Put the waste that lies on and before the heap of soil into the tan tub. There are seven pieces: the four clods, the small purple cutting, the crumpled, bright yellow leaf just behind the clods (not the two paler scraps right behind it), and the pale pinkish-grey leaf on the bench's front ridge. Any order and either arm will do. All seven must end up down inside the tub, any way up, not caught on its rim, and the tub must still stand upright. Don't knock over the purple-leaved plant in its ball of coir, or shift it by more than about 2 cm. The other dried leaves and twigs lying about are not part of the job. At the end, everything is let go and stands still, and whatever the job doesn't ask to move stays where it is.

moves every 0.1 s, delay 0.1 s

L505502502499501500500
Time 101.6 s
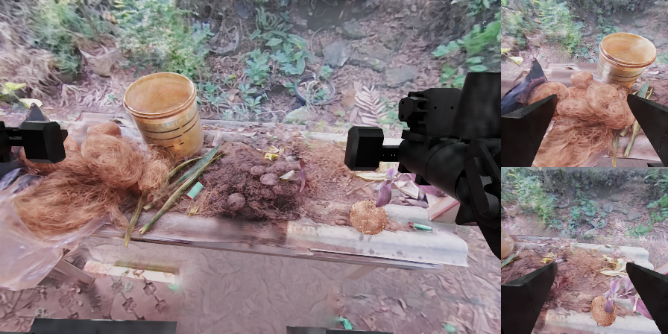C558 R561588318502562578600499498086 L407591324503566575600500495086

L519508507497504499500
L539516512493508498500
L559525514490512498500
L576531511488514499500
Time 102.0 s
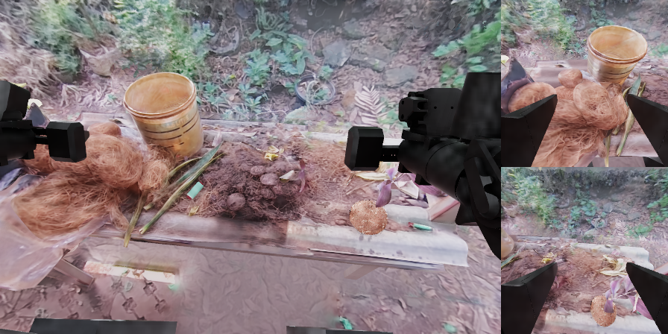C558 R561588318502562578600499498086 L421598328512572568599498485086

L588538503486516501500
L596543493485517503500
L598546480486517505500
L593546470488516506500
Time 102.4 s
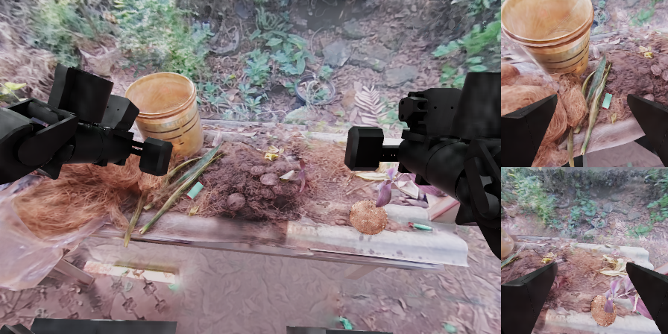C558 R561588318502562578600499498086 L453612326522583551594497465086

L583544463490514507500
L568538462492512507500
L550531466494509506500
L528519479497505503500
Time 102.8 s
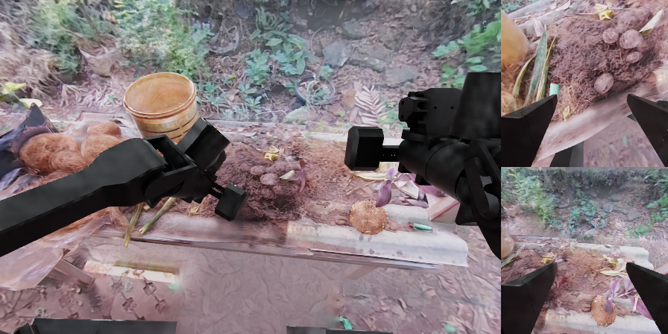C558 R561588318502562578600499498086 L484629312522591535586500448086

L511507491
L502501499
hold
hold
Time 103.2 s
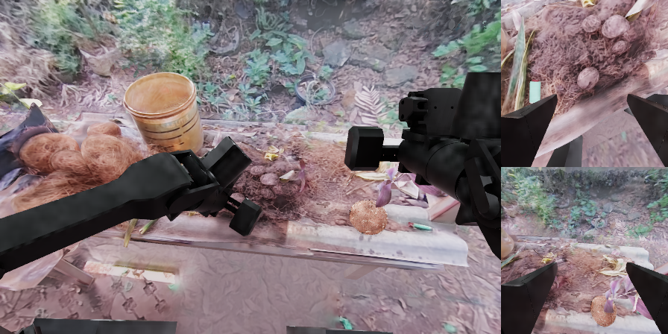C558 R561588318502562578600499498086 L489633308521592533584500446086

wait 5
L500500500500501500471
L499499500500500500471
L500499500500500500485
L500499500500500500507
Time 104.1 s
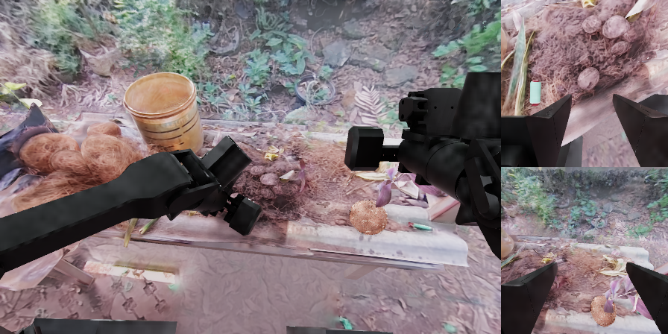C558 R561588318502562578600499498086 L489633308521592533584500446054

hold
hold
hold
hold
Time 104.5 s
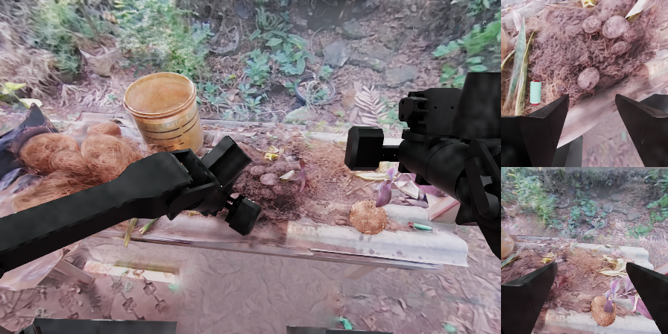C558 R561588318502562578600499498086 L489633308521592533584501446057

L502505503502502502500
L506519510506507507500
L509536516510513513500
L509546517512517517500
L507542515511516517500
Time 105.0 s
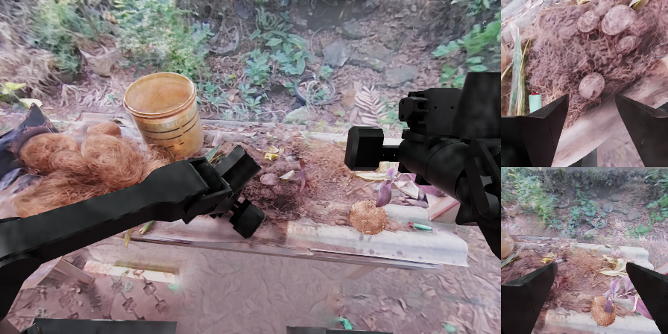C558 R561588318502562578600499498086 L491642312515591539576515436057

L504529510507511512500
L501512505503504505500
L500504501
L500504500
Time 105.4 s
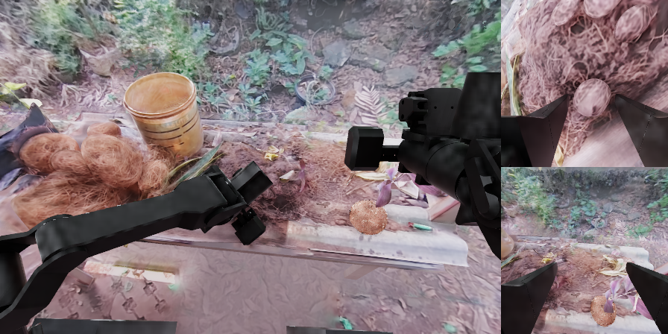C558 R561588318502562578600499498086 L493650315509589545563530428057

L499504500
L499504501
L500504500
L500503500
L500503501
L500503501
L499503501
L499503501
L500503500
L499502500
L498502499
L498503499
L499502500
L499502500
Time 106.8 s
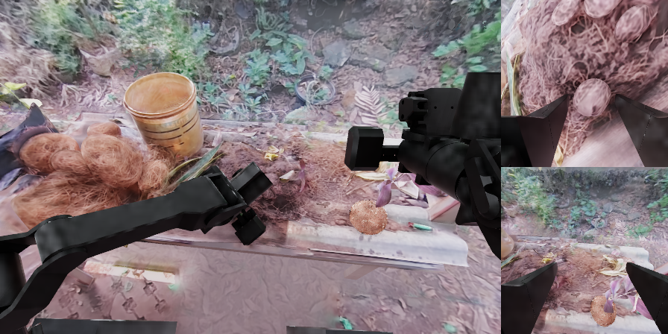C558 R561588318502562578600499498086 L493650315509589546563530429057

L499503500
L500503499
L500502499
L499503500
L499502500
L499502500500500500492
L500502499500500500492
L500503500500500500485
L499502501500499501485
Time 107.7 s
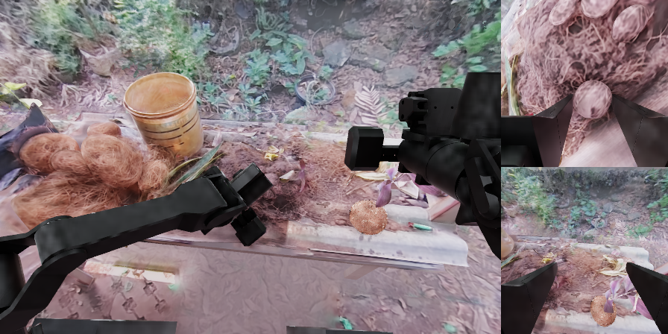C558 R561588318502562578600499498086 L493650314510589545563530428043

L498501501500499501485
L499501501500500500485
L499502501500500500485
L499502500500500501492
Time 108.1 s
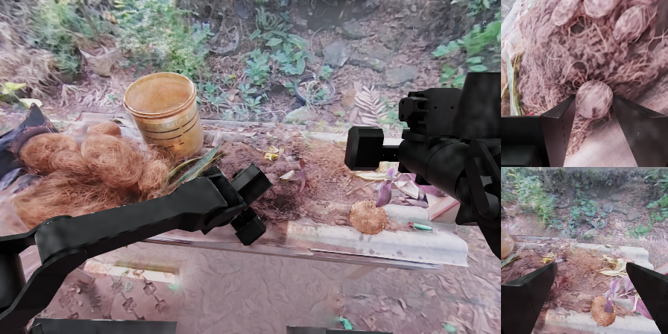C558 R561588318502562578600499498086 L493650315509588546563530429039

L498503500499500501492
L499490502499500500492
L499479503
L496464512500497497490
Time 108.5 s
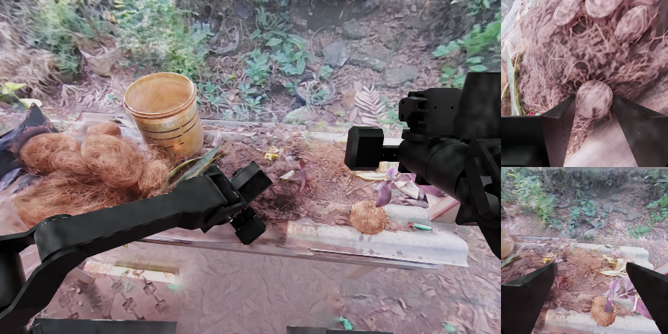C558 R561588318502562578600499498086 L492647316508589545564530429039

L495455519501495494490
L489453529501493491490
L485456534501493490490
L481459536501492489490
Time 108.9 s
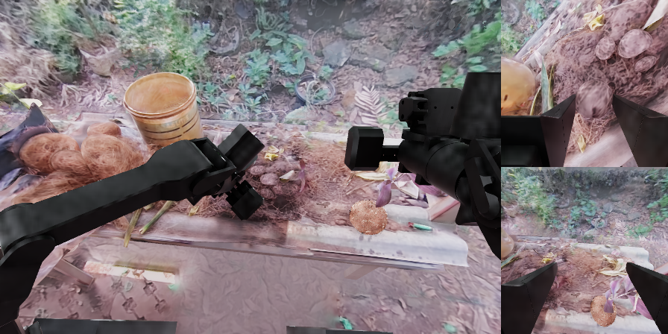C558 R561588318502562578600499498086 L490632325513587547571525434039

L479461536501492489490
L475462535502492489490
L474463534503492490490
L471464532503492490490
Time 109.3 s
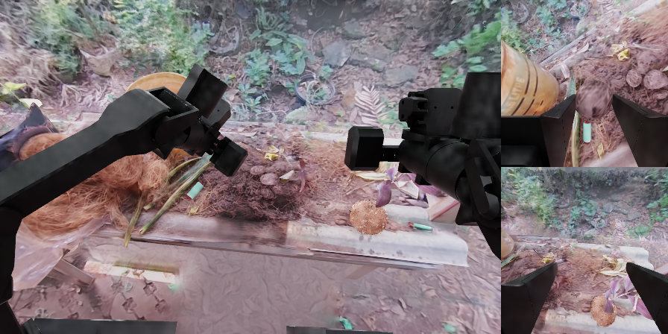C558 R561588318502562578600499498086 L481617339520584550581514443039

L469463531504493490490
L468463528505493490490
L466463527505493490490
L469469522504494492490
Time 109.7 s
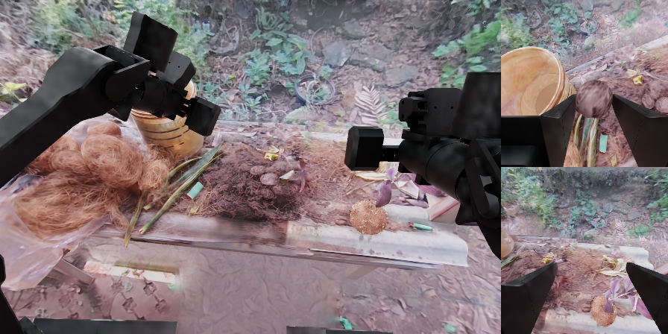C558 R561588318502562578600499498086 L468602352525578558588506453039

L475475516504496494490
L487487508502498497490
L497496502
hold
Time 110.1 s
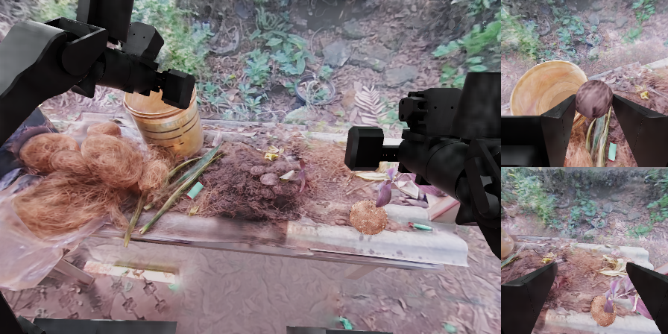C558 R561588318502562578600499498086 L459594358527573562591501459039

hold
hold
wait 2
L492514515499497500490
L472544547498491501490
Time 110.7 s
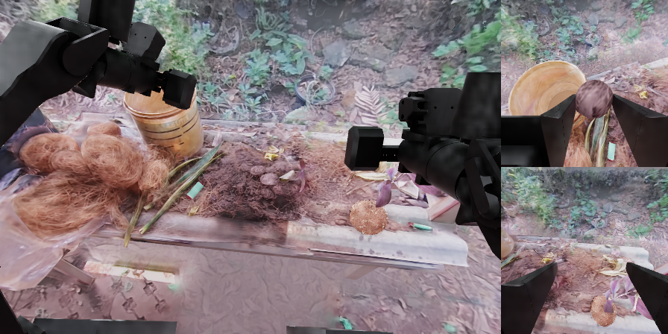C558 R561588318502562578600499498086 L459595359527573562591501459039

L452570569497486501490
L454564557497488501490
L477531525499495500490
L497504505
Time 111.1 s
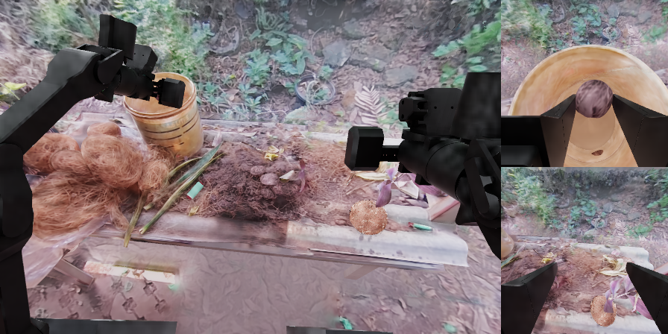C558 R561588318502562578600499498086 L443618379517577562596500473039

L503497500
hold
hold
hold
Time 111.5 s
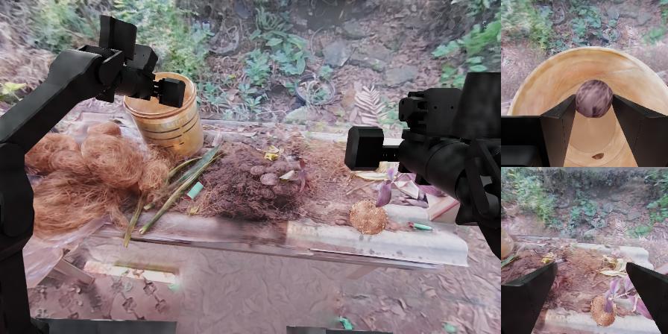C558 R561588318502562578600499498086 L444618379518576563596500473039

hold
R500500500500500500466 L500499500500500500523
R500500500500500500466 L499499500500500500523
R500497498500498497481 L500497499500500500516
R499493496499496495500 L500495498
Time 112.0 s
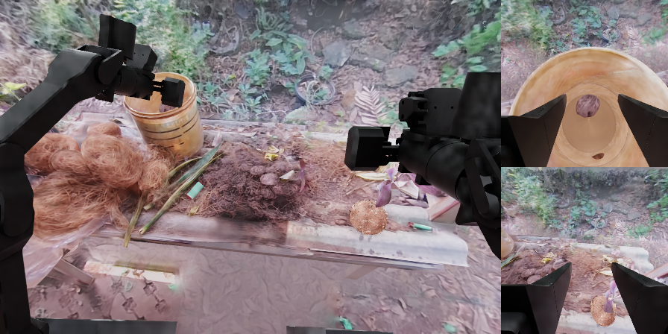C558 R561587318502562578600498499048 L444618379518576563596500473063

R498489494499493492500 L500493497
R498487493499492490500 L500492496
R499490494499493491500 L501493497501500500500
R499488492499492490500 L502492496502500500500
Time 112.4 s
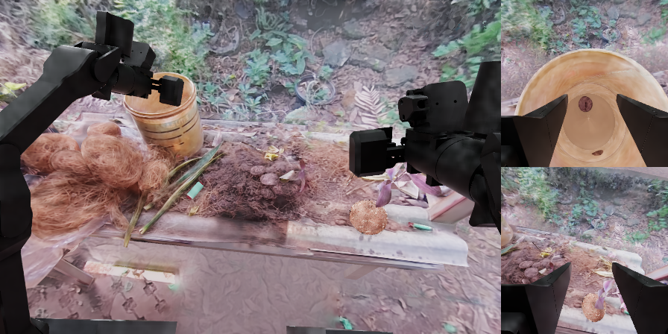C558 R561583316502563578599488508050 L444615378518576563596500473060

R498485490499490487500 L504490495
R498484488499489485500 L505487494502501500500
R498484488499489486500 L508485493502502499500
R498484487499488486500 L510485493502503499500
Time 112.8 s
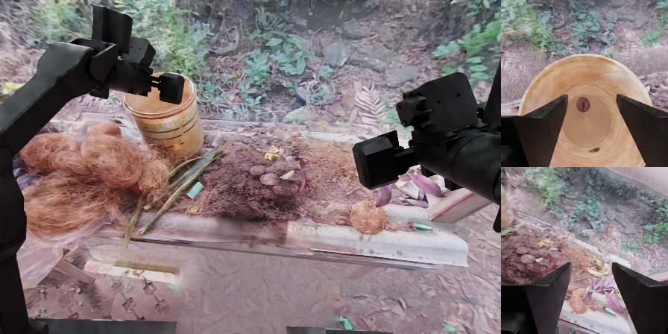C558 R560578312502564577593471522050 L446611377519574565596501472060

R498484486498488486500 L511485493503503499500
R499486485498488486500 L512484493503503499500
R499485484499489486500 L513485493503503499500
R499489487499491489500 L510489494
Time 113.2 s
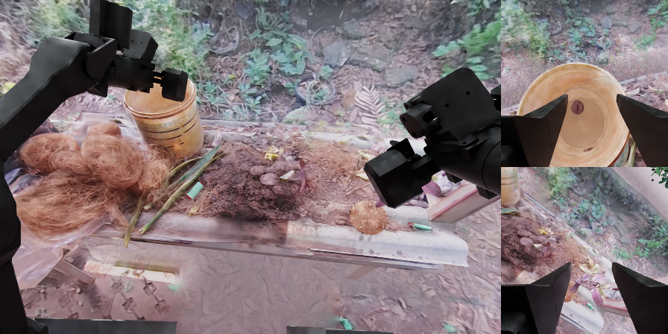C558 R559571306501566575581455538050 L450605374522571567595501468060

R498491490500493492500 L507493496
R499493492499495494500 L504495497501501500500
R500494493499495494500 L505496497
R500496495500496495500 L504497498
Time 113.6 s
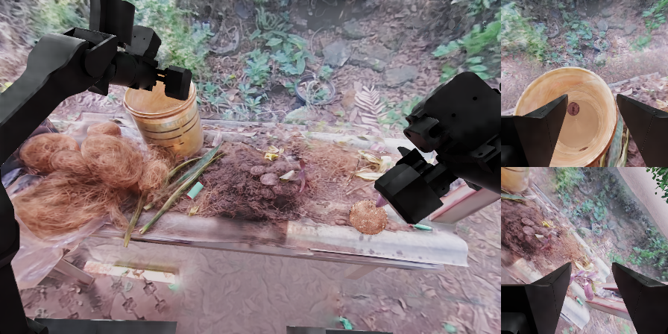C558 R559568302501566575572447546050 L454602372524570567594500466060

R499497496500496496500 L503497499501501499500
R500496495500497496500 L502497499
R500496495499497497500 L502499499
R500497495499497496500 L502497499
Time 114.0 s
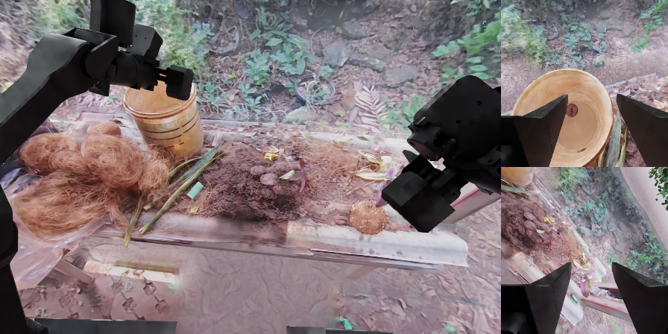C558 R559566301501567575566444550050 L455601372525569568594500465060

R500497496500497497500 L502497499
R500497496500498497500 L501498499
R500497496500498497500 L502499499501501500500
R499497496500497497500 L502499498
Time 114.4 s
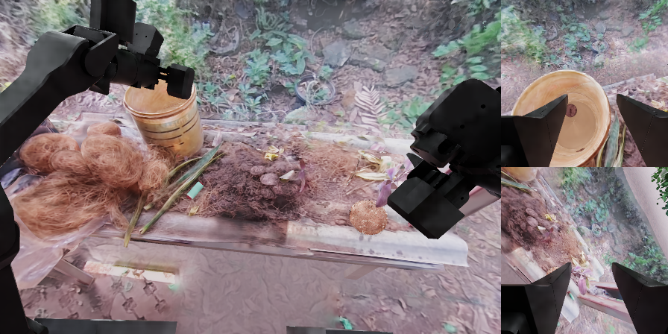C558 R559565299500567574562442553050 L456600372525569568594500465060

R500498498 L501499499
R500498497500498498500 L501497499
R500497497500498497500 L502497499
R500497496500498497500 L502498499
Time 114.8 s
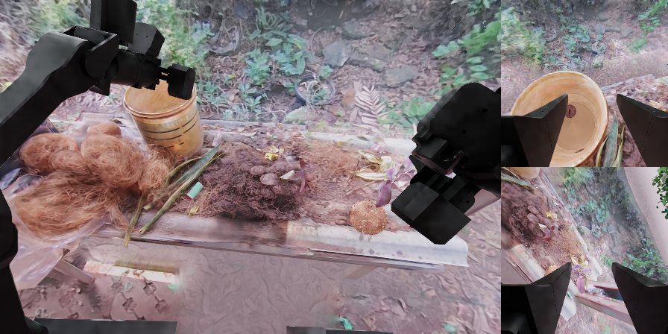C558 R558564298501567574558440555050 L456600371526568568593500464060

R501497496500498497500 L503499499
R500497496500497497500 L502499499500501500500
R499498496500497498500 L501499499
R500499498
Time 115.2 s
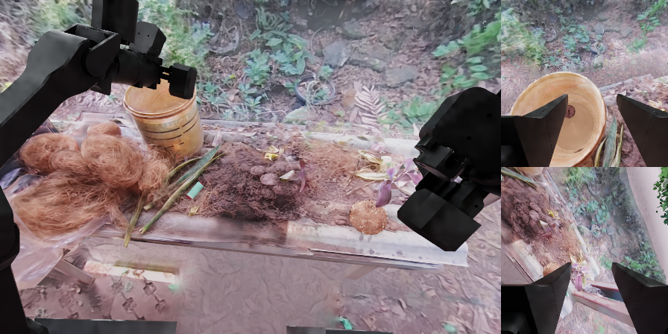C558 R558563296500567574553437557050 L457599371526568568593501464060

hold
hold
hold
hold
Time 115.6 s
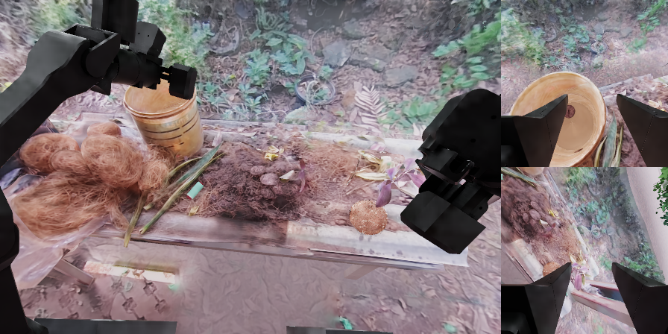C558 R559563296500567574553437557050 L457599371526568568593501464060

hold
L509504498
L534513492499500498500
L567527481498501497500
L593541467497501496500
L606548451497501496500
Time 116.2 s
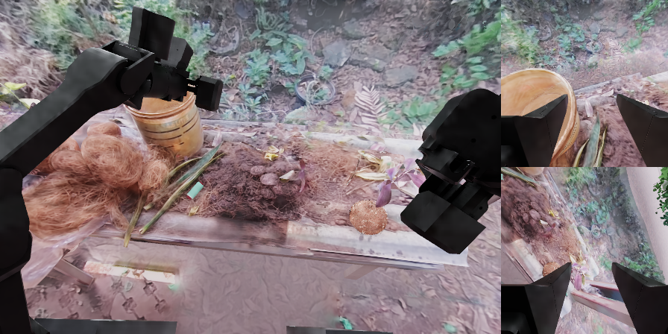C558 R559563296500567574553437557050 L476606365529569567593498462060

L608550436497501495500
L599547426498501495500
L582542425499501495500
L560533435500501496500
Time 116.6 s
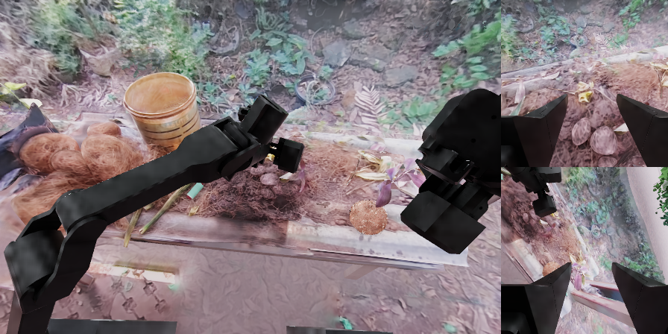C558 R559563296500567574553437557050 L517626338534569564591492460060

L534520459
L512508484
L501502498
hold
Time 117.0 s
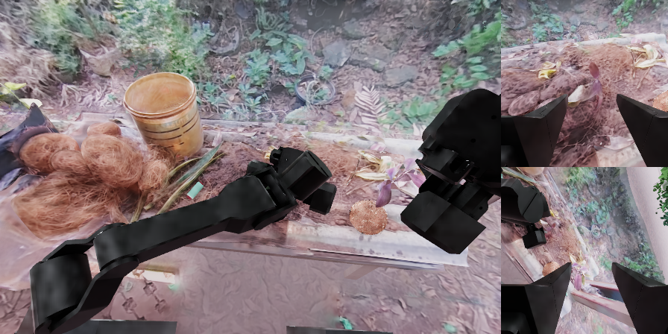C558 R559563296500567574553437557050 L529633324536567565591490460060

hold
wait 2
L502502503501501501500
L506507509505505504500
L510512516510509507500
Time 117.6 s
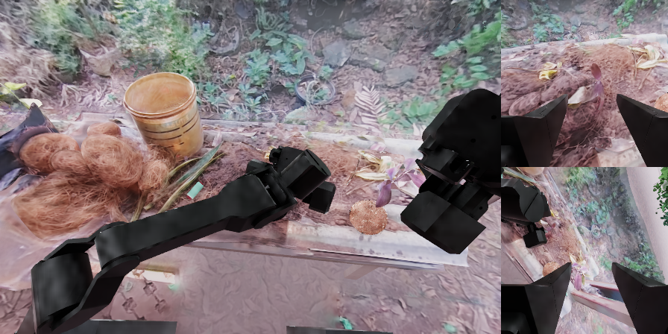C558 R559563296500567574553437557050 L529633325536567565591492459060

L511516520513511509500
L509516519512510509500
L506510512508507506500
L502505505504503503500
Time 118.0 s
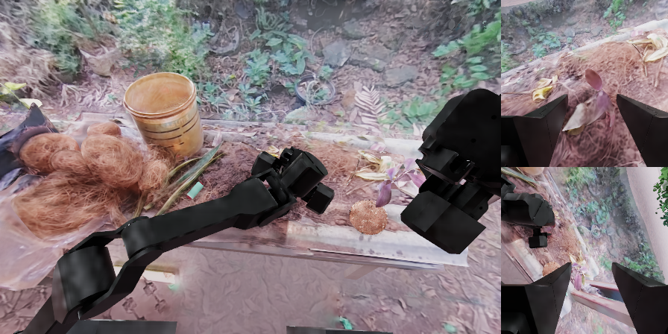C558 R559563296500567574553437557050 L533640331538561569584509446060

hold
hold
hold
hold
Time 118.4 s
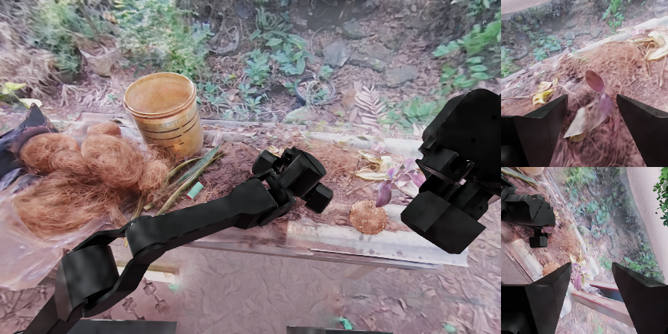C558 R559563296500567574553437557050 L533640332539560570583511445060

hold
L501500500500500500494
L501499500500500500494
L500500500500500500488
L500499501500500500488
L500501500500500500488
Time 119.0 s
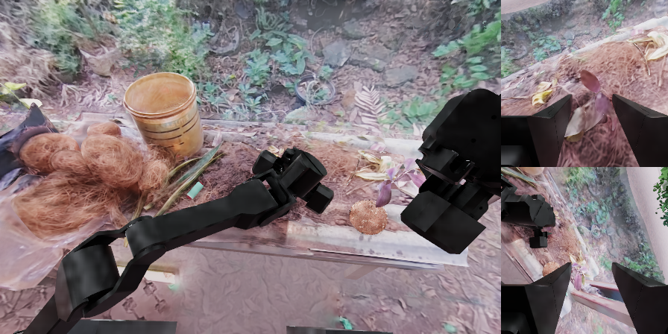C558 R559563296500567574553437557050 L533640332539560570583511445046

L499499501500500500488
L499501500500500501488
L500500500500500500488
L501500500500500500494
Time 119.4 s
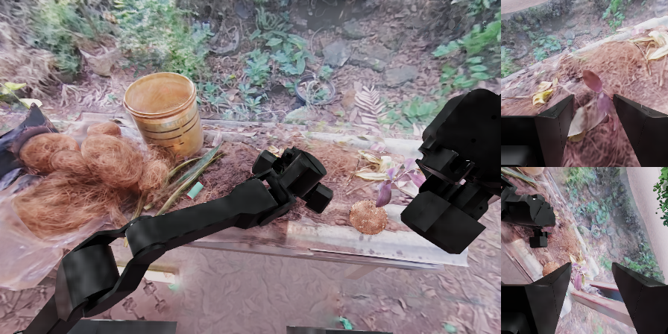C558 R559563296500567574553437557050 L533640332538560570583511445043

L501500500500500500494
L500488501500500500494
L498476502500500500504
L490462512500499498500
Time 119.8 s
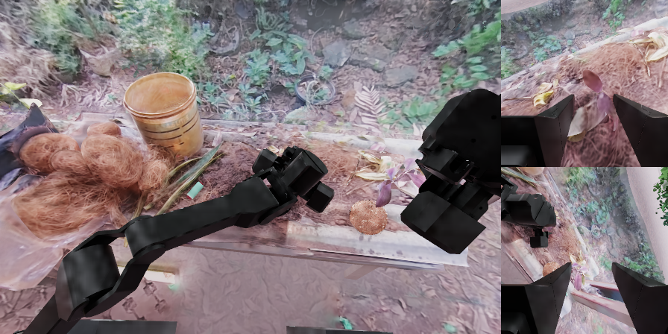C558 R559563296500567574553437557050 L533638333538560570583511445043

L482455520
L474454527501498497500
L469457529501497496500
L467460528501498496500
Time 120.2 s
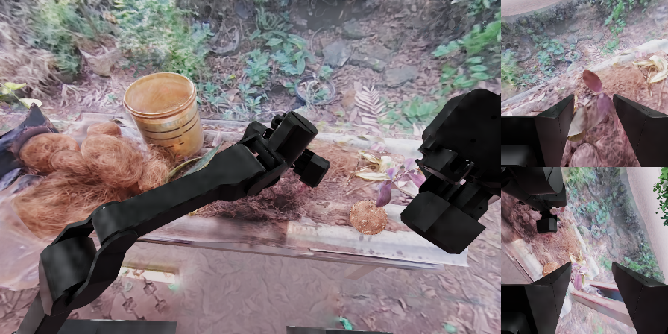C558 R559563296500567574553437557050 L526621341539559571584508447037

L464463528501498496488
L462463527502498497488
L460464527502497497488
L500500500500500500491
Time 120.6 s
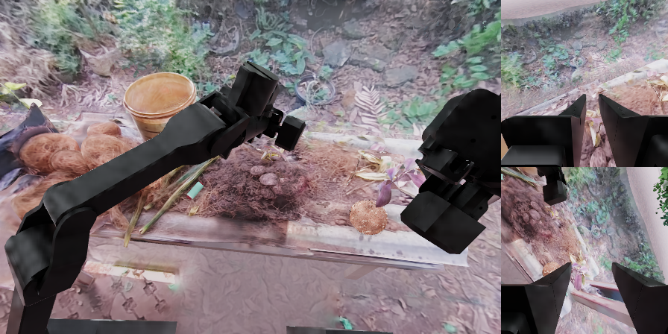C558 R559563296500567574553437557050 L512606353540555573586504450018

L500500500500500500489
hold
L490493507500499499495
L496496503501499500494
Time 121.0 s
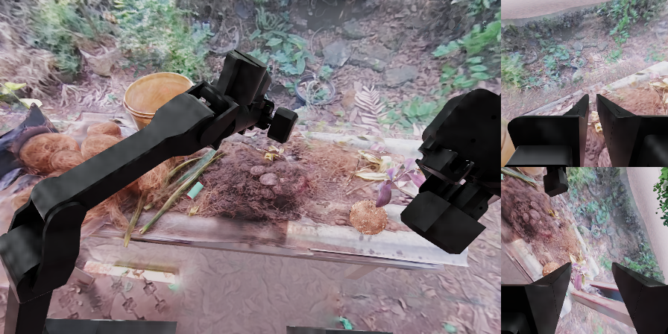C558 R559563296500567574553437557050 L509604355539555574587504451005

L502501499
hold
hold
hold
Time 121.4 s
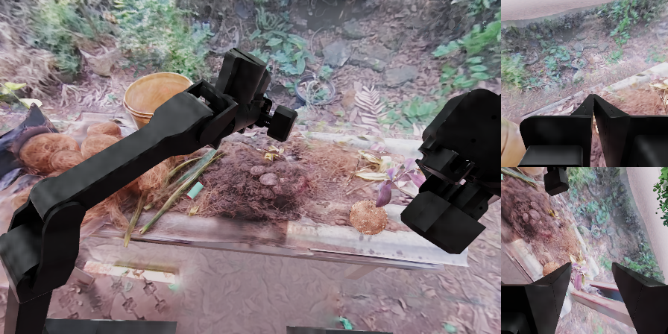C558 R559563296500567574553437557050 L509604355540555574587504450000

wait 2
L500500499500500500540
L500499499500500500540
L500499500500500500540
L500500500500500500527
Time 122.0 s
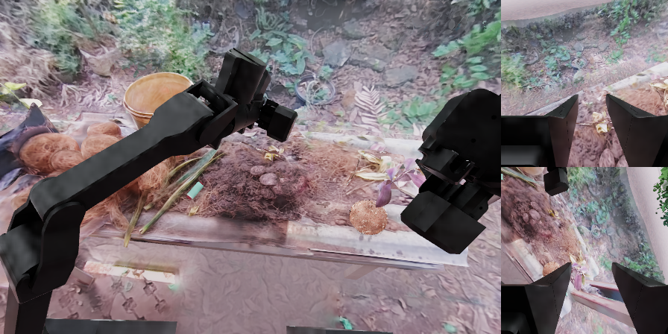C558 R559563296500567574553437557050 L509603354539555574587504450041

L500500500500500500512
hold
hold
hold
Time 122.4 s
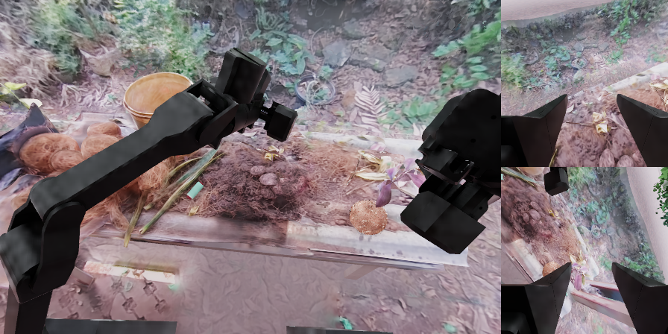C558 R559563296500567574553437557050 L509603354539555574587504450060

hold
L501502499500502501500
L501509498500505505500
L502519496499511510500
L503526494499516514500
L502533492499520517500
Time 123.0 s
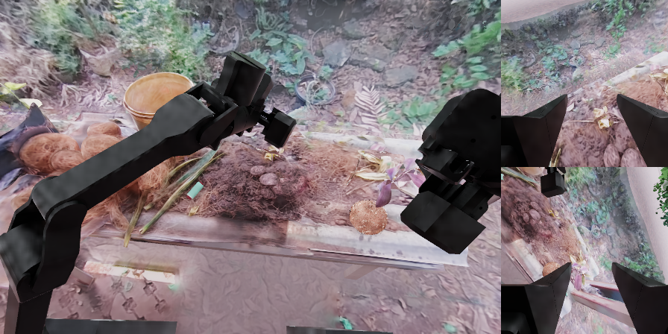C558 R559563296500567574553437557050 L510608353542559569580511442060

L502536489500523518500
L501535488500524517500
L500535487499524515500
L499531487500523513500
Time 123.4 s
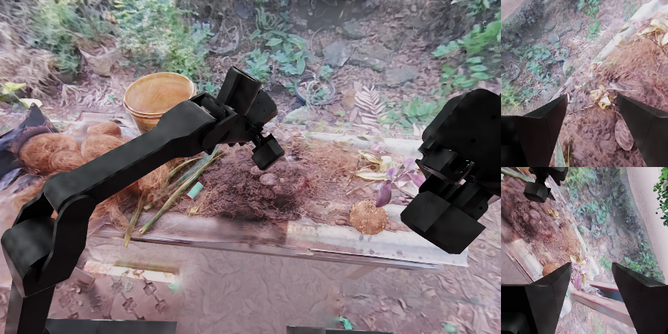C558 R559563296500567574553437557050 L510623348548571552549527417060

L499527488500520511500
L499520490500516508500
L499512494500510504500
L500506497500504501500
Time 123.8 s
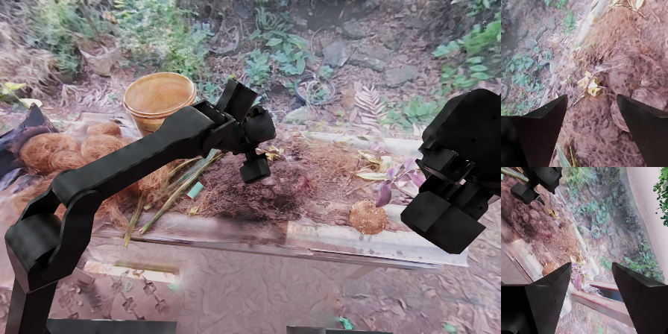C558 R559563296500567574553437557050 L510630344550576541527531409060

L499502499
hold
hold
hold
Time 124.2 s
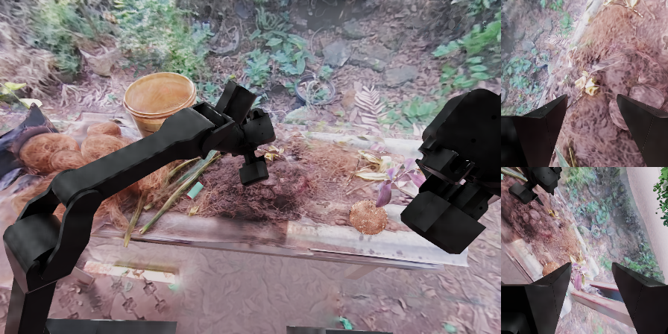C558 R559563296500567574553437557050 L510631344551576540525531408060

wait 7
L507506505499500499500
L519520515499501497500
L526531523499502495500
L522529518498502495500
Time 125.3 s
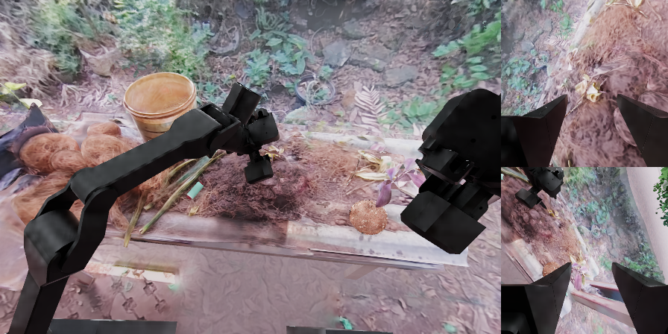C558 R559563296500567574553437557050 L515638348554575538525529408060

L510514509
L503501502
hold
hold
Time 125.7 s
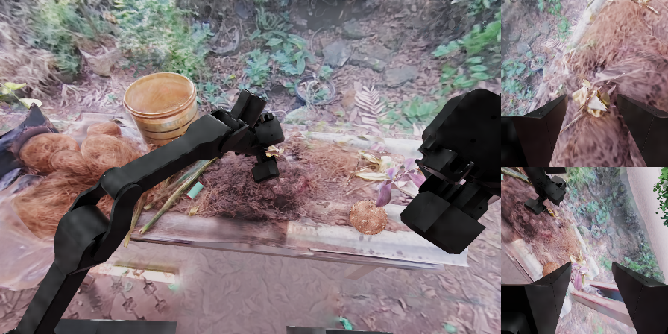C558 R559563296500567574553437557050 L518642351556574537526527407060

hold
L500500499500500500492
L500499500501500500492
L500501500500500501485
L500500501500500500485
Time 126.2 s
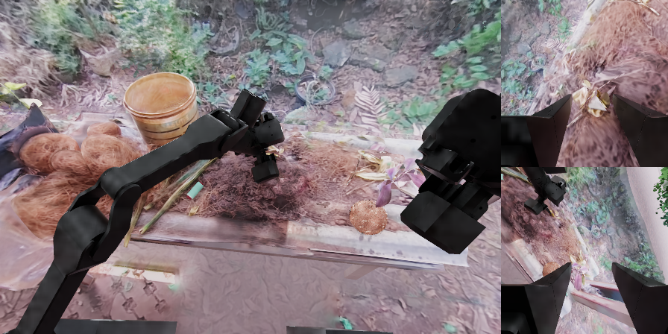C558 R559563296500567574553437557050 L518642351556574537526527407047

L500500500500500500485
L500501500500500500485
L500501500500500500485
L500500500500500500491
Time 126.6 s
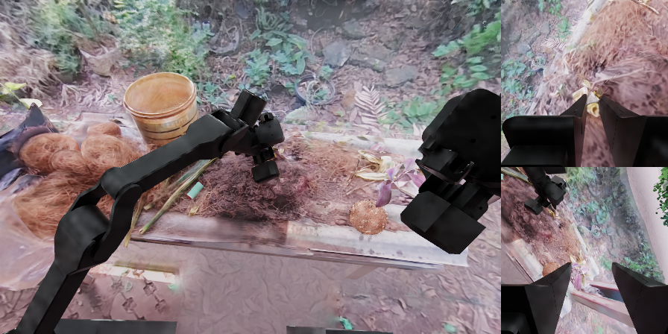C558 R559563296500567574553437557050 L518642351556574537526527407015

L500499500500500500490
L500499500500500500494
hold
hold
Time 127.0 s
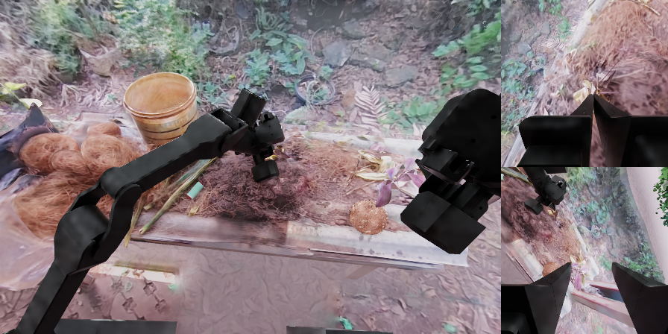C558 R559563296500567574553437557050 L518642351556574537526527407000

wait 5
L500498500
L500496500
L500492500
L501490500
L501490500
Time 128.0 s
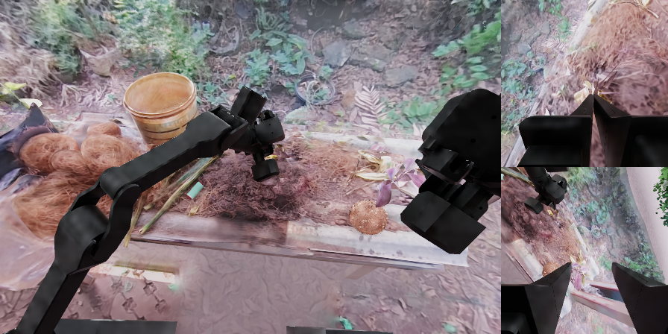C558 R559563296500567574553437557050 L518640351556574537526527407000

L500490500
L501493500
L501497500
hold
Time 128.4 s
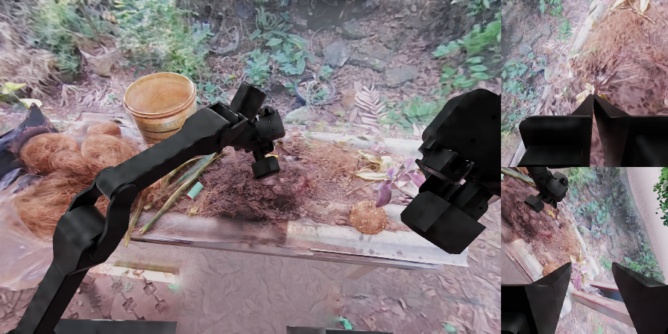C558 R559563296500567574553437557050 L518637351556574537526527407000

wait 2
L500488500502500498500
L499477501503499496500
L491462506504495494500
L484454510503491492500
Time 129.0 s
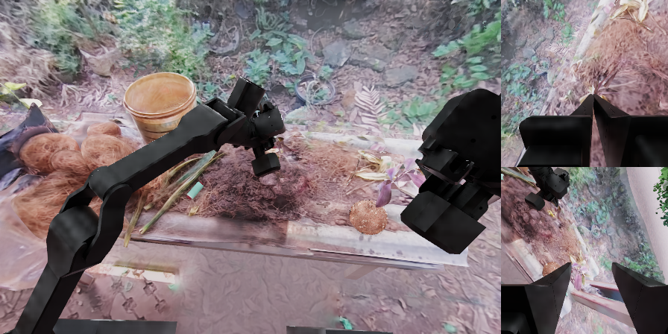C558 R559563296500567574553437557050 L517629351559570541529529409000

L474453515501487491500
L469456516500485490500
L466460516499484491500
L465462515498483491500
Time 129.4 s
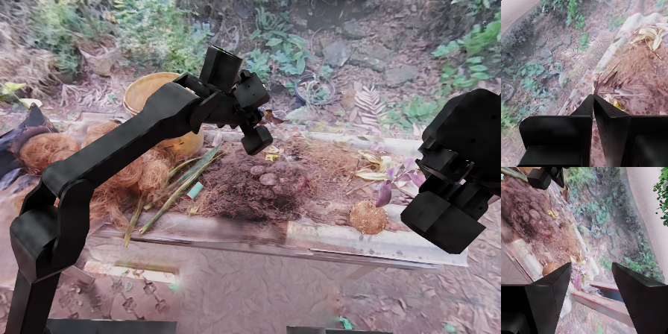C558 R559563296500567574553437557050 L508612357558563552547526416000

L464464514498483490500
L463467513498483490500
L463469511498484490500
L463469510498484490500
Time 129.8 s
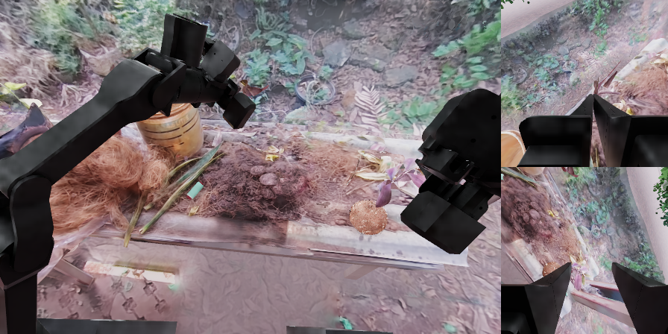C558 R559563296500567574553437557050 L494598363552557564569516429000

L463470507498484490500
L462472506498484490500
L468476504498487491500
L474481504498489492500
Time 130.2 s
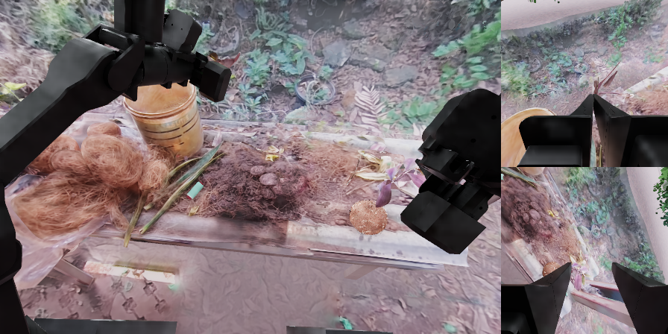C558 R559563296500567574553437557050 L477585367543551574586503448000

L486490502499494496500
L496496500
hold
hold
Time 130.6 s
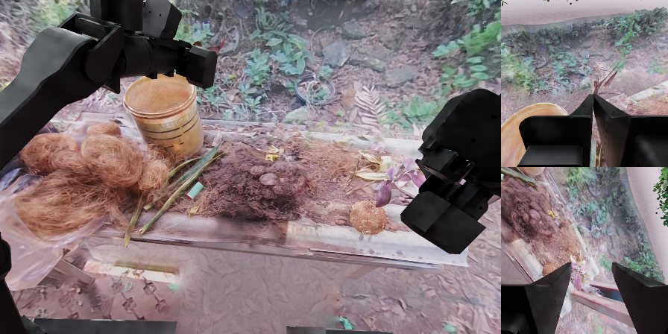C558 R559563296500567574553437557050 L474582367541551576588499453000

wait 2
L483523511495496503500
L442571530482487509500
L407608536471481512500
L415596524473483510500
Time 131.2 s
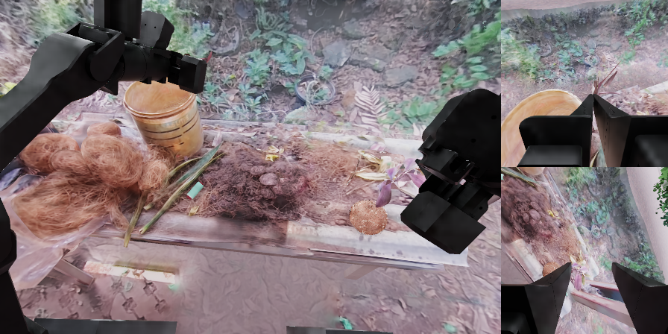C558 R559563296500567574553437557050 L459599373529564571593499462000

L459544508487492504500
L494506501
L504496500
hold
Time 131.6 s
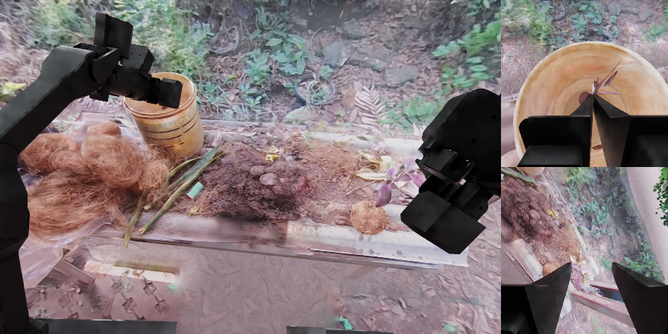C558 R559563296500567574553437557050 L443617377517578561596500473000

hold
hold
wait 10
L500499500500500500540
L500500500500500500540
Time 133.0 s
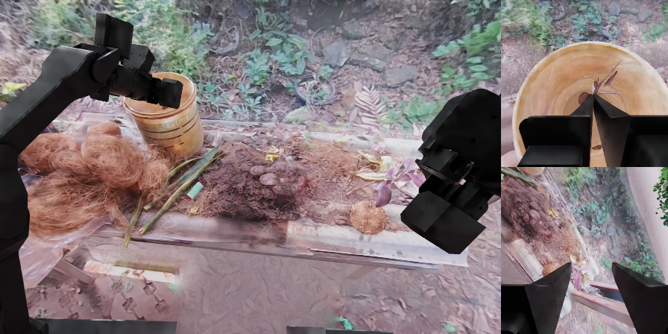C558 R559563296500567574553437557050 L443617377517578561596500473005

L499499500500500500540
L500499500500500500533
L500499500501500500516
L500501500500500500506
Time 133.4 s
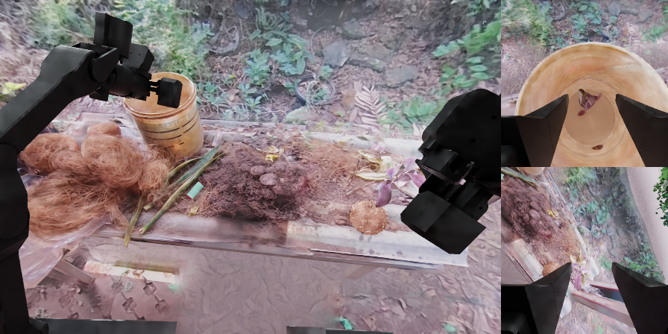C558 R559563296500567574553437557050 L443617377517578561596500473062

hold
hold
hold
hold
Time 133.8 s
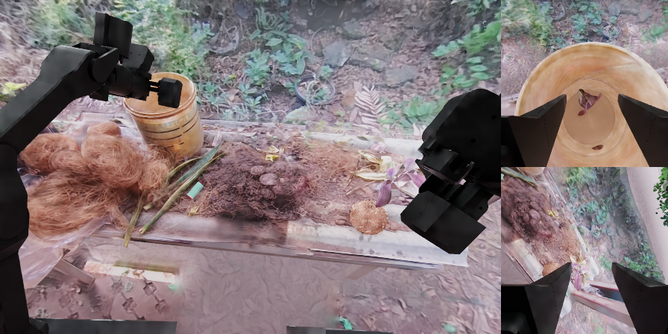C558 R559563296500567574553437557050 L443617377517578561596500473063

L501492495501501500500
L501485492
L508475485502502500500
L514470479502504500500
L520469475502506499500
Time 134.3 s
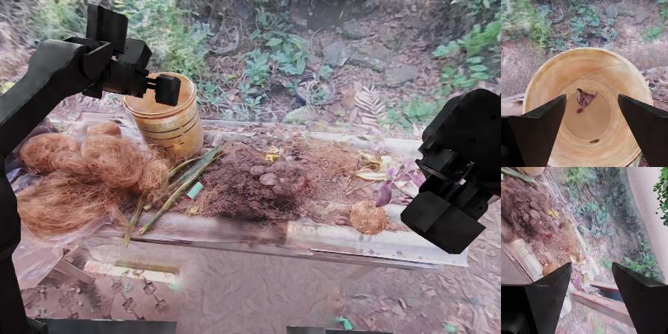C558 R559563296500567574553437557050 L445610373519576562596500471063

L523470474502506499500
L520476478502505500500
L517481481502504500500
L509491490
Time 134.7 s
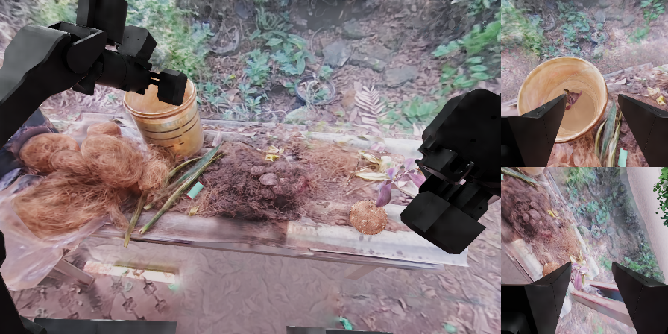C558 R559563296500567574553437557050 L454598363525574562593500463063

L502498497
hold
hold
hold
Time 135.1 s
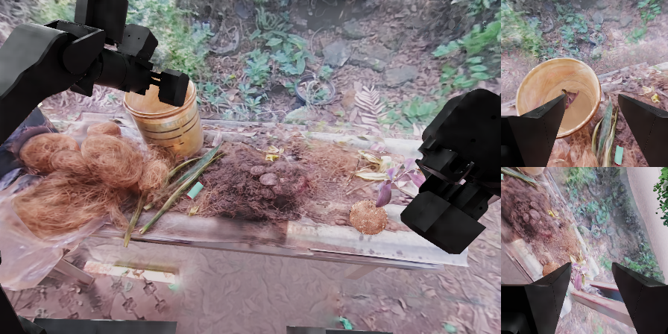C558 R559563296500567574553437557050 L455597362525574562593500462063

hold
L505503499499500500500
L517510495497499499500
L535520489494497497500
L551531481492495497500
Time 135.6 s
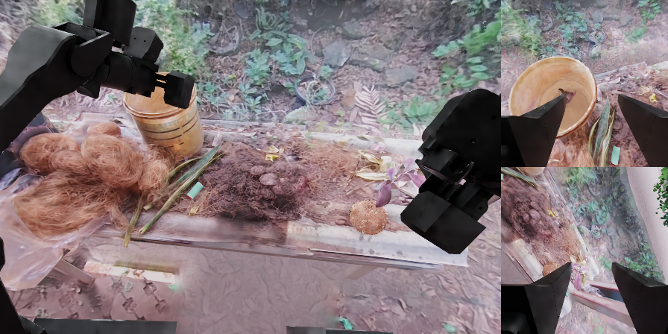C558 R559563296500567574553437557050 L459599361525575561593499463063

L561538474491493497500
L567541466492492498500
L569543459492491498500
L566543452494491499500
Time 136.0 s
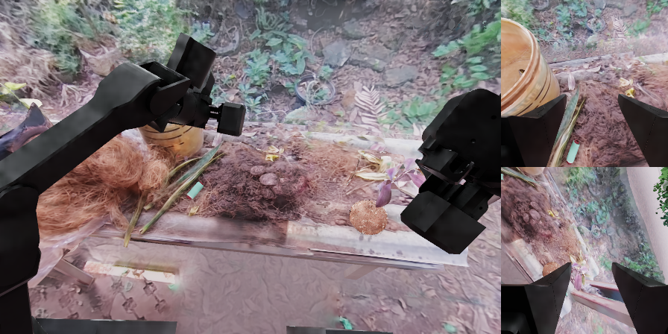C558 R559563296500567574553437557050 L488617346520581554596493475063

L560541449495492499500
L551536450497493500500
L541530455498494500500
L529522464500495500500
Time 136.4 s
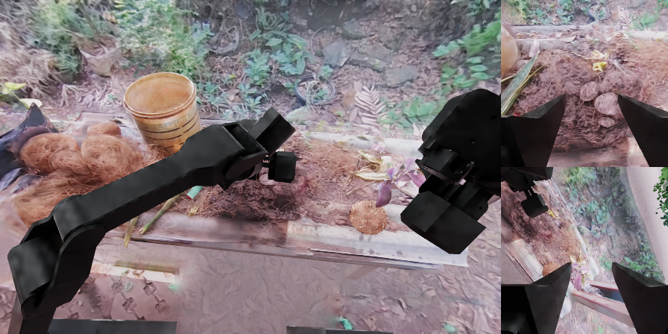C558 R559563296500567574553437557050 L507630328515584553598492484063

L516514478500497499500
L506506492
hold
hold
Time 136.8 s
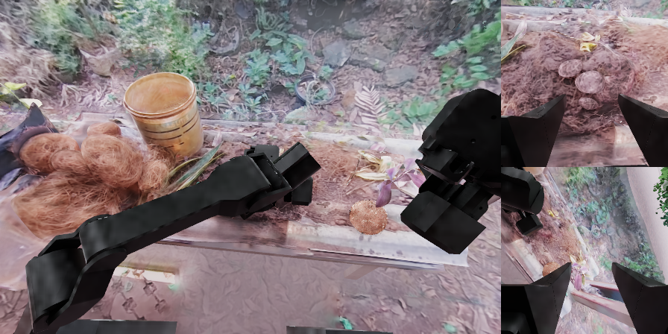C558 R559563296500567574553437557050 L513635320514583554599492487063

hold
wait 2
L502509507499501499500
L505528522496503498500
L505534526496503497500
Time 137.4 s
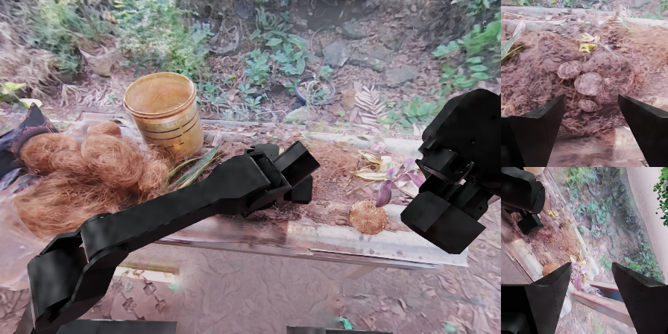C558 R559563296500567574553437557050 L513637322515584553599491487063

L502520515498502498500
L504501507501501497500
L500504503
L500505502
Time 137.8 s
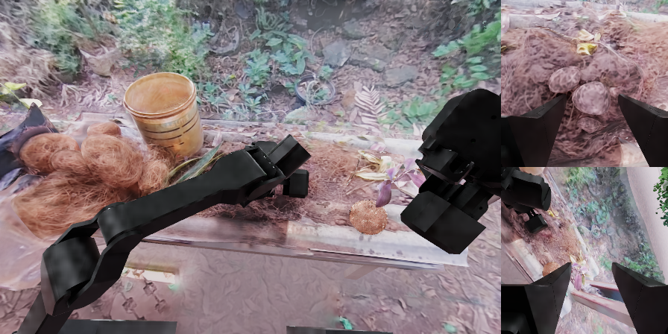C558 R559563296500567574553437557050 L514642327519584550598487484064

L498506501
L499504501
L499505500
L499505501
L499505501
L499505501
L499505500
L499505500499500501492
L499506500499500501492
L500505500499500501485
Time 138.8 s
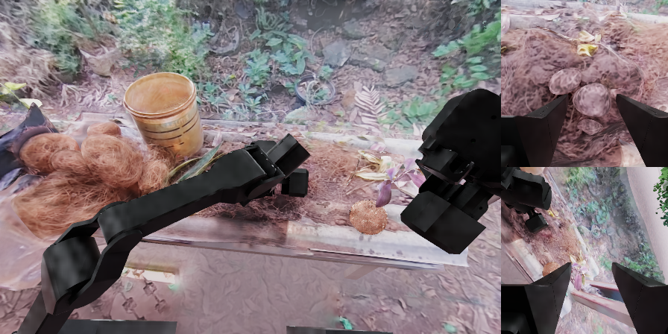C558 R559563296500567574553437557050 L514642328519584550598488485055

L500504500500500501485
L499505500499500501485
L500504499499500500485
L500503500500500500485
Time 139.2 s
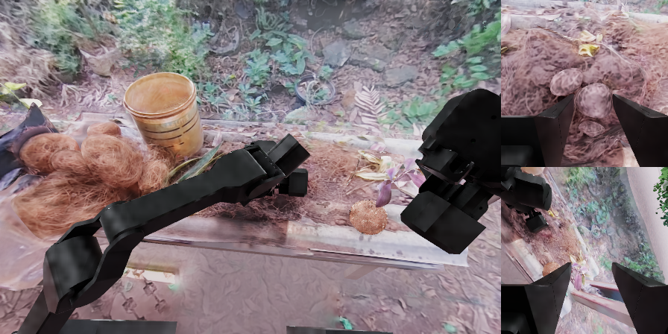C558 R559563296500567574553437557050 L514643328518585550598488485043

L500504499500500500485
L499504500499500500492
L500503500499500500492
L500492500500500500492
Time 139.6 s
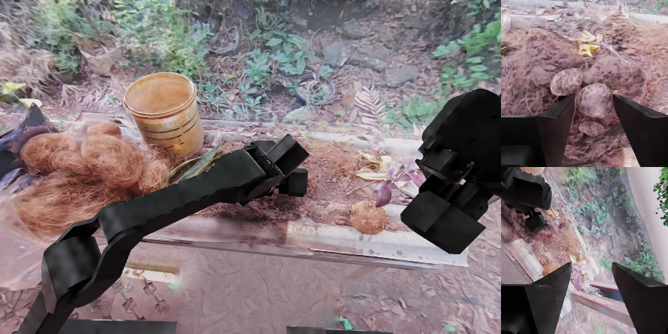C558 R559563296500567574553437557050 L514643328518584550598488485042

L499481501501500499490
L493467509503502498490
L487456517504504497490
L478455525505505498490
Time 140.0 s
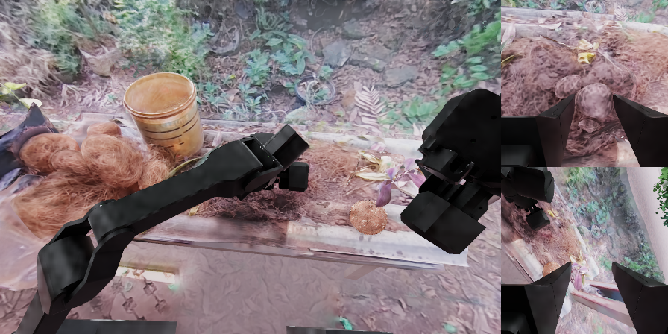C558 R559563296500567574553437557050 L512632331522583552597486482042

L474459527506506499490
L470462528507507499490
L468463528507507500490
L466464528507507501490
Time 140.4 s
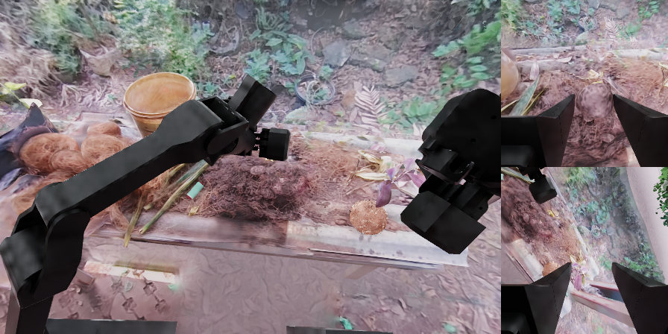C558 R559563296500567574553437557050 L502618341527579555595486473042

L465465527508507501490
L462466524509507501490
L461466523510506502490
L460467520510506503490
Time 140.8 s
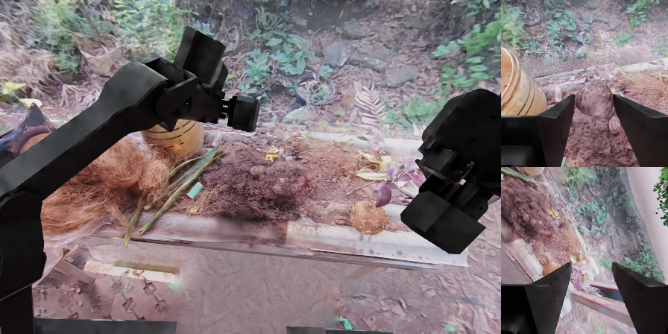C558 R559563296500567574553437557050 L488604352532573561592490463042

L460467519510507504490
L466473514509506504490
L471477512508504503490
L485489505504502502490
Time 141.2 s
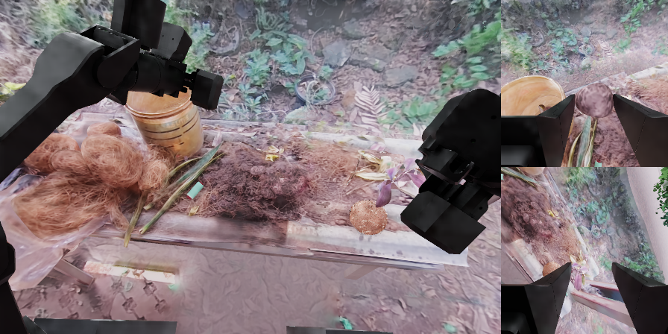C558 R559563296500567574553437557050 L471591360534565568589500454042

L495496502
hold
hold
hold
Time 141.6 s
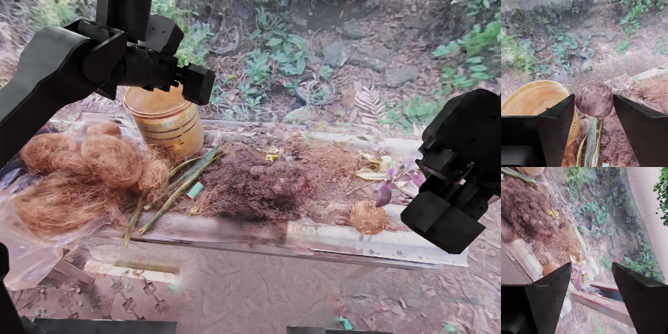C558 R559563296500567574553437557050 L471590360535565568588501453042

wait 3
L486516515498497501490
L451554544492488503490
L418584561486481504490
L424578548487483503490
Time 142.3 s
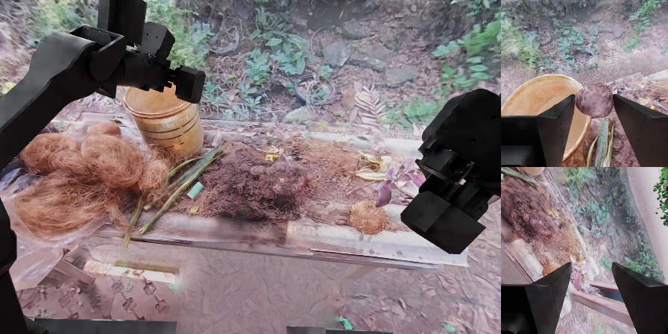C558 R559563296500567574553437557050 L458603371527570566593500462042

L464537520494492501490
L496505503
L504497499
hold
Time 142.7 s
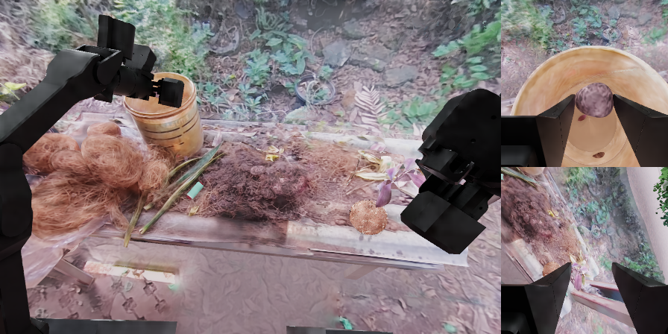C558 R559563296500567574553437557050 L444618379518576563596500473042

hold
hold
hold
hold
L500500500500500500516
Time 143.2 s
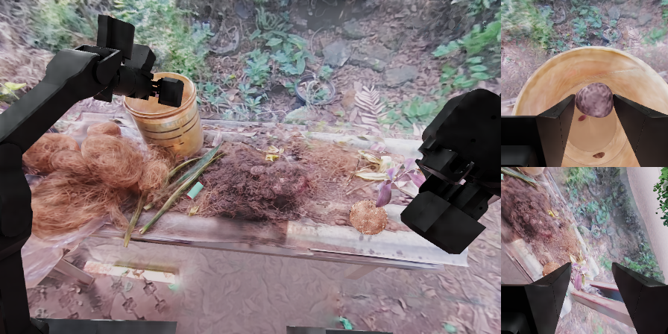C558 R559563296500567574553437557050 L443618379517576563596500474042

L500499500500500500516
L501492496500501500512
L501485492
L507476485501503500500
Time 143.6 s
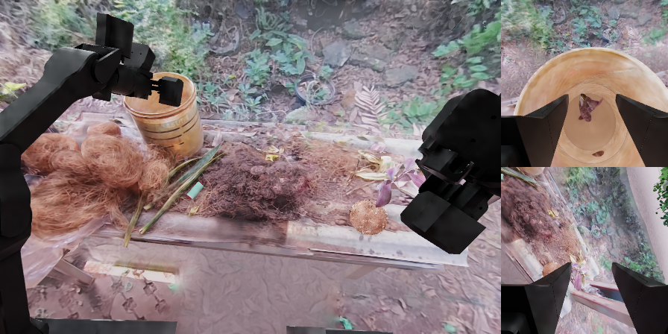C558 R559563296500567574553437557050 L444615378518576563596500473057

L514469479502504499500
L520469475502505499500
L522470474502506499500
L519477477502505500500
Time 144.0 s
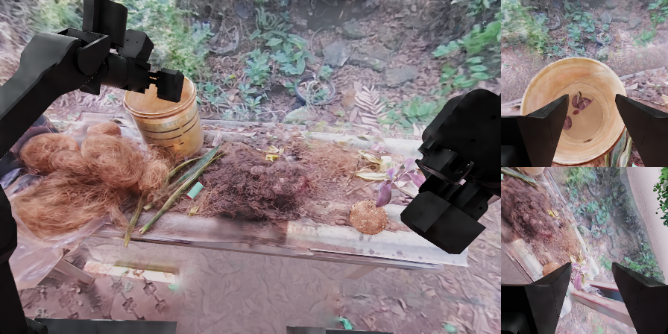C558 R559563296500567574553437557050 L450604370522574564595499468057

L516481481502504500500
L509491490
L502497497
hold
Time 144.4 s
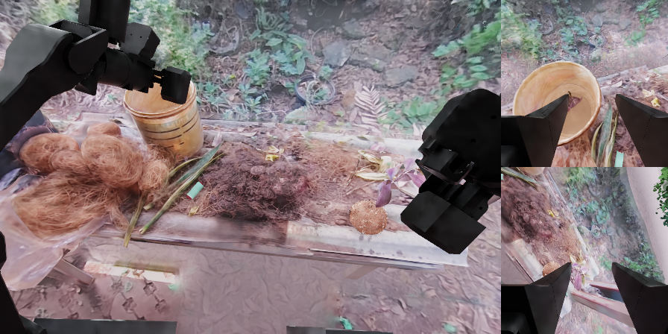C558 R559563296500567574553437557050 L456597364526573564593499462057

hold
hold
L508506498499500500500
L530519488496500500500
L559536473492501501500
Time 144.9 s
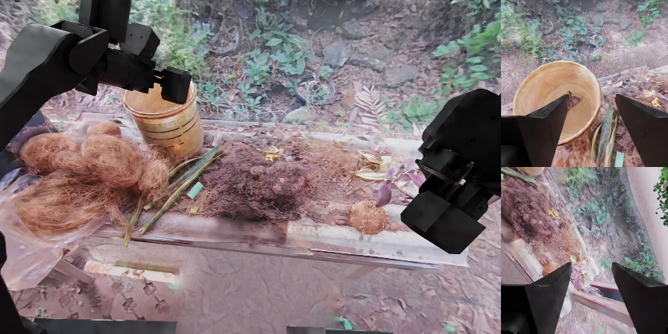C558 R559563296500567574553437557050 L458599363526573563593499463057

L580550456490501502500
L588559439490500504500
L584560427492499506500
L574557420494500507500
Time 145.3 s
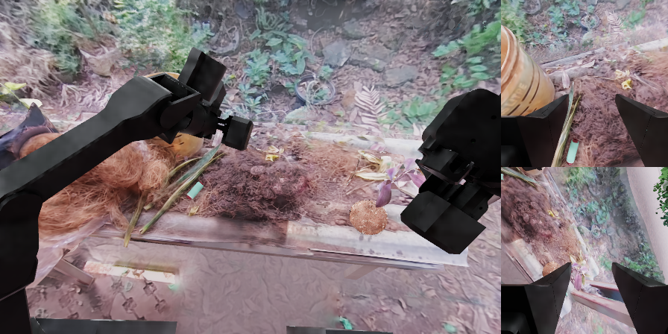C558 R559563296500567574553437557050 L489619343522582553593500462057

L558548423497500506500
L540537436499500505500
L522522460
L508508485
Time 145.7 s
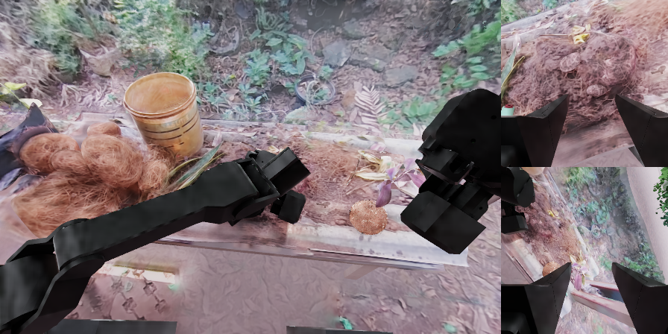C558 R559563296500567574553437557050 L511637313515585551592507461057

L501501498
hold
hold
hold
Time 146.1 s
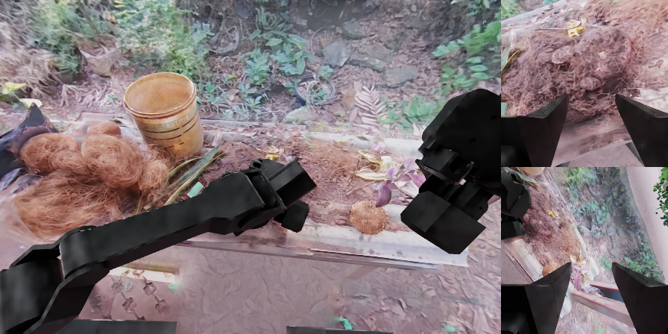C558 R559563296500567574553437557050 L511637313515585551592507462057

L503510508498501501500
L507530522494501503500
L508534525493501503500
L503521514496500501500
L501505505
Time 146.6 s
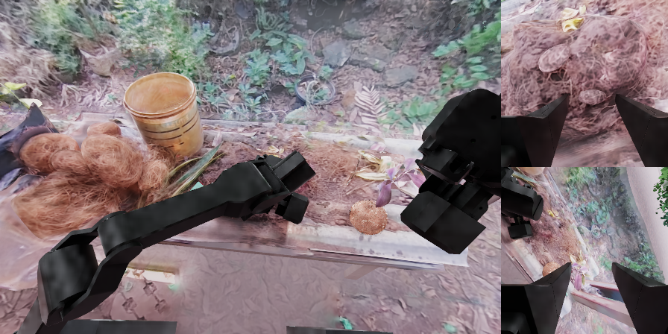C558 R559563296500567574553437557050 L512646318512588546591508460057

L500503503
L500505502
L500504502
L500504502
L500503502
L500504502
L500504502
L499503500
L498501499
L499502499
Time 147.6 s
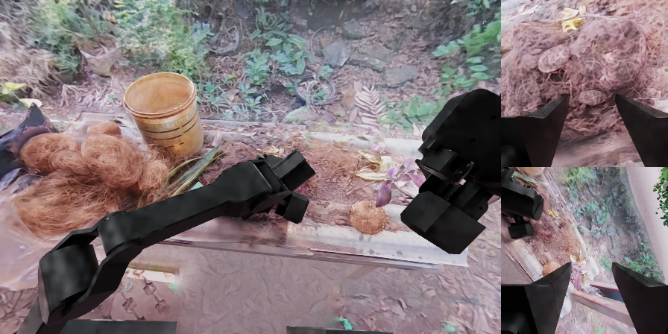C558 R559563296500567574553437557050 L513645318513588545592506461057

L499502500
L499502500
L500503500
L499503501
L500503500
L499503500
L499503501
L499503500499500501492
L499502501499500501492
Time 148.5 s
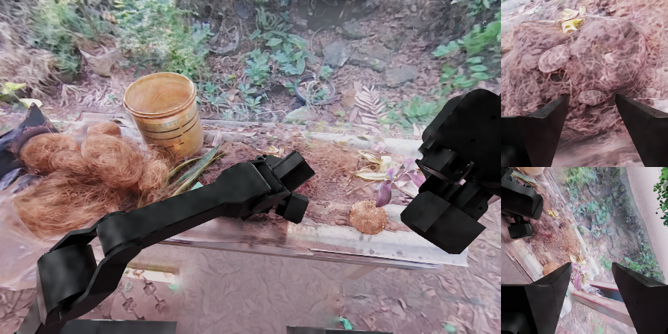C558 R559563296500567574553437557050 L512645319513588545592506461053

L500502500499500500485
L502500499500500499485
L500502499500500500485
L502502498499501500485
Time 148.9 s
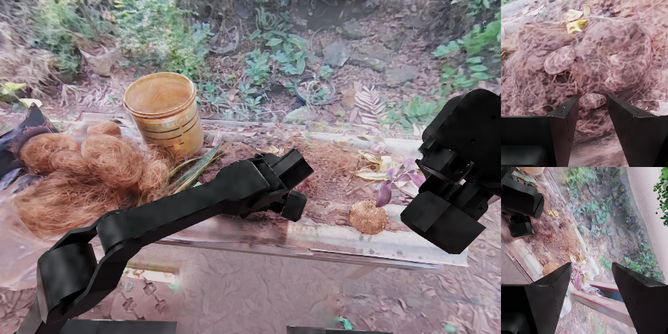C558 R559563296500567574553437557050 L512645319512588546592507461032

L501503499499500500492
L501502499499500500485
L500502499500500500485
L500502499500500500492
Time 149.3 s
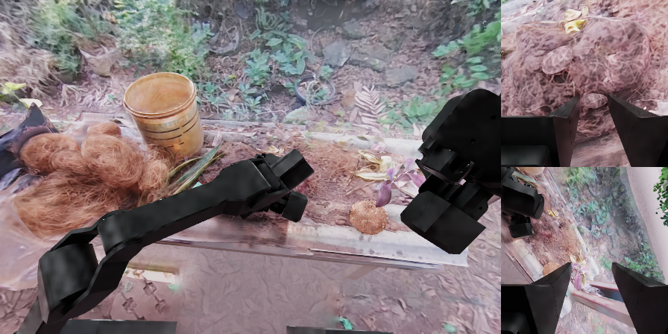C558 R559563296500567574553437557050 L512645319513588546592507461029

L500501499499500500492
L500490500500500499492
L500479501501500498490
L493465510503501497490
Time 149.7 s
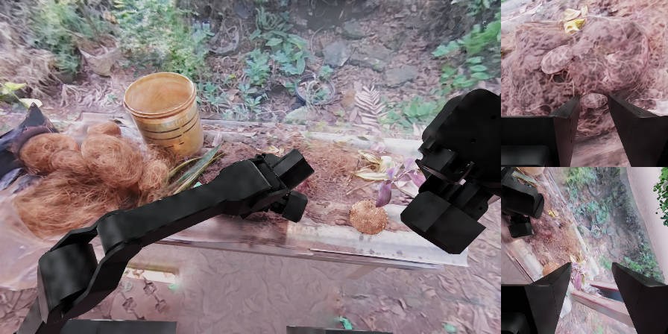C558 R559563296500567574553437557050 L512643319514588545592506460029

L488453519504501495490
L480452528504501494490
L477456530503502494490
L473459531504503495490
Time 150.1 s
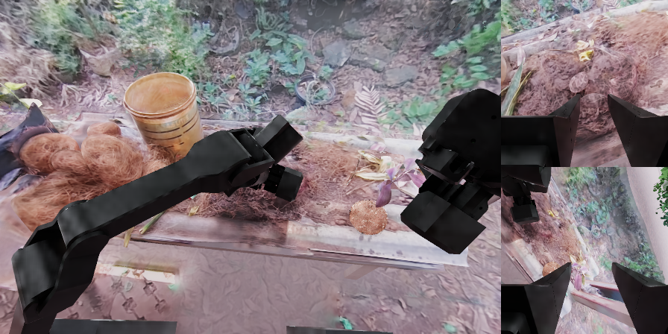C558 R559563296500567574553437557050 L508628327520585548591501459029

L470460531505503496490
L468461531506502496490
L467461530507502496490
L465462527507503496490
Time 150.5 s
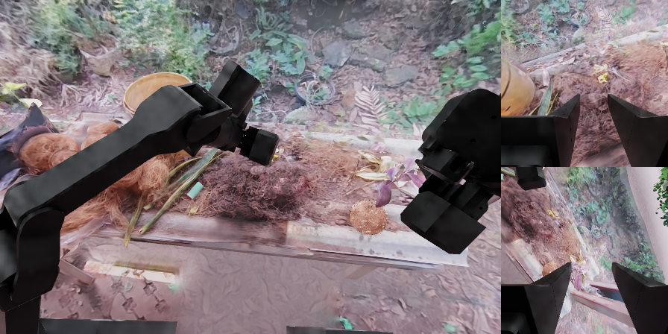C558 R559563296500567574553437557050 L494611341528580553590498456029

L463463526507503497490
L461463524508503498490
L461463523509502498490
L465469518508502498490
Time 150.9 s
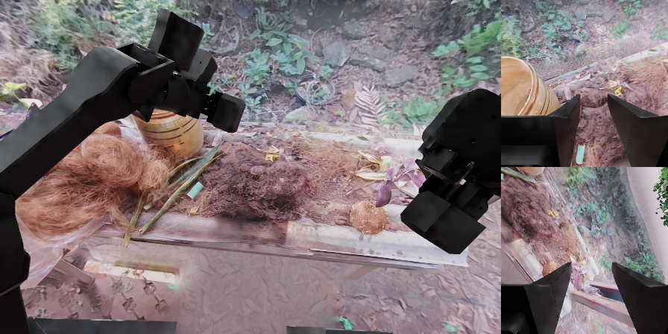C558 R559563296500567574553437557050 L481599350533574558588498452029

L472474513507502499490
L485486506504501500490
L495494501
L499498499
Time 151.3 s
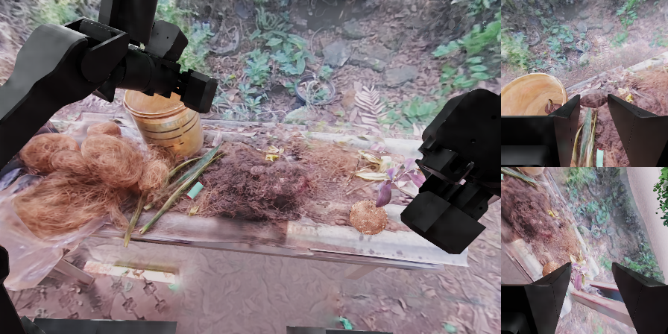C558 R559563296500567574553437557050 L472591355536569562587501450029

L499498500
L499498500
L499497500
hold
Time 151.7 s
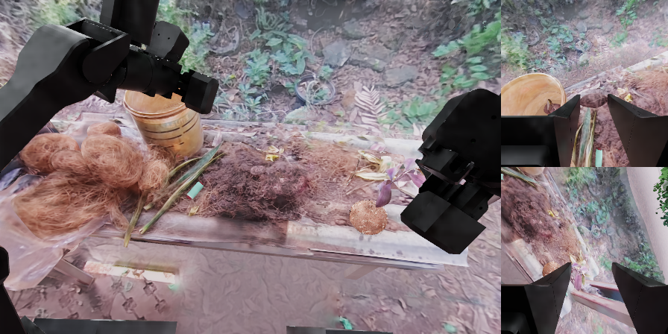C558 R559563296500567574553437557050 L473591355536569562586500450029

L499498500
hold
hold
hold
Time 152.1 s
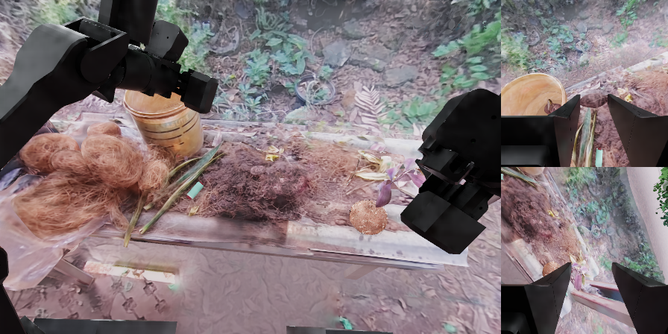C558 R559563296500567574553437557050 L473591355536569563587501450029

hold
L485515519499496501490
L449550556495486502490
L413582579492478503490
L418576562492480502490
L460537526496491501490
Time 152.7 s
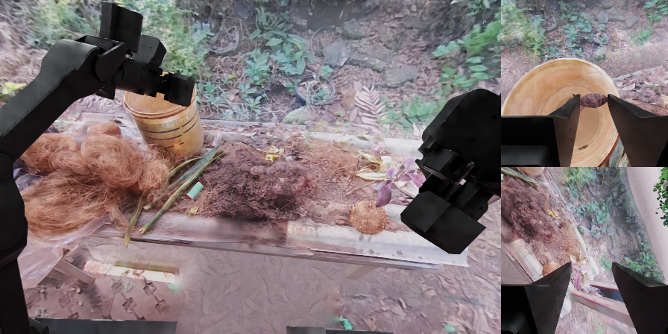C558 R559563296500567574553437557050 L449613376520575563595500469029

L495505504
L505496499
hold
hold
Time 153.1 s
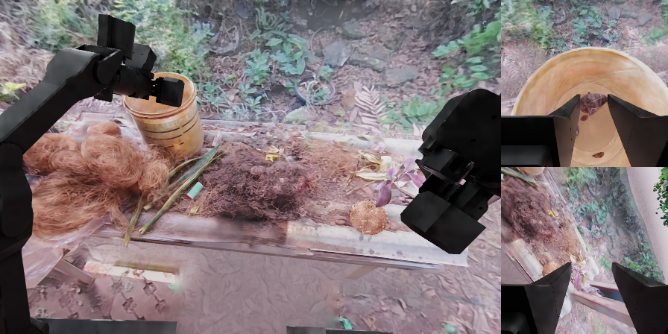C558 R559563296500567574553437557050 L444617379517576563596500474029

hold
hold
L499500501500500500518
L500500500500500500518
L502491495501501499513
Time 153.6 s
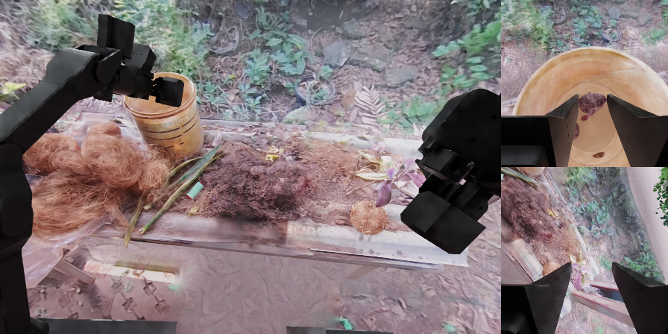C558 R559563296500567574553437557050 L443617379517576563596500474048

L505484490
L512472483502503499500
L518467477502505499500
L524466472503507499500
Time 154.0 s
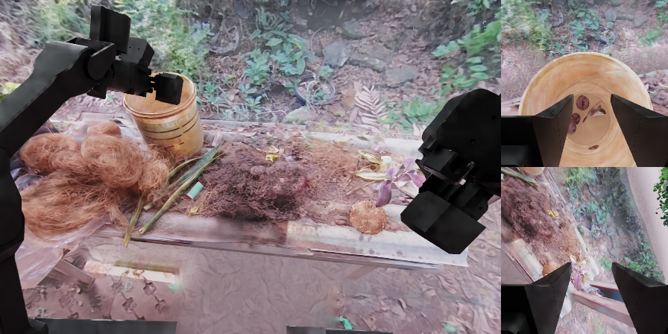C558 R559563296500567574553437557050 L446610375520575563596500471045

L527466470503507499500
L528467469503507499500
L527469468502507499500
L522475472502506499500
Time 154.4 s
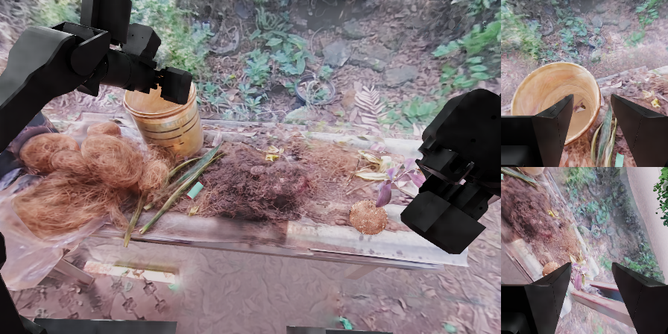C558 R559563296500567574553437557050 L458596363528572564592499461045

L517479477502506499500
L509489488501503500500
L502497496
hold
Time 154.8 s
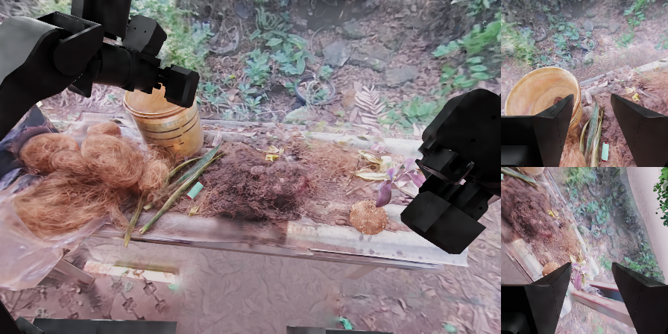C558 R559563296500567574553437557050 L464589356532570563590499455045

hold
L506506500499503501500
L522524497497512504500
L542546491494524507500
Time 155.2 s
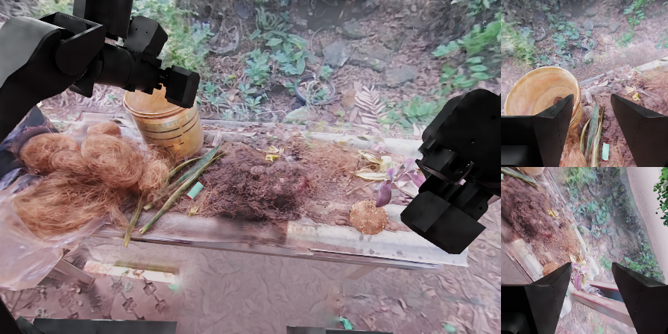C558 R559563296500567574553437557050 L466592355534572561587501451045

L558565482491534508500
L564574472491539507500
L561574465491539506500
L553565463492535503500
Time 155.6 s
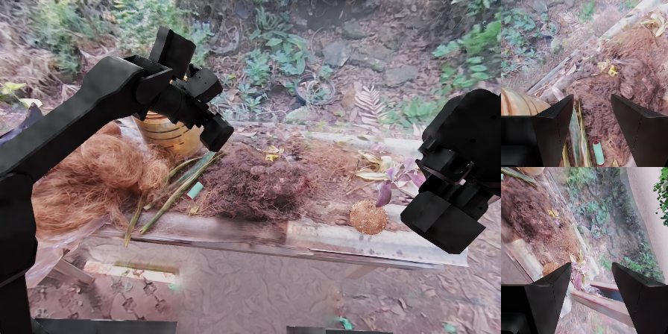C558 R559563296500567574553437557050 L490621345550582528552498414045

L539552467494528501500
L523531478497518500500
L509513491499507500500
L502501499
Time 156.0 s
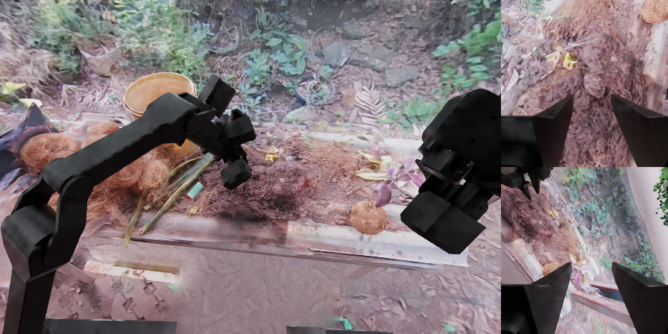C558 R559563296500567574553437557050 L501635334555583508526492404045

hold
hold
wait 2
L502502500500498501500
L507511501500492504500
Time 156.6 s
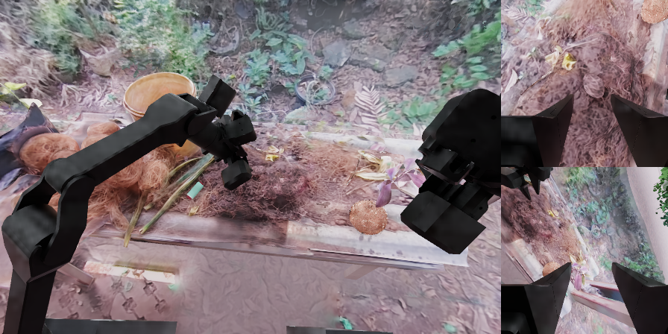C558 R559563296500567574553437557050 L501635335555583509527492404045

L513520501500485507500
L516526501501481508500
L515523501501481506500
L510514501502487504500
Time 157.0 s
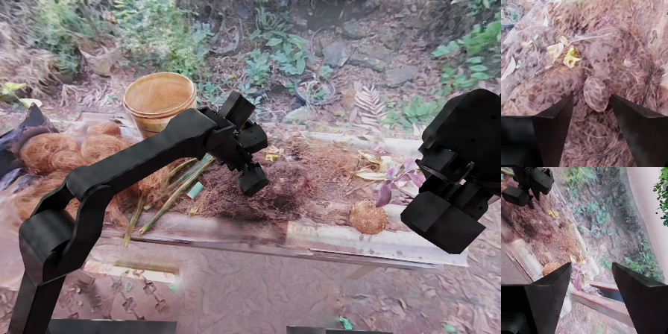C558 R559563296500567574553437557050 L506643335544588520546497411046

L504507500501494502500
L502506499
L501505499
L500505499
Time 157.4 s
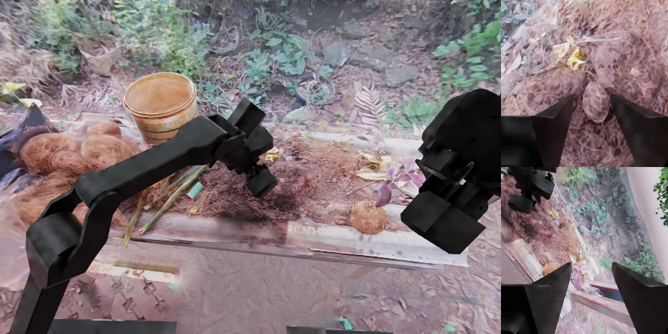C558 R559563296500567574553437557050 L507643336540588526554501416046

L501505498
L500505499
L501505498
L500505499
L500505499
L501505498
L500505499
L500505499499501501492
L500505499499501501492
L501505499499500500485
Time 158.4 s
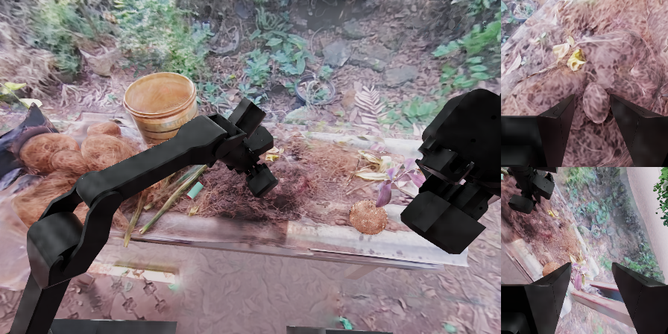C558 R559563296500567574553437557050 L508643336540588526554500416038

L499505499499500501485
L500505498499500501485
L499504499499500501485
L499505499499500501485
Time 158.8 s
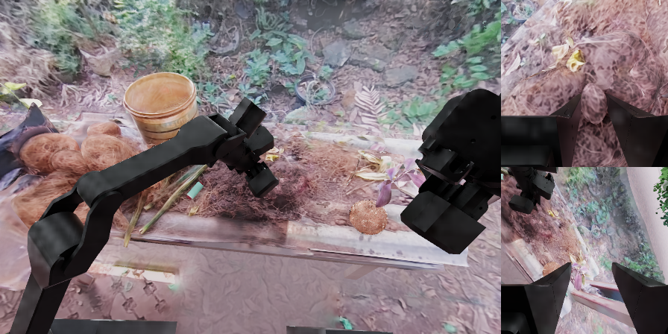C558 R559563296500567574553437557050 L508643336541588526554500416026

L499504499499500500485
L500504498499501500492
L500505498499500501492
L500494499500500500492
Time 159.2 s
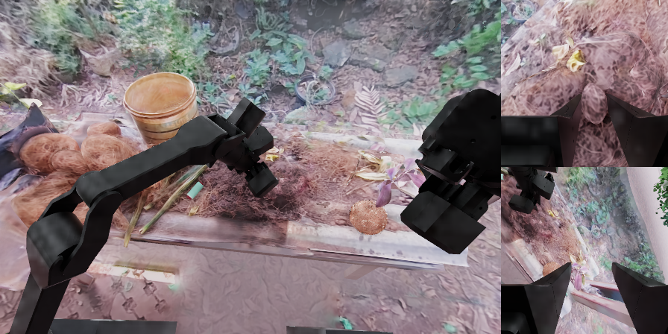C558 R559563296500567574553437557050 L508643336541587526554500416026

L499484500501500499490
L493470507503497497490
L489458512504495496490
L481455520505492495490
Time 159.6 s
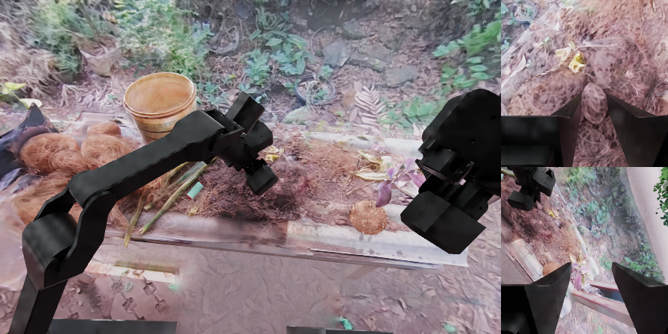C558 R559563296500567574553437557050 L506637337542587528555500416026

L476457524506490494490
L472462526506488494490
L470462526506488495490
L468464525505488495490
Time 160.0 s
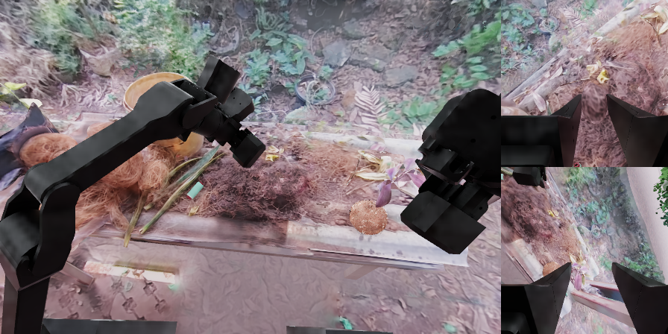C558 R559563296500567574553437557050 L497621347543581540567502426026

L465464524505487494490
L463466523506487494490
L464467521506487495490
L462468520506487495490
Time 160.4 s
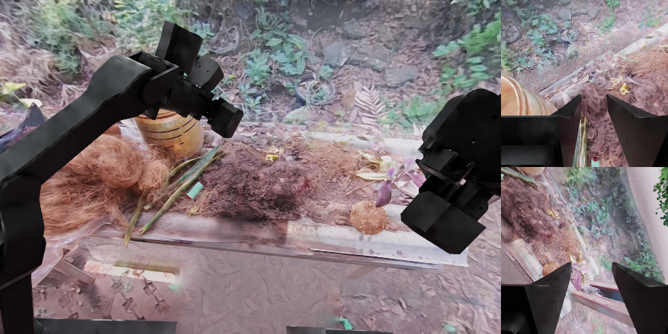C558 R559563296500567574553437557050 L483608357540575553579502439026

L461468519506487495490
L467473515505489495490
L473477511504491496490
L486487505503496498490
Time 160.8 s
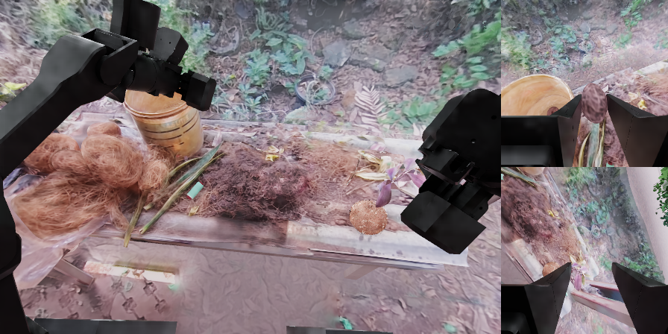C558 R559563296500567574553437557050 L468596364533568566589500455026

L495494502
hold
L500497500
hold
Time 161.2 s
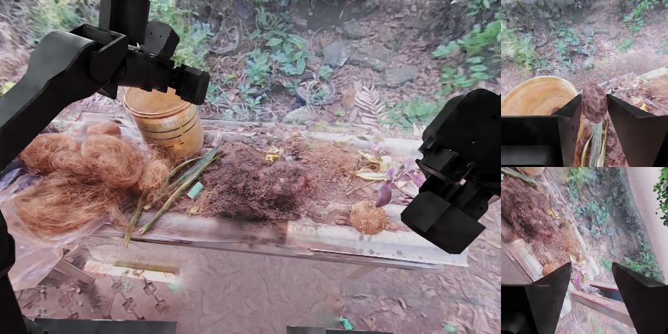C558 R559563296500567574553437557050 L467595365533567567590500455026

hold
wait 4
L478522519496494501490
L434566548490484504490
L418581552487481505490
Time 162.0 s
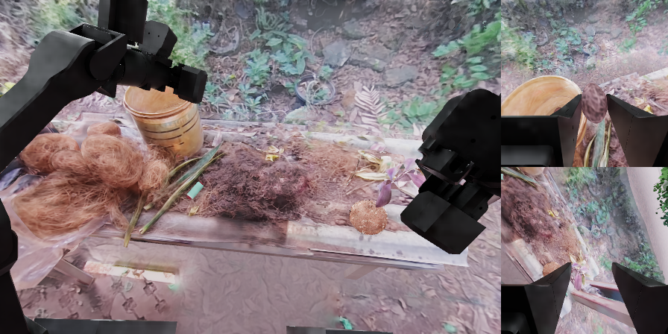C558 R559563296500567574553437557050 L461600370529569566592500460026

L451550527492489503490
L491511505
L505496499
L502498500
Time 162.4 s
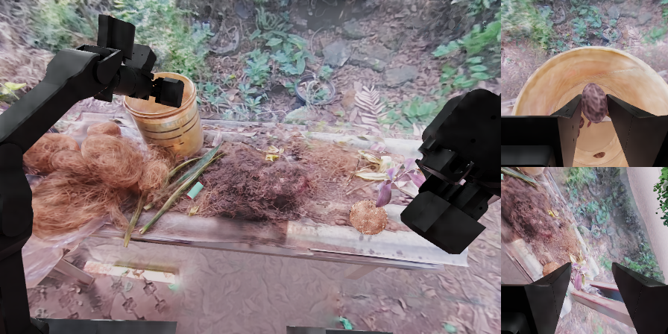C558 R559563296500567574553437557050 L444617379518576563596500472026

hold
hold
hold
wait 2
L500502500500500500522
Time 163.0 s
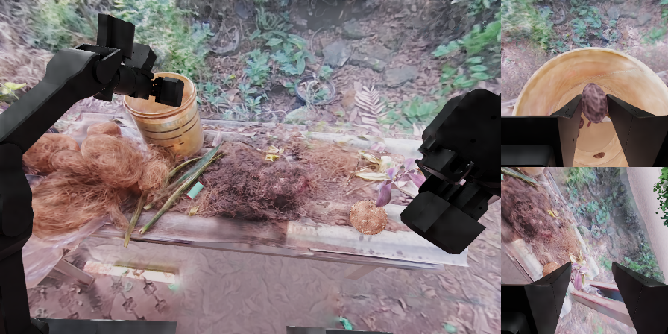C558 R559563296500567574553437557050 L444617379518576563596500473026

L499500500500500500522
L504489495501501499515
L507477491503502499500
L520467486506505498500
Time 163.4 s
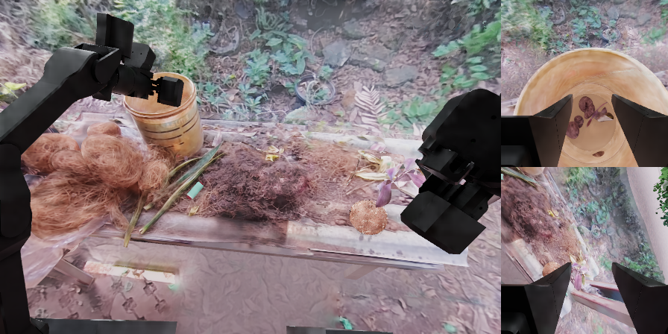C558 R559563296500567574553437557050 L444615378518575563596500472046

L531461484508507498500
L539461482509508497500
L540461482510509497500
L536468483508508497500
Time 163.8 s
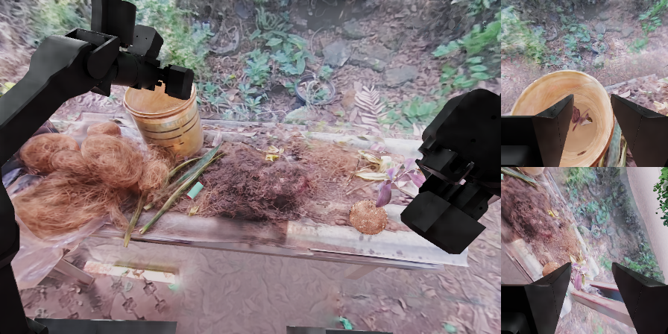C558 R559563296500567574553437557050 L459598371529566570592500462045

L530474486507507497500
L515485493504503498500
L504496498
hold
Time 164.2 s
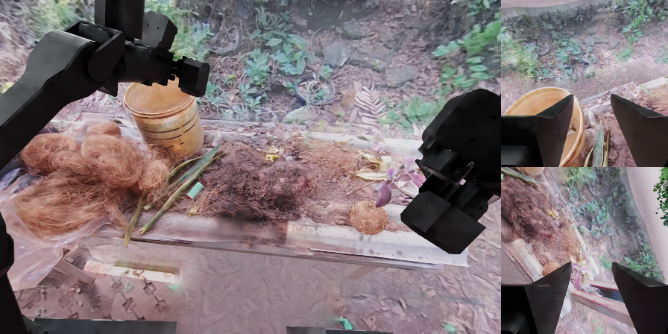C558 R559563296500567574553437557050 L467591368535560572590500456045

hold
hold
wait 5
L515512499498502500500
L556545493491505498500
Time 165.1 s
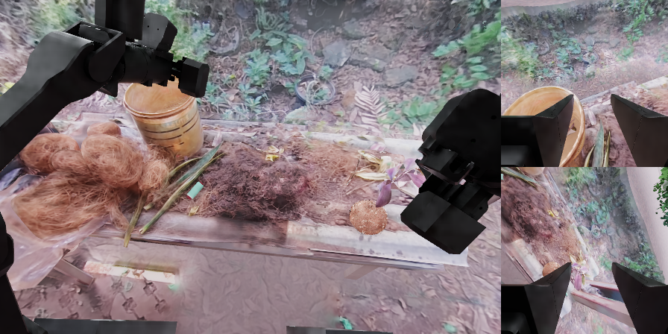C558 R559563296500567574553437557050 L468592368535561571590500456045

L599585479483509497500
L619610460479510499500
L572570471487506500500
L556558468490505501500
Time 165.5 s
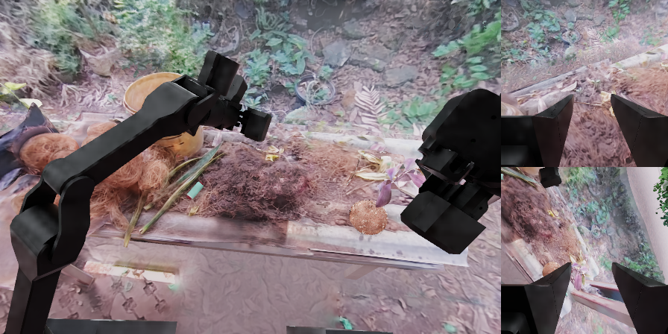C558 R559563296500567574553437557050 L503625356542574552585488448045

L543546473492504500500
L530533479495503501500
L509510492
L497496504
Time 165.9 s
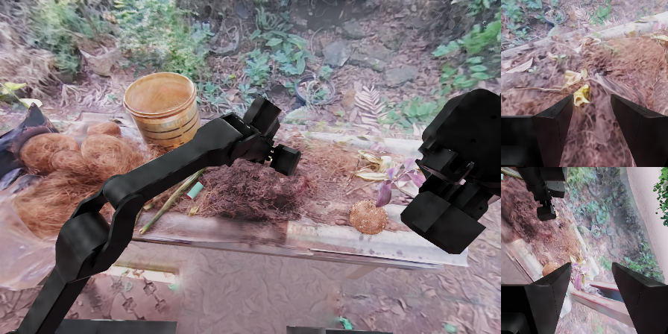C558 R559563296500567574553437557050 L517640347544579544583484446045

hold
hold
hold
hold
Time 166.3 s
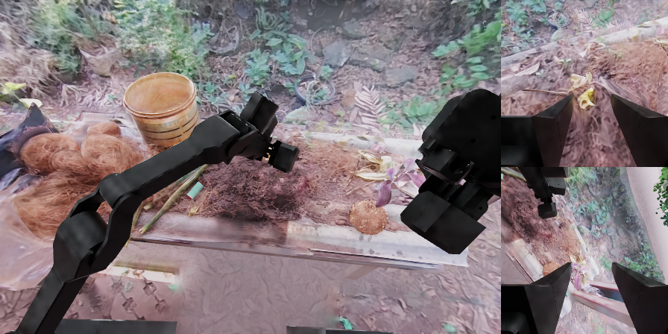C558 R559563296500567574553437557050 L516639348543578545583485446045

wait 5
L504513504499503499500
L509537509498508497500
L510544510498509497500
L505528505499505498500
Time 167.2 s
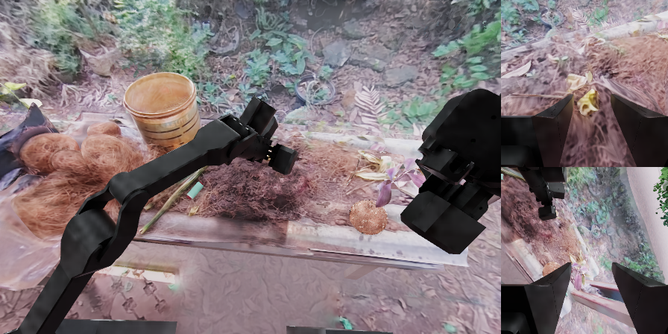C558 R559563296500567574553437557050 L518647350548577541579482442045

L501508500
L500507497
L500505498
L500505498
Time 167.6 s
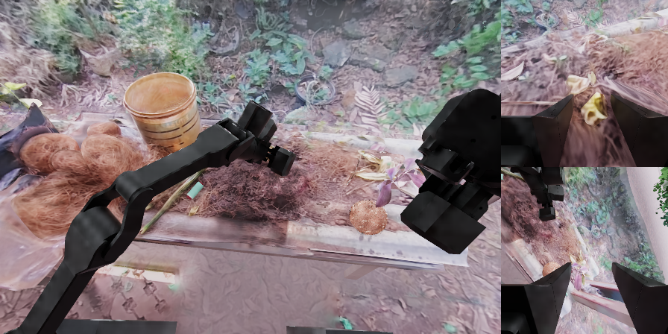C558 R559563296500567574553437557050 L519650352551576541577480440045

L500505498
L500506498
L500504498
L500505498
L500505499
L500504498
L500504498499500501495
L500505498499500501495
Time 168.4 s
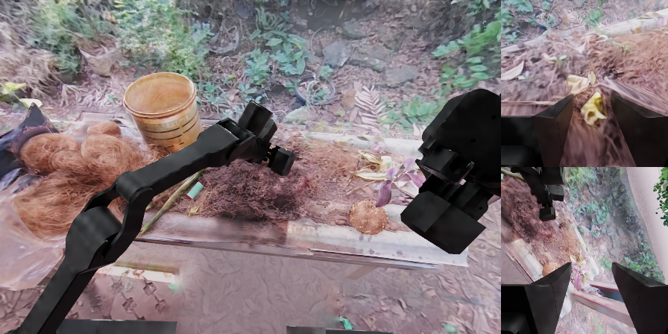C558 R559563296500567574553437557050 L519650352551576541577480440044

L500505498499500501492
L499505499499500501492
L499505499499500501492
L499504500499500501492
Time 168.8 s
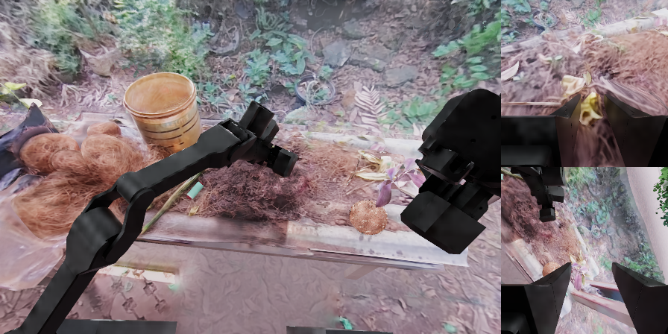C558 R559563296500567574553437557050 L520650351552576540577480439029

L498505500499500501492
L499504500499500501494
L498504500499500501495
L498504500499500501495
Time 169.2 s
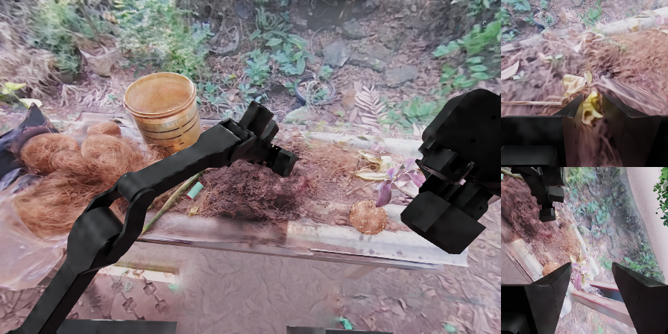C558 R559563296500567574553437557050 L520650351551576539577480439022

L499505499
L499504499500500501506
L499504499
L498505500
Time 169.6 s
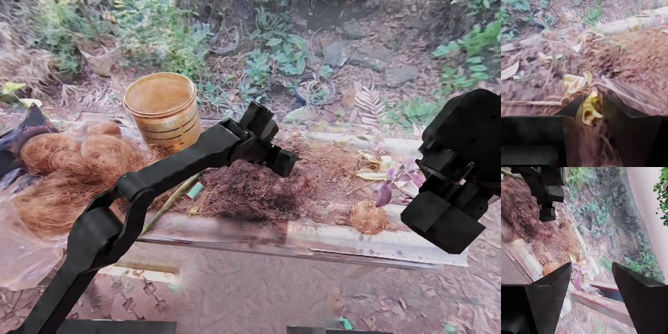C558 R559563296500567574553437557050 L520650351551576540577480439022

L498505500
L499504499
L499504499
L499504499
L498504500
L498494500501499499500
L498483500503499498500
L492468505505499497500
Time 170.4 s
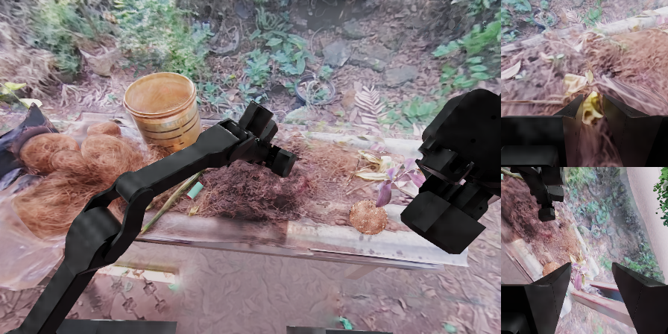C558 R559563296500567574553437557050 L519650351551576540577480439022

L486453511508498496500
L478448516508497496500
L474451517508496498500
L469454517508495499500
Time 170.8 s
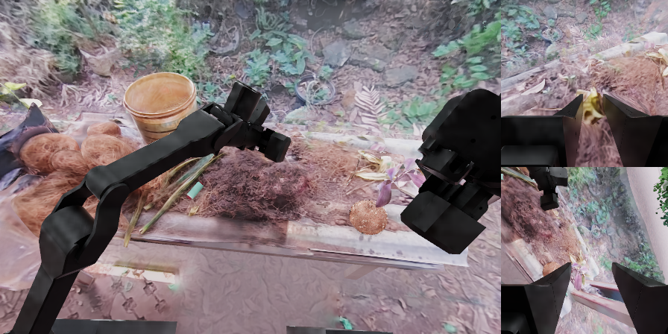C558 R559563296500567574553437557050 L513633355553570548578482440022

L467454517508495499500
L465456515508495500500
L463457514508495501500
L462458512507495502500
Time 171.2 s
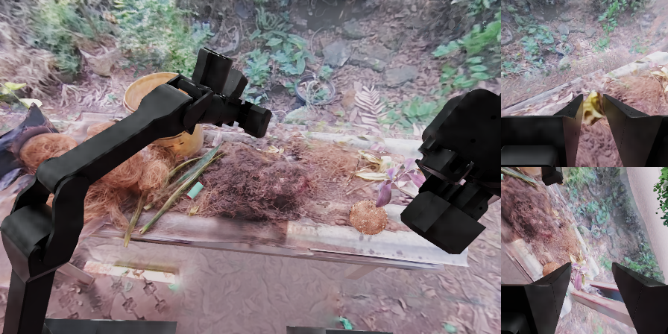C558 R559563296500567574553437557050 L498613363549563560582489444022

L460458511507494502500
L459459509507494502500
L458460508507494502500
L465467505506495502500
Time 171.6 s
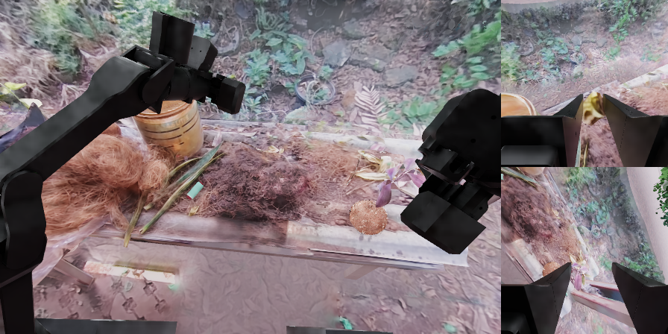C558 R559563296500567574553437557050 L484600367543560568586496449022

L471472503505496502500
L484484501503497501500
L495494500
hold
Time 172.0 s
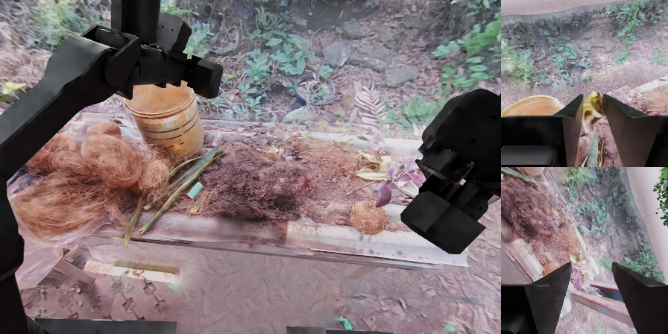C558 R559563296500567574553437557050 L474591368538557573588501453022

hold
L499498501
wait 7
L482516510496497502500
L441555529486488506500
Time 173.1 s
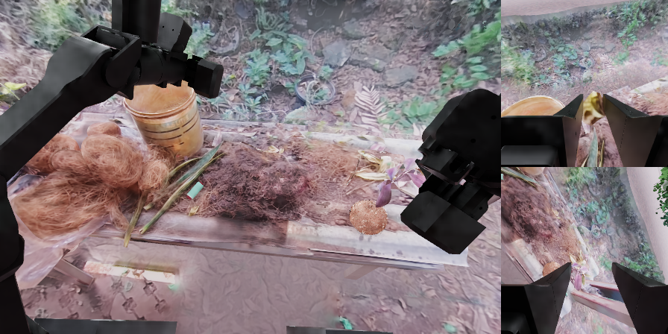C558 R559563296500567574553437557050 L474591369538557573589501454022

L405583538478481508500
L415575527480483506500
L459536509491492503500
L494506500
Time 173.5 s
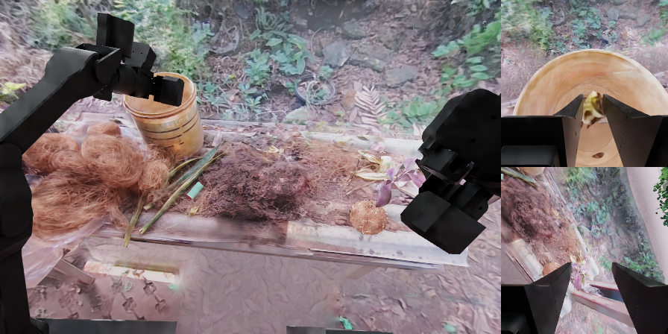C558 R559563296500567574553437557050 L443618379517576563596500473022

L503498499
hold
hold
hold
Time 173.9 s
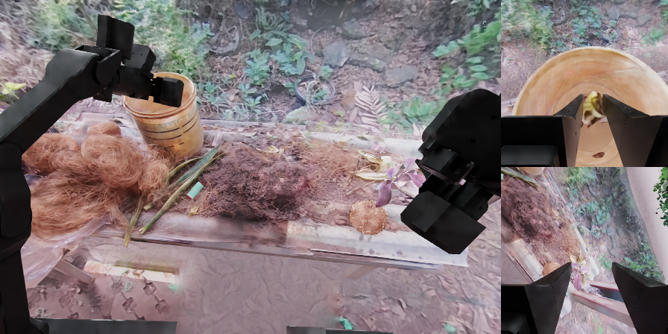C558 R559563296500567574553437557050 L443618379518576563596500473022

hold
hold
L500500500500500500526
L501499500500500500526
L497490495500499500516
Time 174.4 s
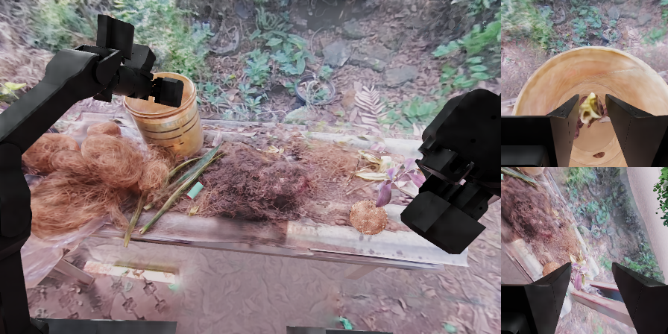C558 R559563296500567574553437557050 L443617379518576563596500473050

L494482490
L486470484500498500500
L479462480501497500500
L473459476501496499500
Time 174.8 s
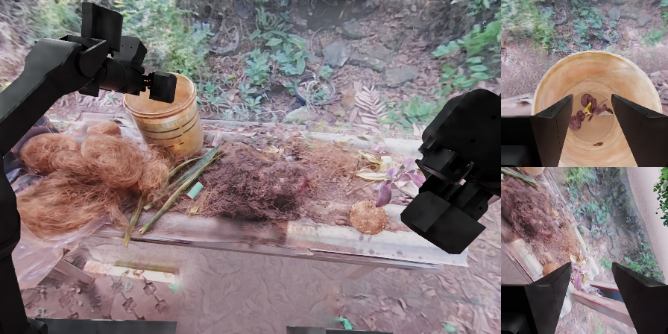C558 R559563296500567574553437557050 L440609375517576563597500475047

L473461474501496500500
L473463471500495500500
L472464470500495500500
L472466468501495500500
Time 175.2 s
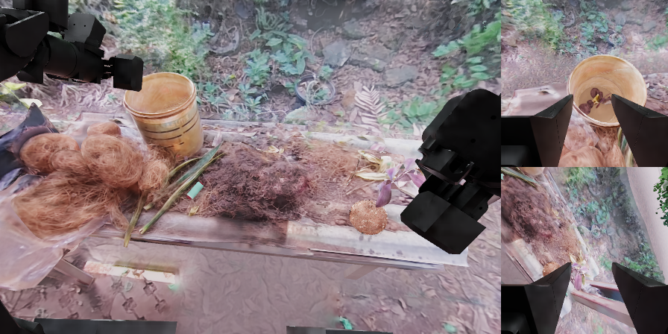C558 R559563296500567574553437557050 L429593364513575565598500481047

L472468467501495500500
L477474470500496500500
L482480474500497500500
L490490486
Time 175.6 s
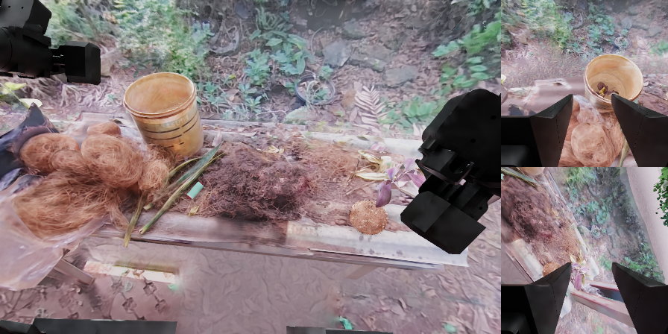C558 R559563296500567574553437557050 L418579351508574566599500488047

L497497496
hold
hold
hold
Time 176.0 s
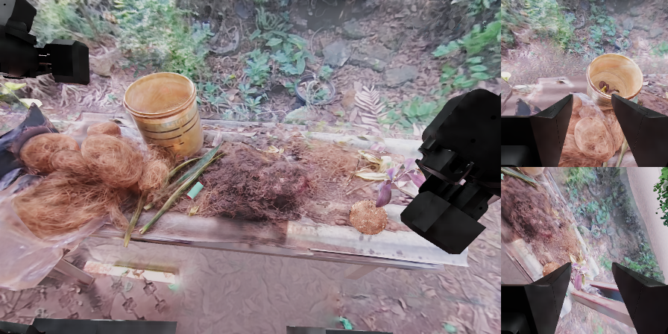C558 R559563296500567574553437557050 L417578350508574567599500489047

hold
R498509506496499500500
R492532521488497500500
R484564536477495500500
R476592540469492501500
R473612532463491500500
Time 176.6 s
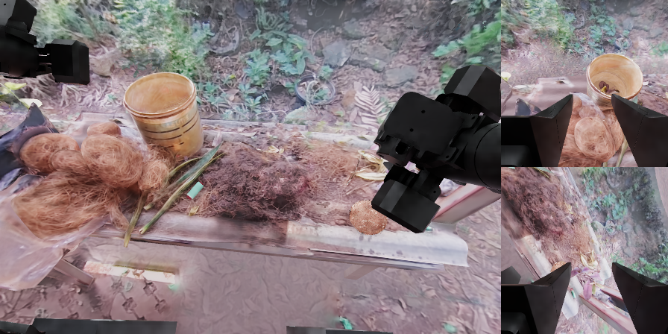C558 R554580305497582558549451572050 L417578350508574567599500488047

R471621515460491500500
R473617497461492499500
R478603483465493498500
R484579477473495498500
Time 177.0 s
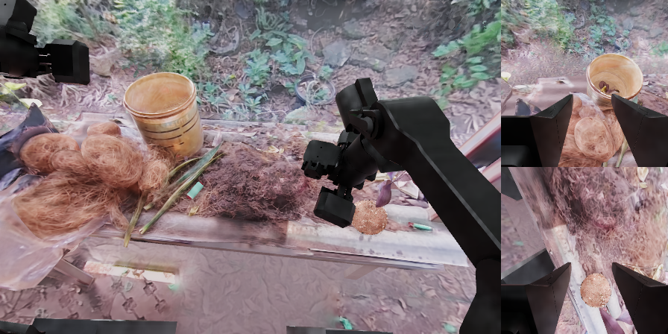C558 R544627308493600507540496592050 L417578350508574567599500488047

R491547481483497499500
R497518491493498499500
R500503499
hold
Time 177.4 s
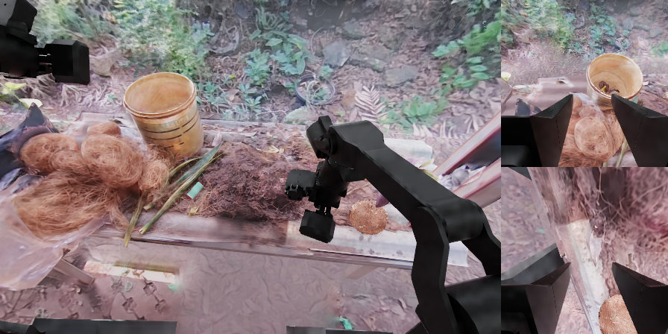C558 R540643302495599486536515592050 L417578350508574567599500488047

hold
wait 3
R499508500500502500500
R497526500500505500500
R496539499500508500500
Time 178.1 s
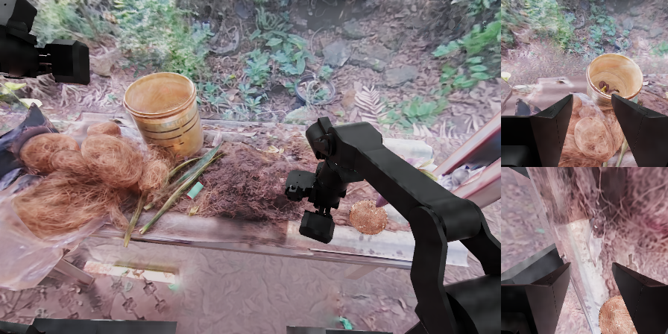C558 R540646302495599486537514592050 L417578350508574567599500488047

R496534498500507500500
R498516498501503500500
R500503500
hold
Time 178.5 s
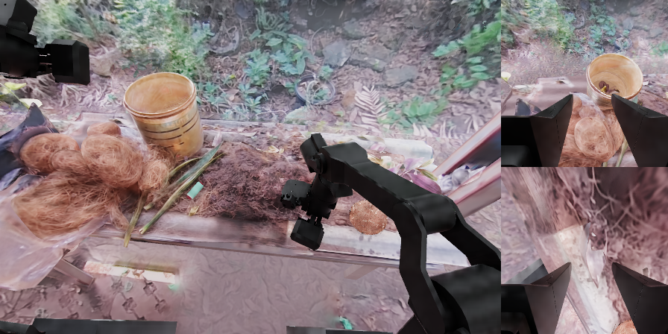C558 R539656302495599488544513589050 L417578350508574567599500488047

hold
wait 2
R500501500499500500495
R500501500499500500495
R500501500500500500494
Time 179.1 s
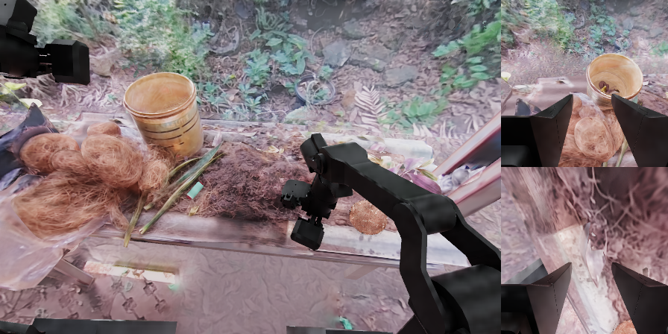C558 R539656302495599488544513589045 L417578350508574567599500488047

R499500499500500500494
R500500500500500500494
R500500501500500500494
R500500501500500500495
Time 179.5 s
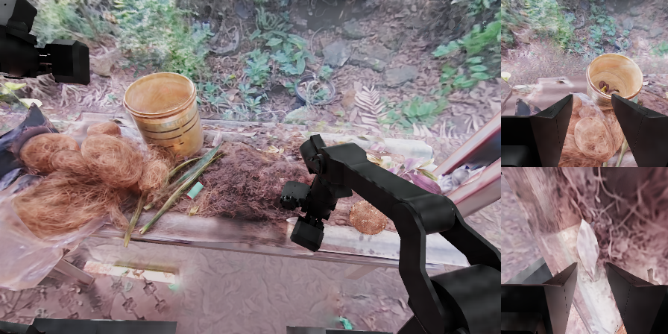C558 R539656301494599487543514589035 L417578350508574567599500488047

R501499500500500500495
R501500502501500500494
R501500502501500500494
R501499502501501500494
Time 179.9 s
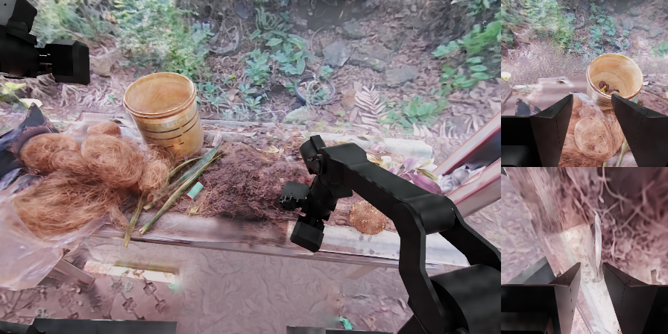C558 R538656300493599486543516589024 L417578350508574567599500488047

R501496503502501499494
R501497500500501499495
R501499500500500499495
R501497501501501500495
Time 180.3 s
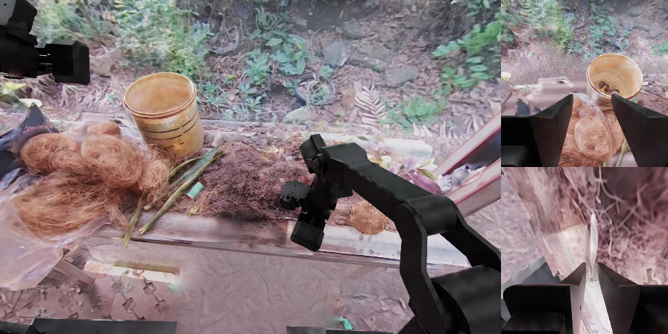C558 R539655301494599487543514589014 L417578350508574567599500488047

R501499501500501500495
R500500499500500500495
R499499499500500500495
hold
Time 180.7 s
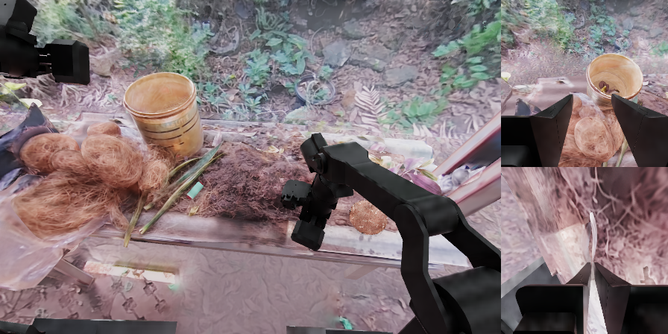C558 R539655302495599488543513589002 L417578350508574567599500488047

hold
hold
R500500500500500500507
R500489501
R498478502501501500500
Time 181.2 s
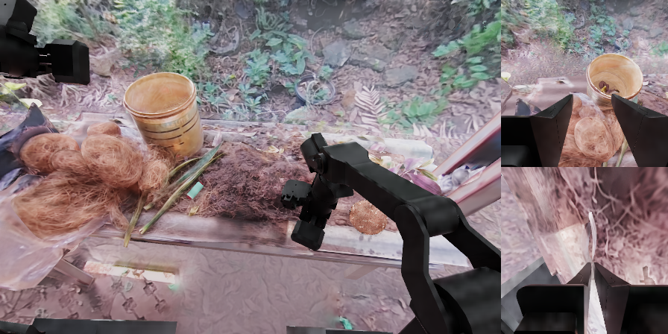C558 R539654302495599488543513589001 L417578350508574567599500488047

R491467514507504501500
R486463524513507502500
R481465530517508503500
R480471529517509504500
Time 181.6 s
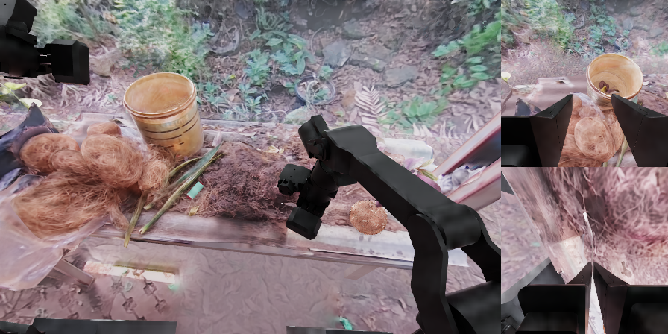C558 R534641309492600501550503587001 L417578350508574567599500488047

R478473530517509506500
R477473529516509507500
R477472527515509507500
R477470526516509508500
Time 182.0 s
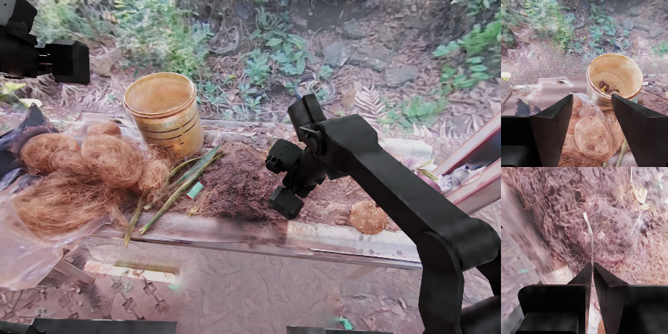C558 R525631320485596524561489579001 L417578350508574567599500488047

R476469524516509510500
R475468522515508511500
R475467520514508512500
R475465518514508512500
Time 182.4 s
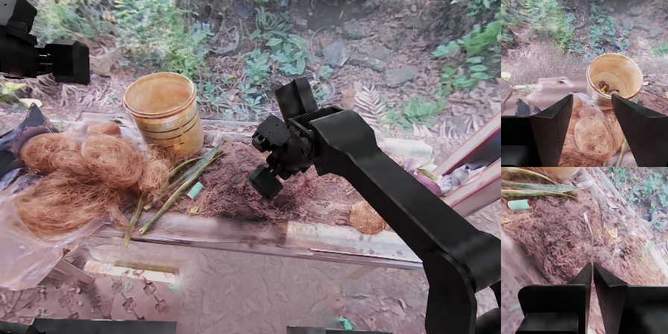C558 R515620329477586545571483568001 L417578350508574567599500488047

R475463515513507513500
R476463514512506514500
R477462512512506514500
R476461510512506515500
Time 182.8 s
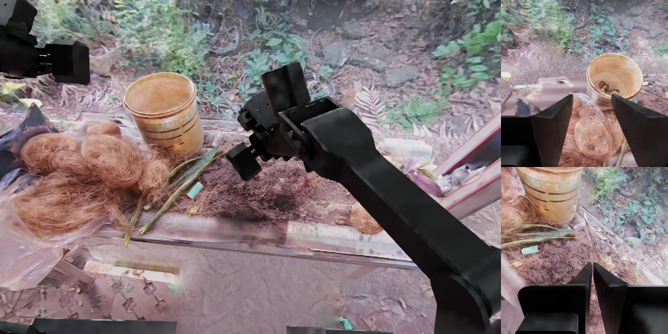C558 R506608334468574559579486560001 L417578350508574567599500488047

R477460507511505516500
R478460506510504516500
R482465503508503514500
R486470502507502512500
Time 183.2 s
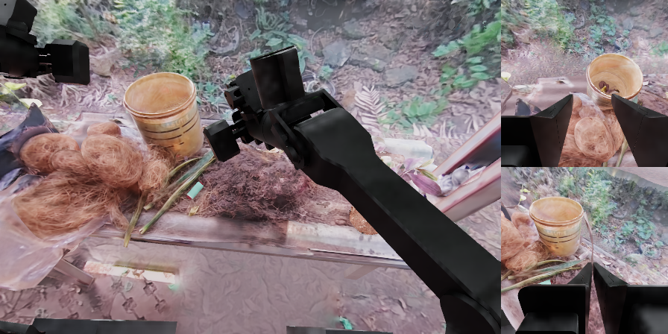C558 R495592337458555572585496553001 L417578350508574567599500488047

R493483501504501507500
R498493501
R500498500
R500498500
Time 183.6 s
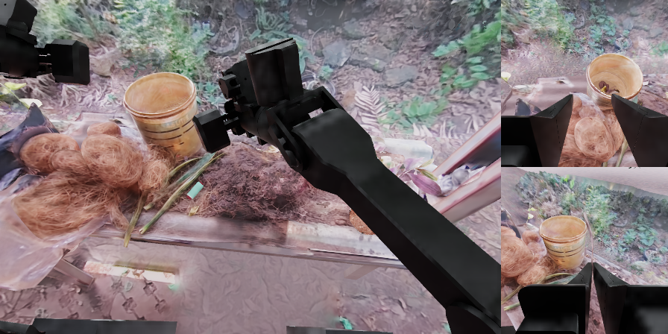C558 R494588337456551574586500552001 L417578350508574567599500488047

hold
R500498501
R501498501
R500498500
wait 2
R497500503
R489499512502500501500
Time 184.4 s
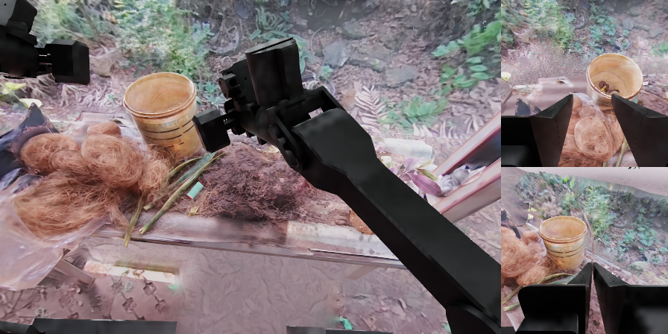C558 R493588338456550574586500552001 L417578350508574567599500488047

R476500523504498502500
R465503534505497503500
R456506540506497504500
R450512542506496504500
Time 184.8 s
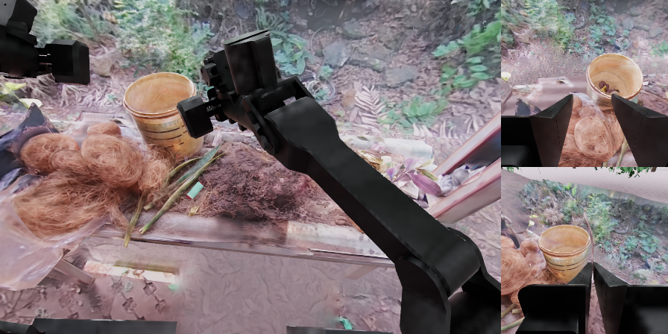C558 R483589348453545576585499553001 L417578350508574567599500488047

R446518541507496504500
R447521538507496505500
R450527533507497505500
R454527526506496505500
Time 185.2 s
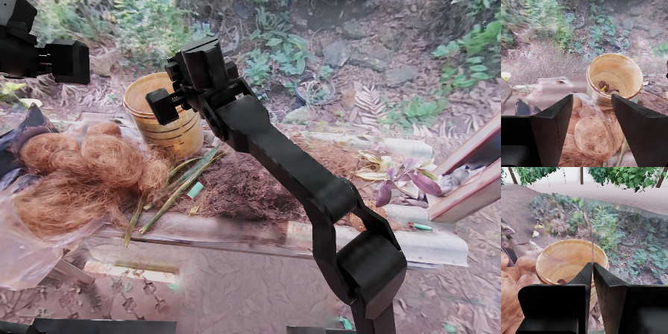C558 R462597364446534577581499558001 L417578350508574567599500488047

R463526521505497504500
R472521513504498503500
R484512507503499502500
R493505502
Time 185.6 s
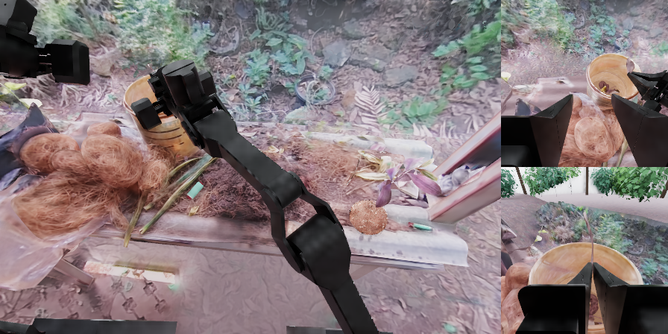C558 R448607371441527576579499561001 L417578350508574567599500488047

hold
hold
hold
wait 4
R500500500500500500540
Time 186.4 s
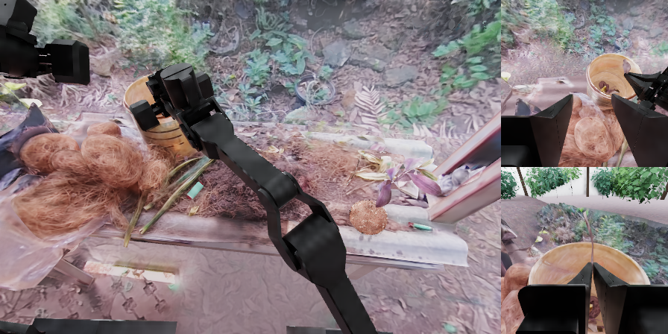C558 R447608371441526576579499561001 L417578350508574567599500488047

R500500501500500500540
R500500500500500500533
R499499500500500500511
hold
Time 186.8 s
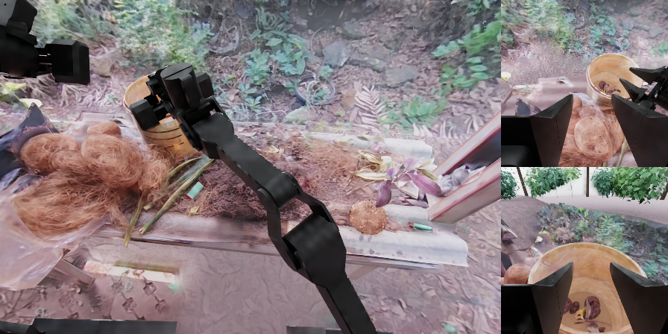C558 R447608371441526577579499561045 L417578350508574567599500488047

hold
hold
R503493496
R506483492499500499500
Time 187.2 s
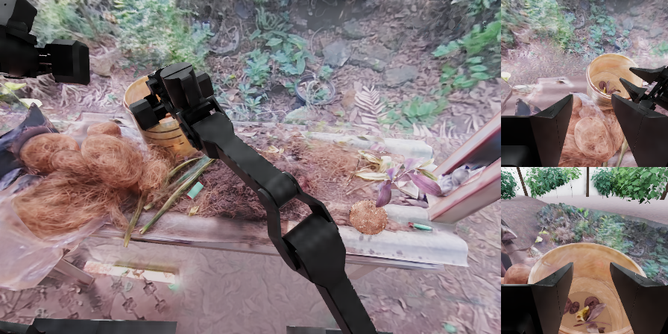C558 R447608371441526576579499561045 L417578350508574567599500488047

R511470485498500499500
R515461481497500498500
R518457476497499497500
R520459474496500497500
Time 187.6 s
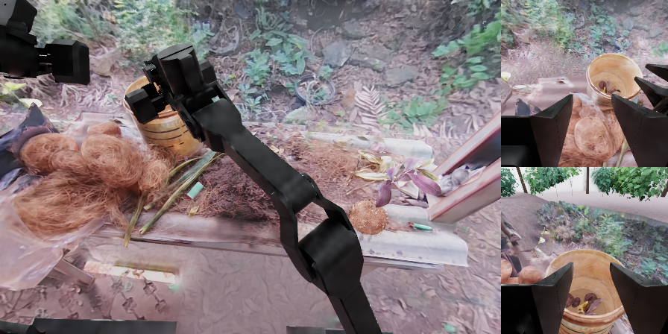C558 R452595365442530576579499561045 L417578350508574567599500488047

R522462472496500497500
R523463470496500497500
R524466469496500496500
R524468468495500496500
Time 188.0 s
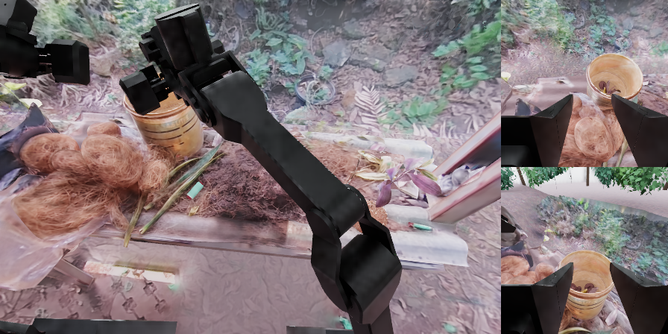C558 R461579354443537574579499561045 L417578350508574567599500488047

R521474472496500497500
R518480477497500498500
R510491488
R503497496
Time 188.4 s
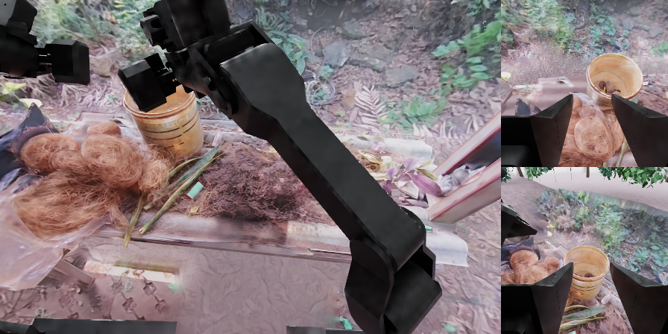C558 R469569344445542572579499561045 L417578350508574567599500488047

hold
hold
hold
hold
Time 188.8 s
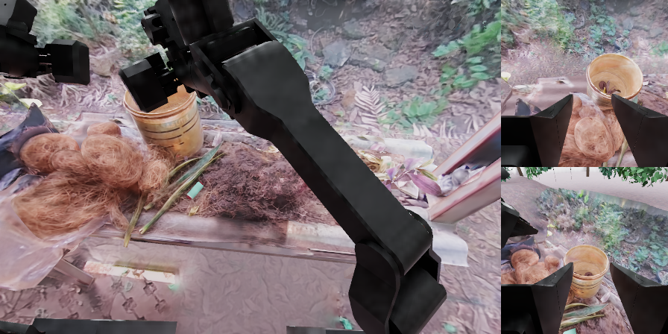C558 R469569344445542572579499561045 L417578350508574567599500488047

hold
hold
hold
hold
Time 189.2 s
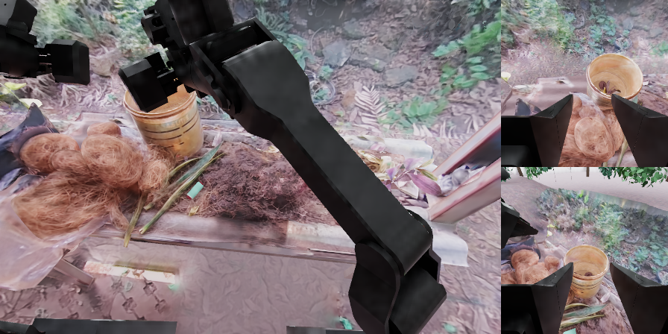C558 R469569344445542572579499561045 L417578350508574567599500488047

hold
hold
hold
hold
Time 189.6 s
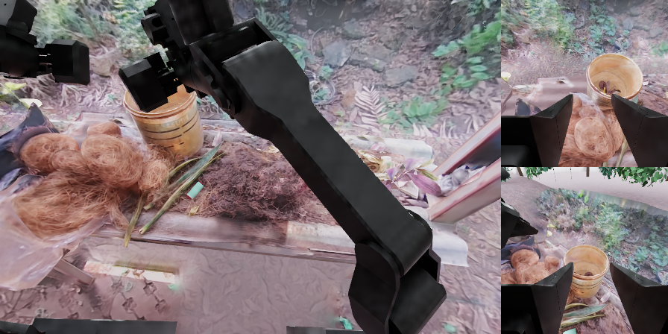C558 R469569344445542572579499561045 L417578350508574567599500488047

hold
hold
hold
hold
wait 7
done
